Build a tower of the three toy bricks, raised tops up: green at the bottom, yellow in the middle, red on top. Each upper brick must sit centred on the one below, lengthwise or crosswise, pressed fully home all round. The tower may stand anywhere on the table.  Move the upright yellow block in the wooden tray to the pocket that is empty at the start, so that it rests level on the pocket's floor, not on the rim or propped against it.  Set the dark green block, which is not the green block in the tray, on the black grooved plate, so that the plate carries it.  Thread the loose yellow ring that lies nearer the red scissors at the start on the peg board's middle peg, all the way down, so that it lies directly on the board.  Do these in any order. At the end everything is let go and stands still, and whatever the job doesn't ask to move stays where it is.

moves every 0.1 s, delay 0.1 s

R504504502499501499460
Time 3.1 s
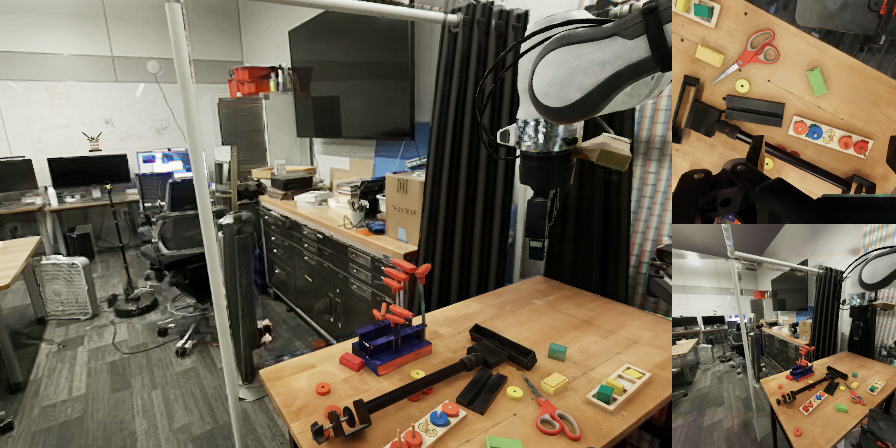C514 R582552402510599507444512418083e626471289

R509508504498502498460
R519518510495504496460
R528526515493506493460
R527524516494505493472
R529525520494506492485
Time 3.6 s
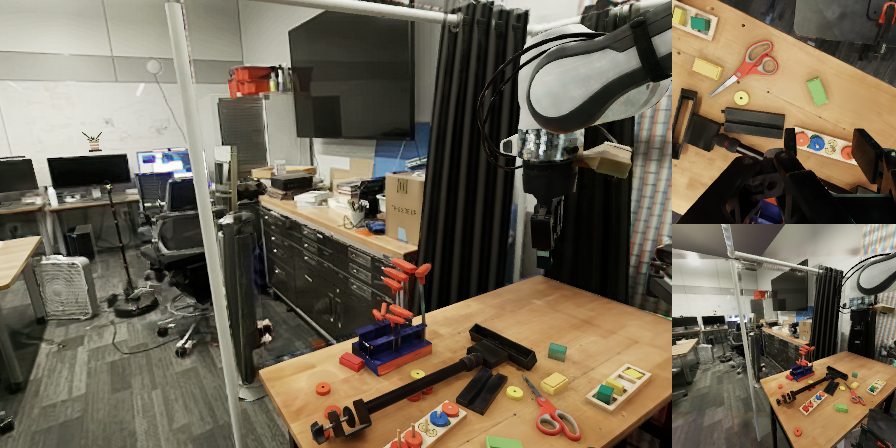C514 R586557402513599502441509420035e624470292

R530525523494506491500
R534526526493507491500
R528520523494506492500
R529521525494506492500
R531523526493505492500
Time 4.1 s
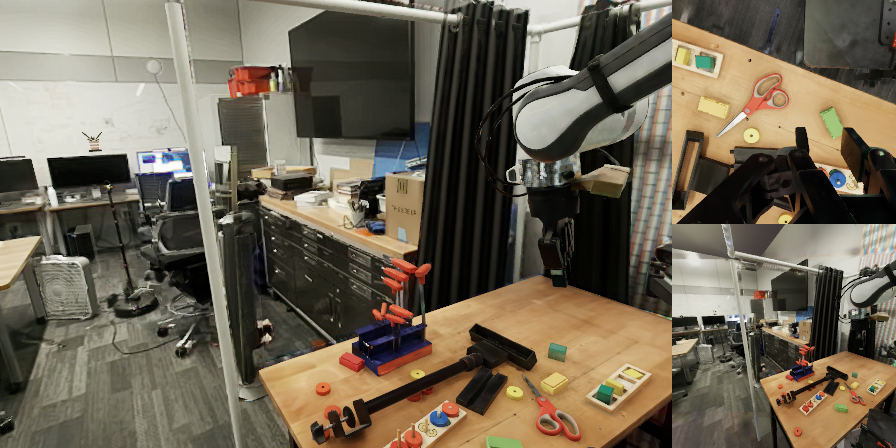C514 R596568407520598491435507424026e617466303

R534526527493506491500
R529521524494505493500
R531522524493504493500
R532523525493504493500
R535526526492505493500
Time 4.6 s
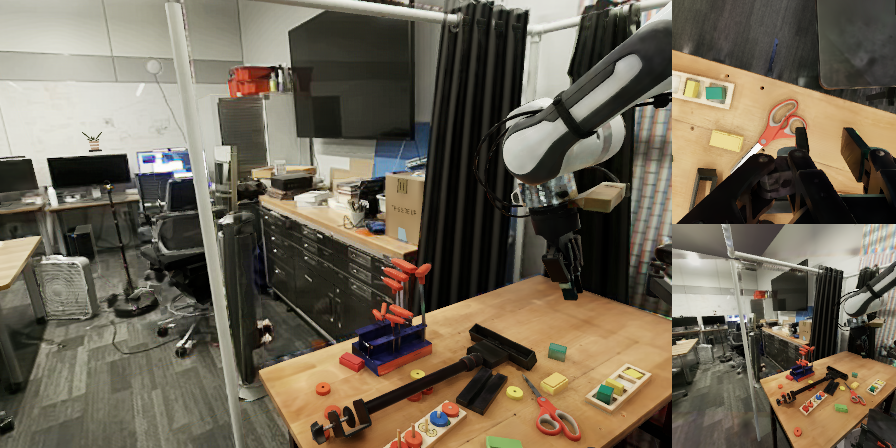C514 R606577412527594481430506429026e609465317

R528521523493504494500
R528524523492504494500
R528526524491505495500
R530529525490506495500
R524523521492505497500
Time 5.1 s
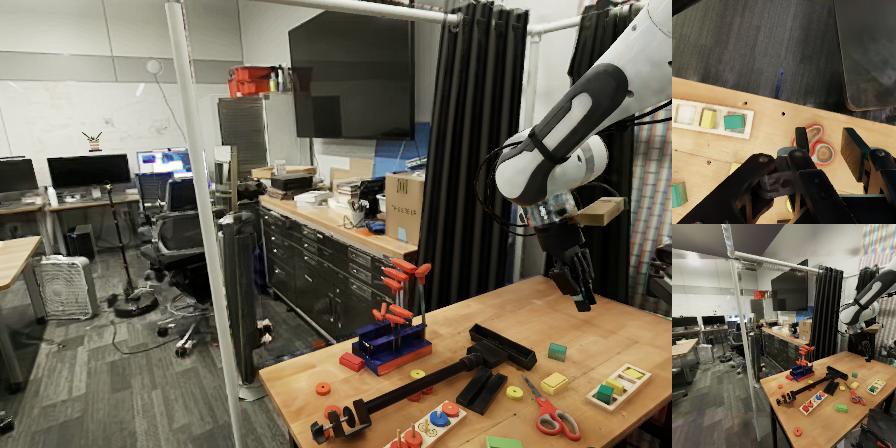C514 R617586418534589471426506433026e601468332

R525524521491506497500
R525525521490507497500
R528527522489507497500
R523521519490506497500
R525524520490506497500
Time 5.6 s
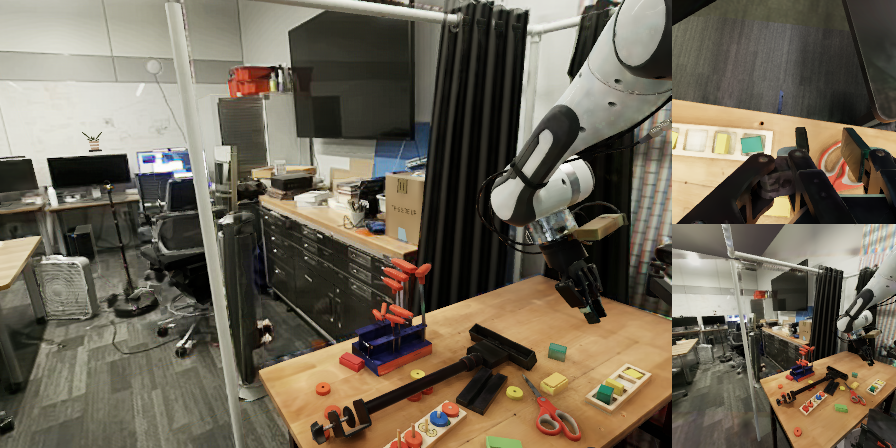C514 R627596424536584460421505438026e594475350

R525525520489507497500
R528527521488508497500
R523522519490506498500
R524524520492505499500
R524526521494503501500
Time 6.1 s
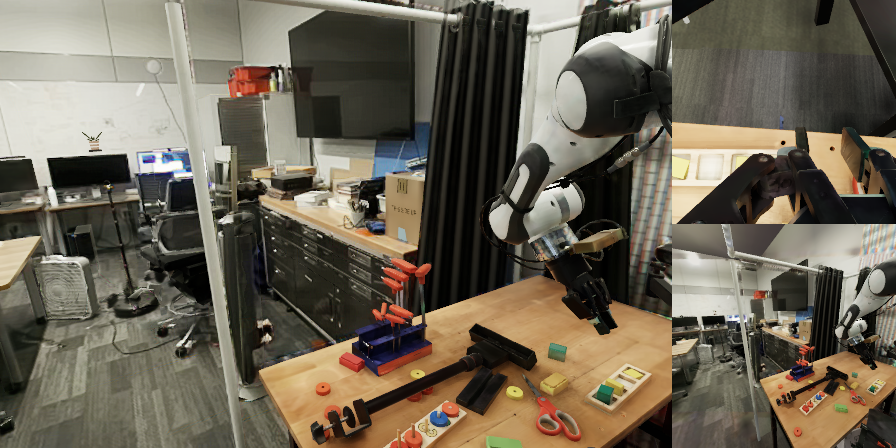C514 R637606429538577448417503444026e591487366

R526528522495503501500
R521522518496503502500
R520525517497502502500
R519528518498502503500
R521532519499501503500
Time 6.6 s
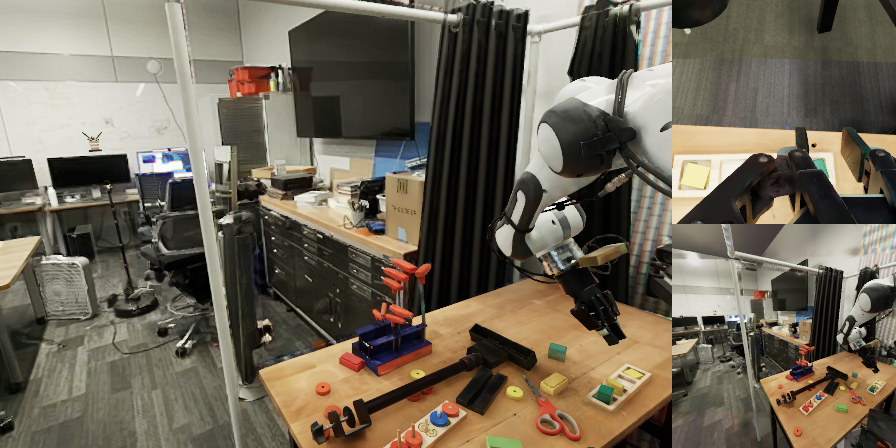C514 R647616434538574444416502446026e592499377

R516527517499501503500
R515532517
R512534516
R509534515
R508531514501500503500
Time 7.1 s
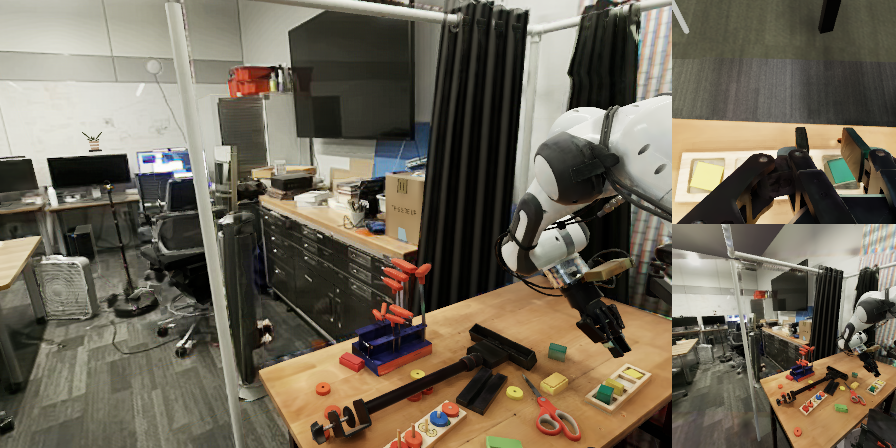C514 R654626438538573442415501447026e595508383

R506525512501500503500
R503520511502500503500
R501517510502500503500
R499514508502500503500
R499513507501501503500
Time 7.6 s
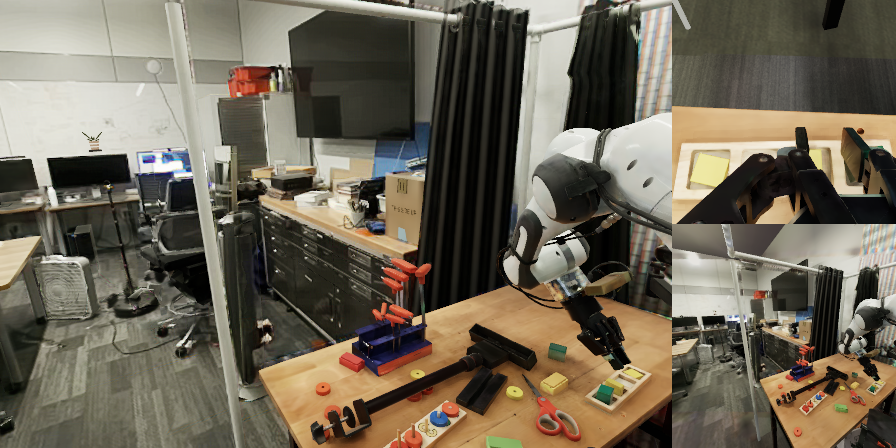C514 R656634440538573443416501446026e597515386

R499513507501501503500
R499513507501501503500
R499513507501501503500
R499511506502501503500
R499508506502501503500
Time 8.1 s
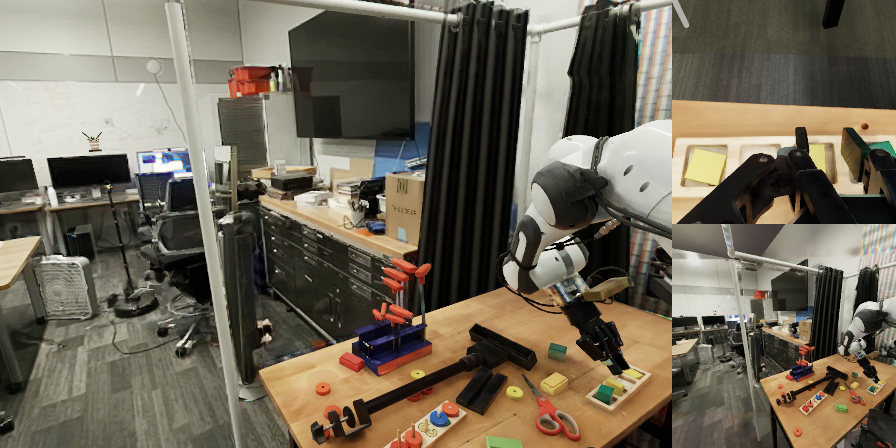C514 R656638440538572442416501446026e597518387

R499505506502501503500
R498503506502501503500
R498503506502501503500
R498503506502501503500
R499503505
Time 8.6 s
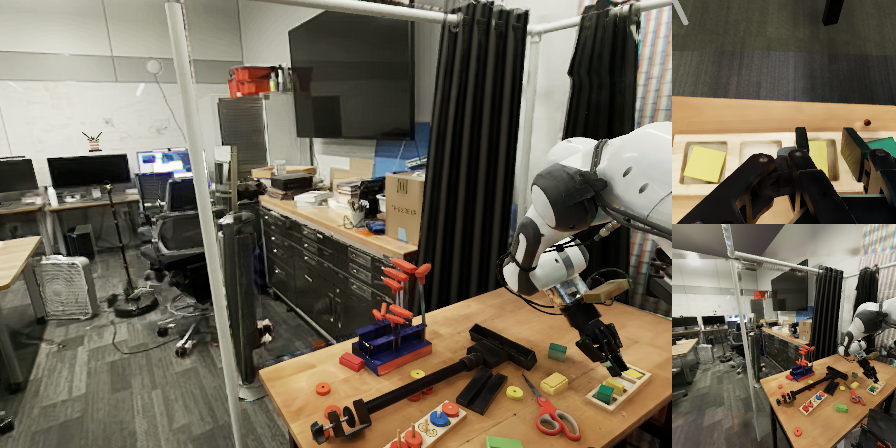C514 R656639440537574443415501447026e597518388

R500502503
R500502502
hold
hold
hold
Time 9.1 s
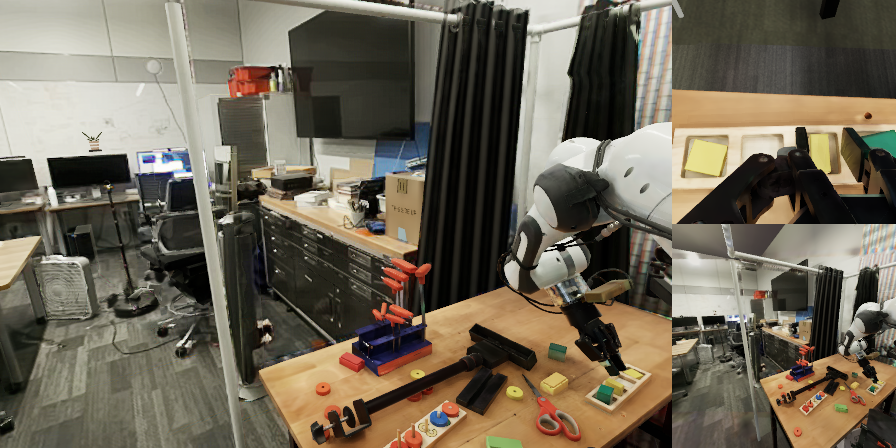C514 R656640441535575444415500447026e598519388

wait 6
R500504498
R499509497499501499500
R499509497
R499512498
R499512499
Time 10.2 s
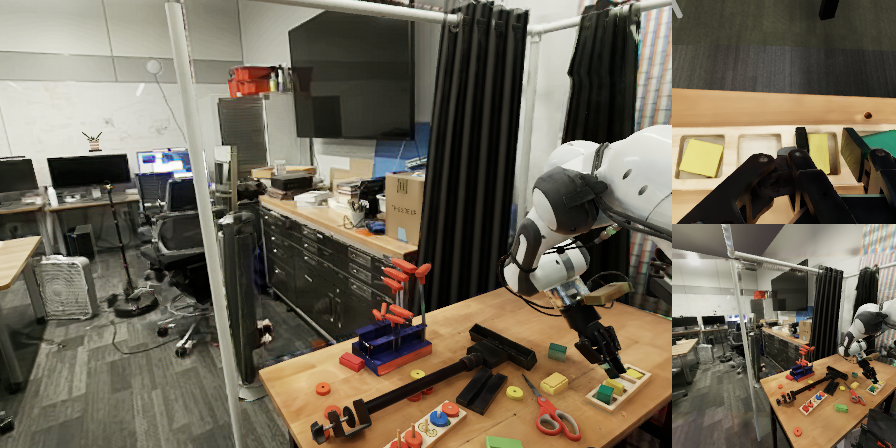C514 R656641441535574443415499447026e598520388

R499511501
R500510501
R500510501
R500509501
R500508501
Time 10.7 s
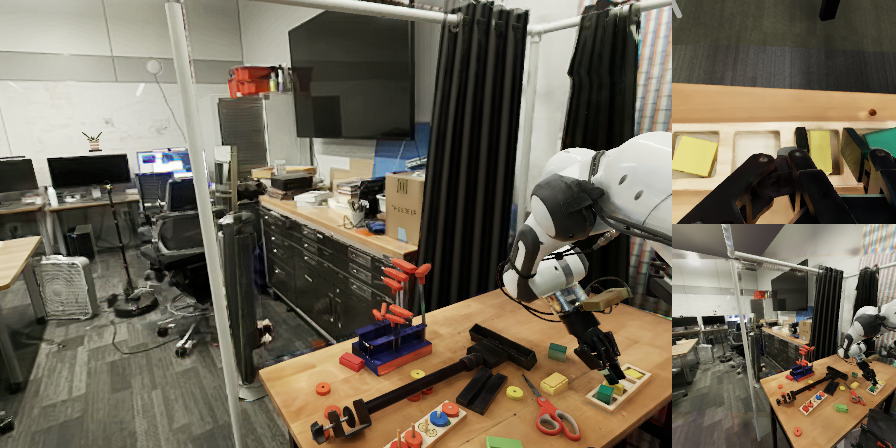C514 R655645440536574442416499446026e598522389

R500506501
R500505501
R500505501
R499504501
R500504501
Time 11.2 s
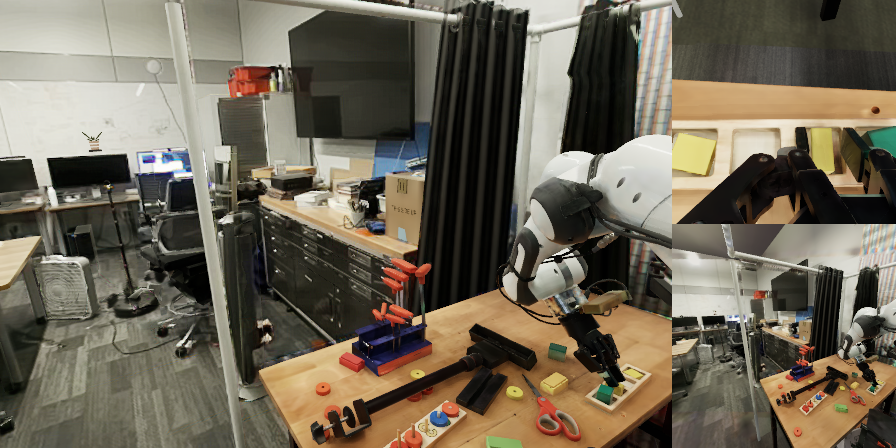C514 R655646440536574442416499446026e598524390

R500503501
R500503501
R500503501
R500503501
R500502501
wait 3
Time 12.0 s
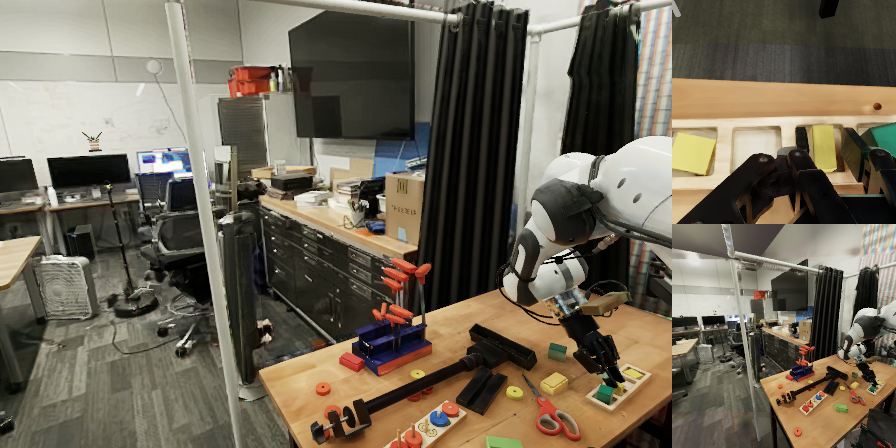C514 R655647441535574443415499447026e598524390

hold
hold
hold
R500500499500500500474
R500500499500500500474
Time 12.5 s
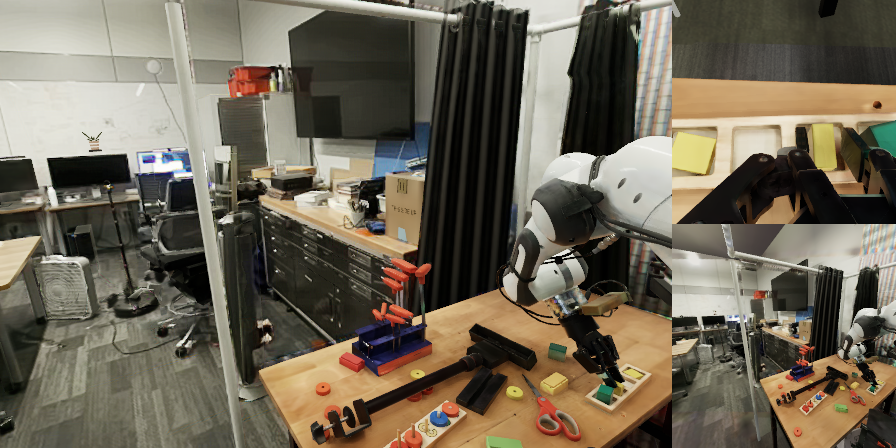C514 R655647441535574443415500448026e599524390

R500500499500500500475
R500500499500500500485
R500500499500500500485
R500500499500500500485
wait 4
R500499499
R500498499
R500496499
R500495499
R500493499
R500491498
R500488498
R500485498
R500481498
R500478497
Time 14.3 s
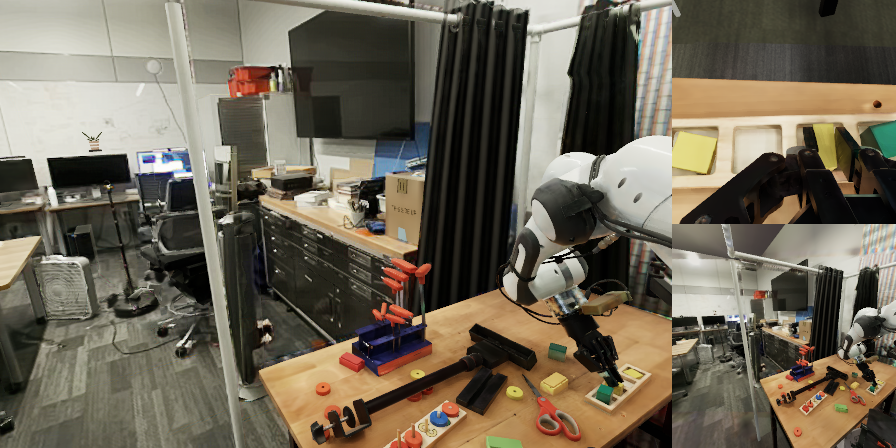C514 R655647441535574443415500448015e599524390

R500475496
R499473494
R505470497
R511468499497499500490
R519474504497498500490
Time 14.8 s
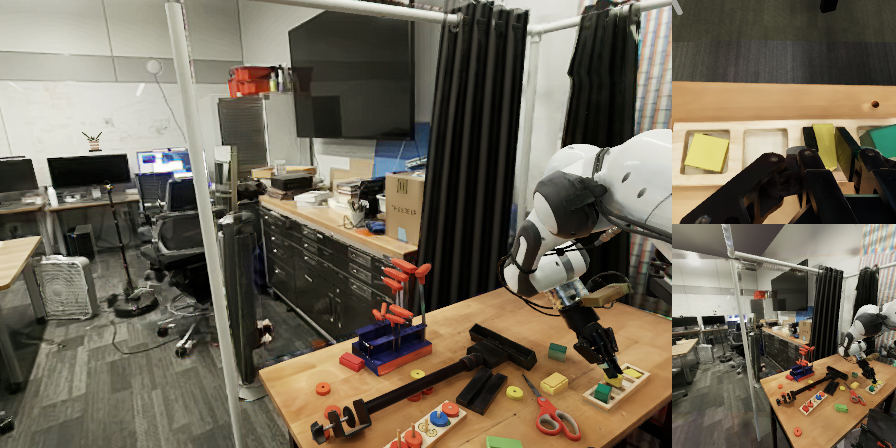C514 R656642443535575444414501449015e599521389

R524481507497496500490
R525488510496496501490
R525492510496496500490
R519494508496496499490
R515500506496496499490
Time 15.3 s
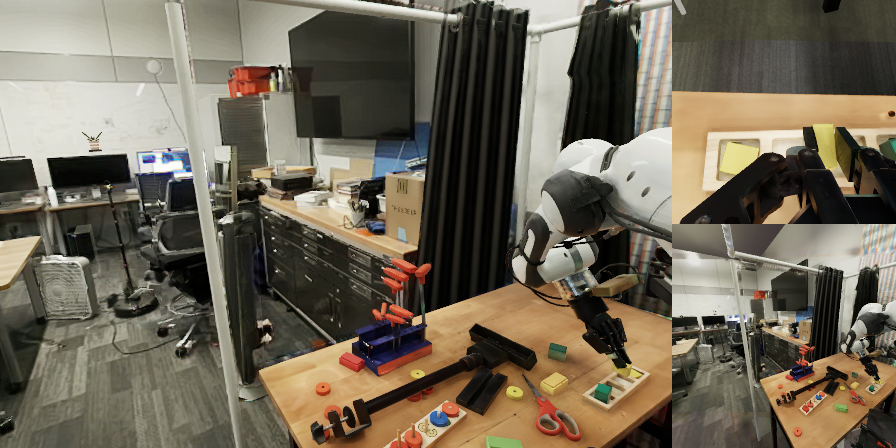C514 R663638446534576445414501449015e602522389

R510503504495496499490
R509503503495496499490
R508504504495496499490
R509503504496496500490
R509503504496496500490
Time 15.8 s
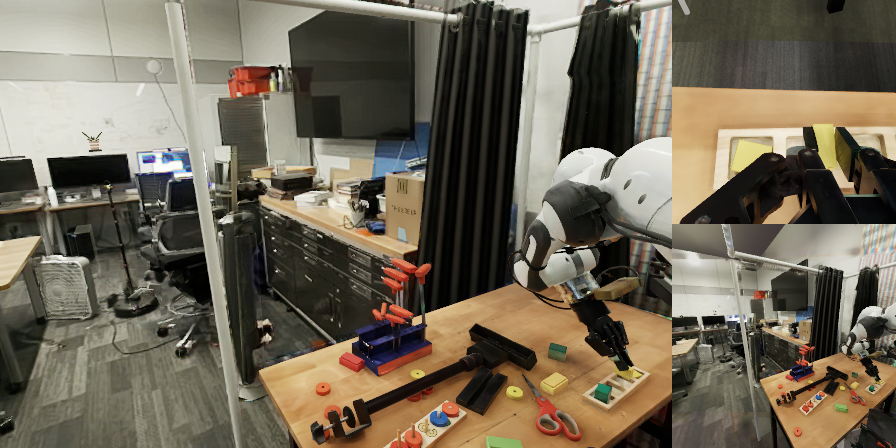C514 R664641447535576445415501448015e603525390

R508501503496496500490
R507498502496496500490
R505496502496497500490
R505495502497497500490
R504494502497497500490
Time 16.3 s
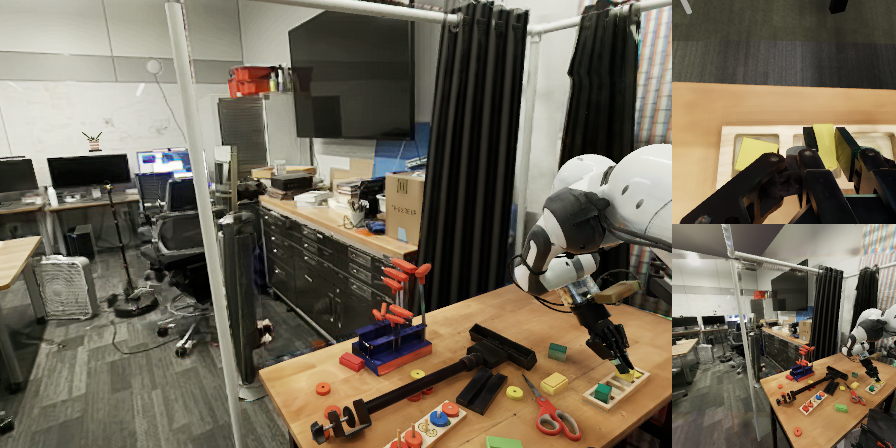C514 R666643447535576445415501447015e604528391

R504494501497497500490
R504494501497497500490
R503497500498498500490
R502499500
hold
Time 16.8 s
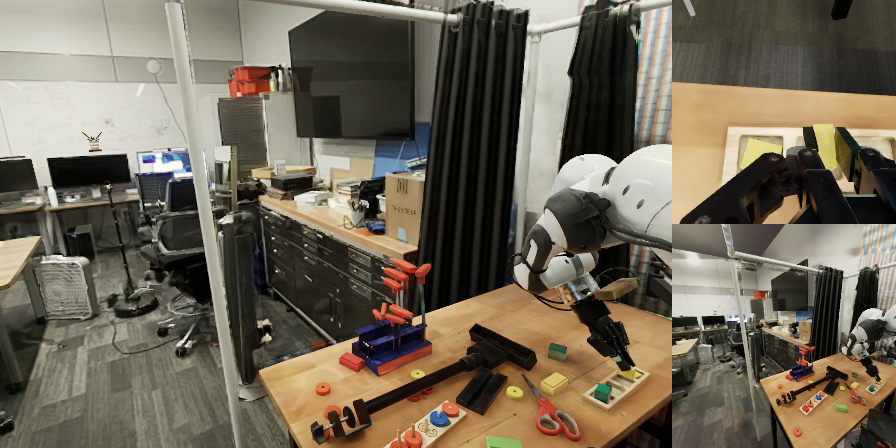C514 R667642448536574444416499445015e605528391

hold
hold
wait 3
R498500500500501500490
R497501501
R497502501500502500490
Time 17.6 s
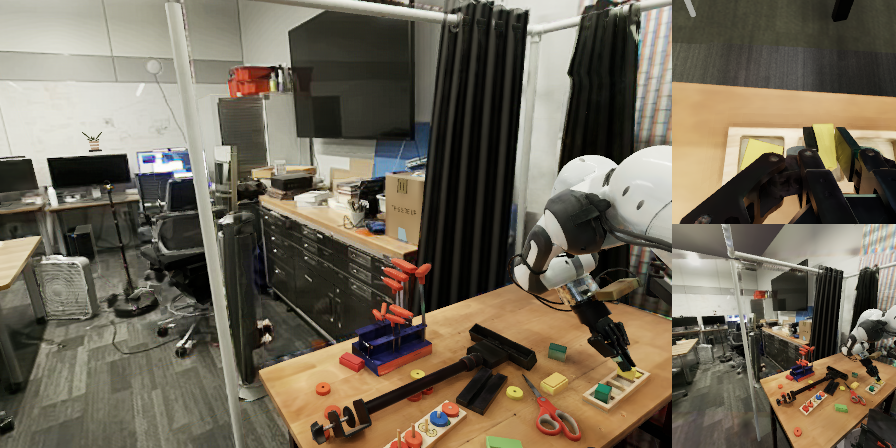C514 R667642448537574444417499445015e605528391

R497502501
R498503501
R498504500
R498504500
R498504500
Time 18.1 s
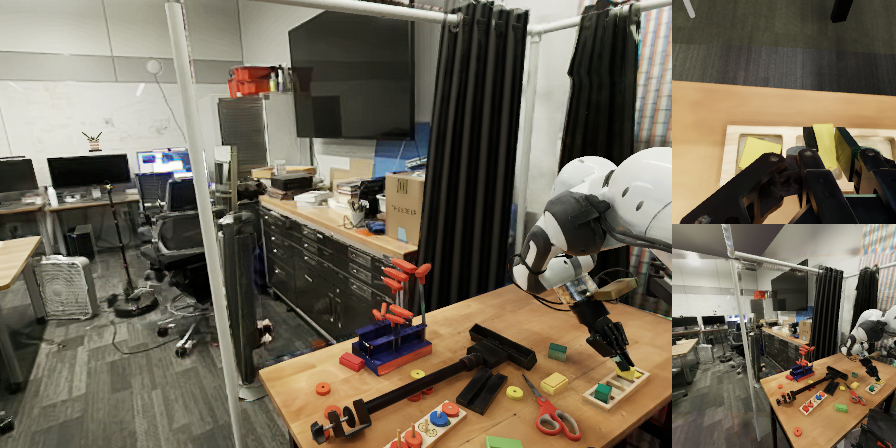C514 R666642448537574443417499445015e605529391

R498503500
R499503501
R499503501
R499504501
R498504500
R498504500
R498503500
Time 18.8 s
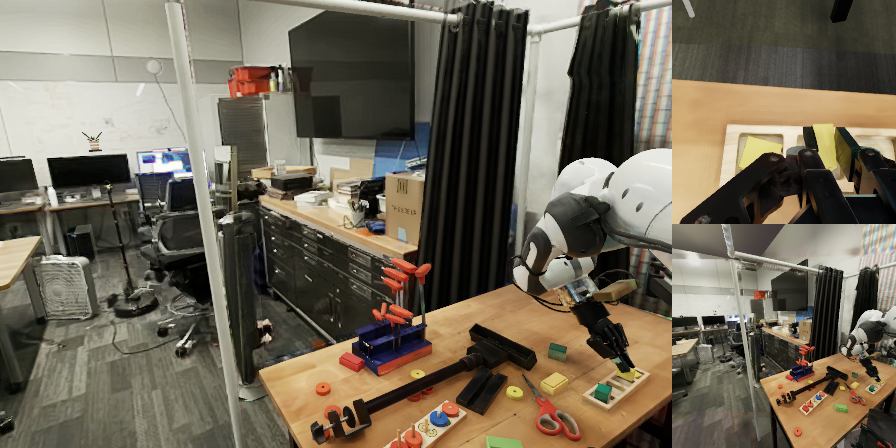C514 R666643448536574443417499445015e605530391

R498503500
R498503501
R498503501
R498503501
R498503500
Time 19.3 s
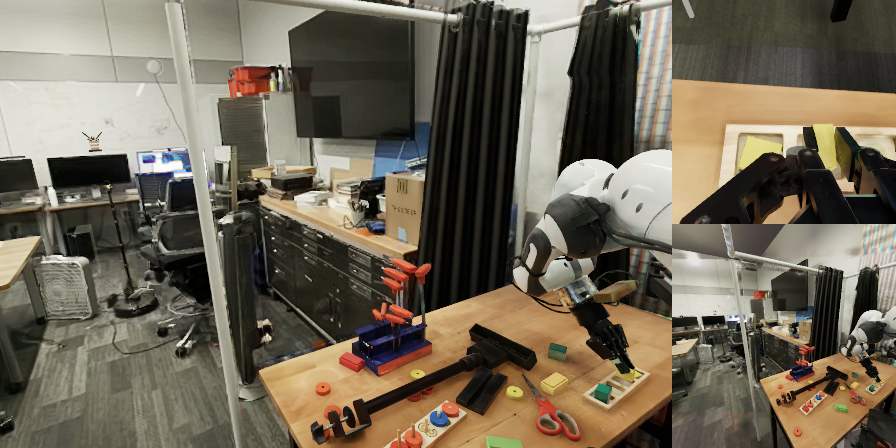C514 R666644448537574443416499445015e605530391

R498503500
R498502500
R498502500
R499502500
hold
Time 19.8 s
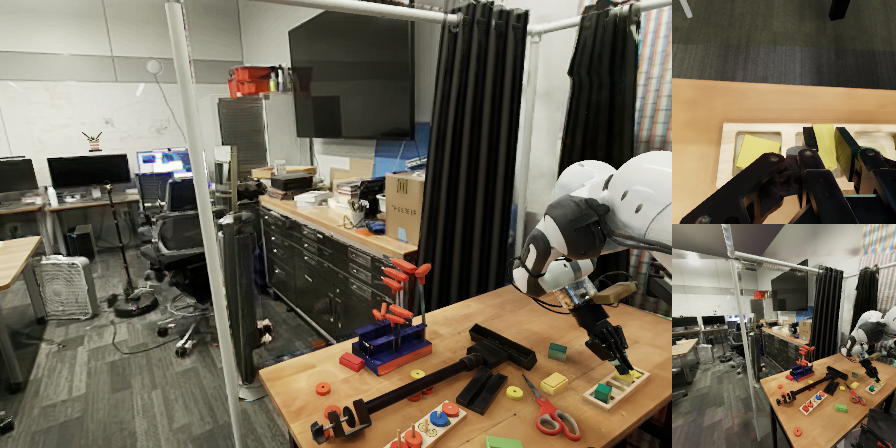C514 R666644448536574443416499446015e605531391

R500502500
R500502500
R501503501
R501503501
R501503501
R501504501
R500504501
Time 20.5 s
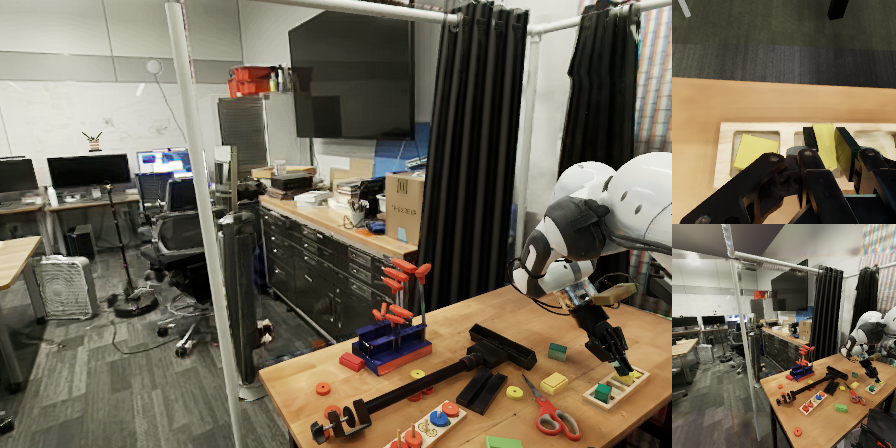C514 R666645448535574443416499446015e605531391

R500505502
R500505502
R501506502
R501506502
R501505502
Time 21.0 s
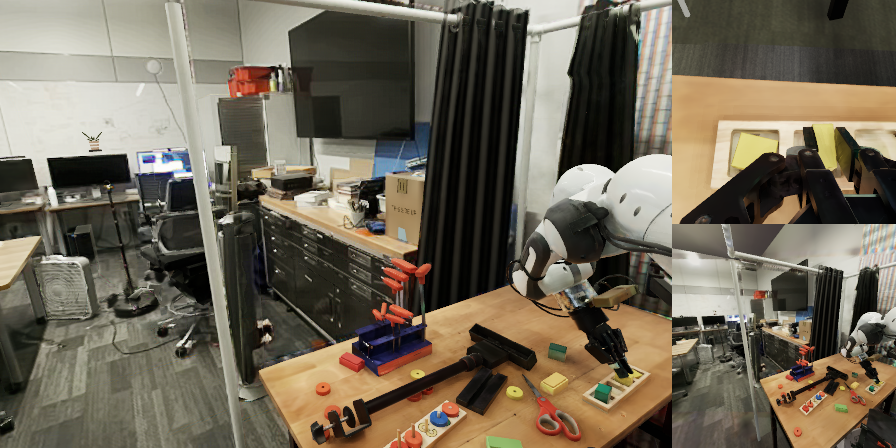C514 R666647447536574442416499446015e605532392

R501504502
R500503502
R500502503
R500501502
R500501502
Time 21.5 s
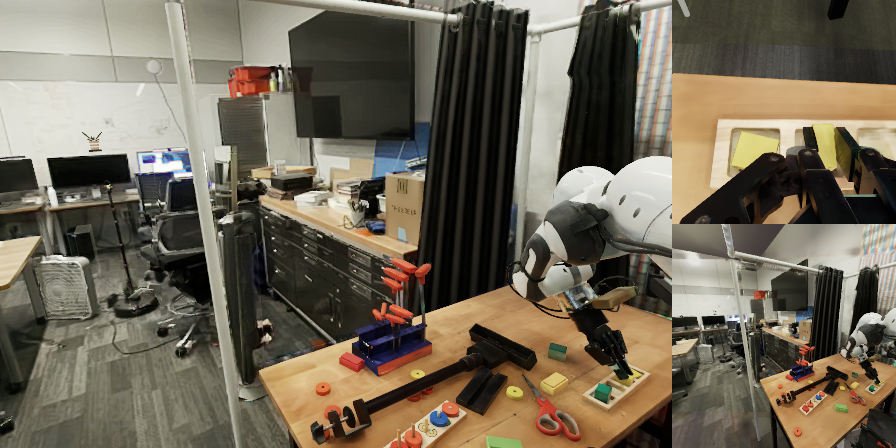C514 R666647448536574443416499446015e605533392

hold
hold
hold
R500500500500500500525
R500500500500500500525
R500494500500500500525
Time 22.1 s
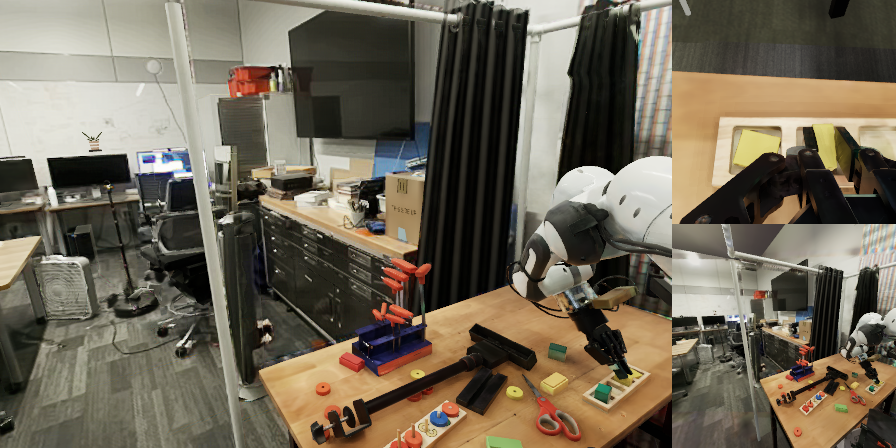C514 R666647448536574443416499446024e606533392

R500488499499500500516
R498476502501498501500
R495463505503497502500
R487461515508492506500
R478462522511488509500
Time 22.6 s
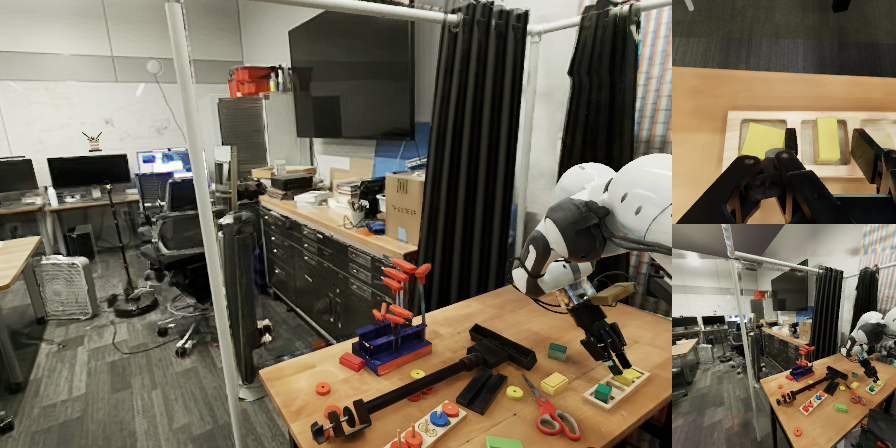C514 R666643453536577447416501445040e605530391

R478471513508489508500
R473479512508488510520
R471487514508487511520
R476492510506488509519
R474494513507488510508
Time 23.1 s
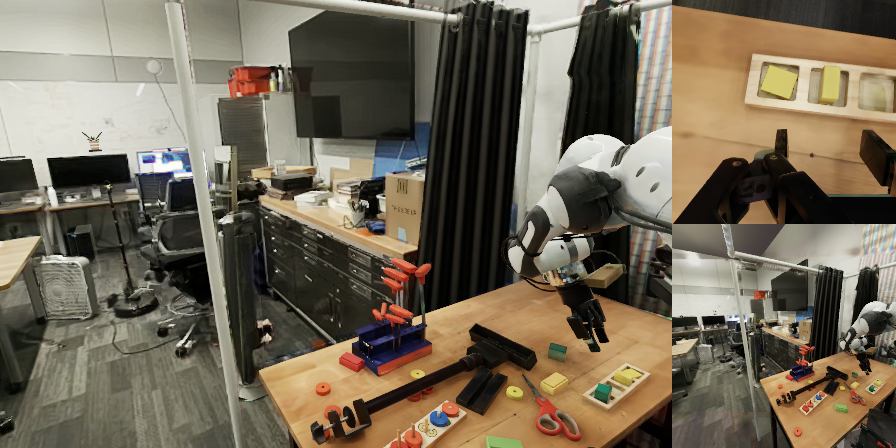C514 R657637464533587465424502435060e604520388

R472495516508487512500
R476495513507488511500
R478495511506489511500
R480496509505490511500
R481497508505490510500
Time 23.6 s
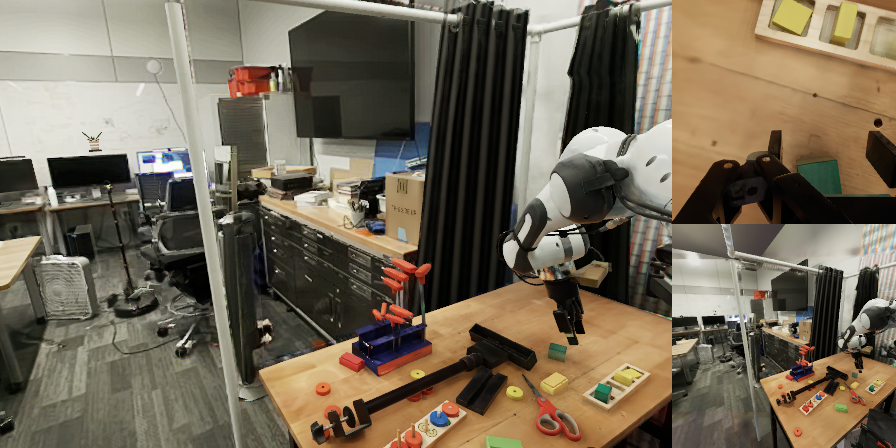C514 R650638473528593477432502427060e605517387

R483497507504491509500
R486496501502492507500
R488498498501493506500
R489499497501494505500
R490501496501494505500
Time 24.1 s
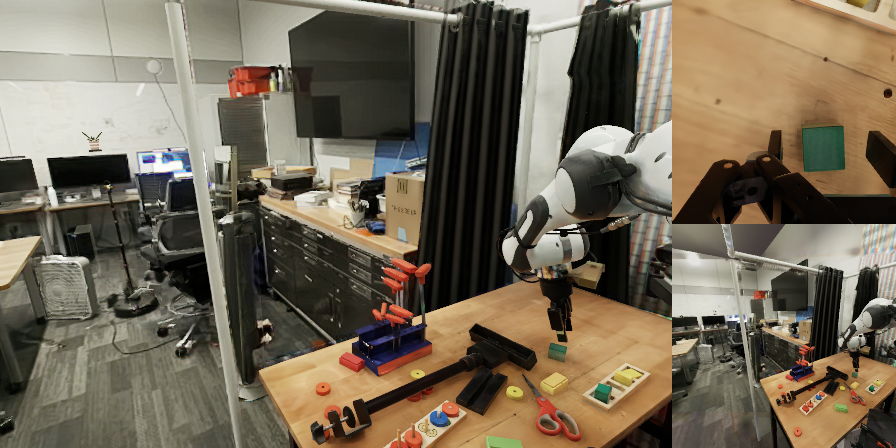C514 R646639478522596484437502423060e606517387

R491502496500494505500
R491504495500494505500
R492504496500494505500
R493504496500495504500
R494503494500495503500
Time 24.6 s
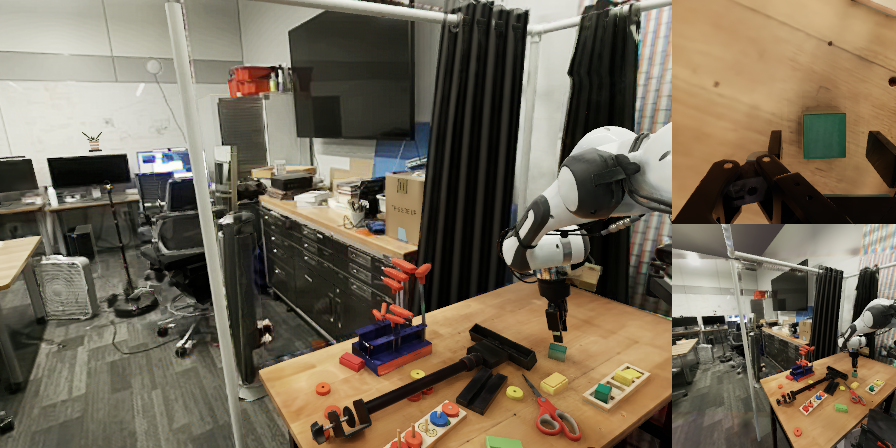C514 R644641480518597487439501421060e607517387

R495502494499496502500
R496501493499496502500
R496501493499496501500
R496500493499496501500
R496500493499497501500
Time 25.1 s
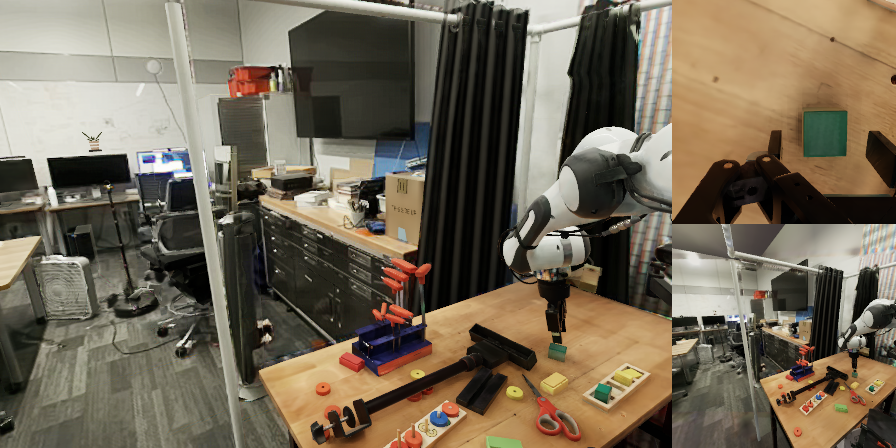C514 R644641480518598488440501420060e608517387

R497498494
R497496496
R498495497
R498495498
R499497499
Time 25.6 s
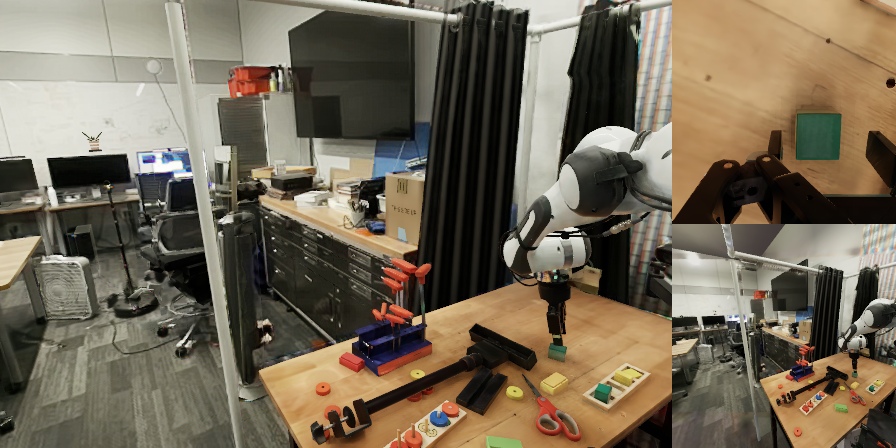C514 R643642478517598488442500418060e608516387

R499499499
hold
hold
hold
R502501501
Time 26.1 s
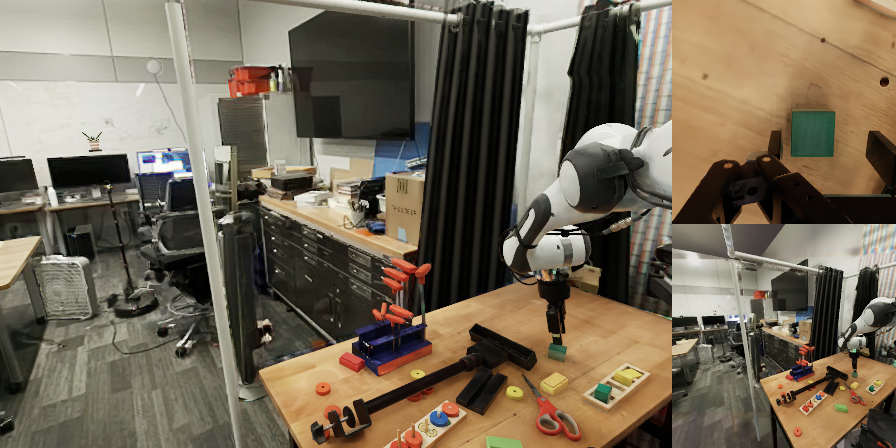C514 R643641478517598488442500418060e607515387

R502501501
R502501501
R502501501
R502501501
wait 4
R500507502
R501514503
R501523503
R501531503
R501529504
R501524506
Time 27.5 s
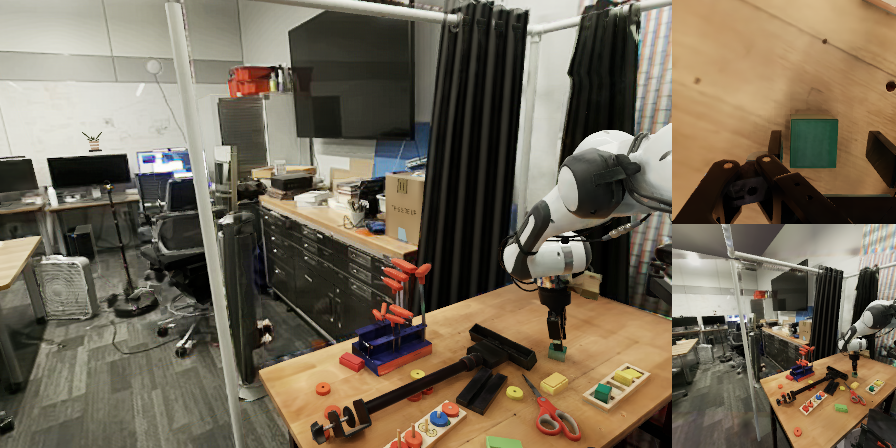C514 R643648477517598488442500418060e607518388

R500516508
R500509509
R500505508
R500503508
R500502507
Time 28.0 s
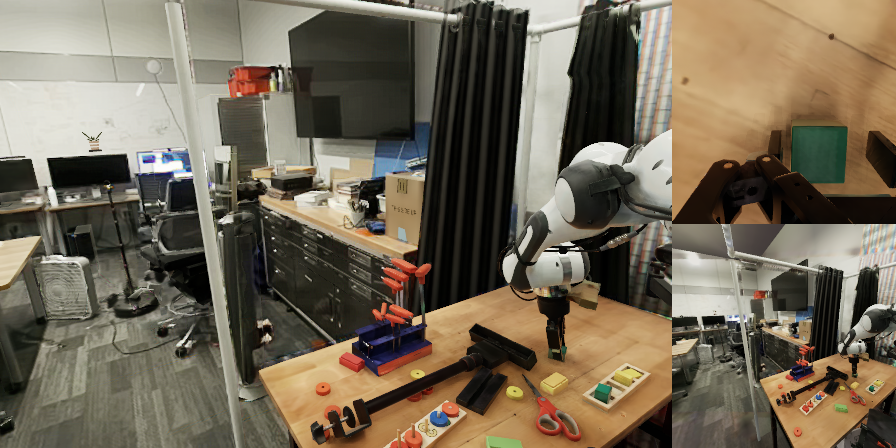C514 R643651477517598488443500418060e608521389

R500502506
R500503506500501500460
R500503506500501500460
R500503505500501500460
R500502503499501500460
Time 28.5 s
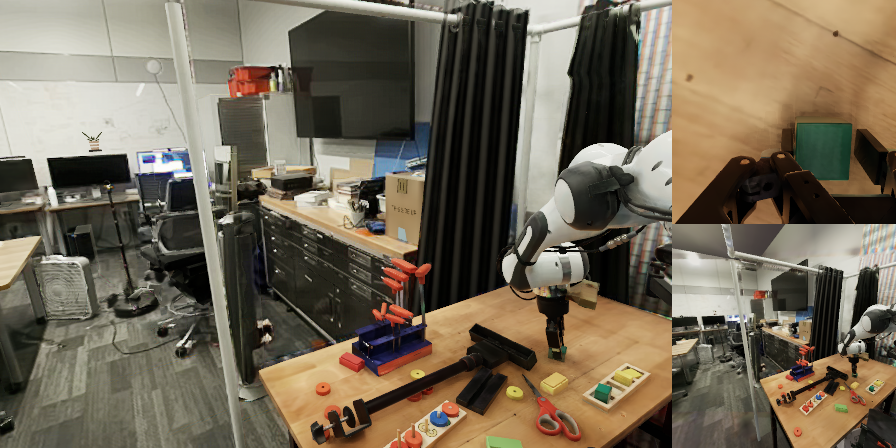C514 R643651478518598488443500418041e608522389

R500502500499501501464
R500502499499501501464
R500502498499501501464
R500502498
R500502498
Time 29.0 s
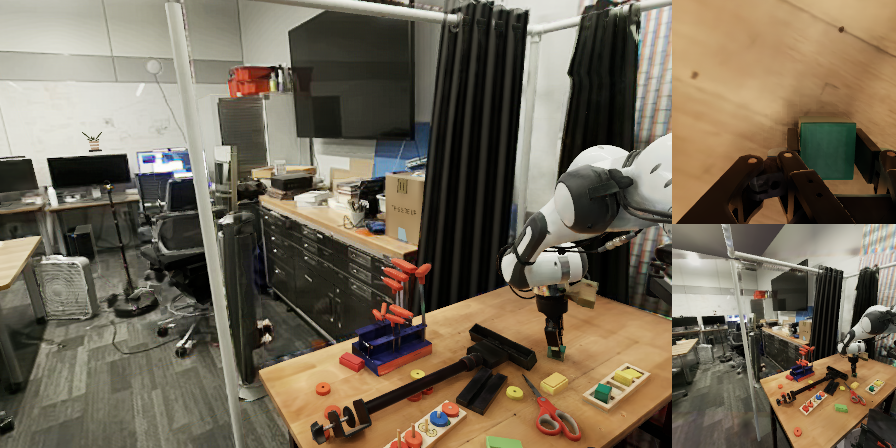C514 R643651479517598488442500419037e608523389

R500502498
R500502498
R500496498
R500491498
R500476498
R500461498
R491443493500498500490
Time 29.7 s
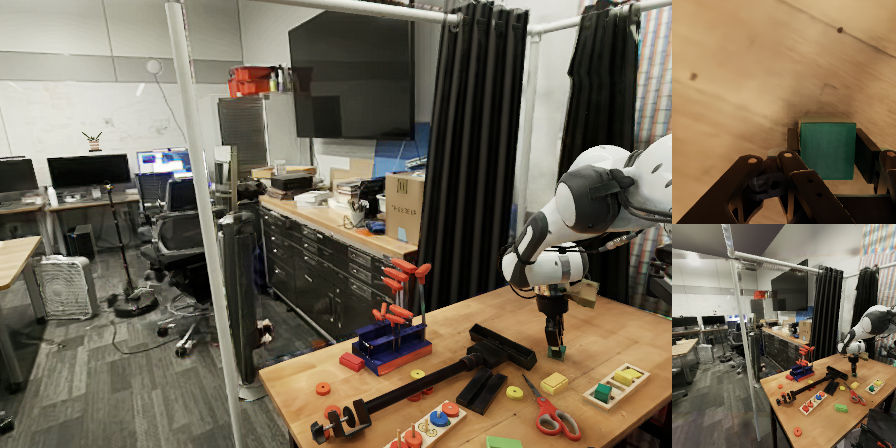C514 R643651479517598487442499419037e608522389

R483429489500496500490
R471435479500495499490
R460447469499493499490
R456461462499492498490
R455474459499492498490
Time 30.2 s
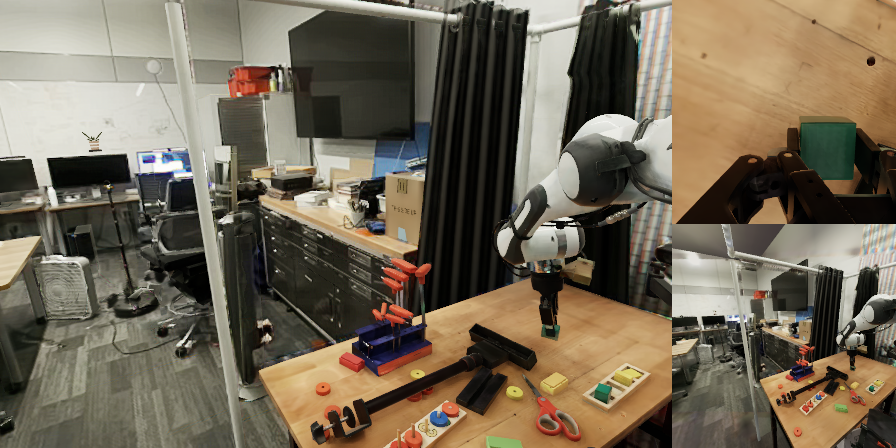C514 R634634477515598488444498417037e604510384

R457481460500493497490
R459485462501493497490
R460486463502493497490
R460486464502493497490
R460485464502493498490
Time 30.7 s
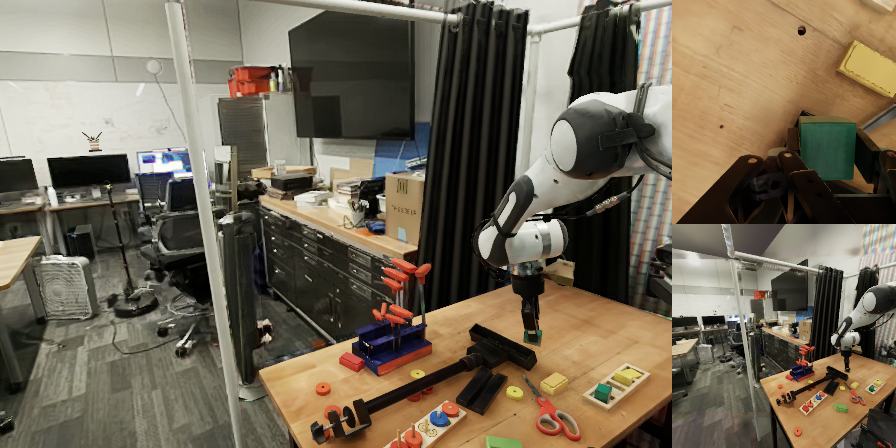C514 R617633467516598487449497414037e597500379

R459484464503494498490
R459484465503494498490
R460484465503493498490
R460484465503493498490
R460485465503493498490
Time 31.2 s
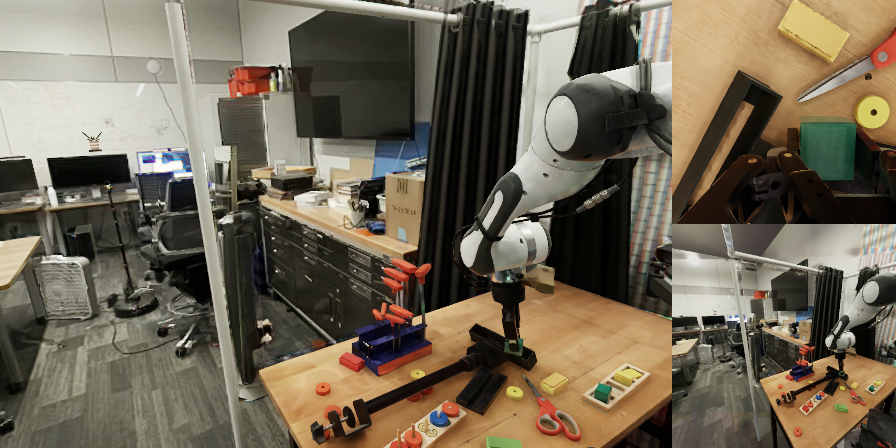C514 R603633459516598487454496411037e592495374

R461485465503493498490
R461489465503493498490
R461492466503493498490
R462495467503493498490
R467505470504493498490
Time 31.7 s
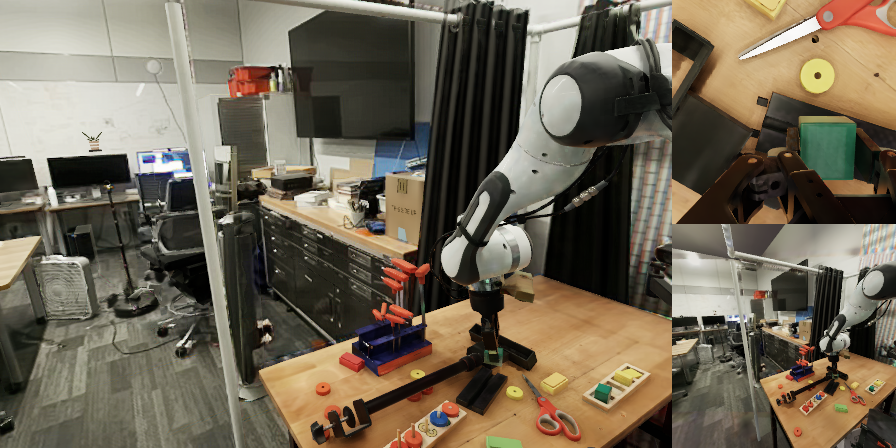C514 R585634448518598488459496409037e586491369

R474511474504493498490
R481515478504494499490
R489511484503495499490
R496512490503495499490
R500512495503496499490
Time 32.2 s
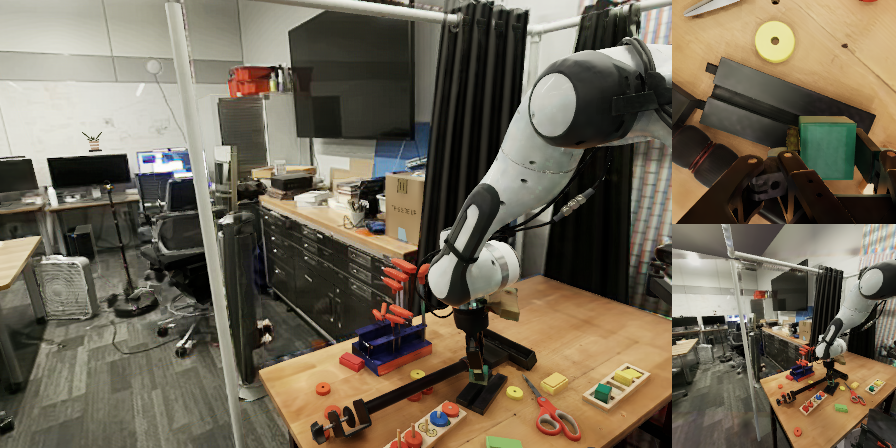C514 R576640442518598489463497407037e583491368

R501512497503496498490
R501510497503496498490
R501506498503496499490
R500503500503497499490
R500502501503497499490
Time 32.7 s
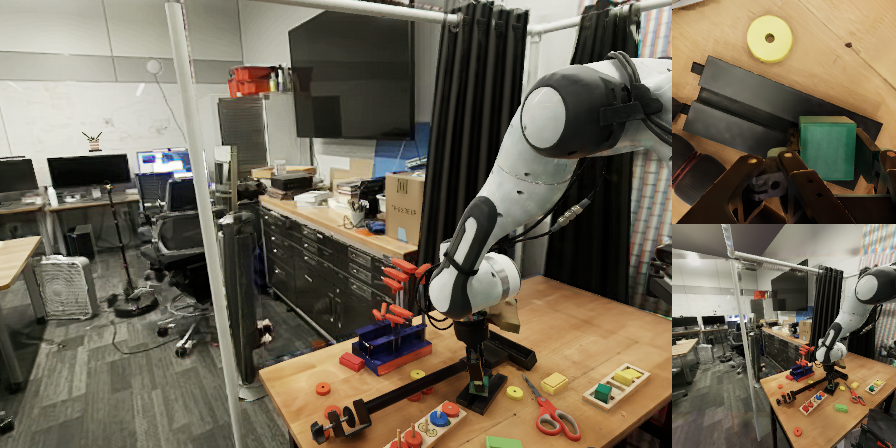C514 R577646440519598489464497407037e582494371

R499500501503497499490
R499500502503497499490
R499500502503497499490
R499500503503497499490
R499500503504497499490
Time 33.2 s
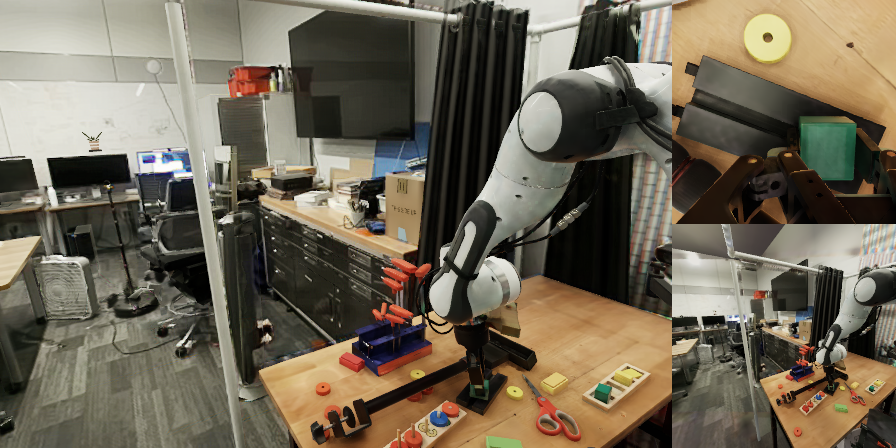C514 R577648440519598489464497407037e581495372

R499501502503497499490
R499500502503497499490
R499500502503497499490
R499500502503497499490
R499500502503497499490
R499500500503498499490
R500500500502498499490
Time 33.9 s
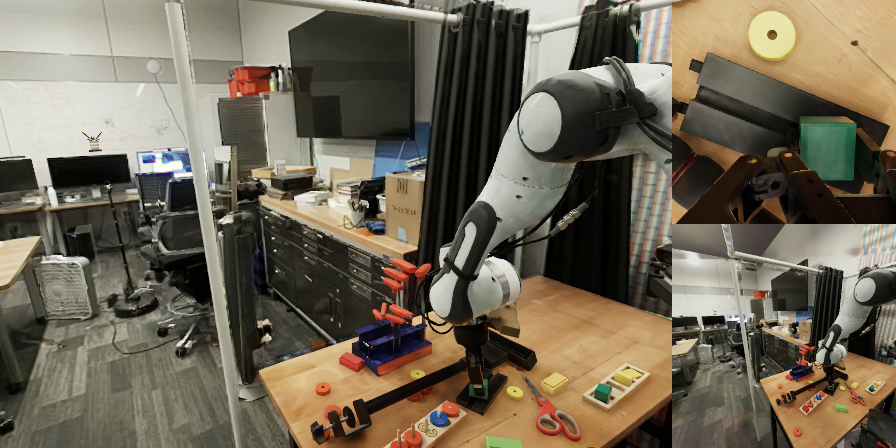C514 R577648441519598491466498406037e581495372

hold
R500500497
R500500496
R501500496
R501500496
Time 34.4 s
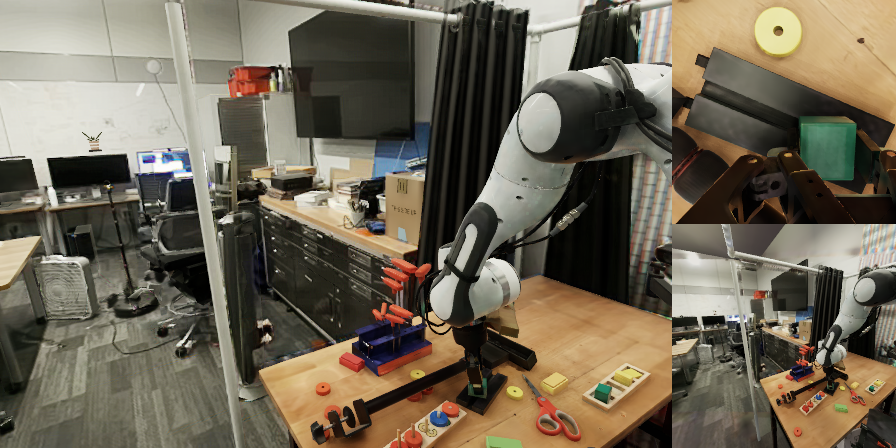C514 R576648441520598492467499406037e581496372

R501500496500500500527
R501500496500500500527
R501495496500500500527
R501489496500500500520
R501473498500500500509
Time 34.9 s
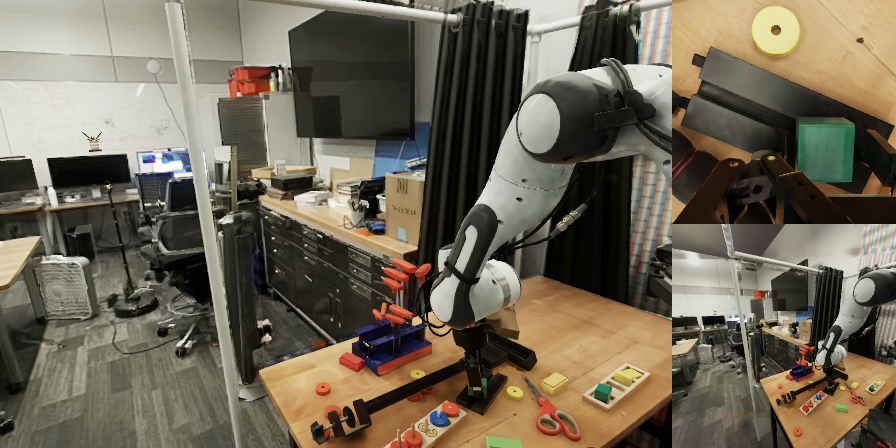C514 R576649441519598493467499406060e581495371

R501458499
R509440499501502502500
R518427496501504504500
R533436493501505505491
R544450491500506507491
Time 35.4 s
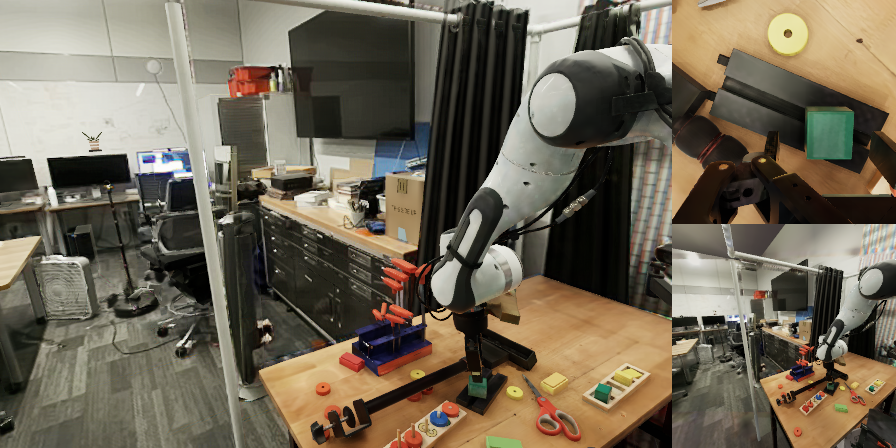C514 R577638444518598496465502406064e583490368

R548467489499506508491
R544492490499505509500
R537511493500505509500
R528521495501505509500
R516528497502504509500
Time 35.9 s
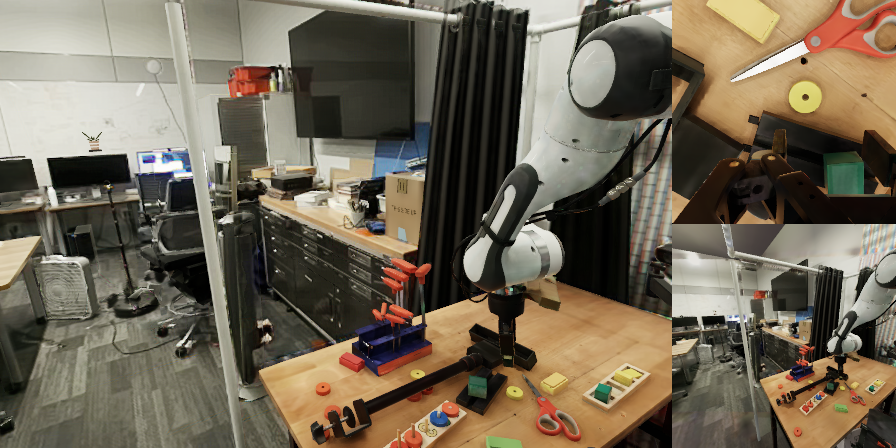C514 R594632443512599496458502409055e592484364

R507530499502504508500
R502528500502503508500
R500524501501502507500
R499516502501501506500
R499510503501501505500
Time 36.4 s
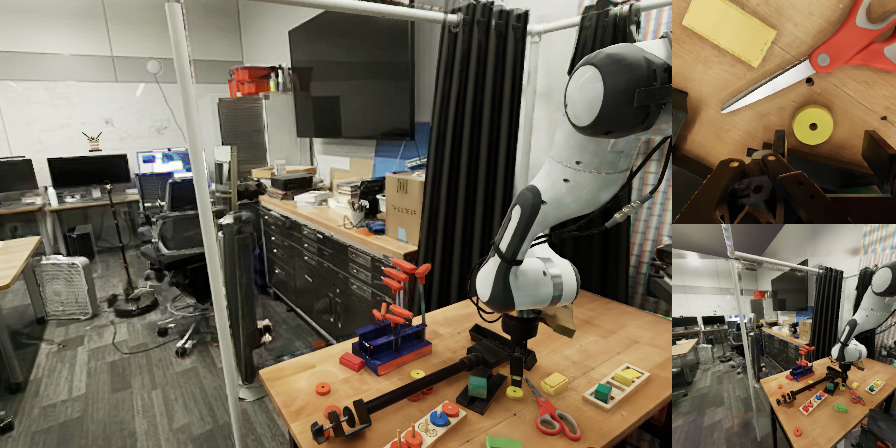C514 R598644442506600498453501412055e596489370

R499506505501501505500
R498505505501501505500
R498505505501500504500
R499505505500500504500
R499506506500500504500
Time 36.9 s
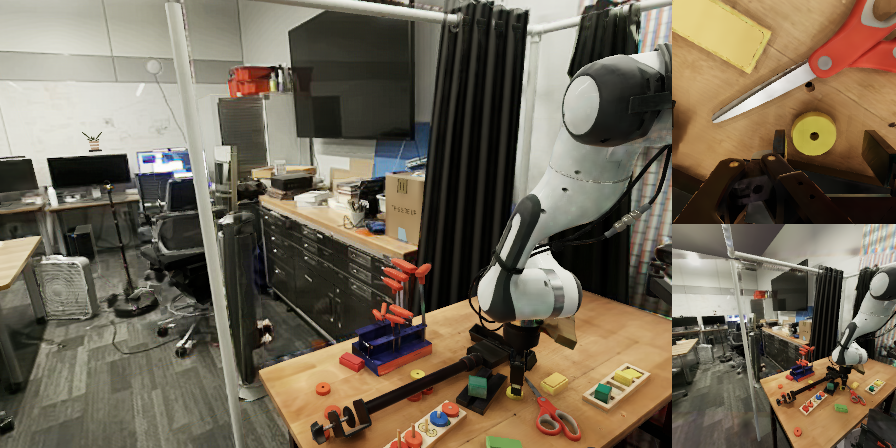C514 R598648441504600499452501412055e597492372

R499504506500500504500
R499502508501500504500
R499499508501500504500
R499497508500500503500
R499496507500500503500
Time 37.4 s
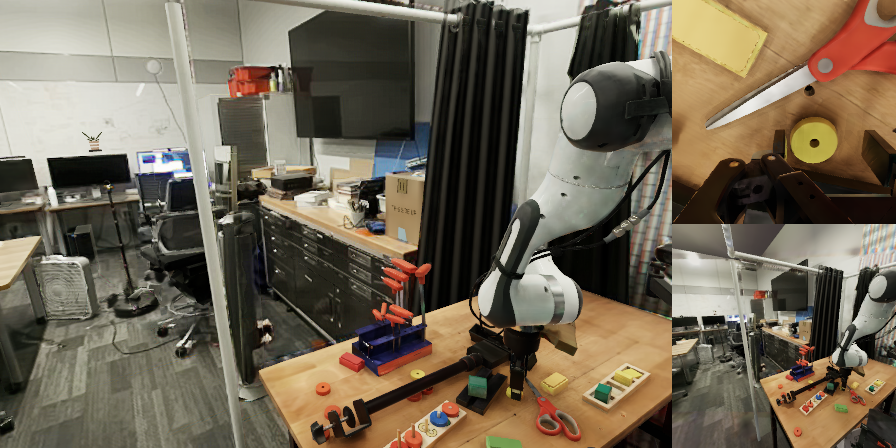C514 R598651441503600500452501412055e597494374

R499495507500500503500
R499496505
R500497502
hold
R500499498
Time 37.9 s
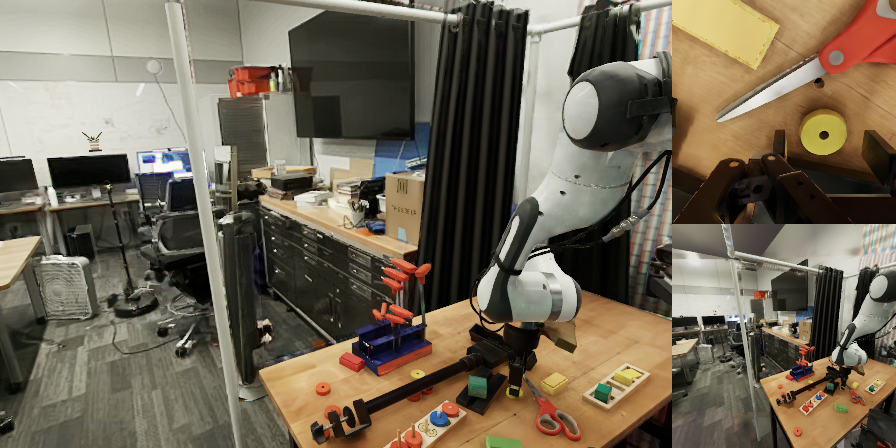C514 R598650443500600501451501413055e598494374

R499499498
hold
hold
hold
hold
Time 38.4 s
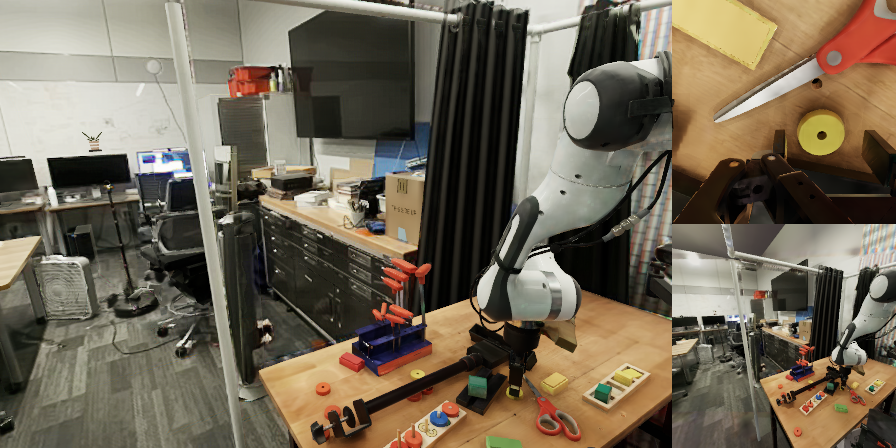C514 R598650443500600500452500412055e598494374

hold
R500502499
R500504499
R500506499
R500509499
R500510499
R500510500
R500509502
R500508503
R500507504
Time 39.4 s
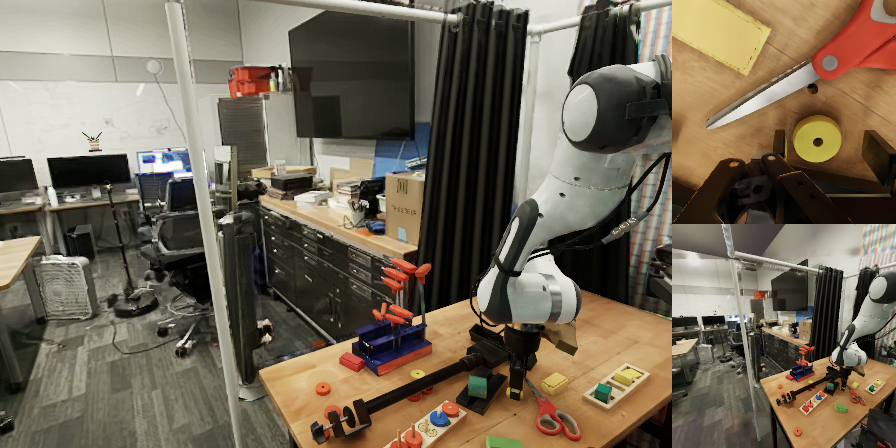C514 R598652442500600498452499413055e598495374

R500506504
R500506504
R500505503
R500505503
R500504503
R500504503
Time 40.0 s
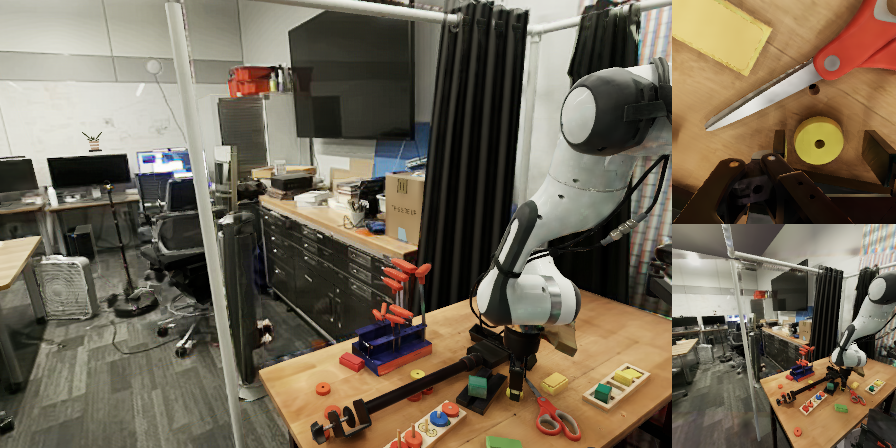C514 R598652442500600498452499413055e598495375

R500502502
hold
hold
hold
hold
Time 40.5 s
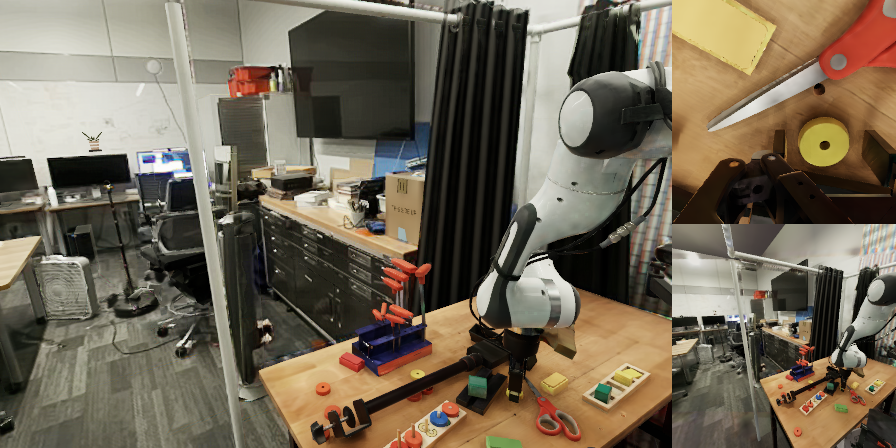C514 R598653443500600500452500413055e598496376

R500499500500500500460
R500499499500500500460
R500499499500500500460
R500499499500500500461
R500499499500500500465
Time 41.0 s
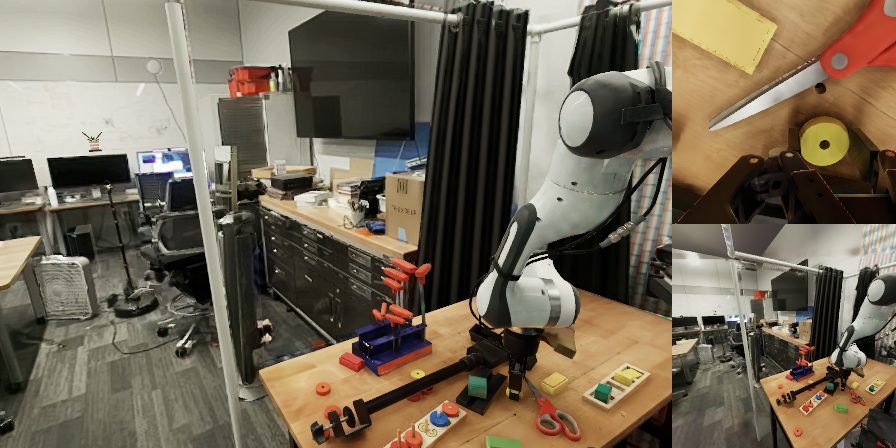C514 R598653443500600500452500413036e598496375

R500499499500500500465
R500499499500500500465
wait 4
R500494499
R500488499
R499474499
R499461498
R487452489499492500490
R475447479498484500490
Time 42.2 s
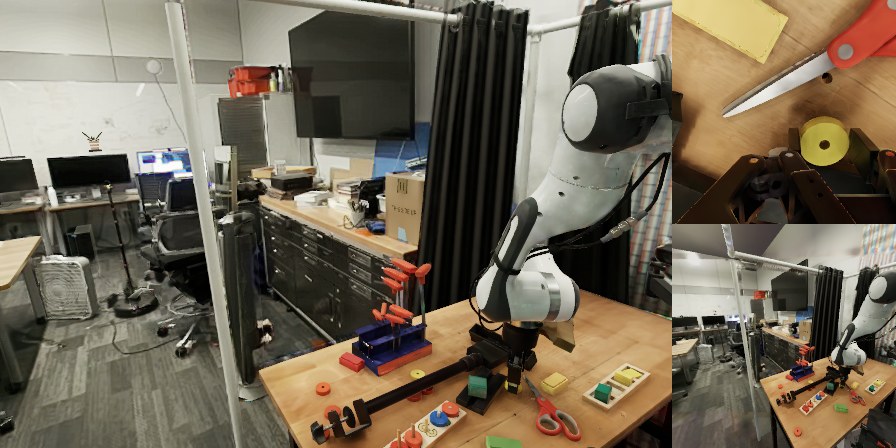C514 R598649445500600502452501412036e598494373

R464456471498479499490
R459467466498478498490
R465479468498481497490
R466487468497481497490
R467491470498480497490
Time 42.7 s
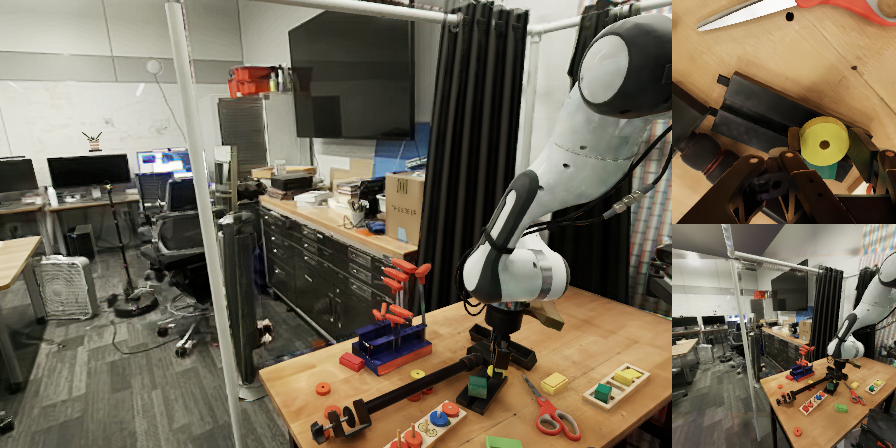C514 R583636439498600502472501404036e595484364

R471493474498482497490
R469492474498481497490
R468491475499481497490
R471491476499482497490
R469491475500482497490
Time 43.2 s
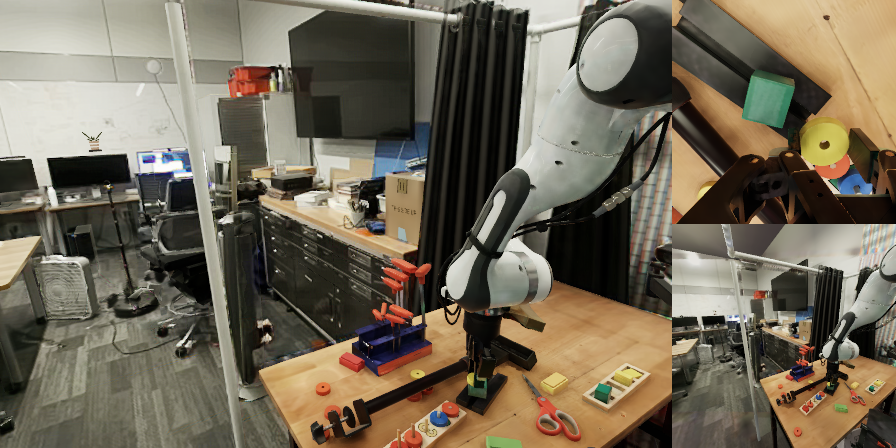C514 R567635430498600500496500400036e591482360

R468491475500481497490
R471491477500482497490
R469492477500481497490
R468493476500480497490
R472494478500482497490
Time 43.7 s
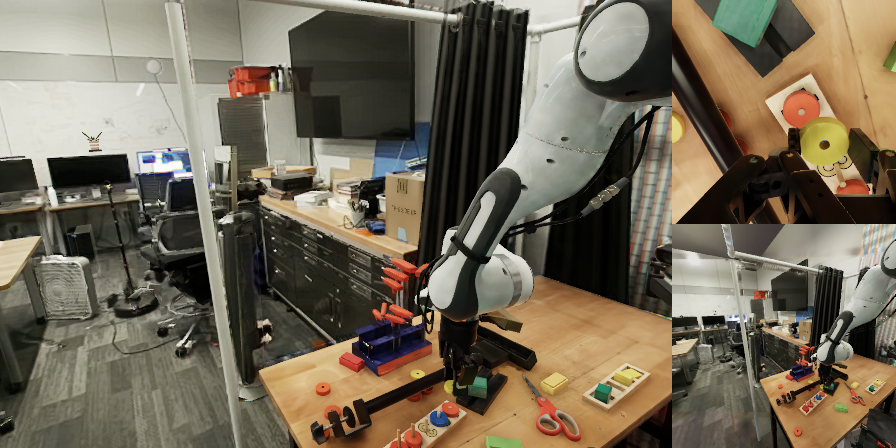C514 R553634423498600500518500402036e587481358

R474497479500483497490
R478500481500484497490
R482501484500486497490
R486503486500488497490
R491503490500490497490
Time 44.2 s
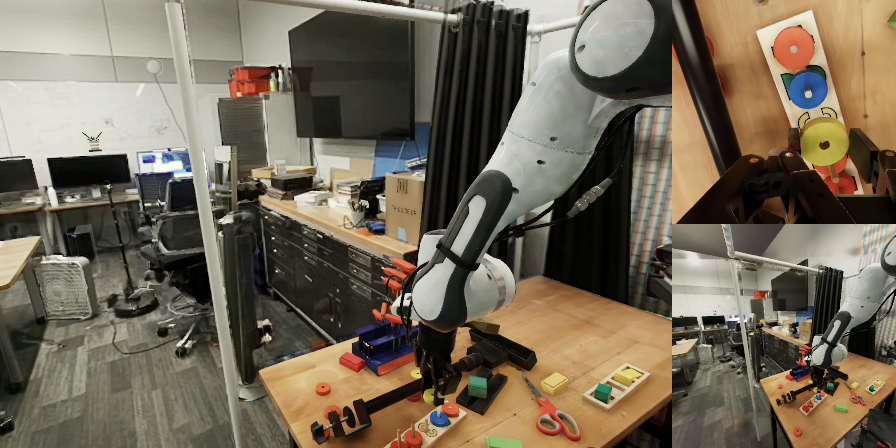C514 R542634417498600500535500406036e584481356

R496507493500492497490
R499510495500493497490
R501513496500494497490
R501515497500495498490
R500515499501495498490
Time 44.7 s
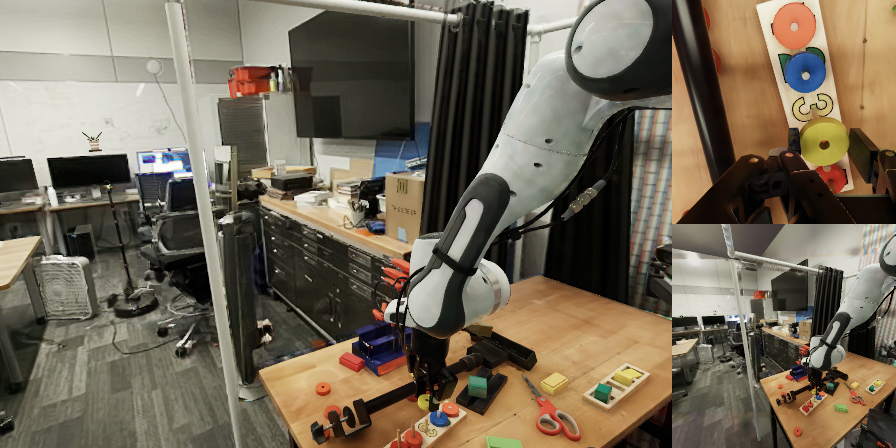C514 R540635415499600499541500409036e583481356

R499515501501495498490
R499513501501495498490
R500510502501496498490
R500507504501497498490
R501505505501498498490
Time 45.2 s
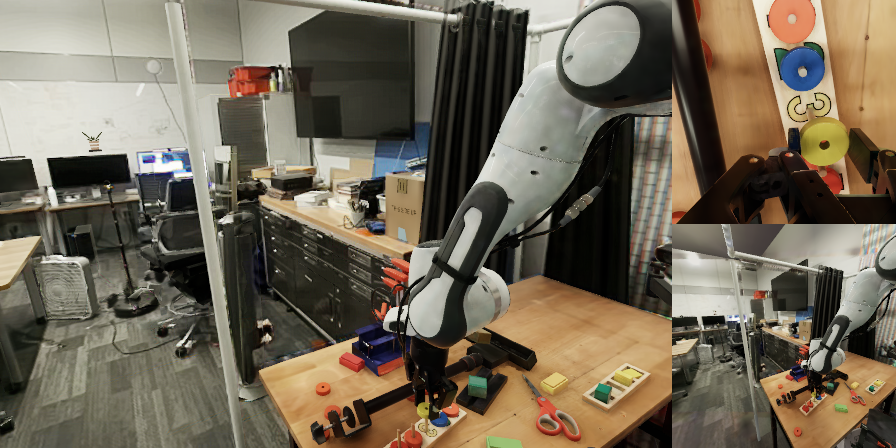C514 R539638413499600498544499410036e582483358

R501505506502498498490
R501504505
R500504504
R499503502
hold
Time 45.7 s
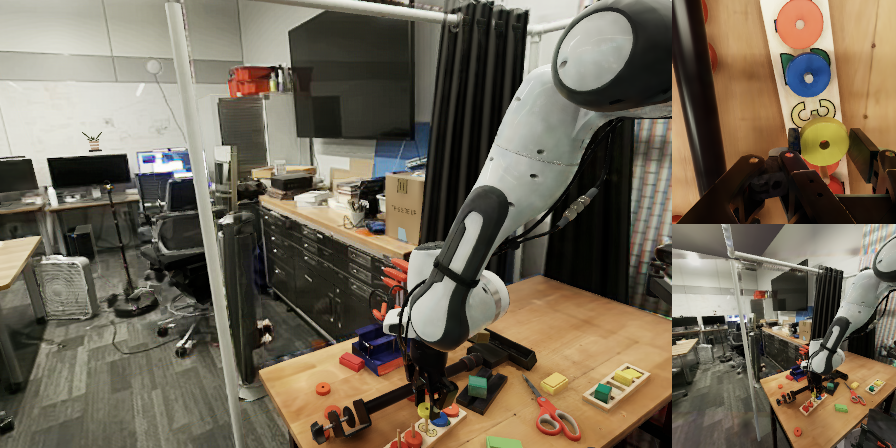C514 R540640414501600500546500411036e581483359

hold
hold
hold
hold
hold
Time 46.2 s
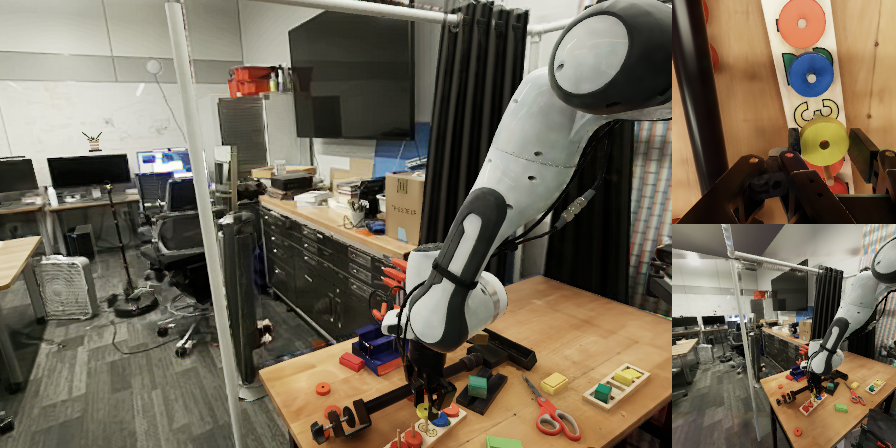C514 R539640415501600500545500411036e580484360

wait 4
R501500498
R501501498
R501501498
R501502498
R501502498
R501503497
R501504497
R501504497
R501505497
R501505497
R501505497
R500505497
R500505497
R500504497
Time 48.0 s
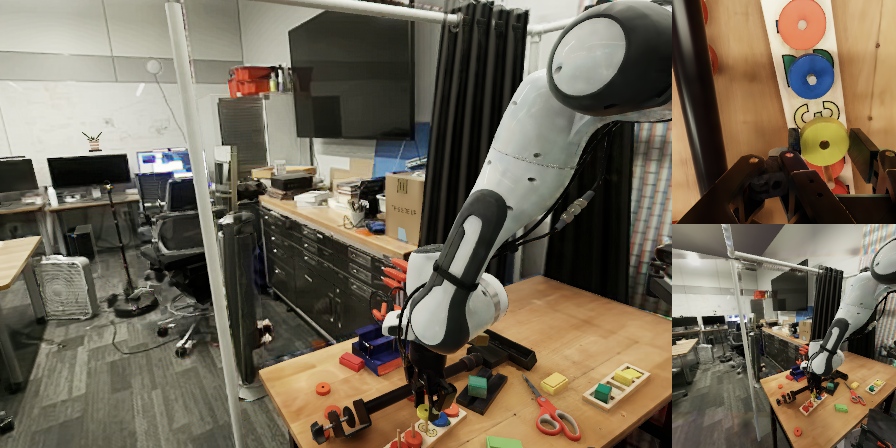C514 R539641415501600500545500411036e580484360

R500503498
R501502499
R501502499
R501502499
R500502499
R500502499
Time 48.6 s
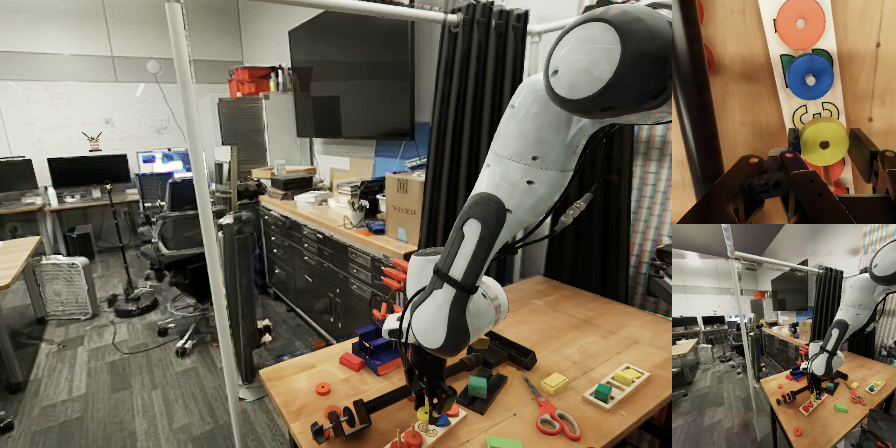C514 R540642414501600500545500411036e580485361

R500502499
R500502500
R500502500
R500502500
R500502500
R500502500
R500502500
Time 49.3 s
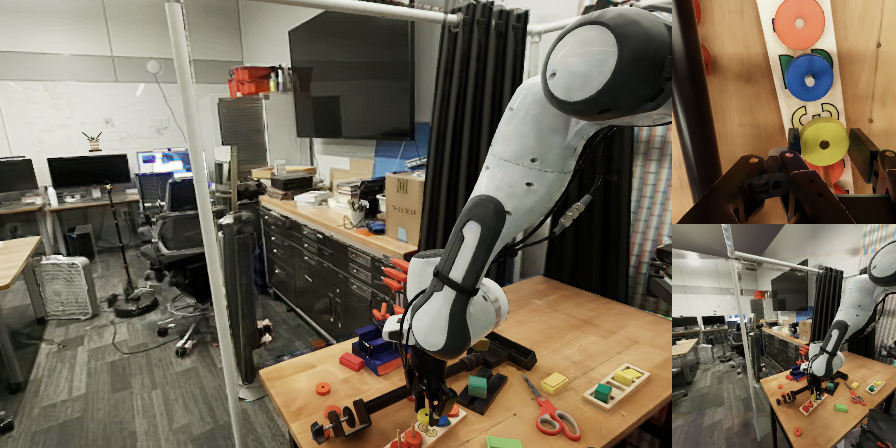C514 R540643414501600500545500411036e580486361

R500502500
R499503500
R499503501
R500504501
R500505501
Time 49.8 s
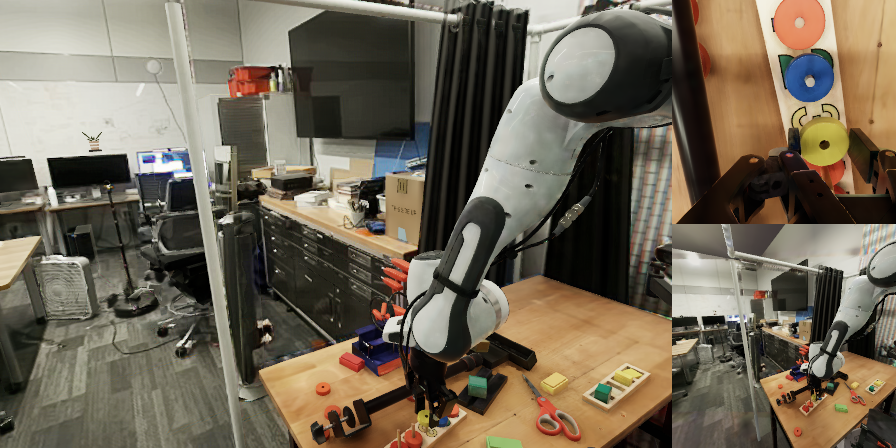C514 R540644414501600500545500411036e579486361

R500504501
R499503501
R499501501
R499500502
R499500502
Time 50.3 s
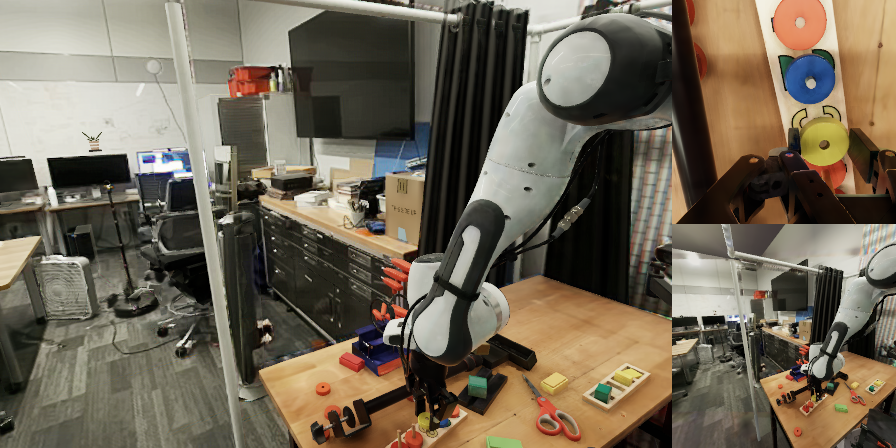C514 R540645414501600500545500411036e579487362

R499500502
R499500502
R499500502
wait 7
R500502500
R500505500
R499509500
R499511501
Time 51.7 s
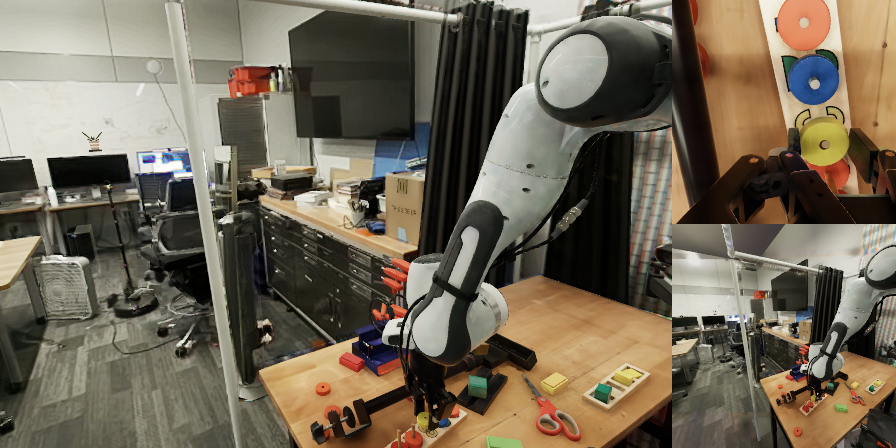C514 R539646414501600500545500411036e578487363

R499512501
R499512501
R499510501
R499508501
R499506501
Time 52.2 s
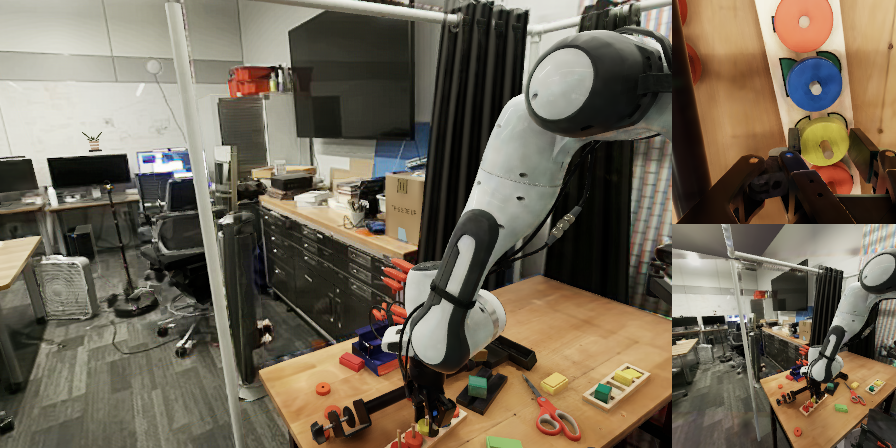C514 R540649414502600499545499411036e577490365

R499505501
R499503501501500501524
R499502501501500501524
R499502501500500501524
R499502501500500501517
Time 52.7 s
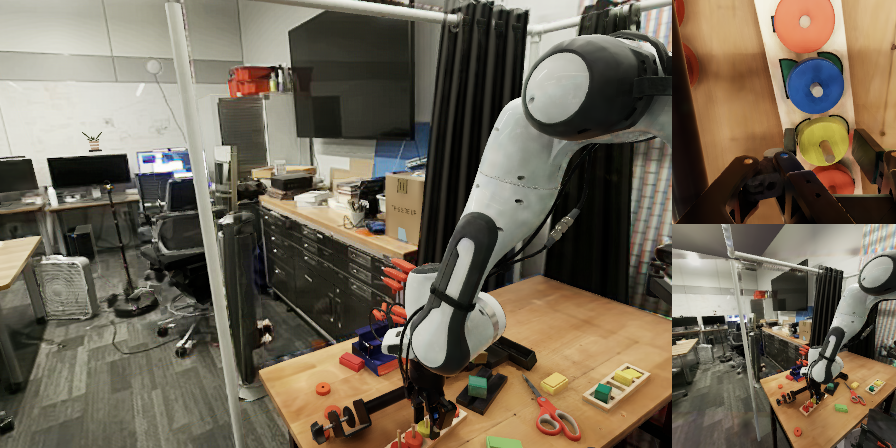C514 R540650414502600499545499411047e577490365

R499502501501500501506
hold
hold
hold
hold
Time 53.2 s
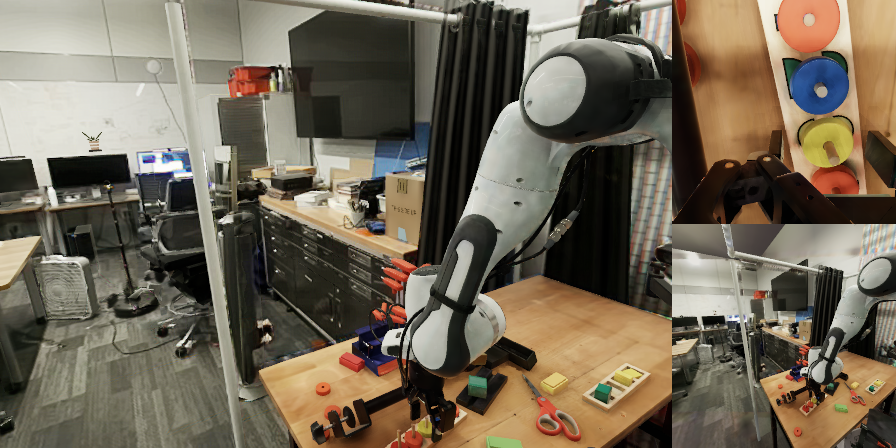C514 R539651414501600500545499411059e577491366

R501499499
R501499499
R501499498
R501493498
R501486498
R501470498
R501453498
R498435504499498499500
R496422508499496497500
R492430516499494497524
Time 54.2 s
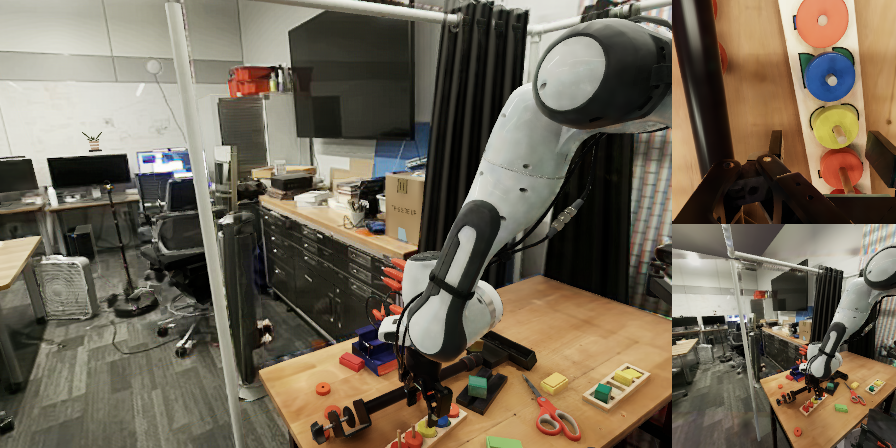C514 R537642417501600502546501411059e579487362

R487444524500493497524
R482460529499493497523
R485478523498495498512
R482488526498494497500
R479493530498493497500
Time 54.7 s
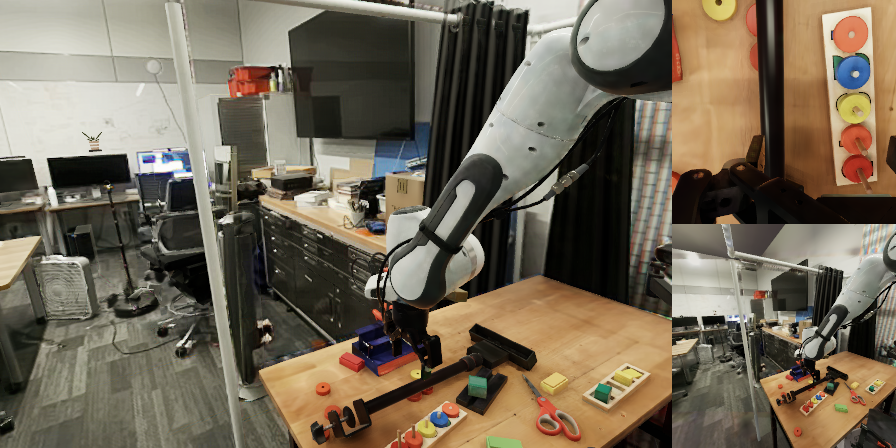C514 R533623427504600505551503414083e582480354

R475495537498492496500
R479497532498494497500
R478497535498494497500
R479497537499493496500
R477495542499492496500
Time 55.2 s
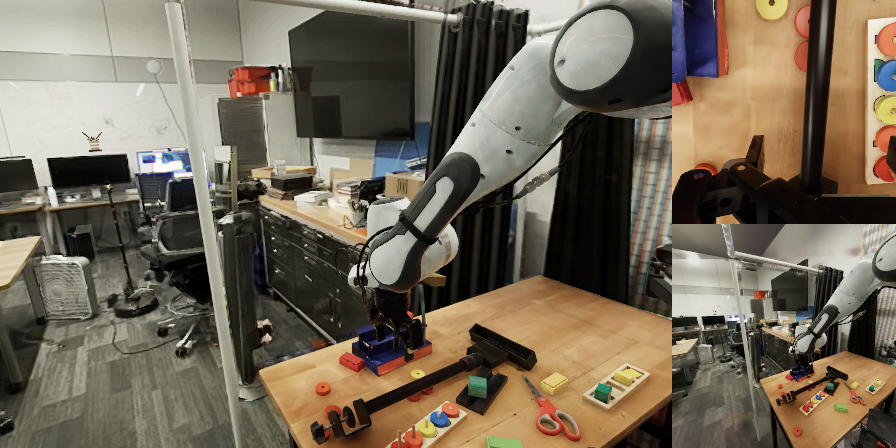C514 R526620438506600507556502417083e579484359

R480496534499493496500
R479496536499493496500
R478496538499493496500
R476494542499493496500
R480495535499494497500
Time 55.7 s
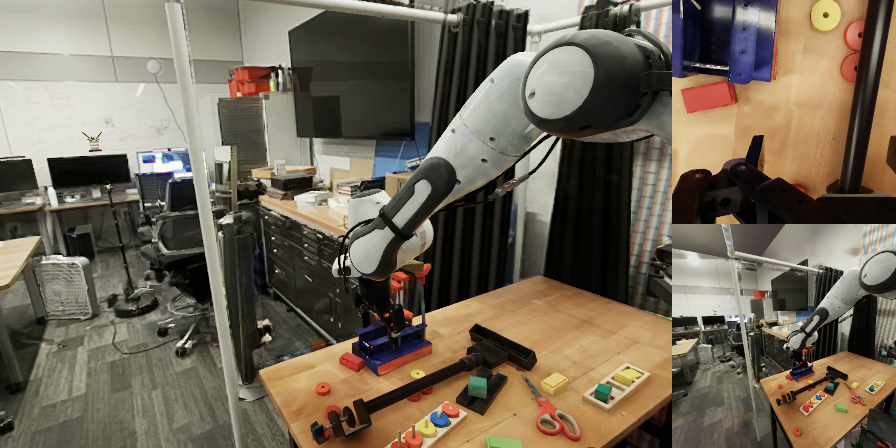C514 R518618452509599510561502421083e574492365

R479497536499493497500
R478499538499493496500
R475499543499492496500
R479500535499494496500
R479509533499494497500
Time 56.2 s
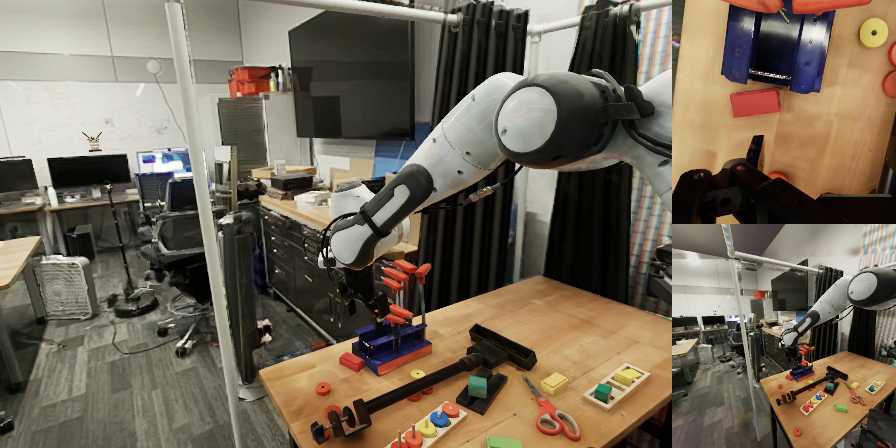C514 R511616463511599512566502425083e570500370

R482516529499494497500
R484519527499494497500
R486518525499494497500
R489513519499495497500
R492511513499496498500
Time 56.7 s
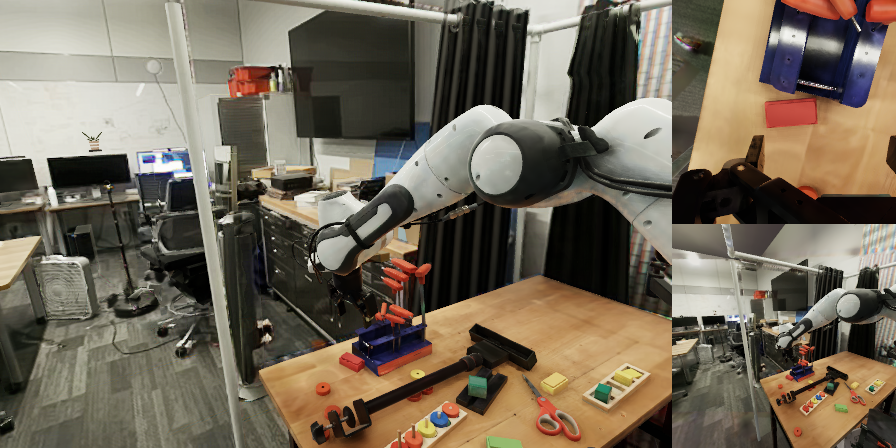C514 R506622472513598515569502428083e565512375

R495510508499496498500
R498508504498496498500
R499508503498497498500
R499507503498497499500
R498508503498497499500
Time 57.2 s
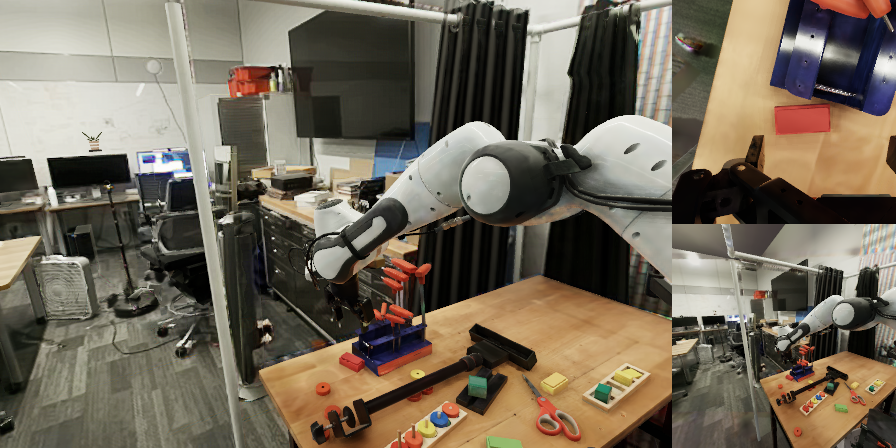C514 R505627475514598516571501429083e563517377

R498508503499497499500
R498506503499497499500
R497503503499497499500
R497500503
R497499504
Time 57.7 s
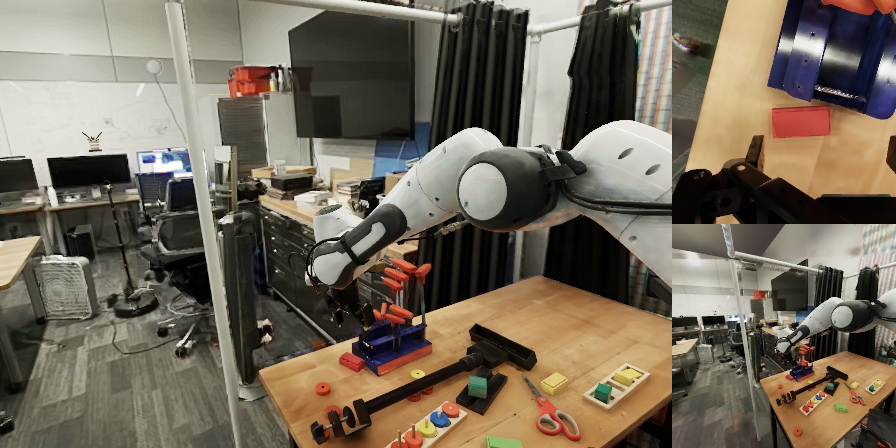C514 R505629474515598515571500430083e562519377

R497499503
R498499503
R498500502
hold
hold
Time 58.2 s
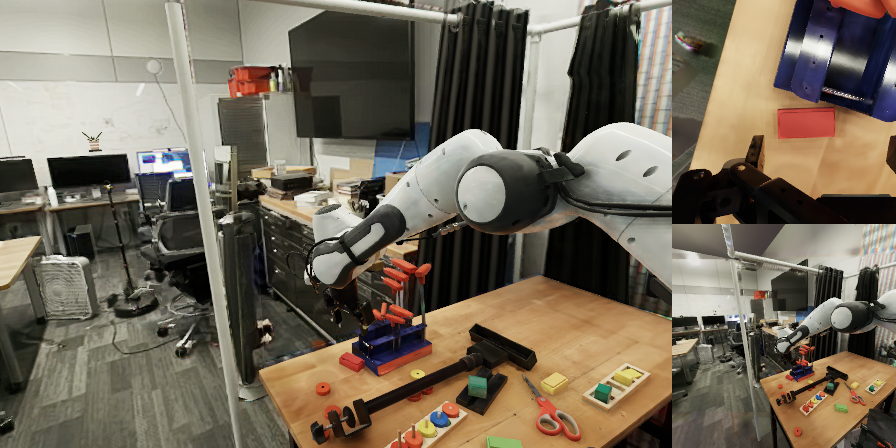C514 R504629476515598516573500431083e562520377

hold
R500499498
R500499498
hold
hold
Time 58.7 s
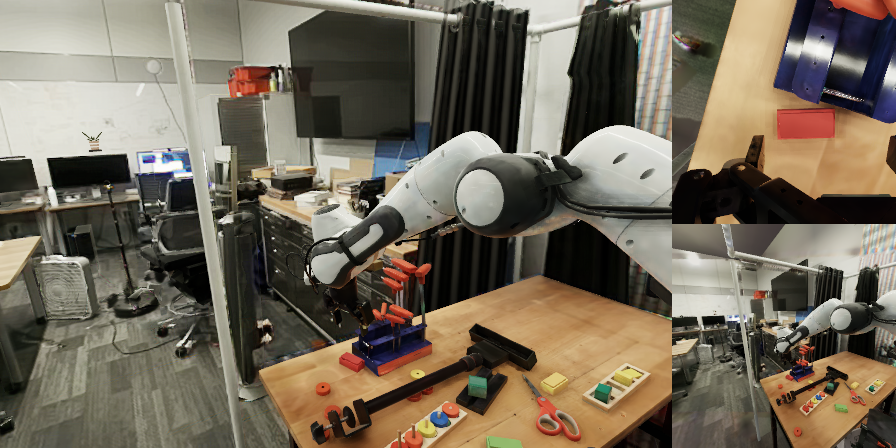C514 R504629476515598516573499432083e562521377

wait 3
R499502499499499501500
R499504501499498501500
R499507502500497500500
R499511502500497500500
R499522503
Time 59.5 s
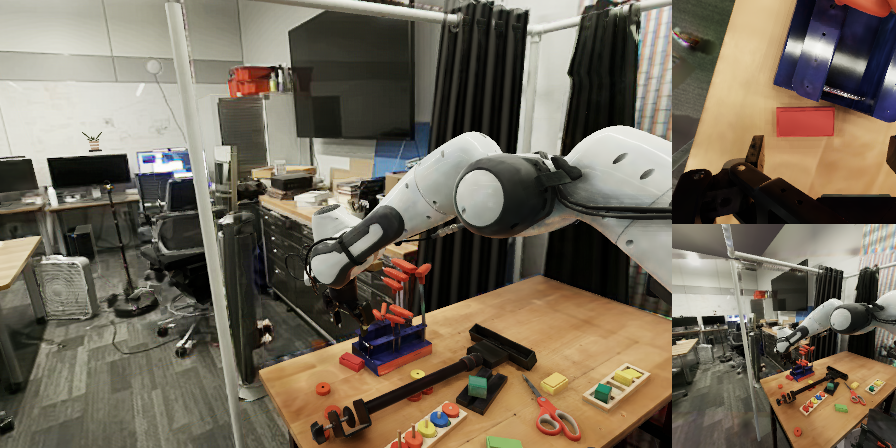C514 R504630475515598515574498433083e561522378

R498532504
R497540505
R496543507
R496536508503499502500
R496530509503499502500
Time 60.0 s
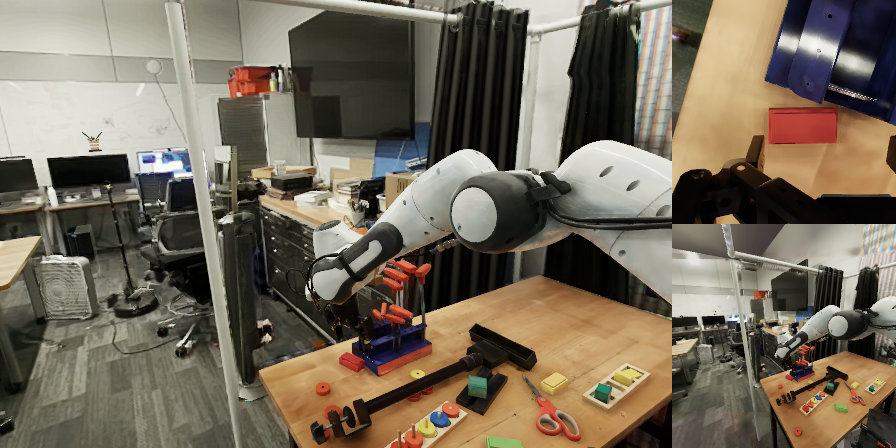C514 R505641474516598513575497434083e561527379

R496524509503499501500
R496517509503499501500
R495515509503499501500
R495513508503499501500
R496511508503499501500
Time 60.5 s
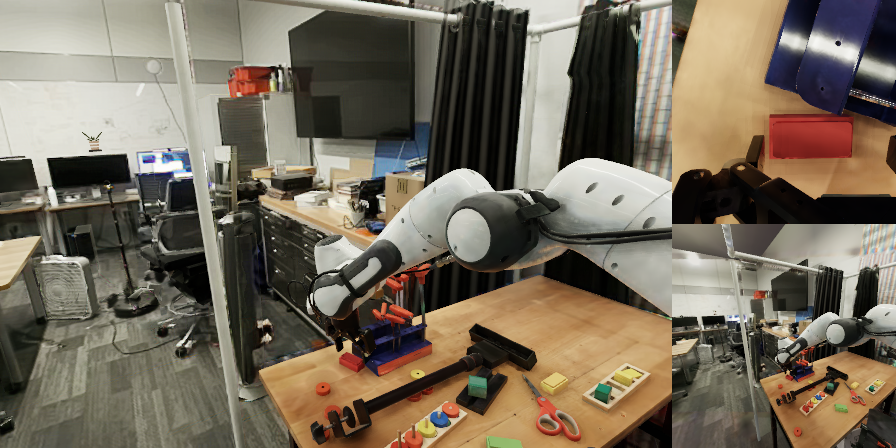C514 R505649474515598512575497433083e560534380

R496511507504499501500
R497511507504499501500
R497510507503499501500
R497509507503499501500
R497507507503499501500
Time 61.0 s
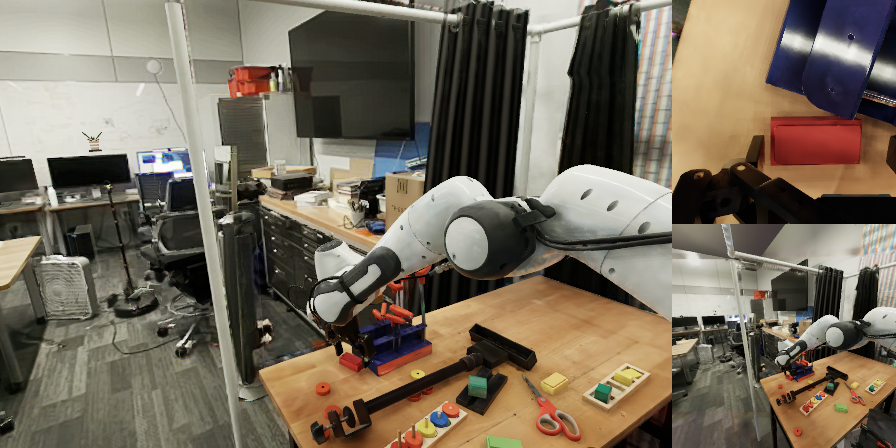C514 R504652474515598513575497434083e560536380

R497506507503499501500
R497505507503499501500
R497504507503499501500
R497504507503499501500
R497503506503499501500
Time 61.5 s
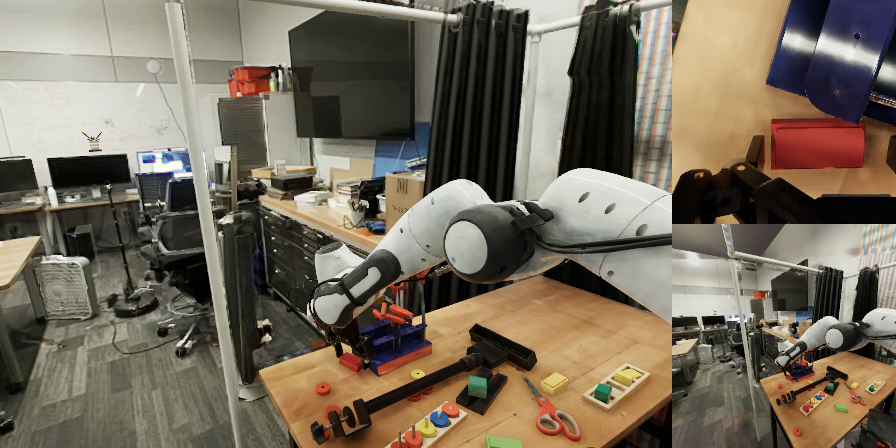C514 R504653474515598513575497434083e560538380

R497503506503499500500
R498503505
R499502504
R499501503
R500500502
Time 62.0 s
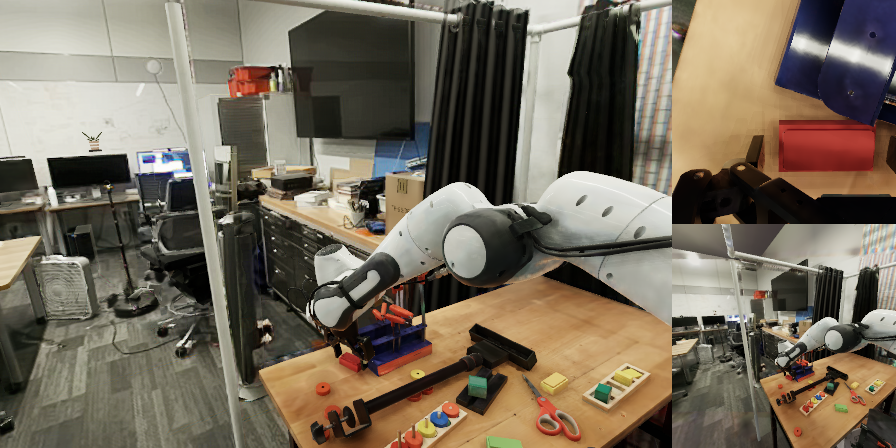C514 R503654475514598515575499434083e559539380

R501499502
R501499501
hold
hold
hold
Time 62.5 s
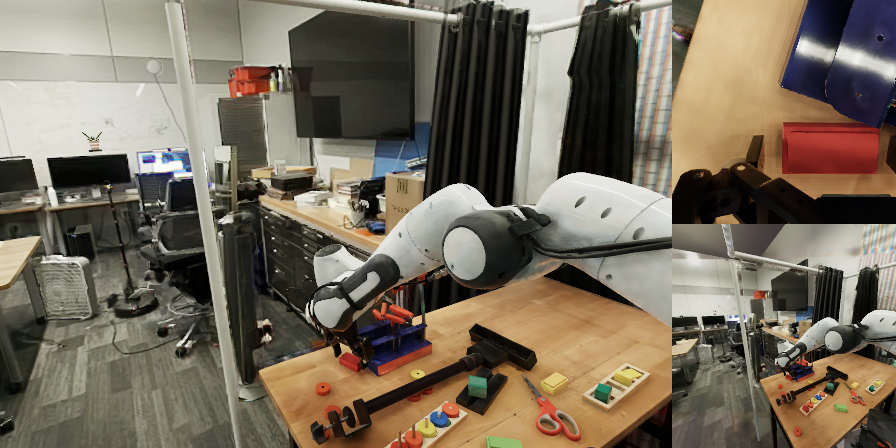C514 R503654476514598516576499435083e559539380

hold
R501500499500501500460
R501500499500501500460
R501500499500501500460
R501500499500501500460
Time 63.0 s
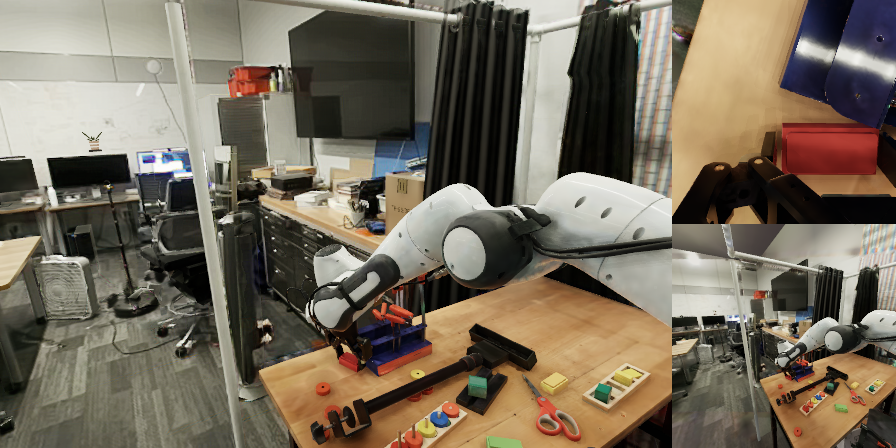C514 R503654476514598516576499434064e559539380

R501501498500500500460
R501500498500500500460
R501500498500500500460
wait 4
R501494498
R501488498
R501471498
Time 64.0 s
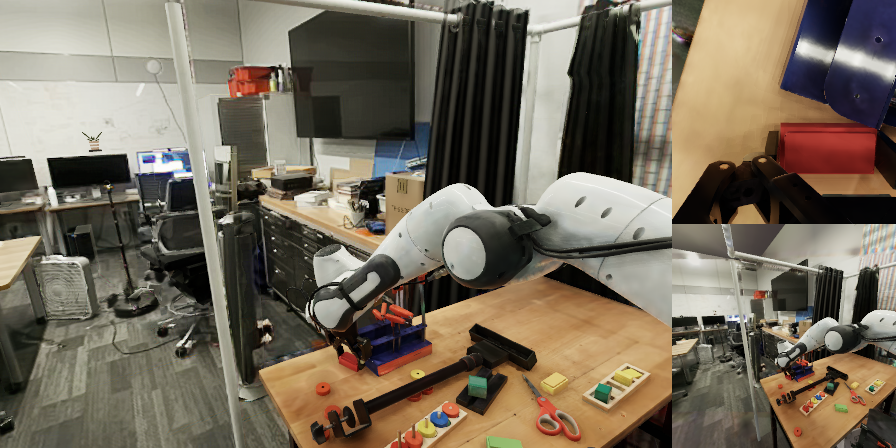C514 R503654476515598516575500434064e559537380

R501455499
R501434499
R502421497
R507417491497508500490
R510418486496515500490
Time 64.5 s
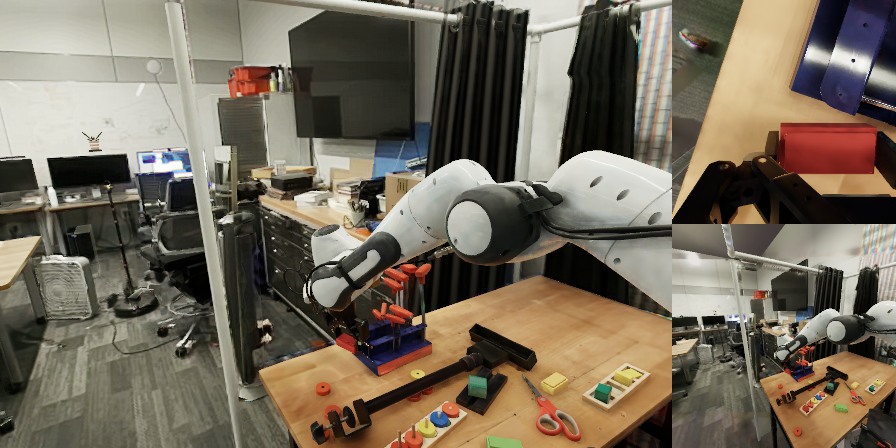C514 R502635479515597519575502433064e560527378

R517427476496522501490
R522437467495526502490
R529455459495525502490
R535468455495524502490
R535478456496521501490
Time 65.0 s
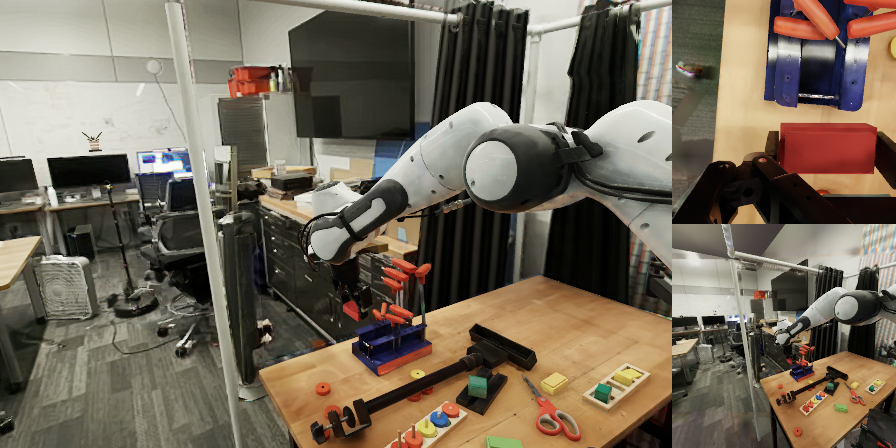C514 R508614473519597515555502417064e564510373

R535486454496520502490
R534490455497520503490
R530492458498519503490
R531492458498519503490
R531492458498520504490
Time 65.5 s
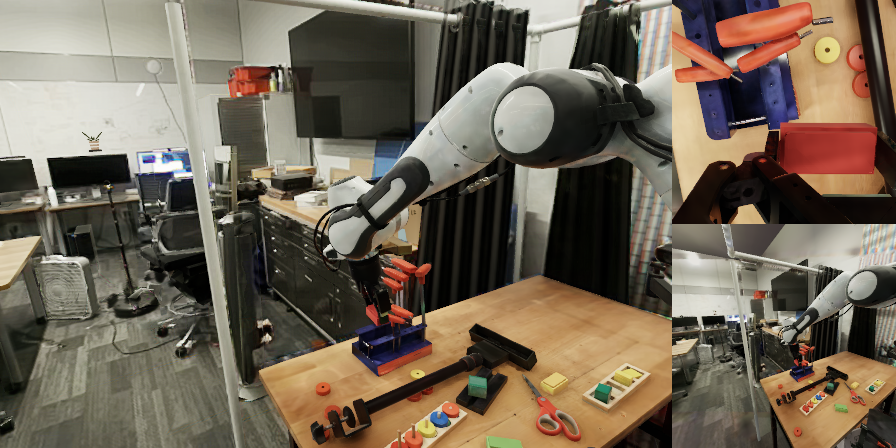C514 R521612460523597508533500406064e569496367

R529492460498519504490
R530491460499519504490
R530491459499520504490
R527491462499519504490
R528491461499519504490
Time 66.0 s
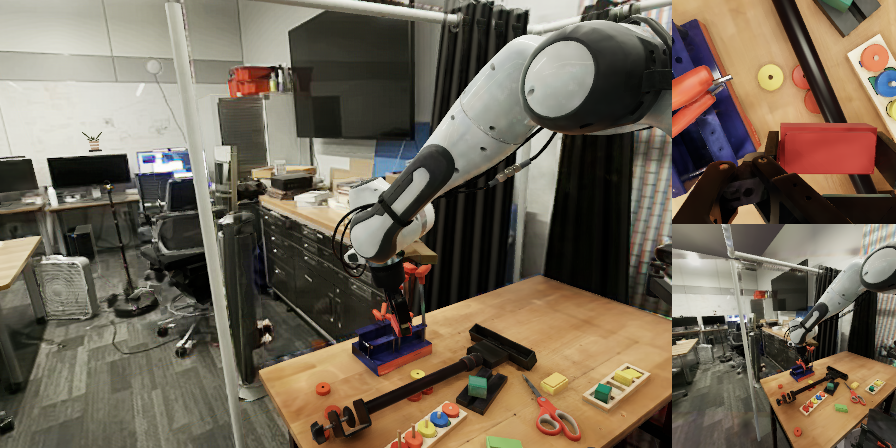C514 R534612447525597503510500401064e574487360

R528490461500520505490
R527491464500519505490
R530490466500520505490
R533490468500520504490
R532490473500519504490
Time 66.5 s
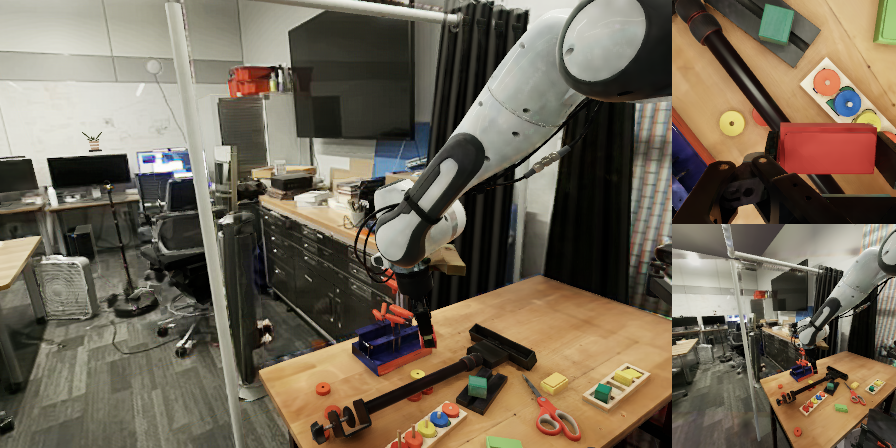C514 R546612435525597497487501401064e579479352

R535490479500520504490
R537491484500520505490
R535491488500519505490
R537491495500520505490
R537491501501521504490
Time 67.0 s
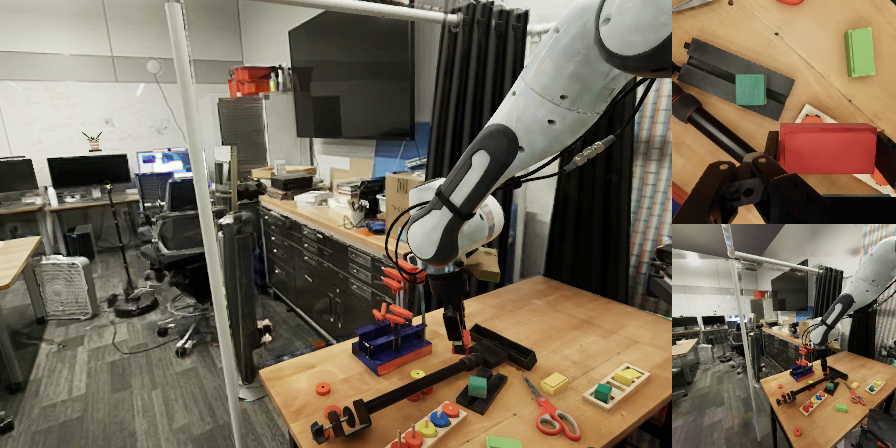C514 R564611428523597491462501407064e586475347

R534491505501520504490
R534492510501520504490
R534492514501520505490
R532492515501519504490
R533492518501520504490
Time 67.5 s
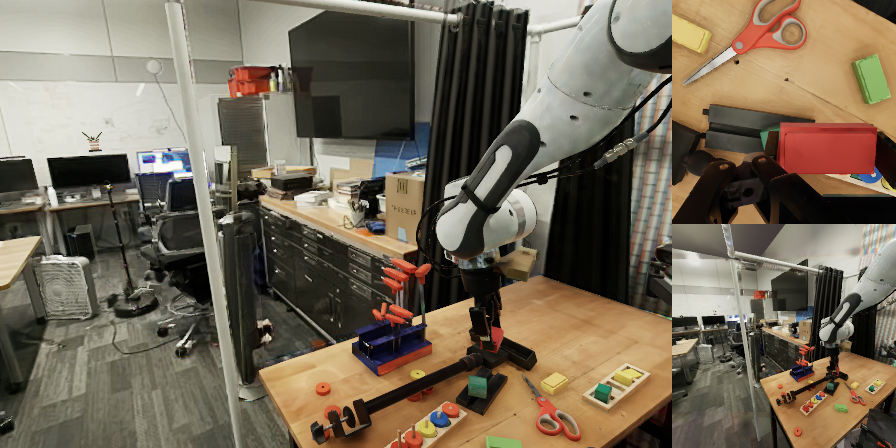C514 R579611430521597487443501418064e590474347

R533493520501520504490
R530493522501519504490
R532493524500520504490
R534495526500520503490
R532497526499519503490
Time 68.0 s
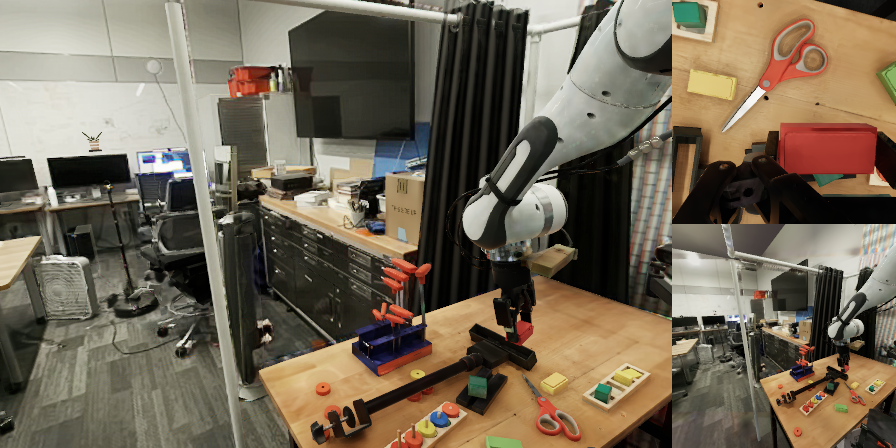C514 R595610434516598485425502433064e594474349

R534499526499514503490
R534500527498510503490
R536501528498506503490
R525500524498503503490
R524507524498501503490
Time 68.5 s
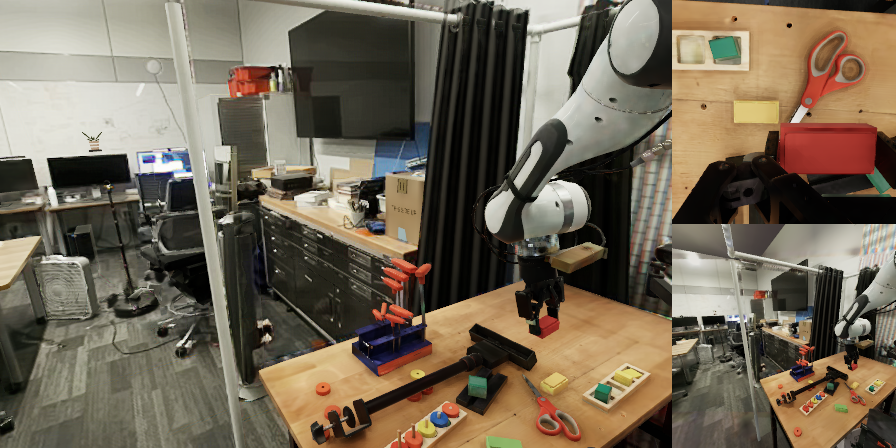C514 R611610439514598483416503446064e596476353

R524515523498500504490
R528521525498499504490
R522518523499499504490
R517526523500499504490
R510534522501499504490
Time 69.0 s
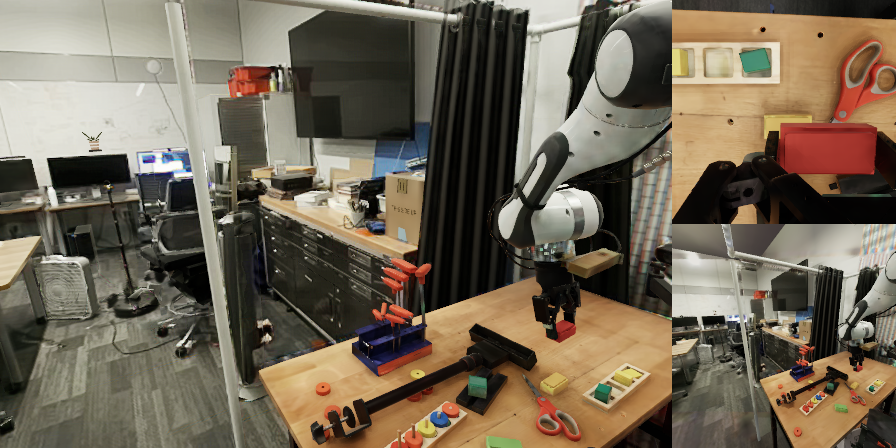C514 R622617442514597481415502448064e598482361

R507541522501498504490
R504534520501498504490
R501536519501498504490
R497534519501499504490
R495532518501499504490
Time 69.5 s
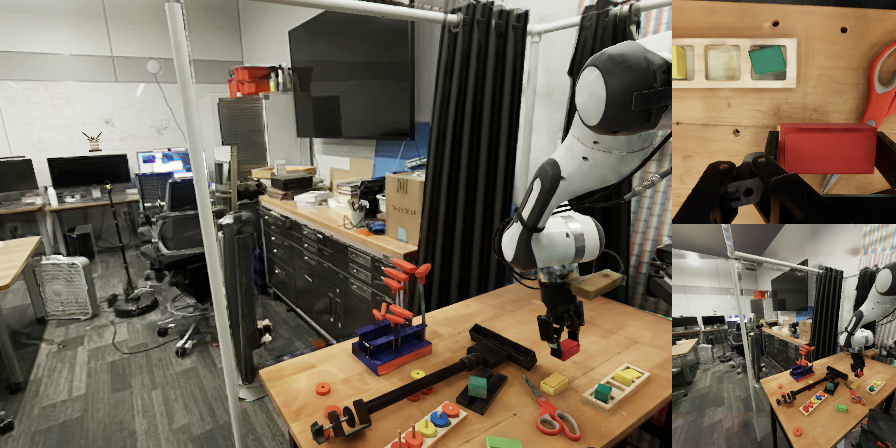C514 R625630443514597481415502447064e598488368

R495529518501499504490
R496523518501499504490
R496519518502499504490
R496515517502499504490
R496513517502499504490
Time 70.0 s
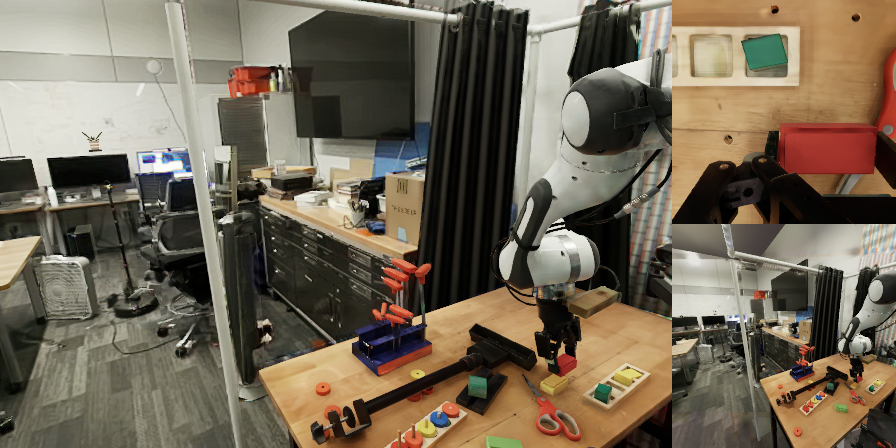C514 R625640444515597480415502447064e598493373

R496511516502499504490
R496511516501499504490
R496511516501499504490
R495511516501499504490
R495509516502499505490
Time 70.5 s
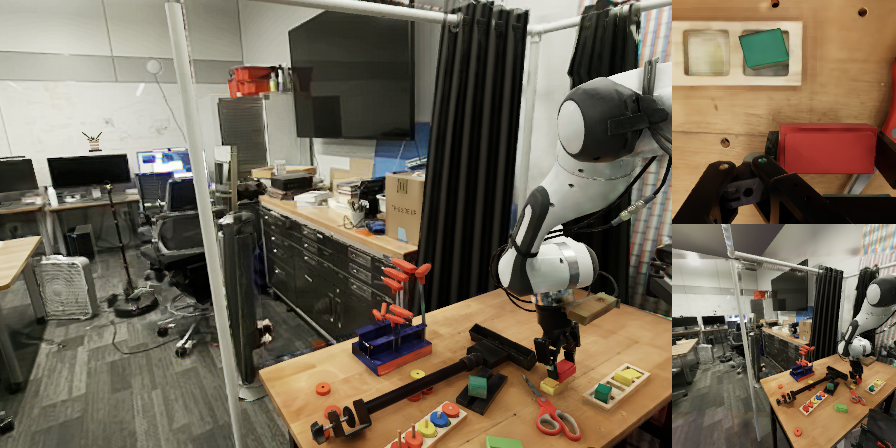C514 R625643444515597480415502447064e598495375

R495507516502499505490
R496504516502499504490
R497502515502499504490
R496501515502499504490
R496501515501499504490
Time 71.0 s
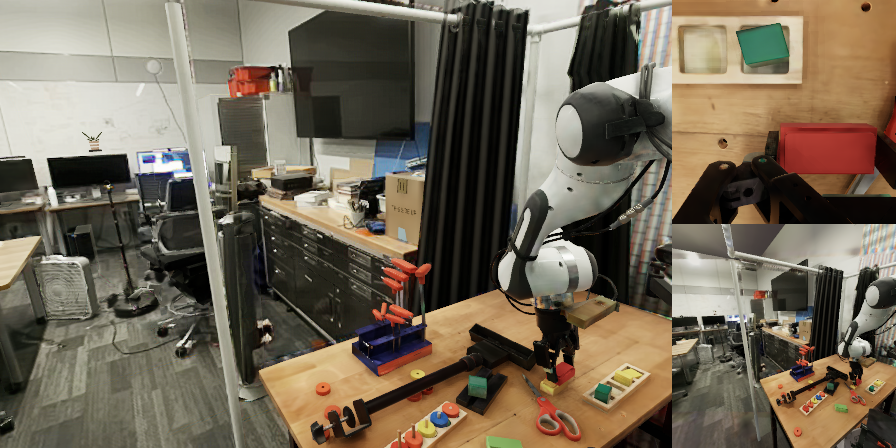C514 R625644444514597481415502447064e598497376

R497502513501499503490
R498502509
R499502503
hold
R499499498
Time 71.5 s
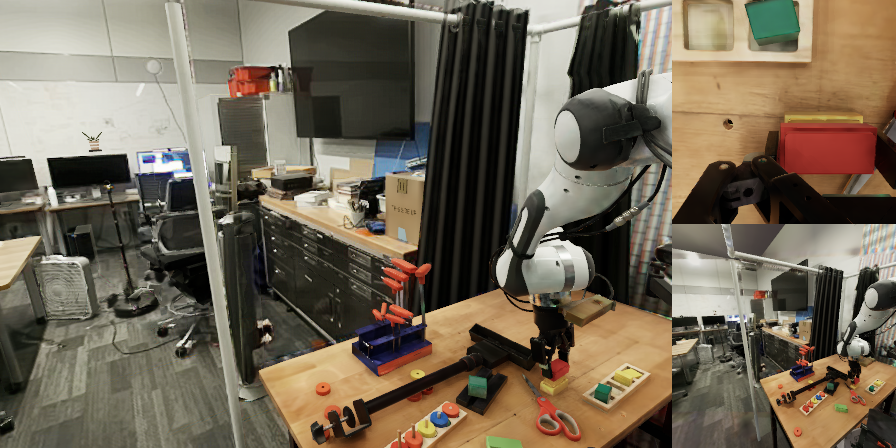C514 R624645448512598483416501446064e598498377

R499498497
R499497498
R499497498
R500497498
R500498498
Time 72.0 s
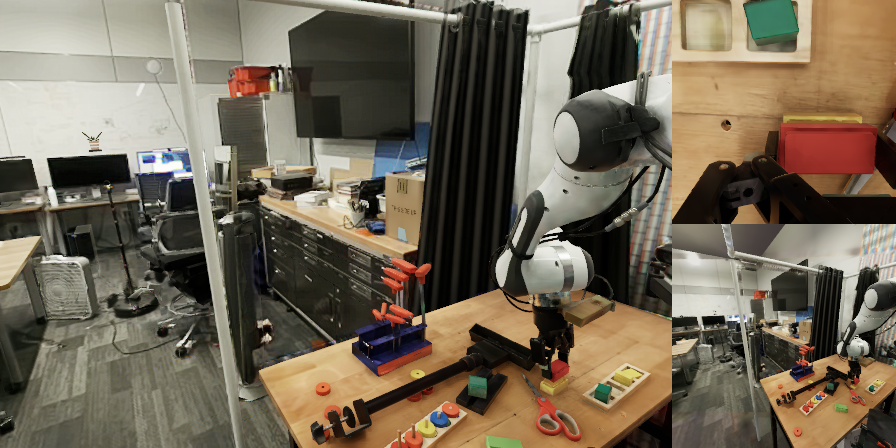C514 R624645448512598482416500446064e598499378

R500498499
R500498499
R500498499
R500499498
R500500497
R500501497
R500501497
R500502497
R500502497
R500503497
R500503497
R500504497
R500504497
R500505497
R500505497
R500506497
R500506497
R500507497
R500507497
R500508497
R500508497
R500509497
R500509497
R500509497
R500509497
R500509498
R500509498
R500507500
R501505502
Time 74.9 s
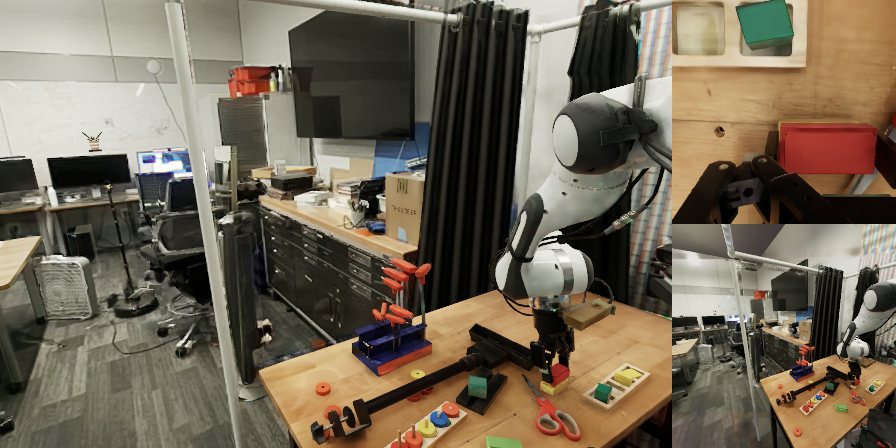C514 R624647447511597480416499446064e598499378

R501503503
R501503503
R501504503
R501505503
R501506503
R501508503
R501510503
R501511503
R501511503
R501511503
R501511503
R501511503
R501511503
R501511503
R501511503
R501511503
R501511503
R501511503
R501511503
R501511503
R501511503
R500501502501500500490
R500490500500500500490
R500484501
R500478503
R500479504
R501482505501500499490
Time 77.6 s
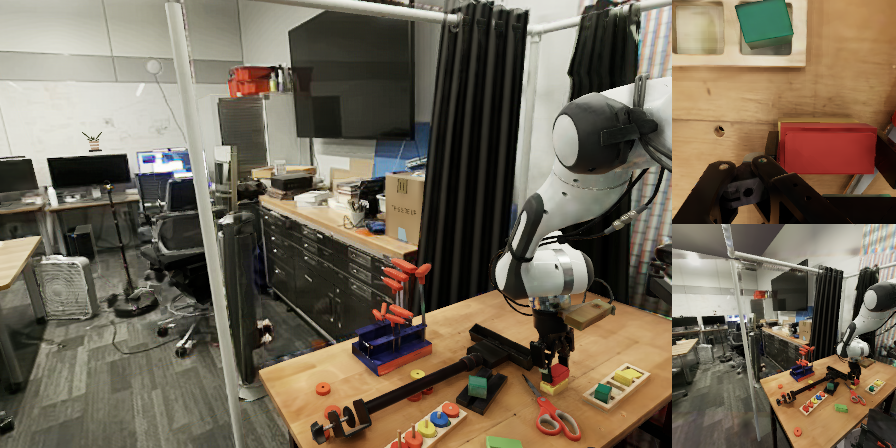C514 R624646447511598481415499447064e598499378

R501489503
R502495501
R502499500
R502502500
R502502500
R502502500
R502501500
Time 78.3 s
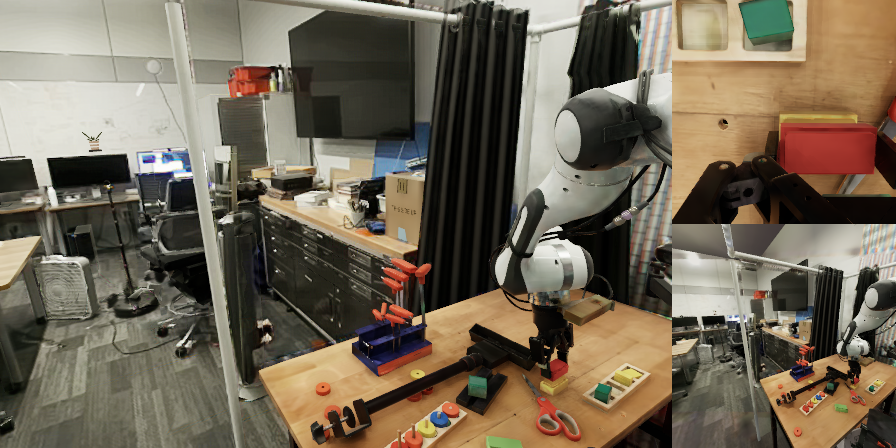C514 R624645448511598481415499447064e598498377

R502500501
R502500501
R502500501
R502500501
R502500501
R502500501
R502500501
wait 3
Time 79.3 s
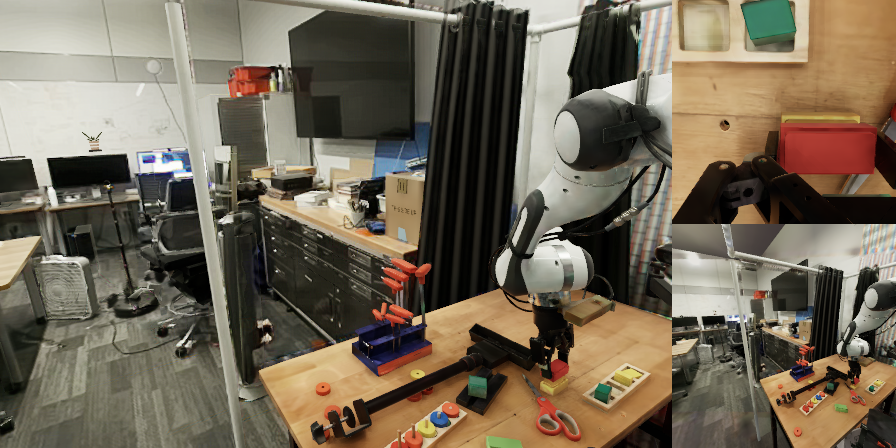C514 R624645448511598482415500447064e598498377

hold
hold
hold
hold
R500500499
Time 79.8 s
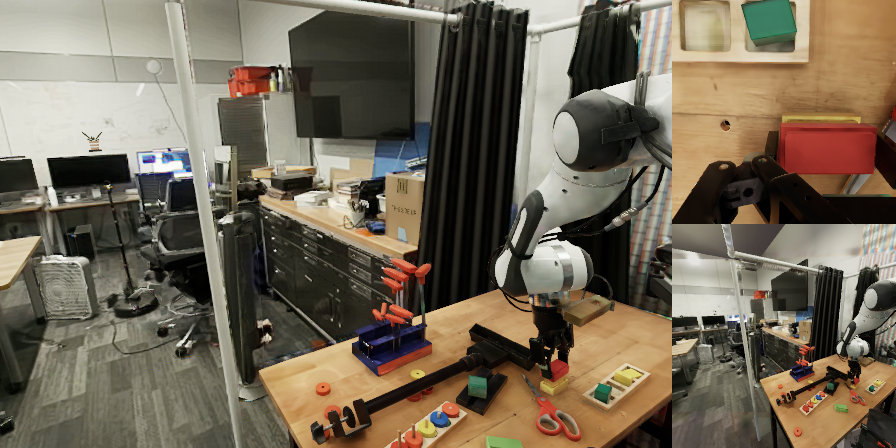C514 R624645448512598482416500446064e598499377

R500502498
R500502498
R500502497
R500502498
R500502498
R500502498
R500502498
R500502498
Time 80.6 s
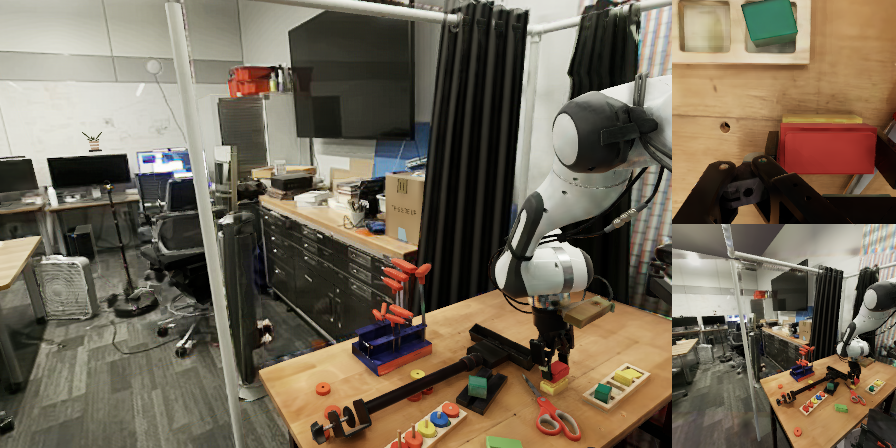C514 R624646448512598482416501446064e598499378

R500502498
R499502498
R499501499
R499501499
hold
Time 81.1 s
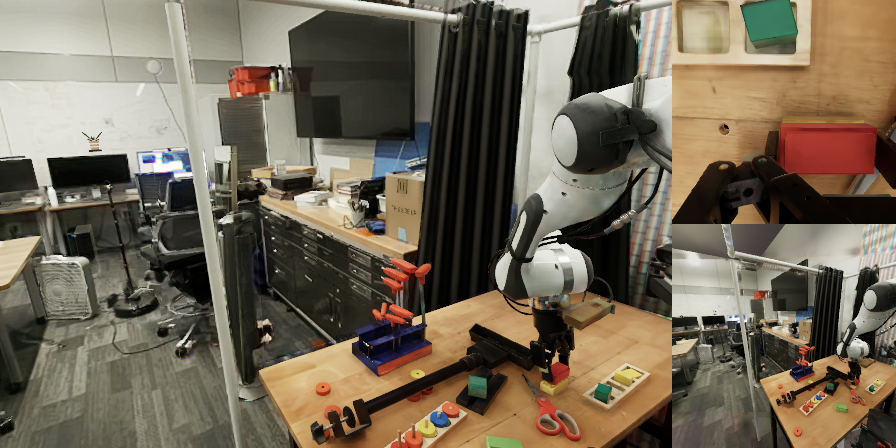C514 R624647448512597482416501446064e598500378

R499501499
hold
R499502499
R499502500
R499502500
R499502500
R499502500
R499502500
R499502500
R498502501
R498502501
R498502501
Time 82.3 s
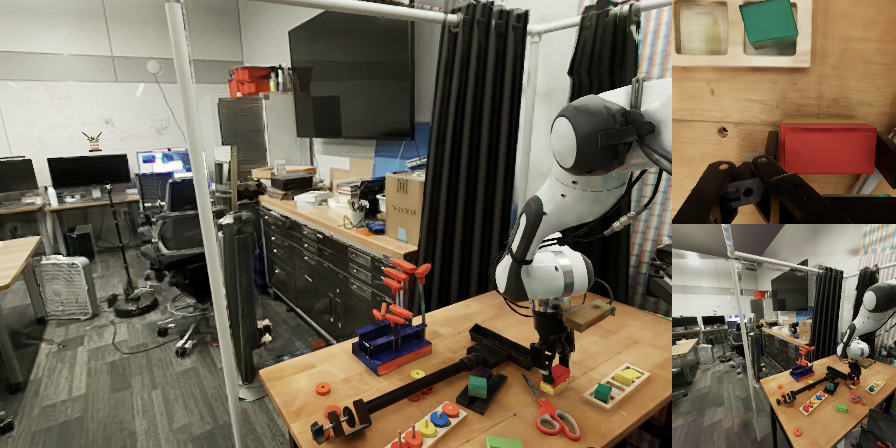C514 R624648447513597482416501446064e598500378

R498503501
R498503501
R498504501
R499505501
R499507501
R499508501
R500509501
R500511501
R500511501
R500511501
R500510501
R500509501
R500507501
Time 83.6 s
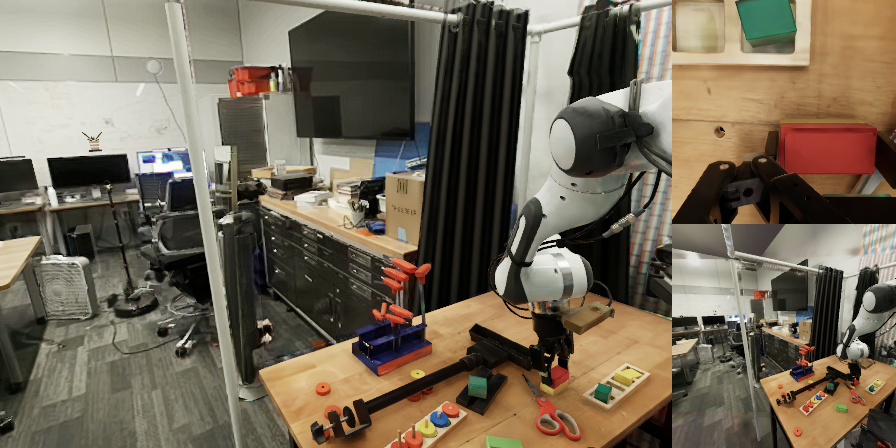C514 R624649447513598482416501446064e598500378

R500507501
R500507501
R500507501
R500507501
R500507501
R500507501
R500507501
R500507501
R500507501
R500498500
R500488500
R499473499
R498458498500501500490
R485447486500508500490
R471440470499515500490
R462448457498518500490
R457459450498517501490
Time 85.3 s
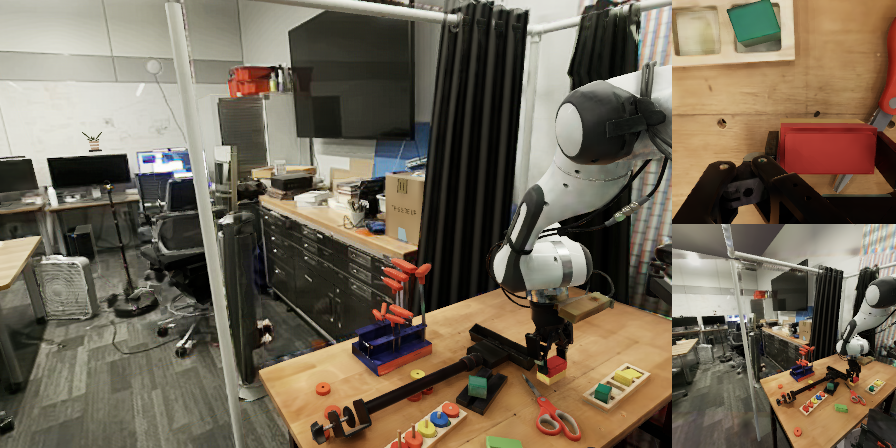C514 R619639446511598482410502456064e597494374

R457470449498516501490
R470479460498512502490
R472483463499512502490
R471485464499514502490
R466486462500516502490
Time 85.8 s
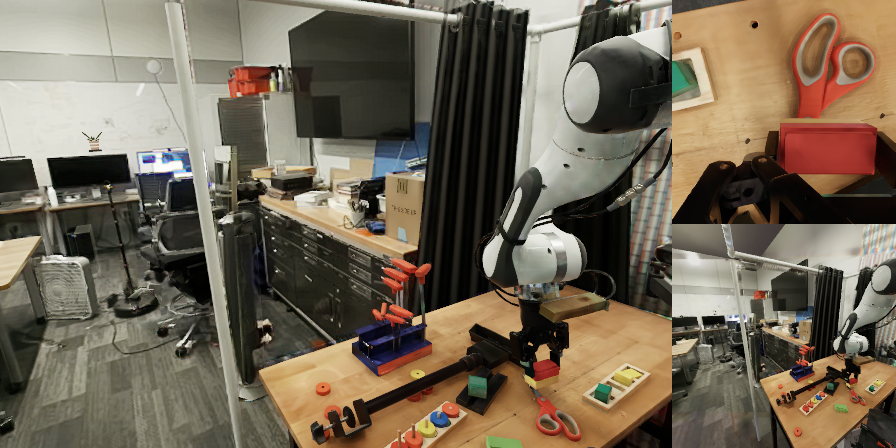C514 R608635434509597479405502470064e593486366

R472486469501512502490
R469485468501512502490
R467484466501513502490
R463484463501515502490
R470484470501511503490
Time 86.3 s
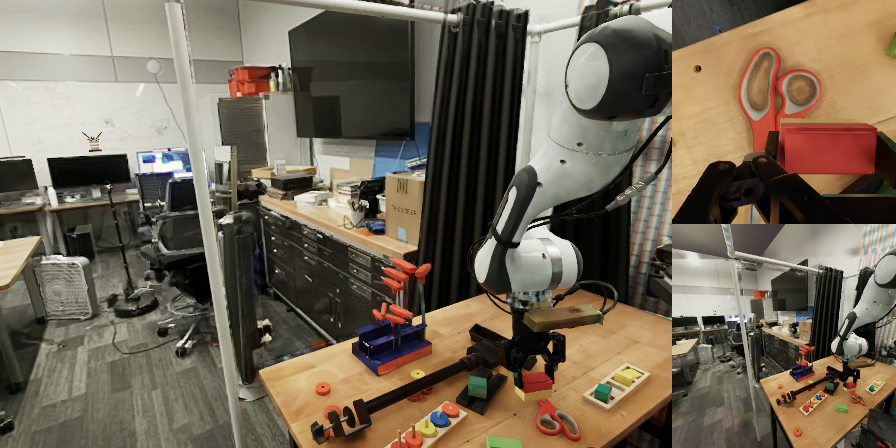C514 R598635424506597477401502486064e590483361

R468485468501512503490
R466486467501513503490
R462487463502515503490
R469487470502512503490
R470490470501511503490
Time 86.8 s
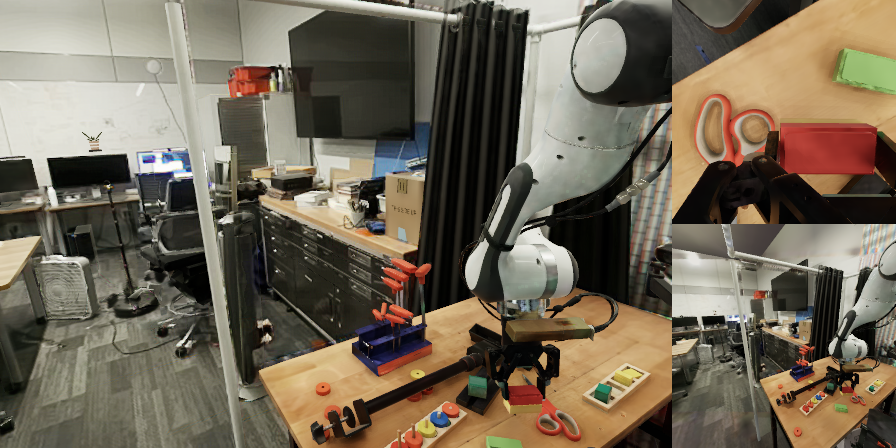C514 R587635414502597477400503501064e588480356

R473492472501511503490
R474494474501511503490
R475495476501510503490
R479493479501508502490
R484495484501506502490
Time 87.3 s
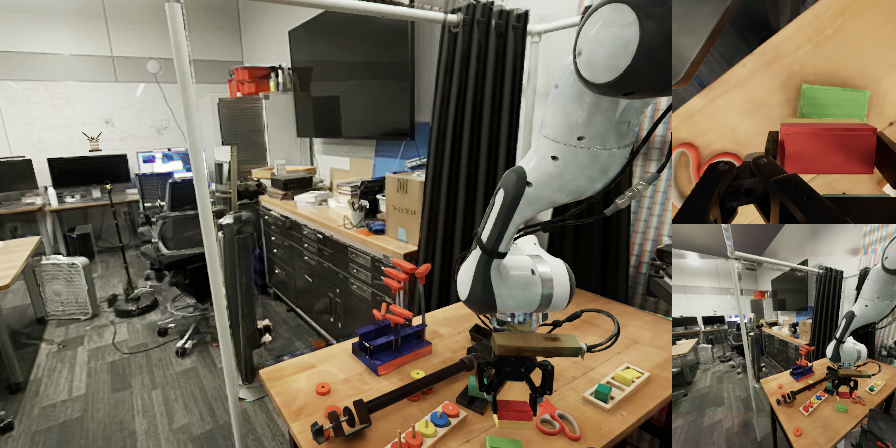C514 R579638406499597477401502514064e586478354

R488496488501505502490
R490497490501505503490
R491499491501504503490
R492501492501504502490
R493503493500503502490
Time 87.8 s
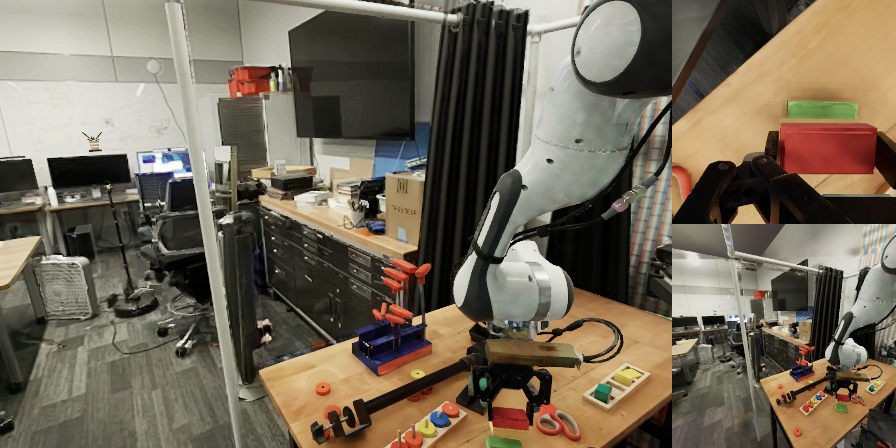C514 R576639404497598478402501519064e585478354

R494503494500503502490
R495502495
R496499496
R496497497
R496496498
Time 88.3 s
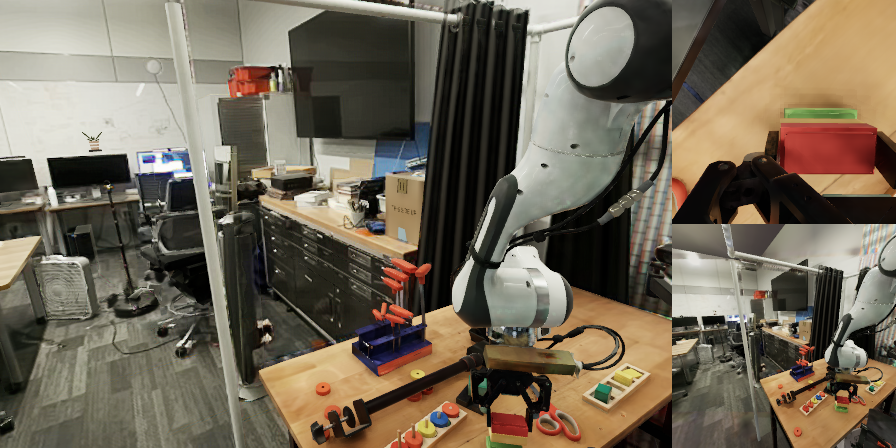C514 R576641403497597478402502521064e584479355

R496495498
R496495498
R497495498
R498495499
R499495499
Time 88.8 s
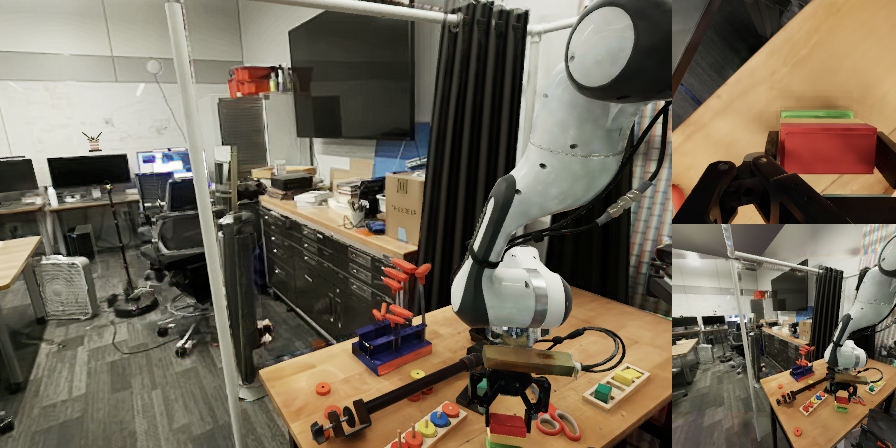C514 R575641402495597478403501523064e584479354

R500495499
R500496498
R501497497
R501499498
hold
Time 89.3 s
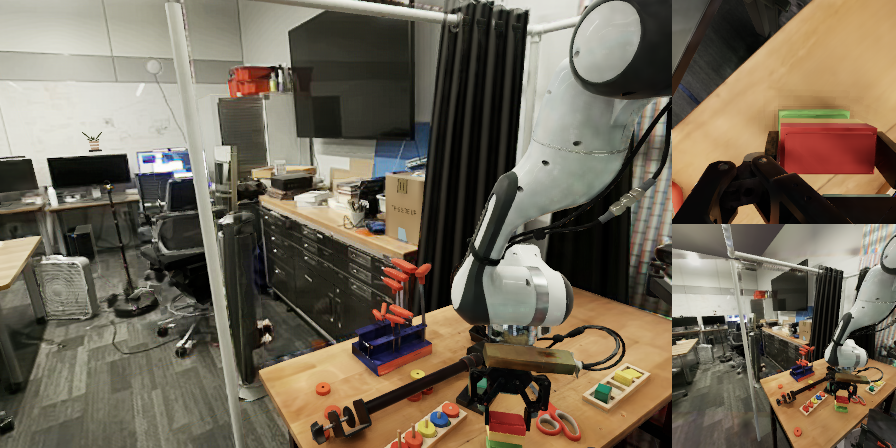C514 R575640402495598479402500522064e585479354

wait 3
R500502499
R500503499500499500490
R500503498
R500504498
R500504499
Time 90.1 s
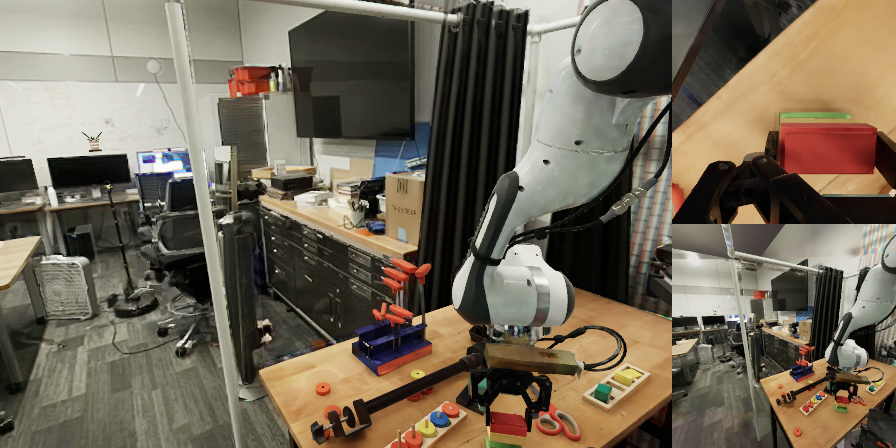C514 R575640402495597478402499521064e585478353

R499504500
R499504501
R499505501
R499505501
R499506501
R499506501
R499507501
R499507502
R499508502
R499508502
R499508502
R500509502
R500509502
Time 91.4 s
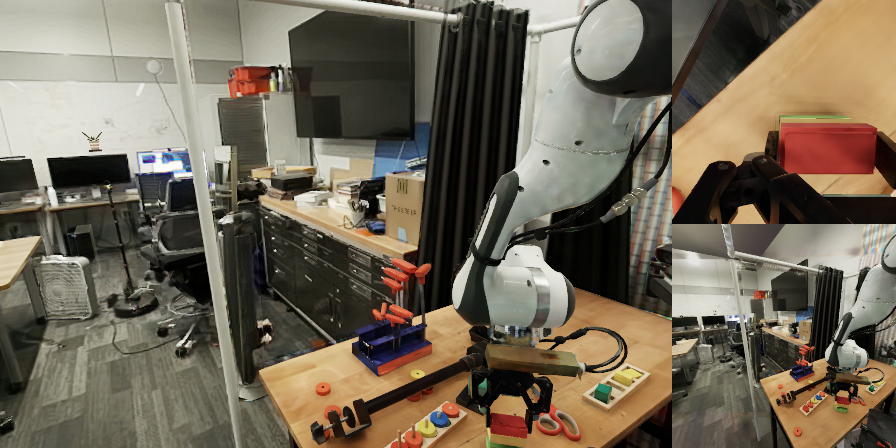C514 R574640401494597478402499521064e585478353

R500509502
R500508502
R500506502
R500504503
R499502504
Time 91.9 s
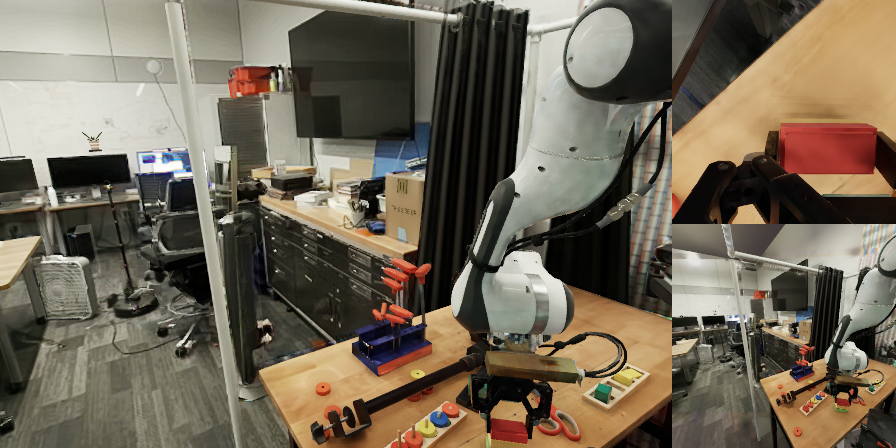C514 R575643400495598478402500521064e584480355

R499500505
R499501505
R499501505
R499502505
R499502504
R499503503
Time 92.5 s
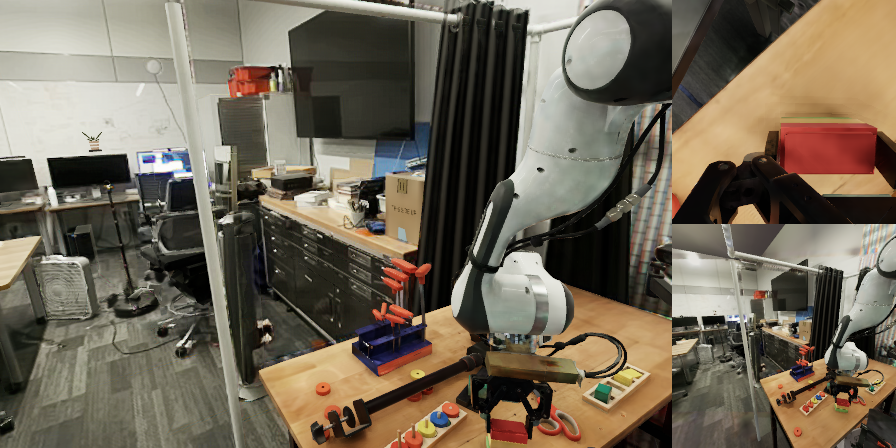C514 R575643401495598479402499521064e584480356

R499504502
R499505501
R499506500
R499508500
R499510500
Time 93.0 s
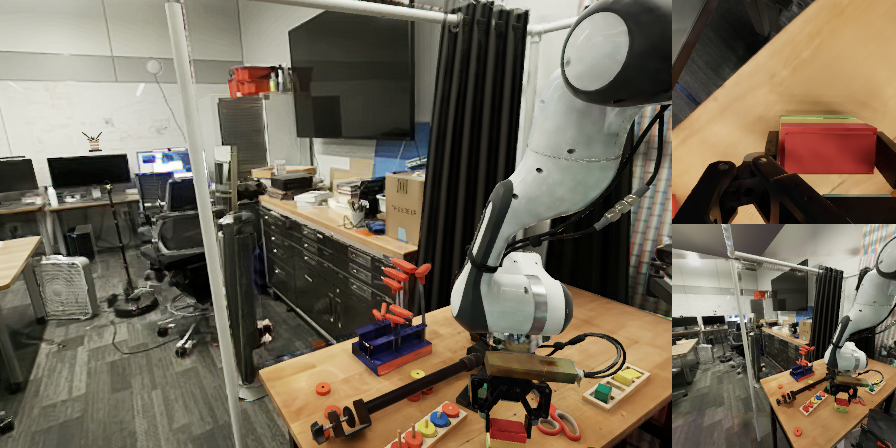C514 R575643401494598479402499521064e584480356

R500510500
R500509500
R500507500
R500507500
R500507500
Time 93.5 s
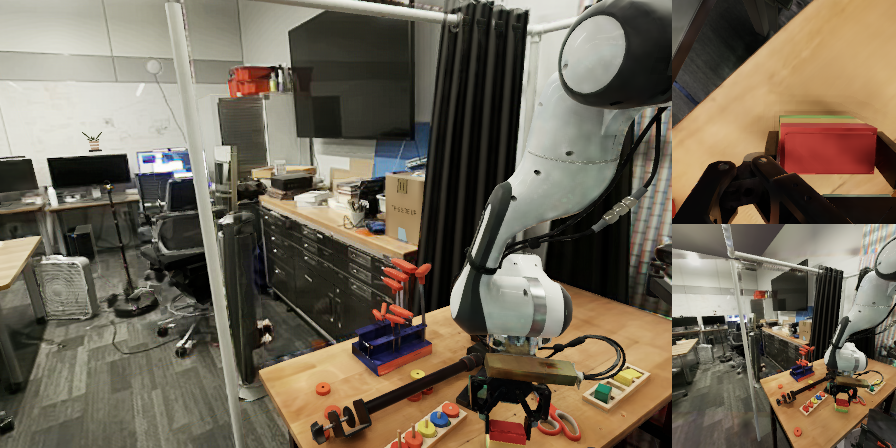C514 R574644401494598479402499521064e584481357

R500507500
R500506500
R500506500
R500506500
R500506500
R500506500
R500506500
R500506500
R500503500500500499520
R500500500500500499520
R500495500500500499520
R500489500500500499514
R499474501
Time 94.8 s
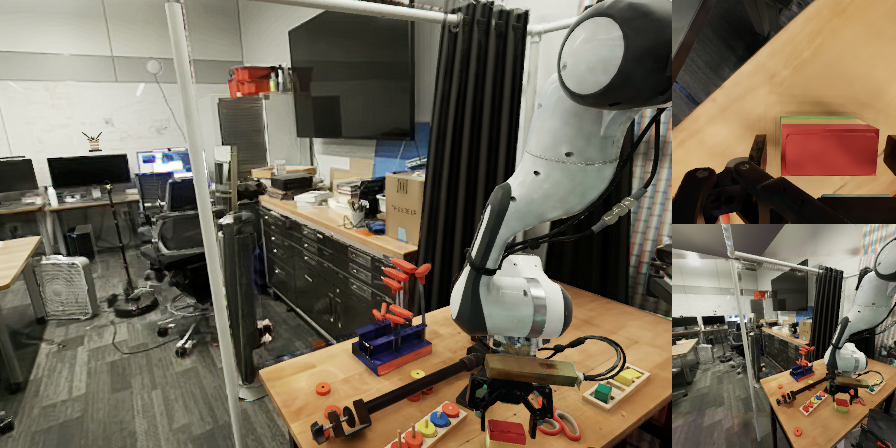C514 R575644401494598479402499521083e584480356

R500460500
R500445498
R499434495
R499437491
R500445487
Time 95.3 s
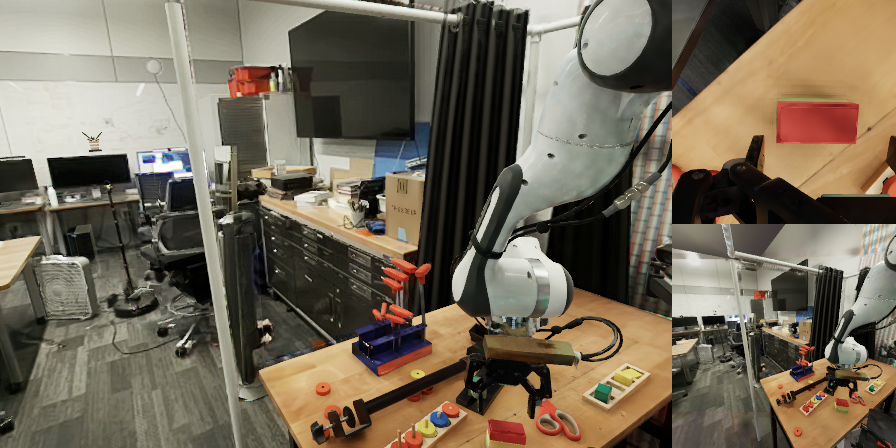C514 R574632406494598480402499521083e586476350

R502462484
R503476483
R504486483
R504490484498500497500
R503491486498500497500
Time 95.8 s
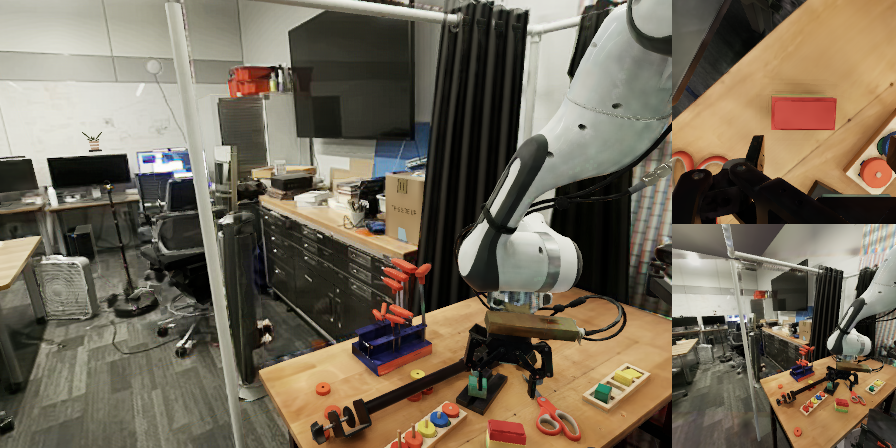C514 R574625405493598480402497521083e591471342

R502490489
R500490493
R500492496
R501496498
hold
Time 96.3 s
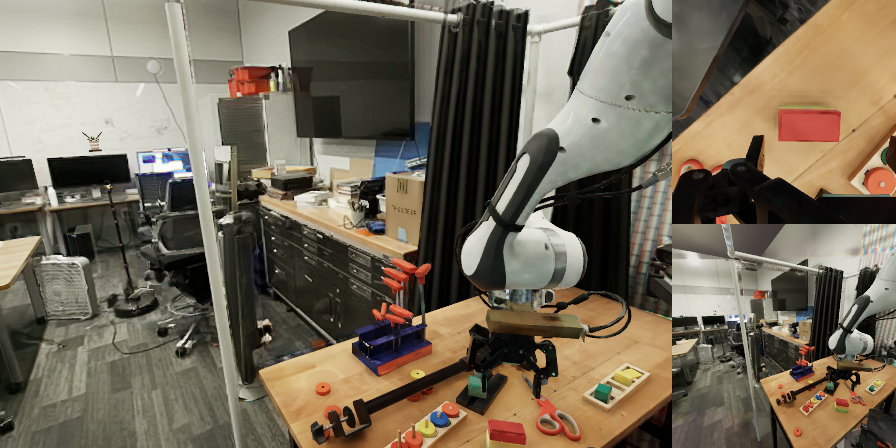C514 R574622401495598479402500521083e592470339

R501502501
R501503502
R500503503
R500503503
R500503503
R500503503
R500503503
R500503503
R500503503
R500502503
R500502503
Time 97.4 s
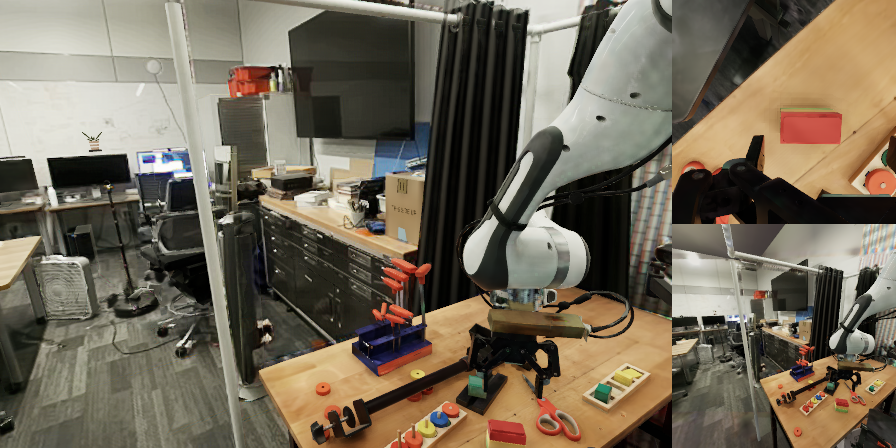C514 R575623401495598479402500521083e592470338

R500501503
R499500502
R499500501
hold
hold
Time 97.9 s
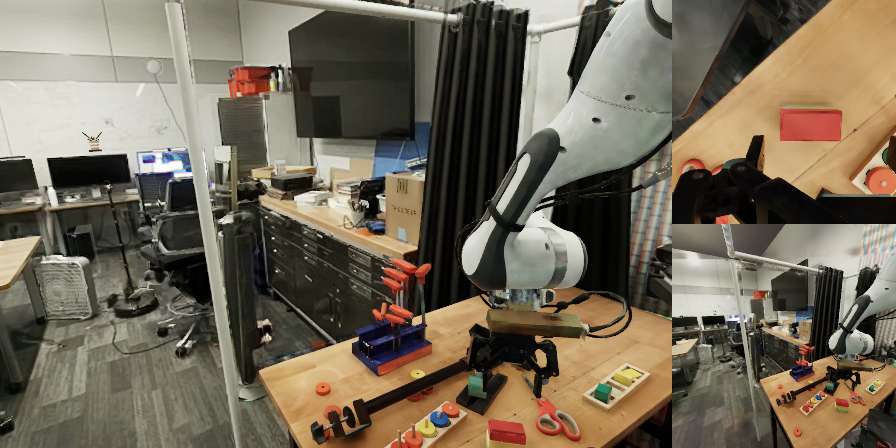C514 R575623402496598479402500521083e592470339

hold
hold
hold
hold
hold
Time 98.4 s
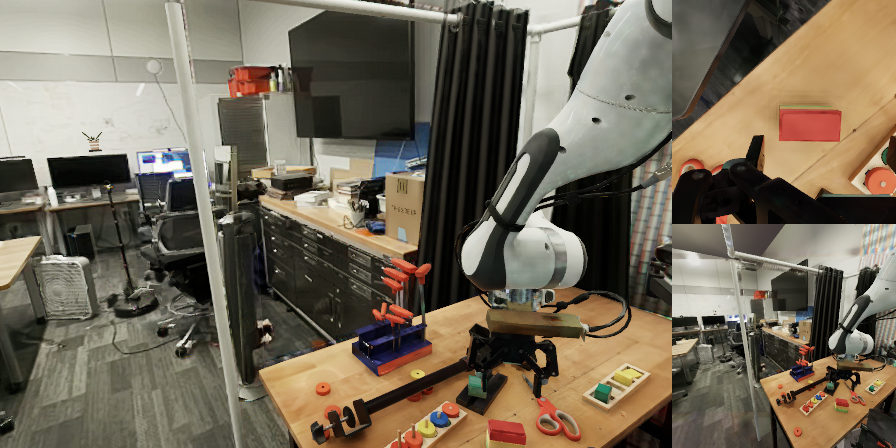C514 R574623402496598479402500521083e592470339

done
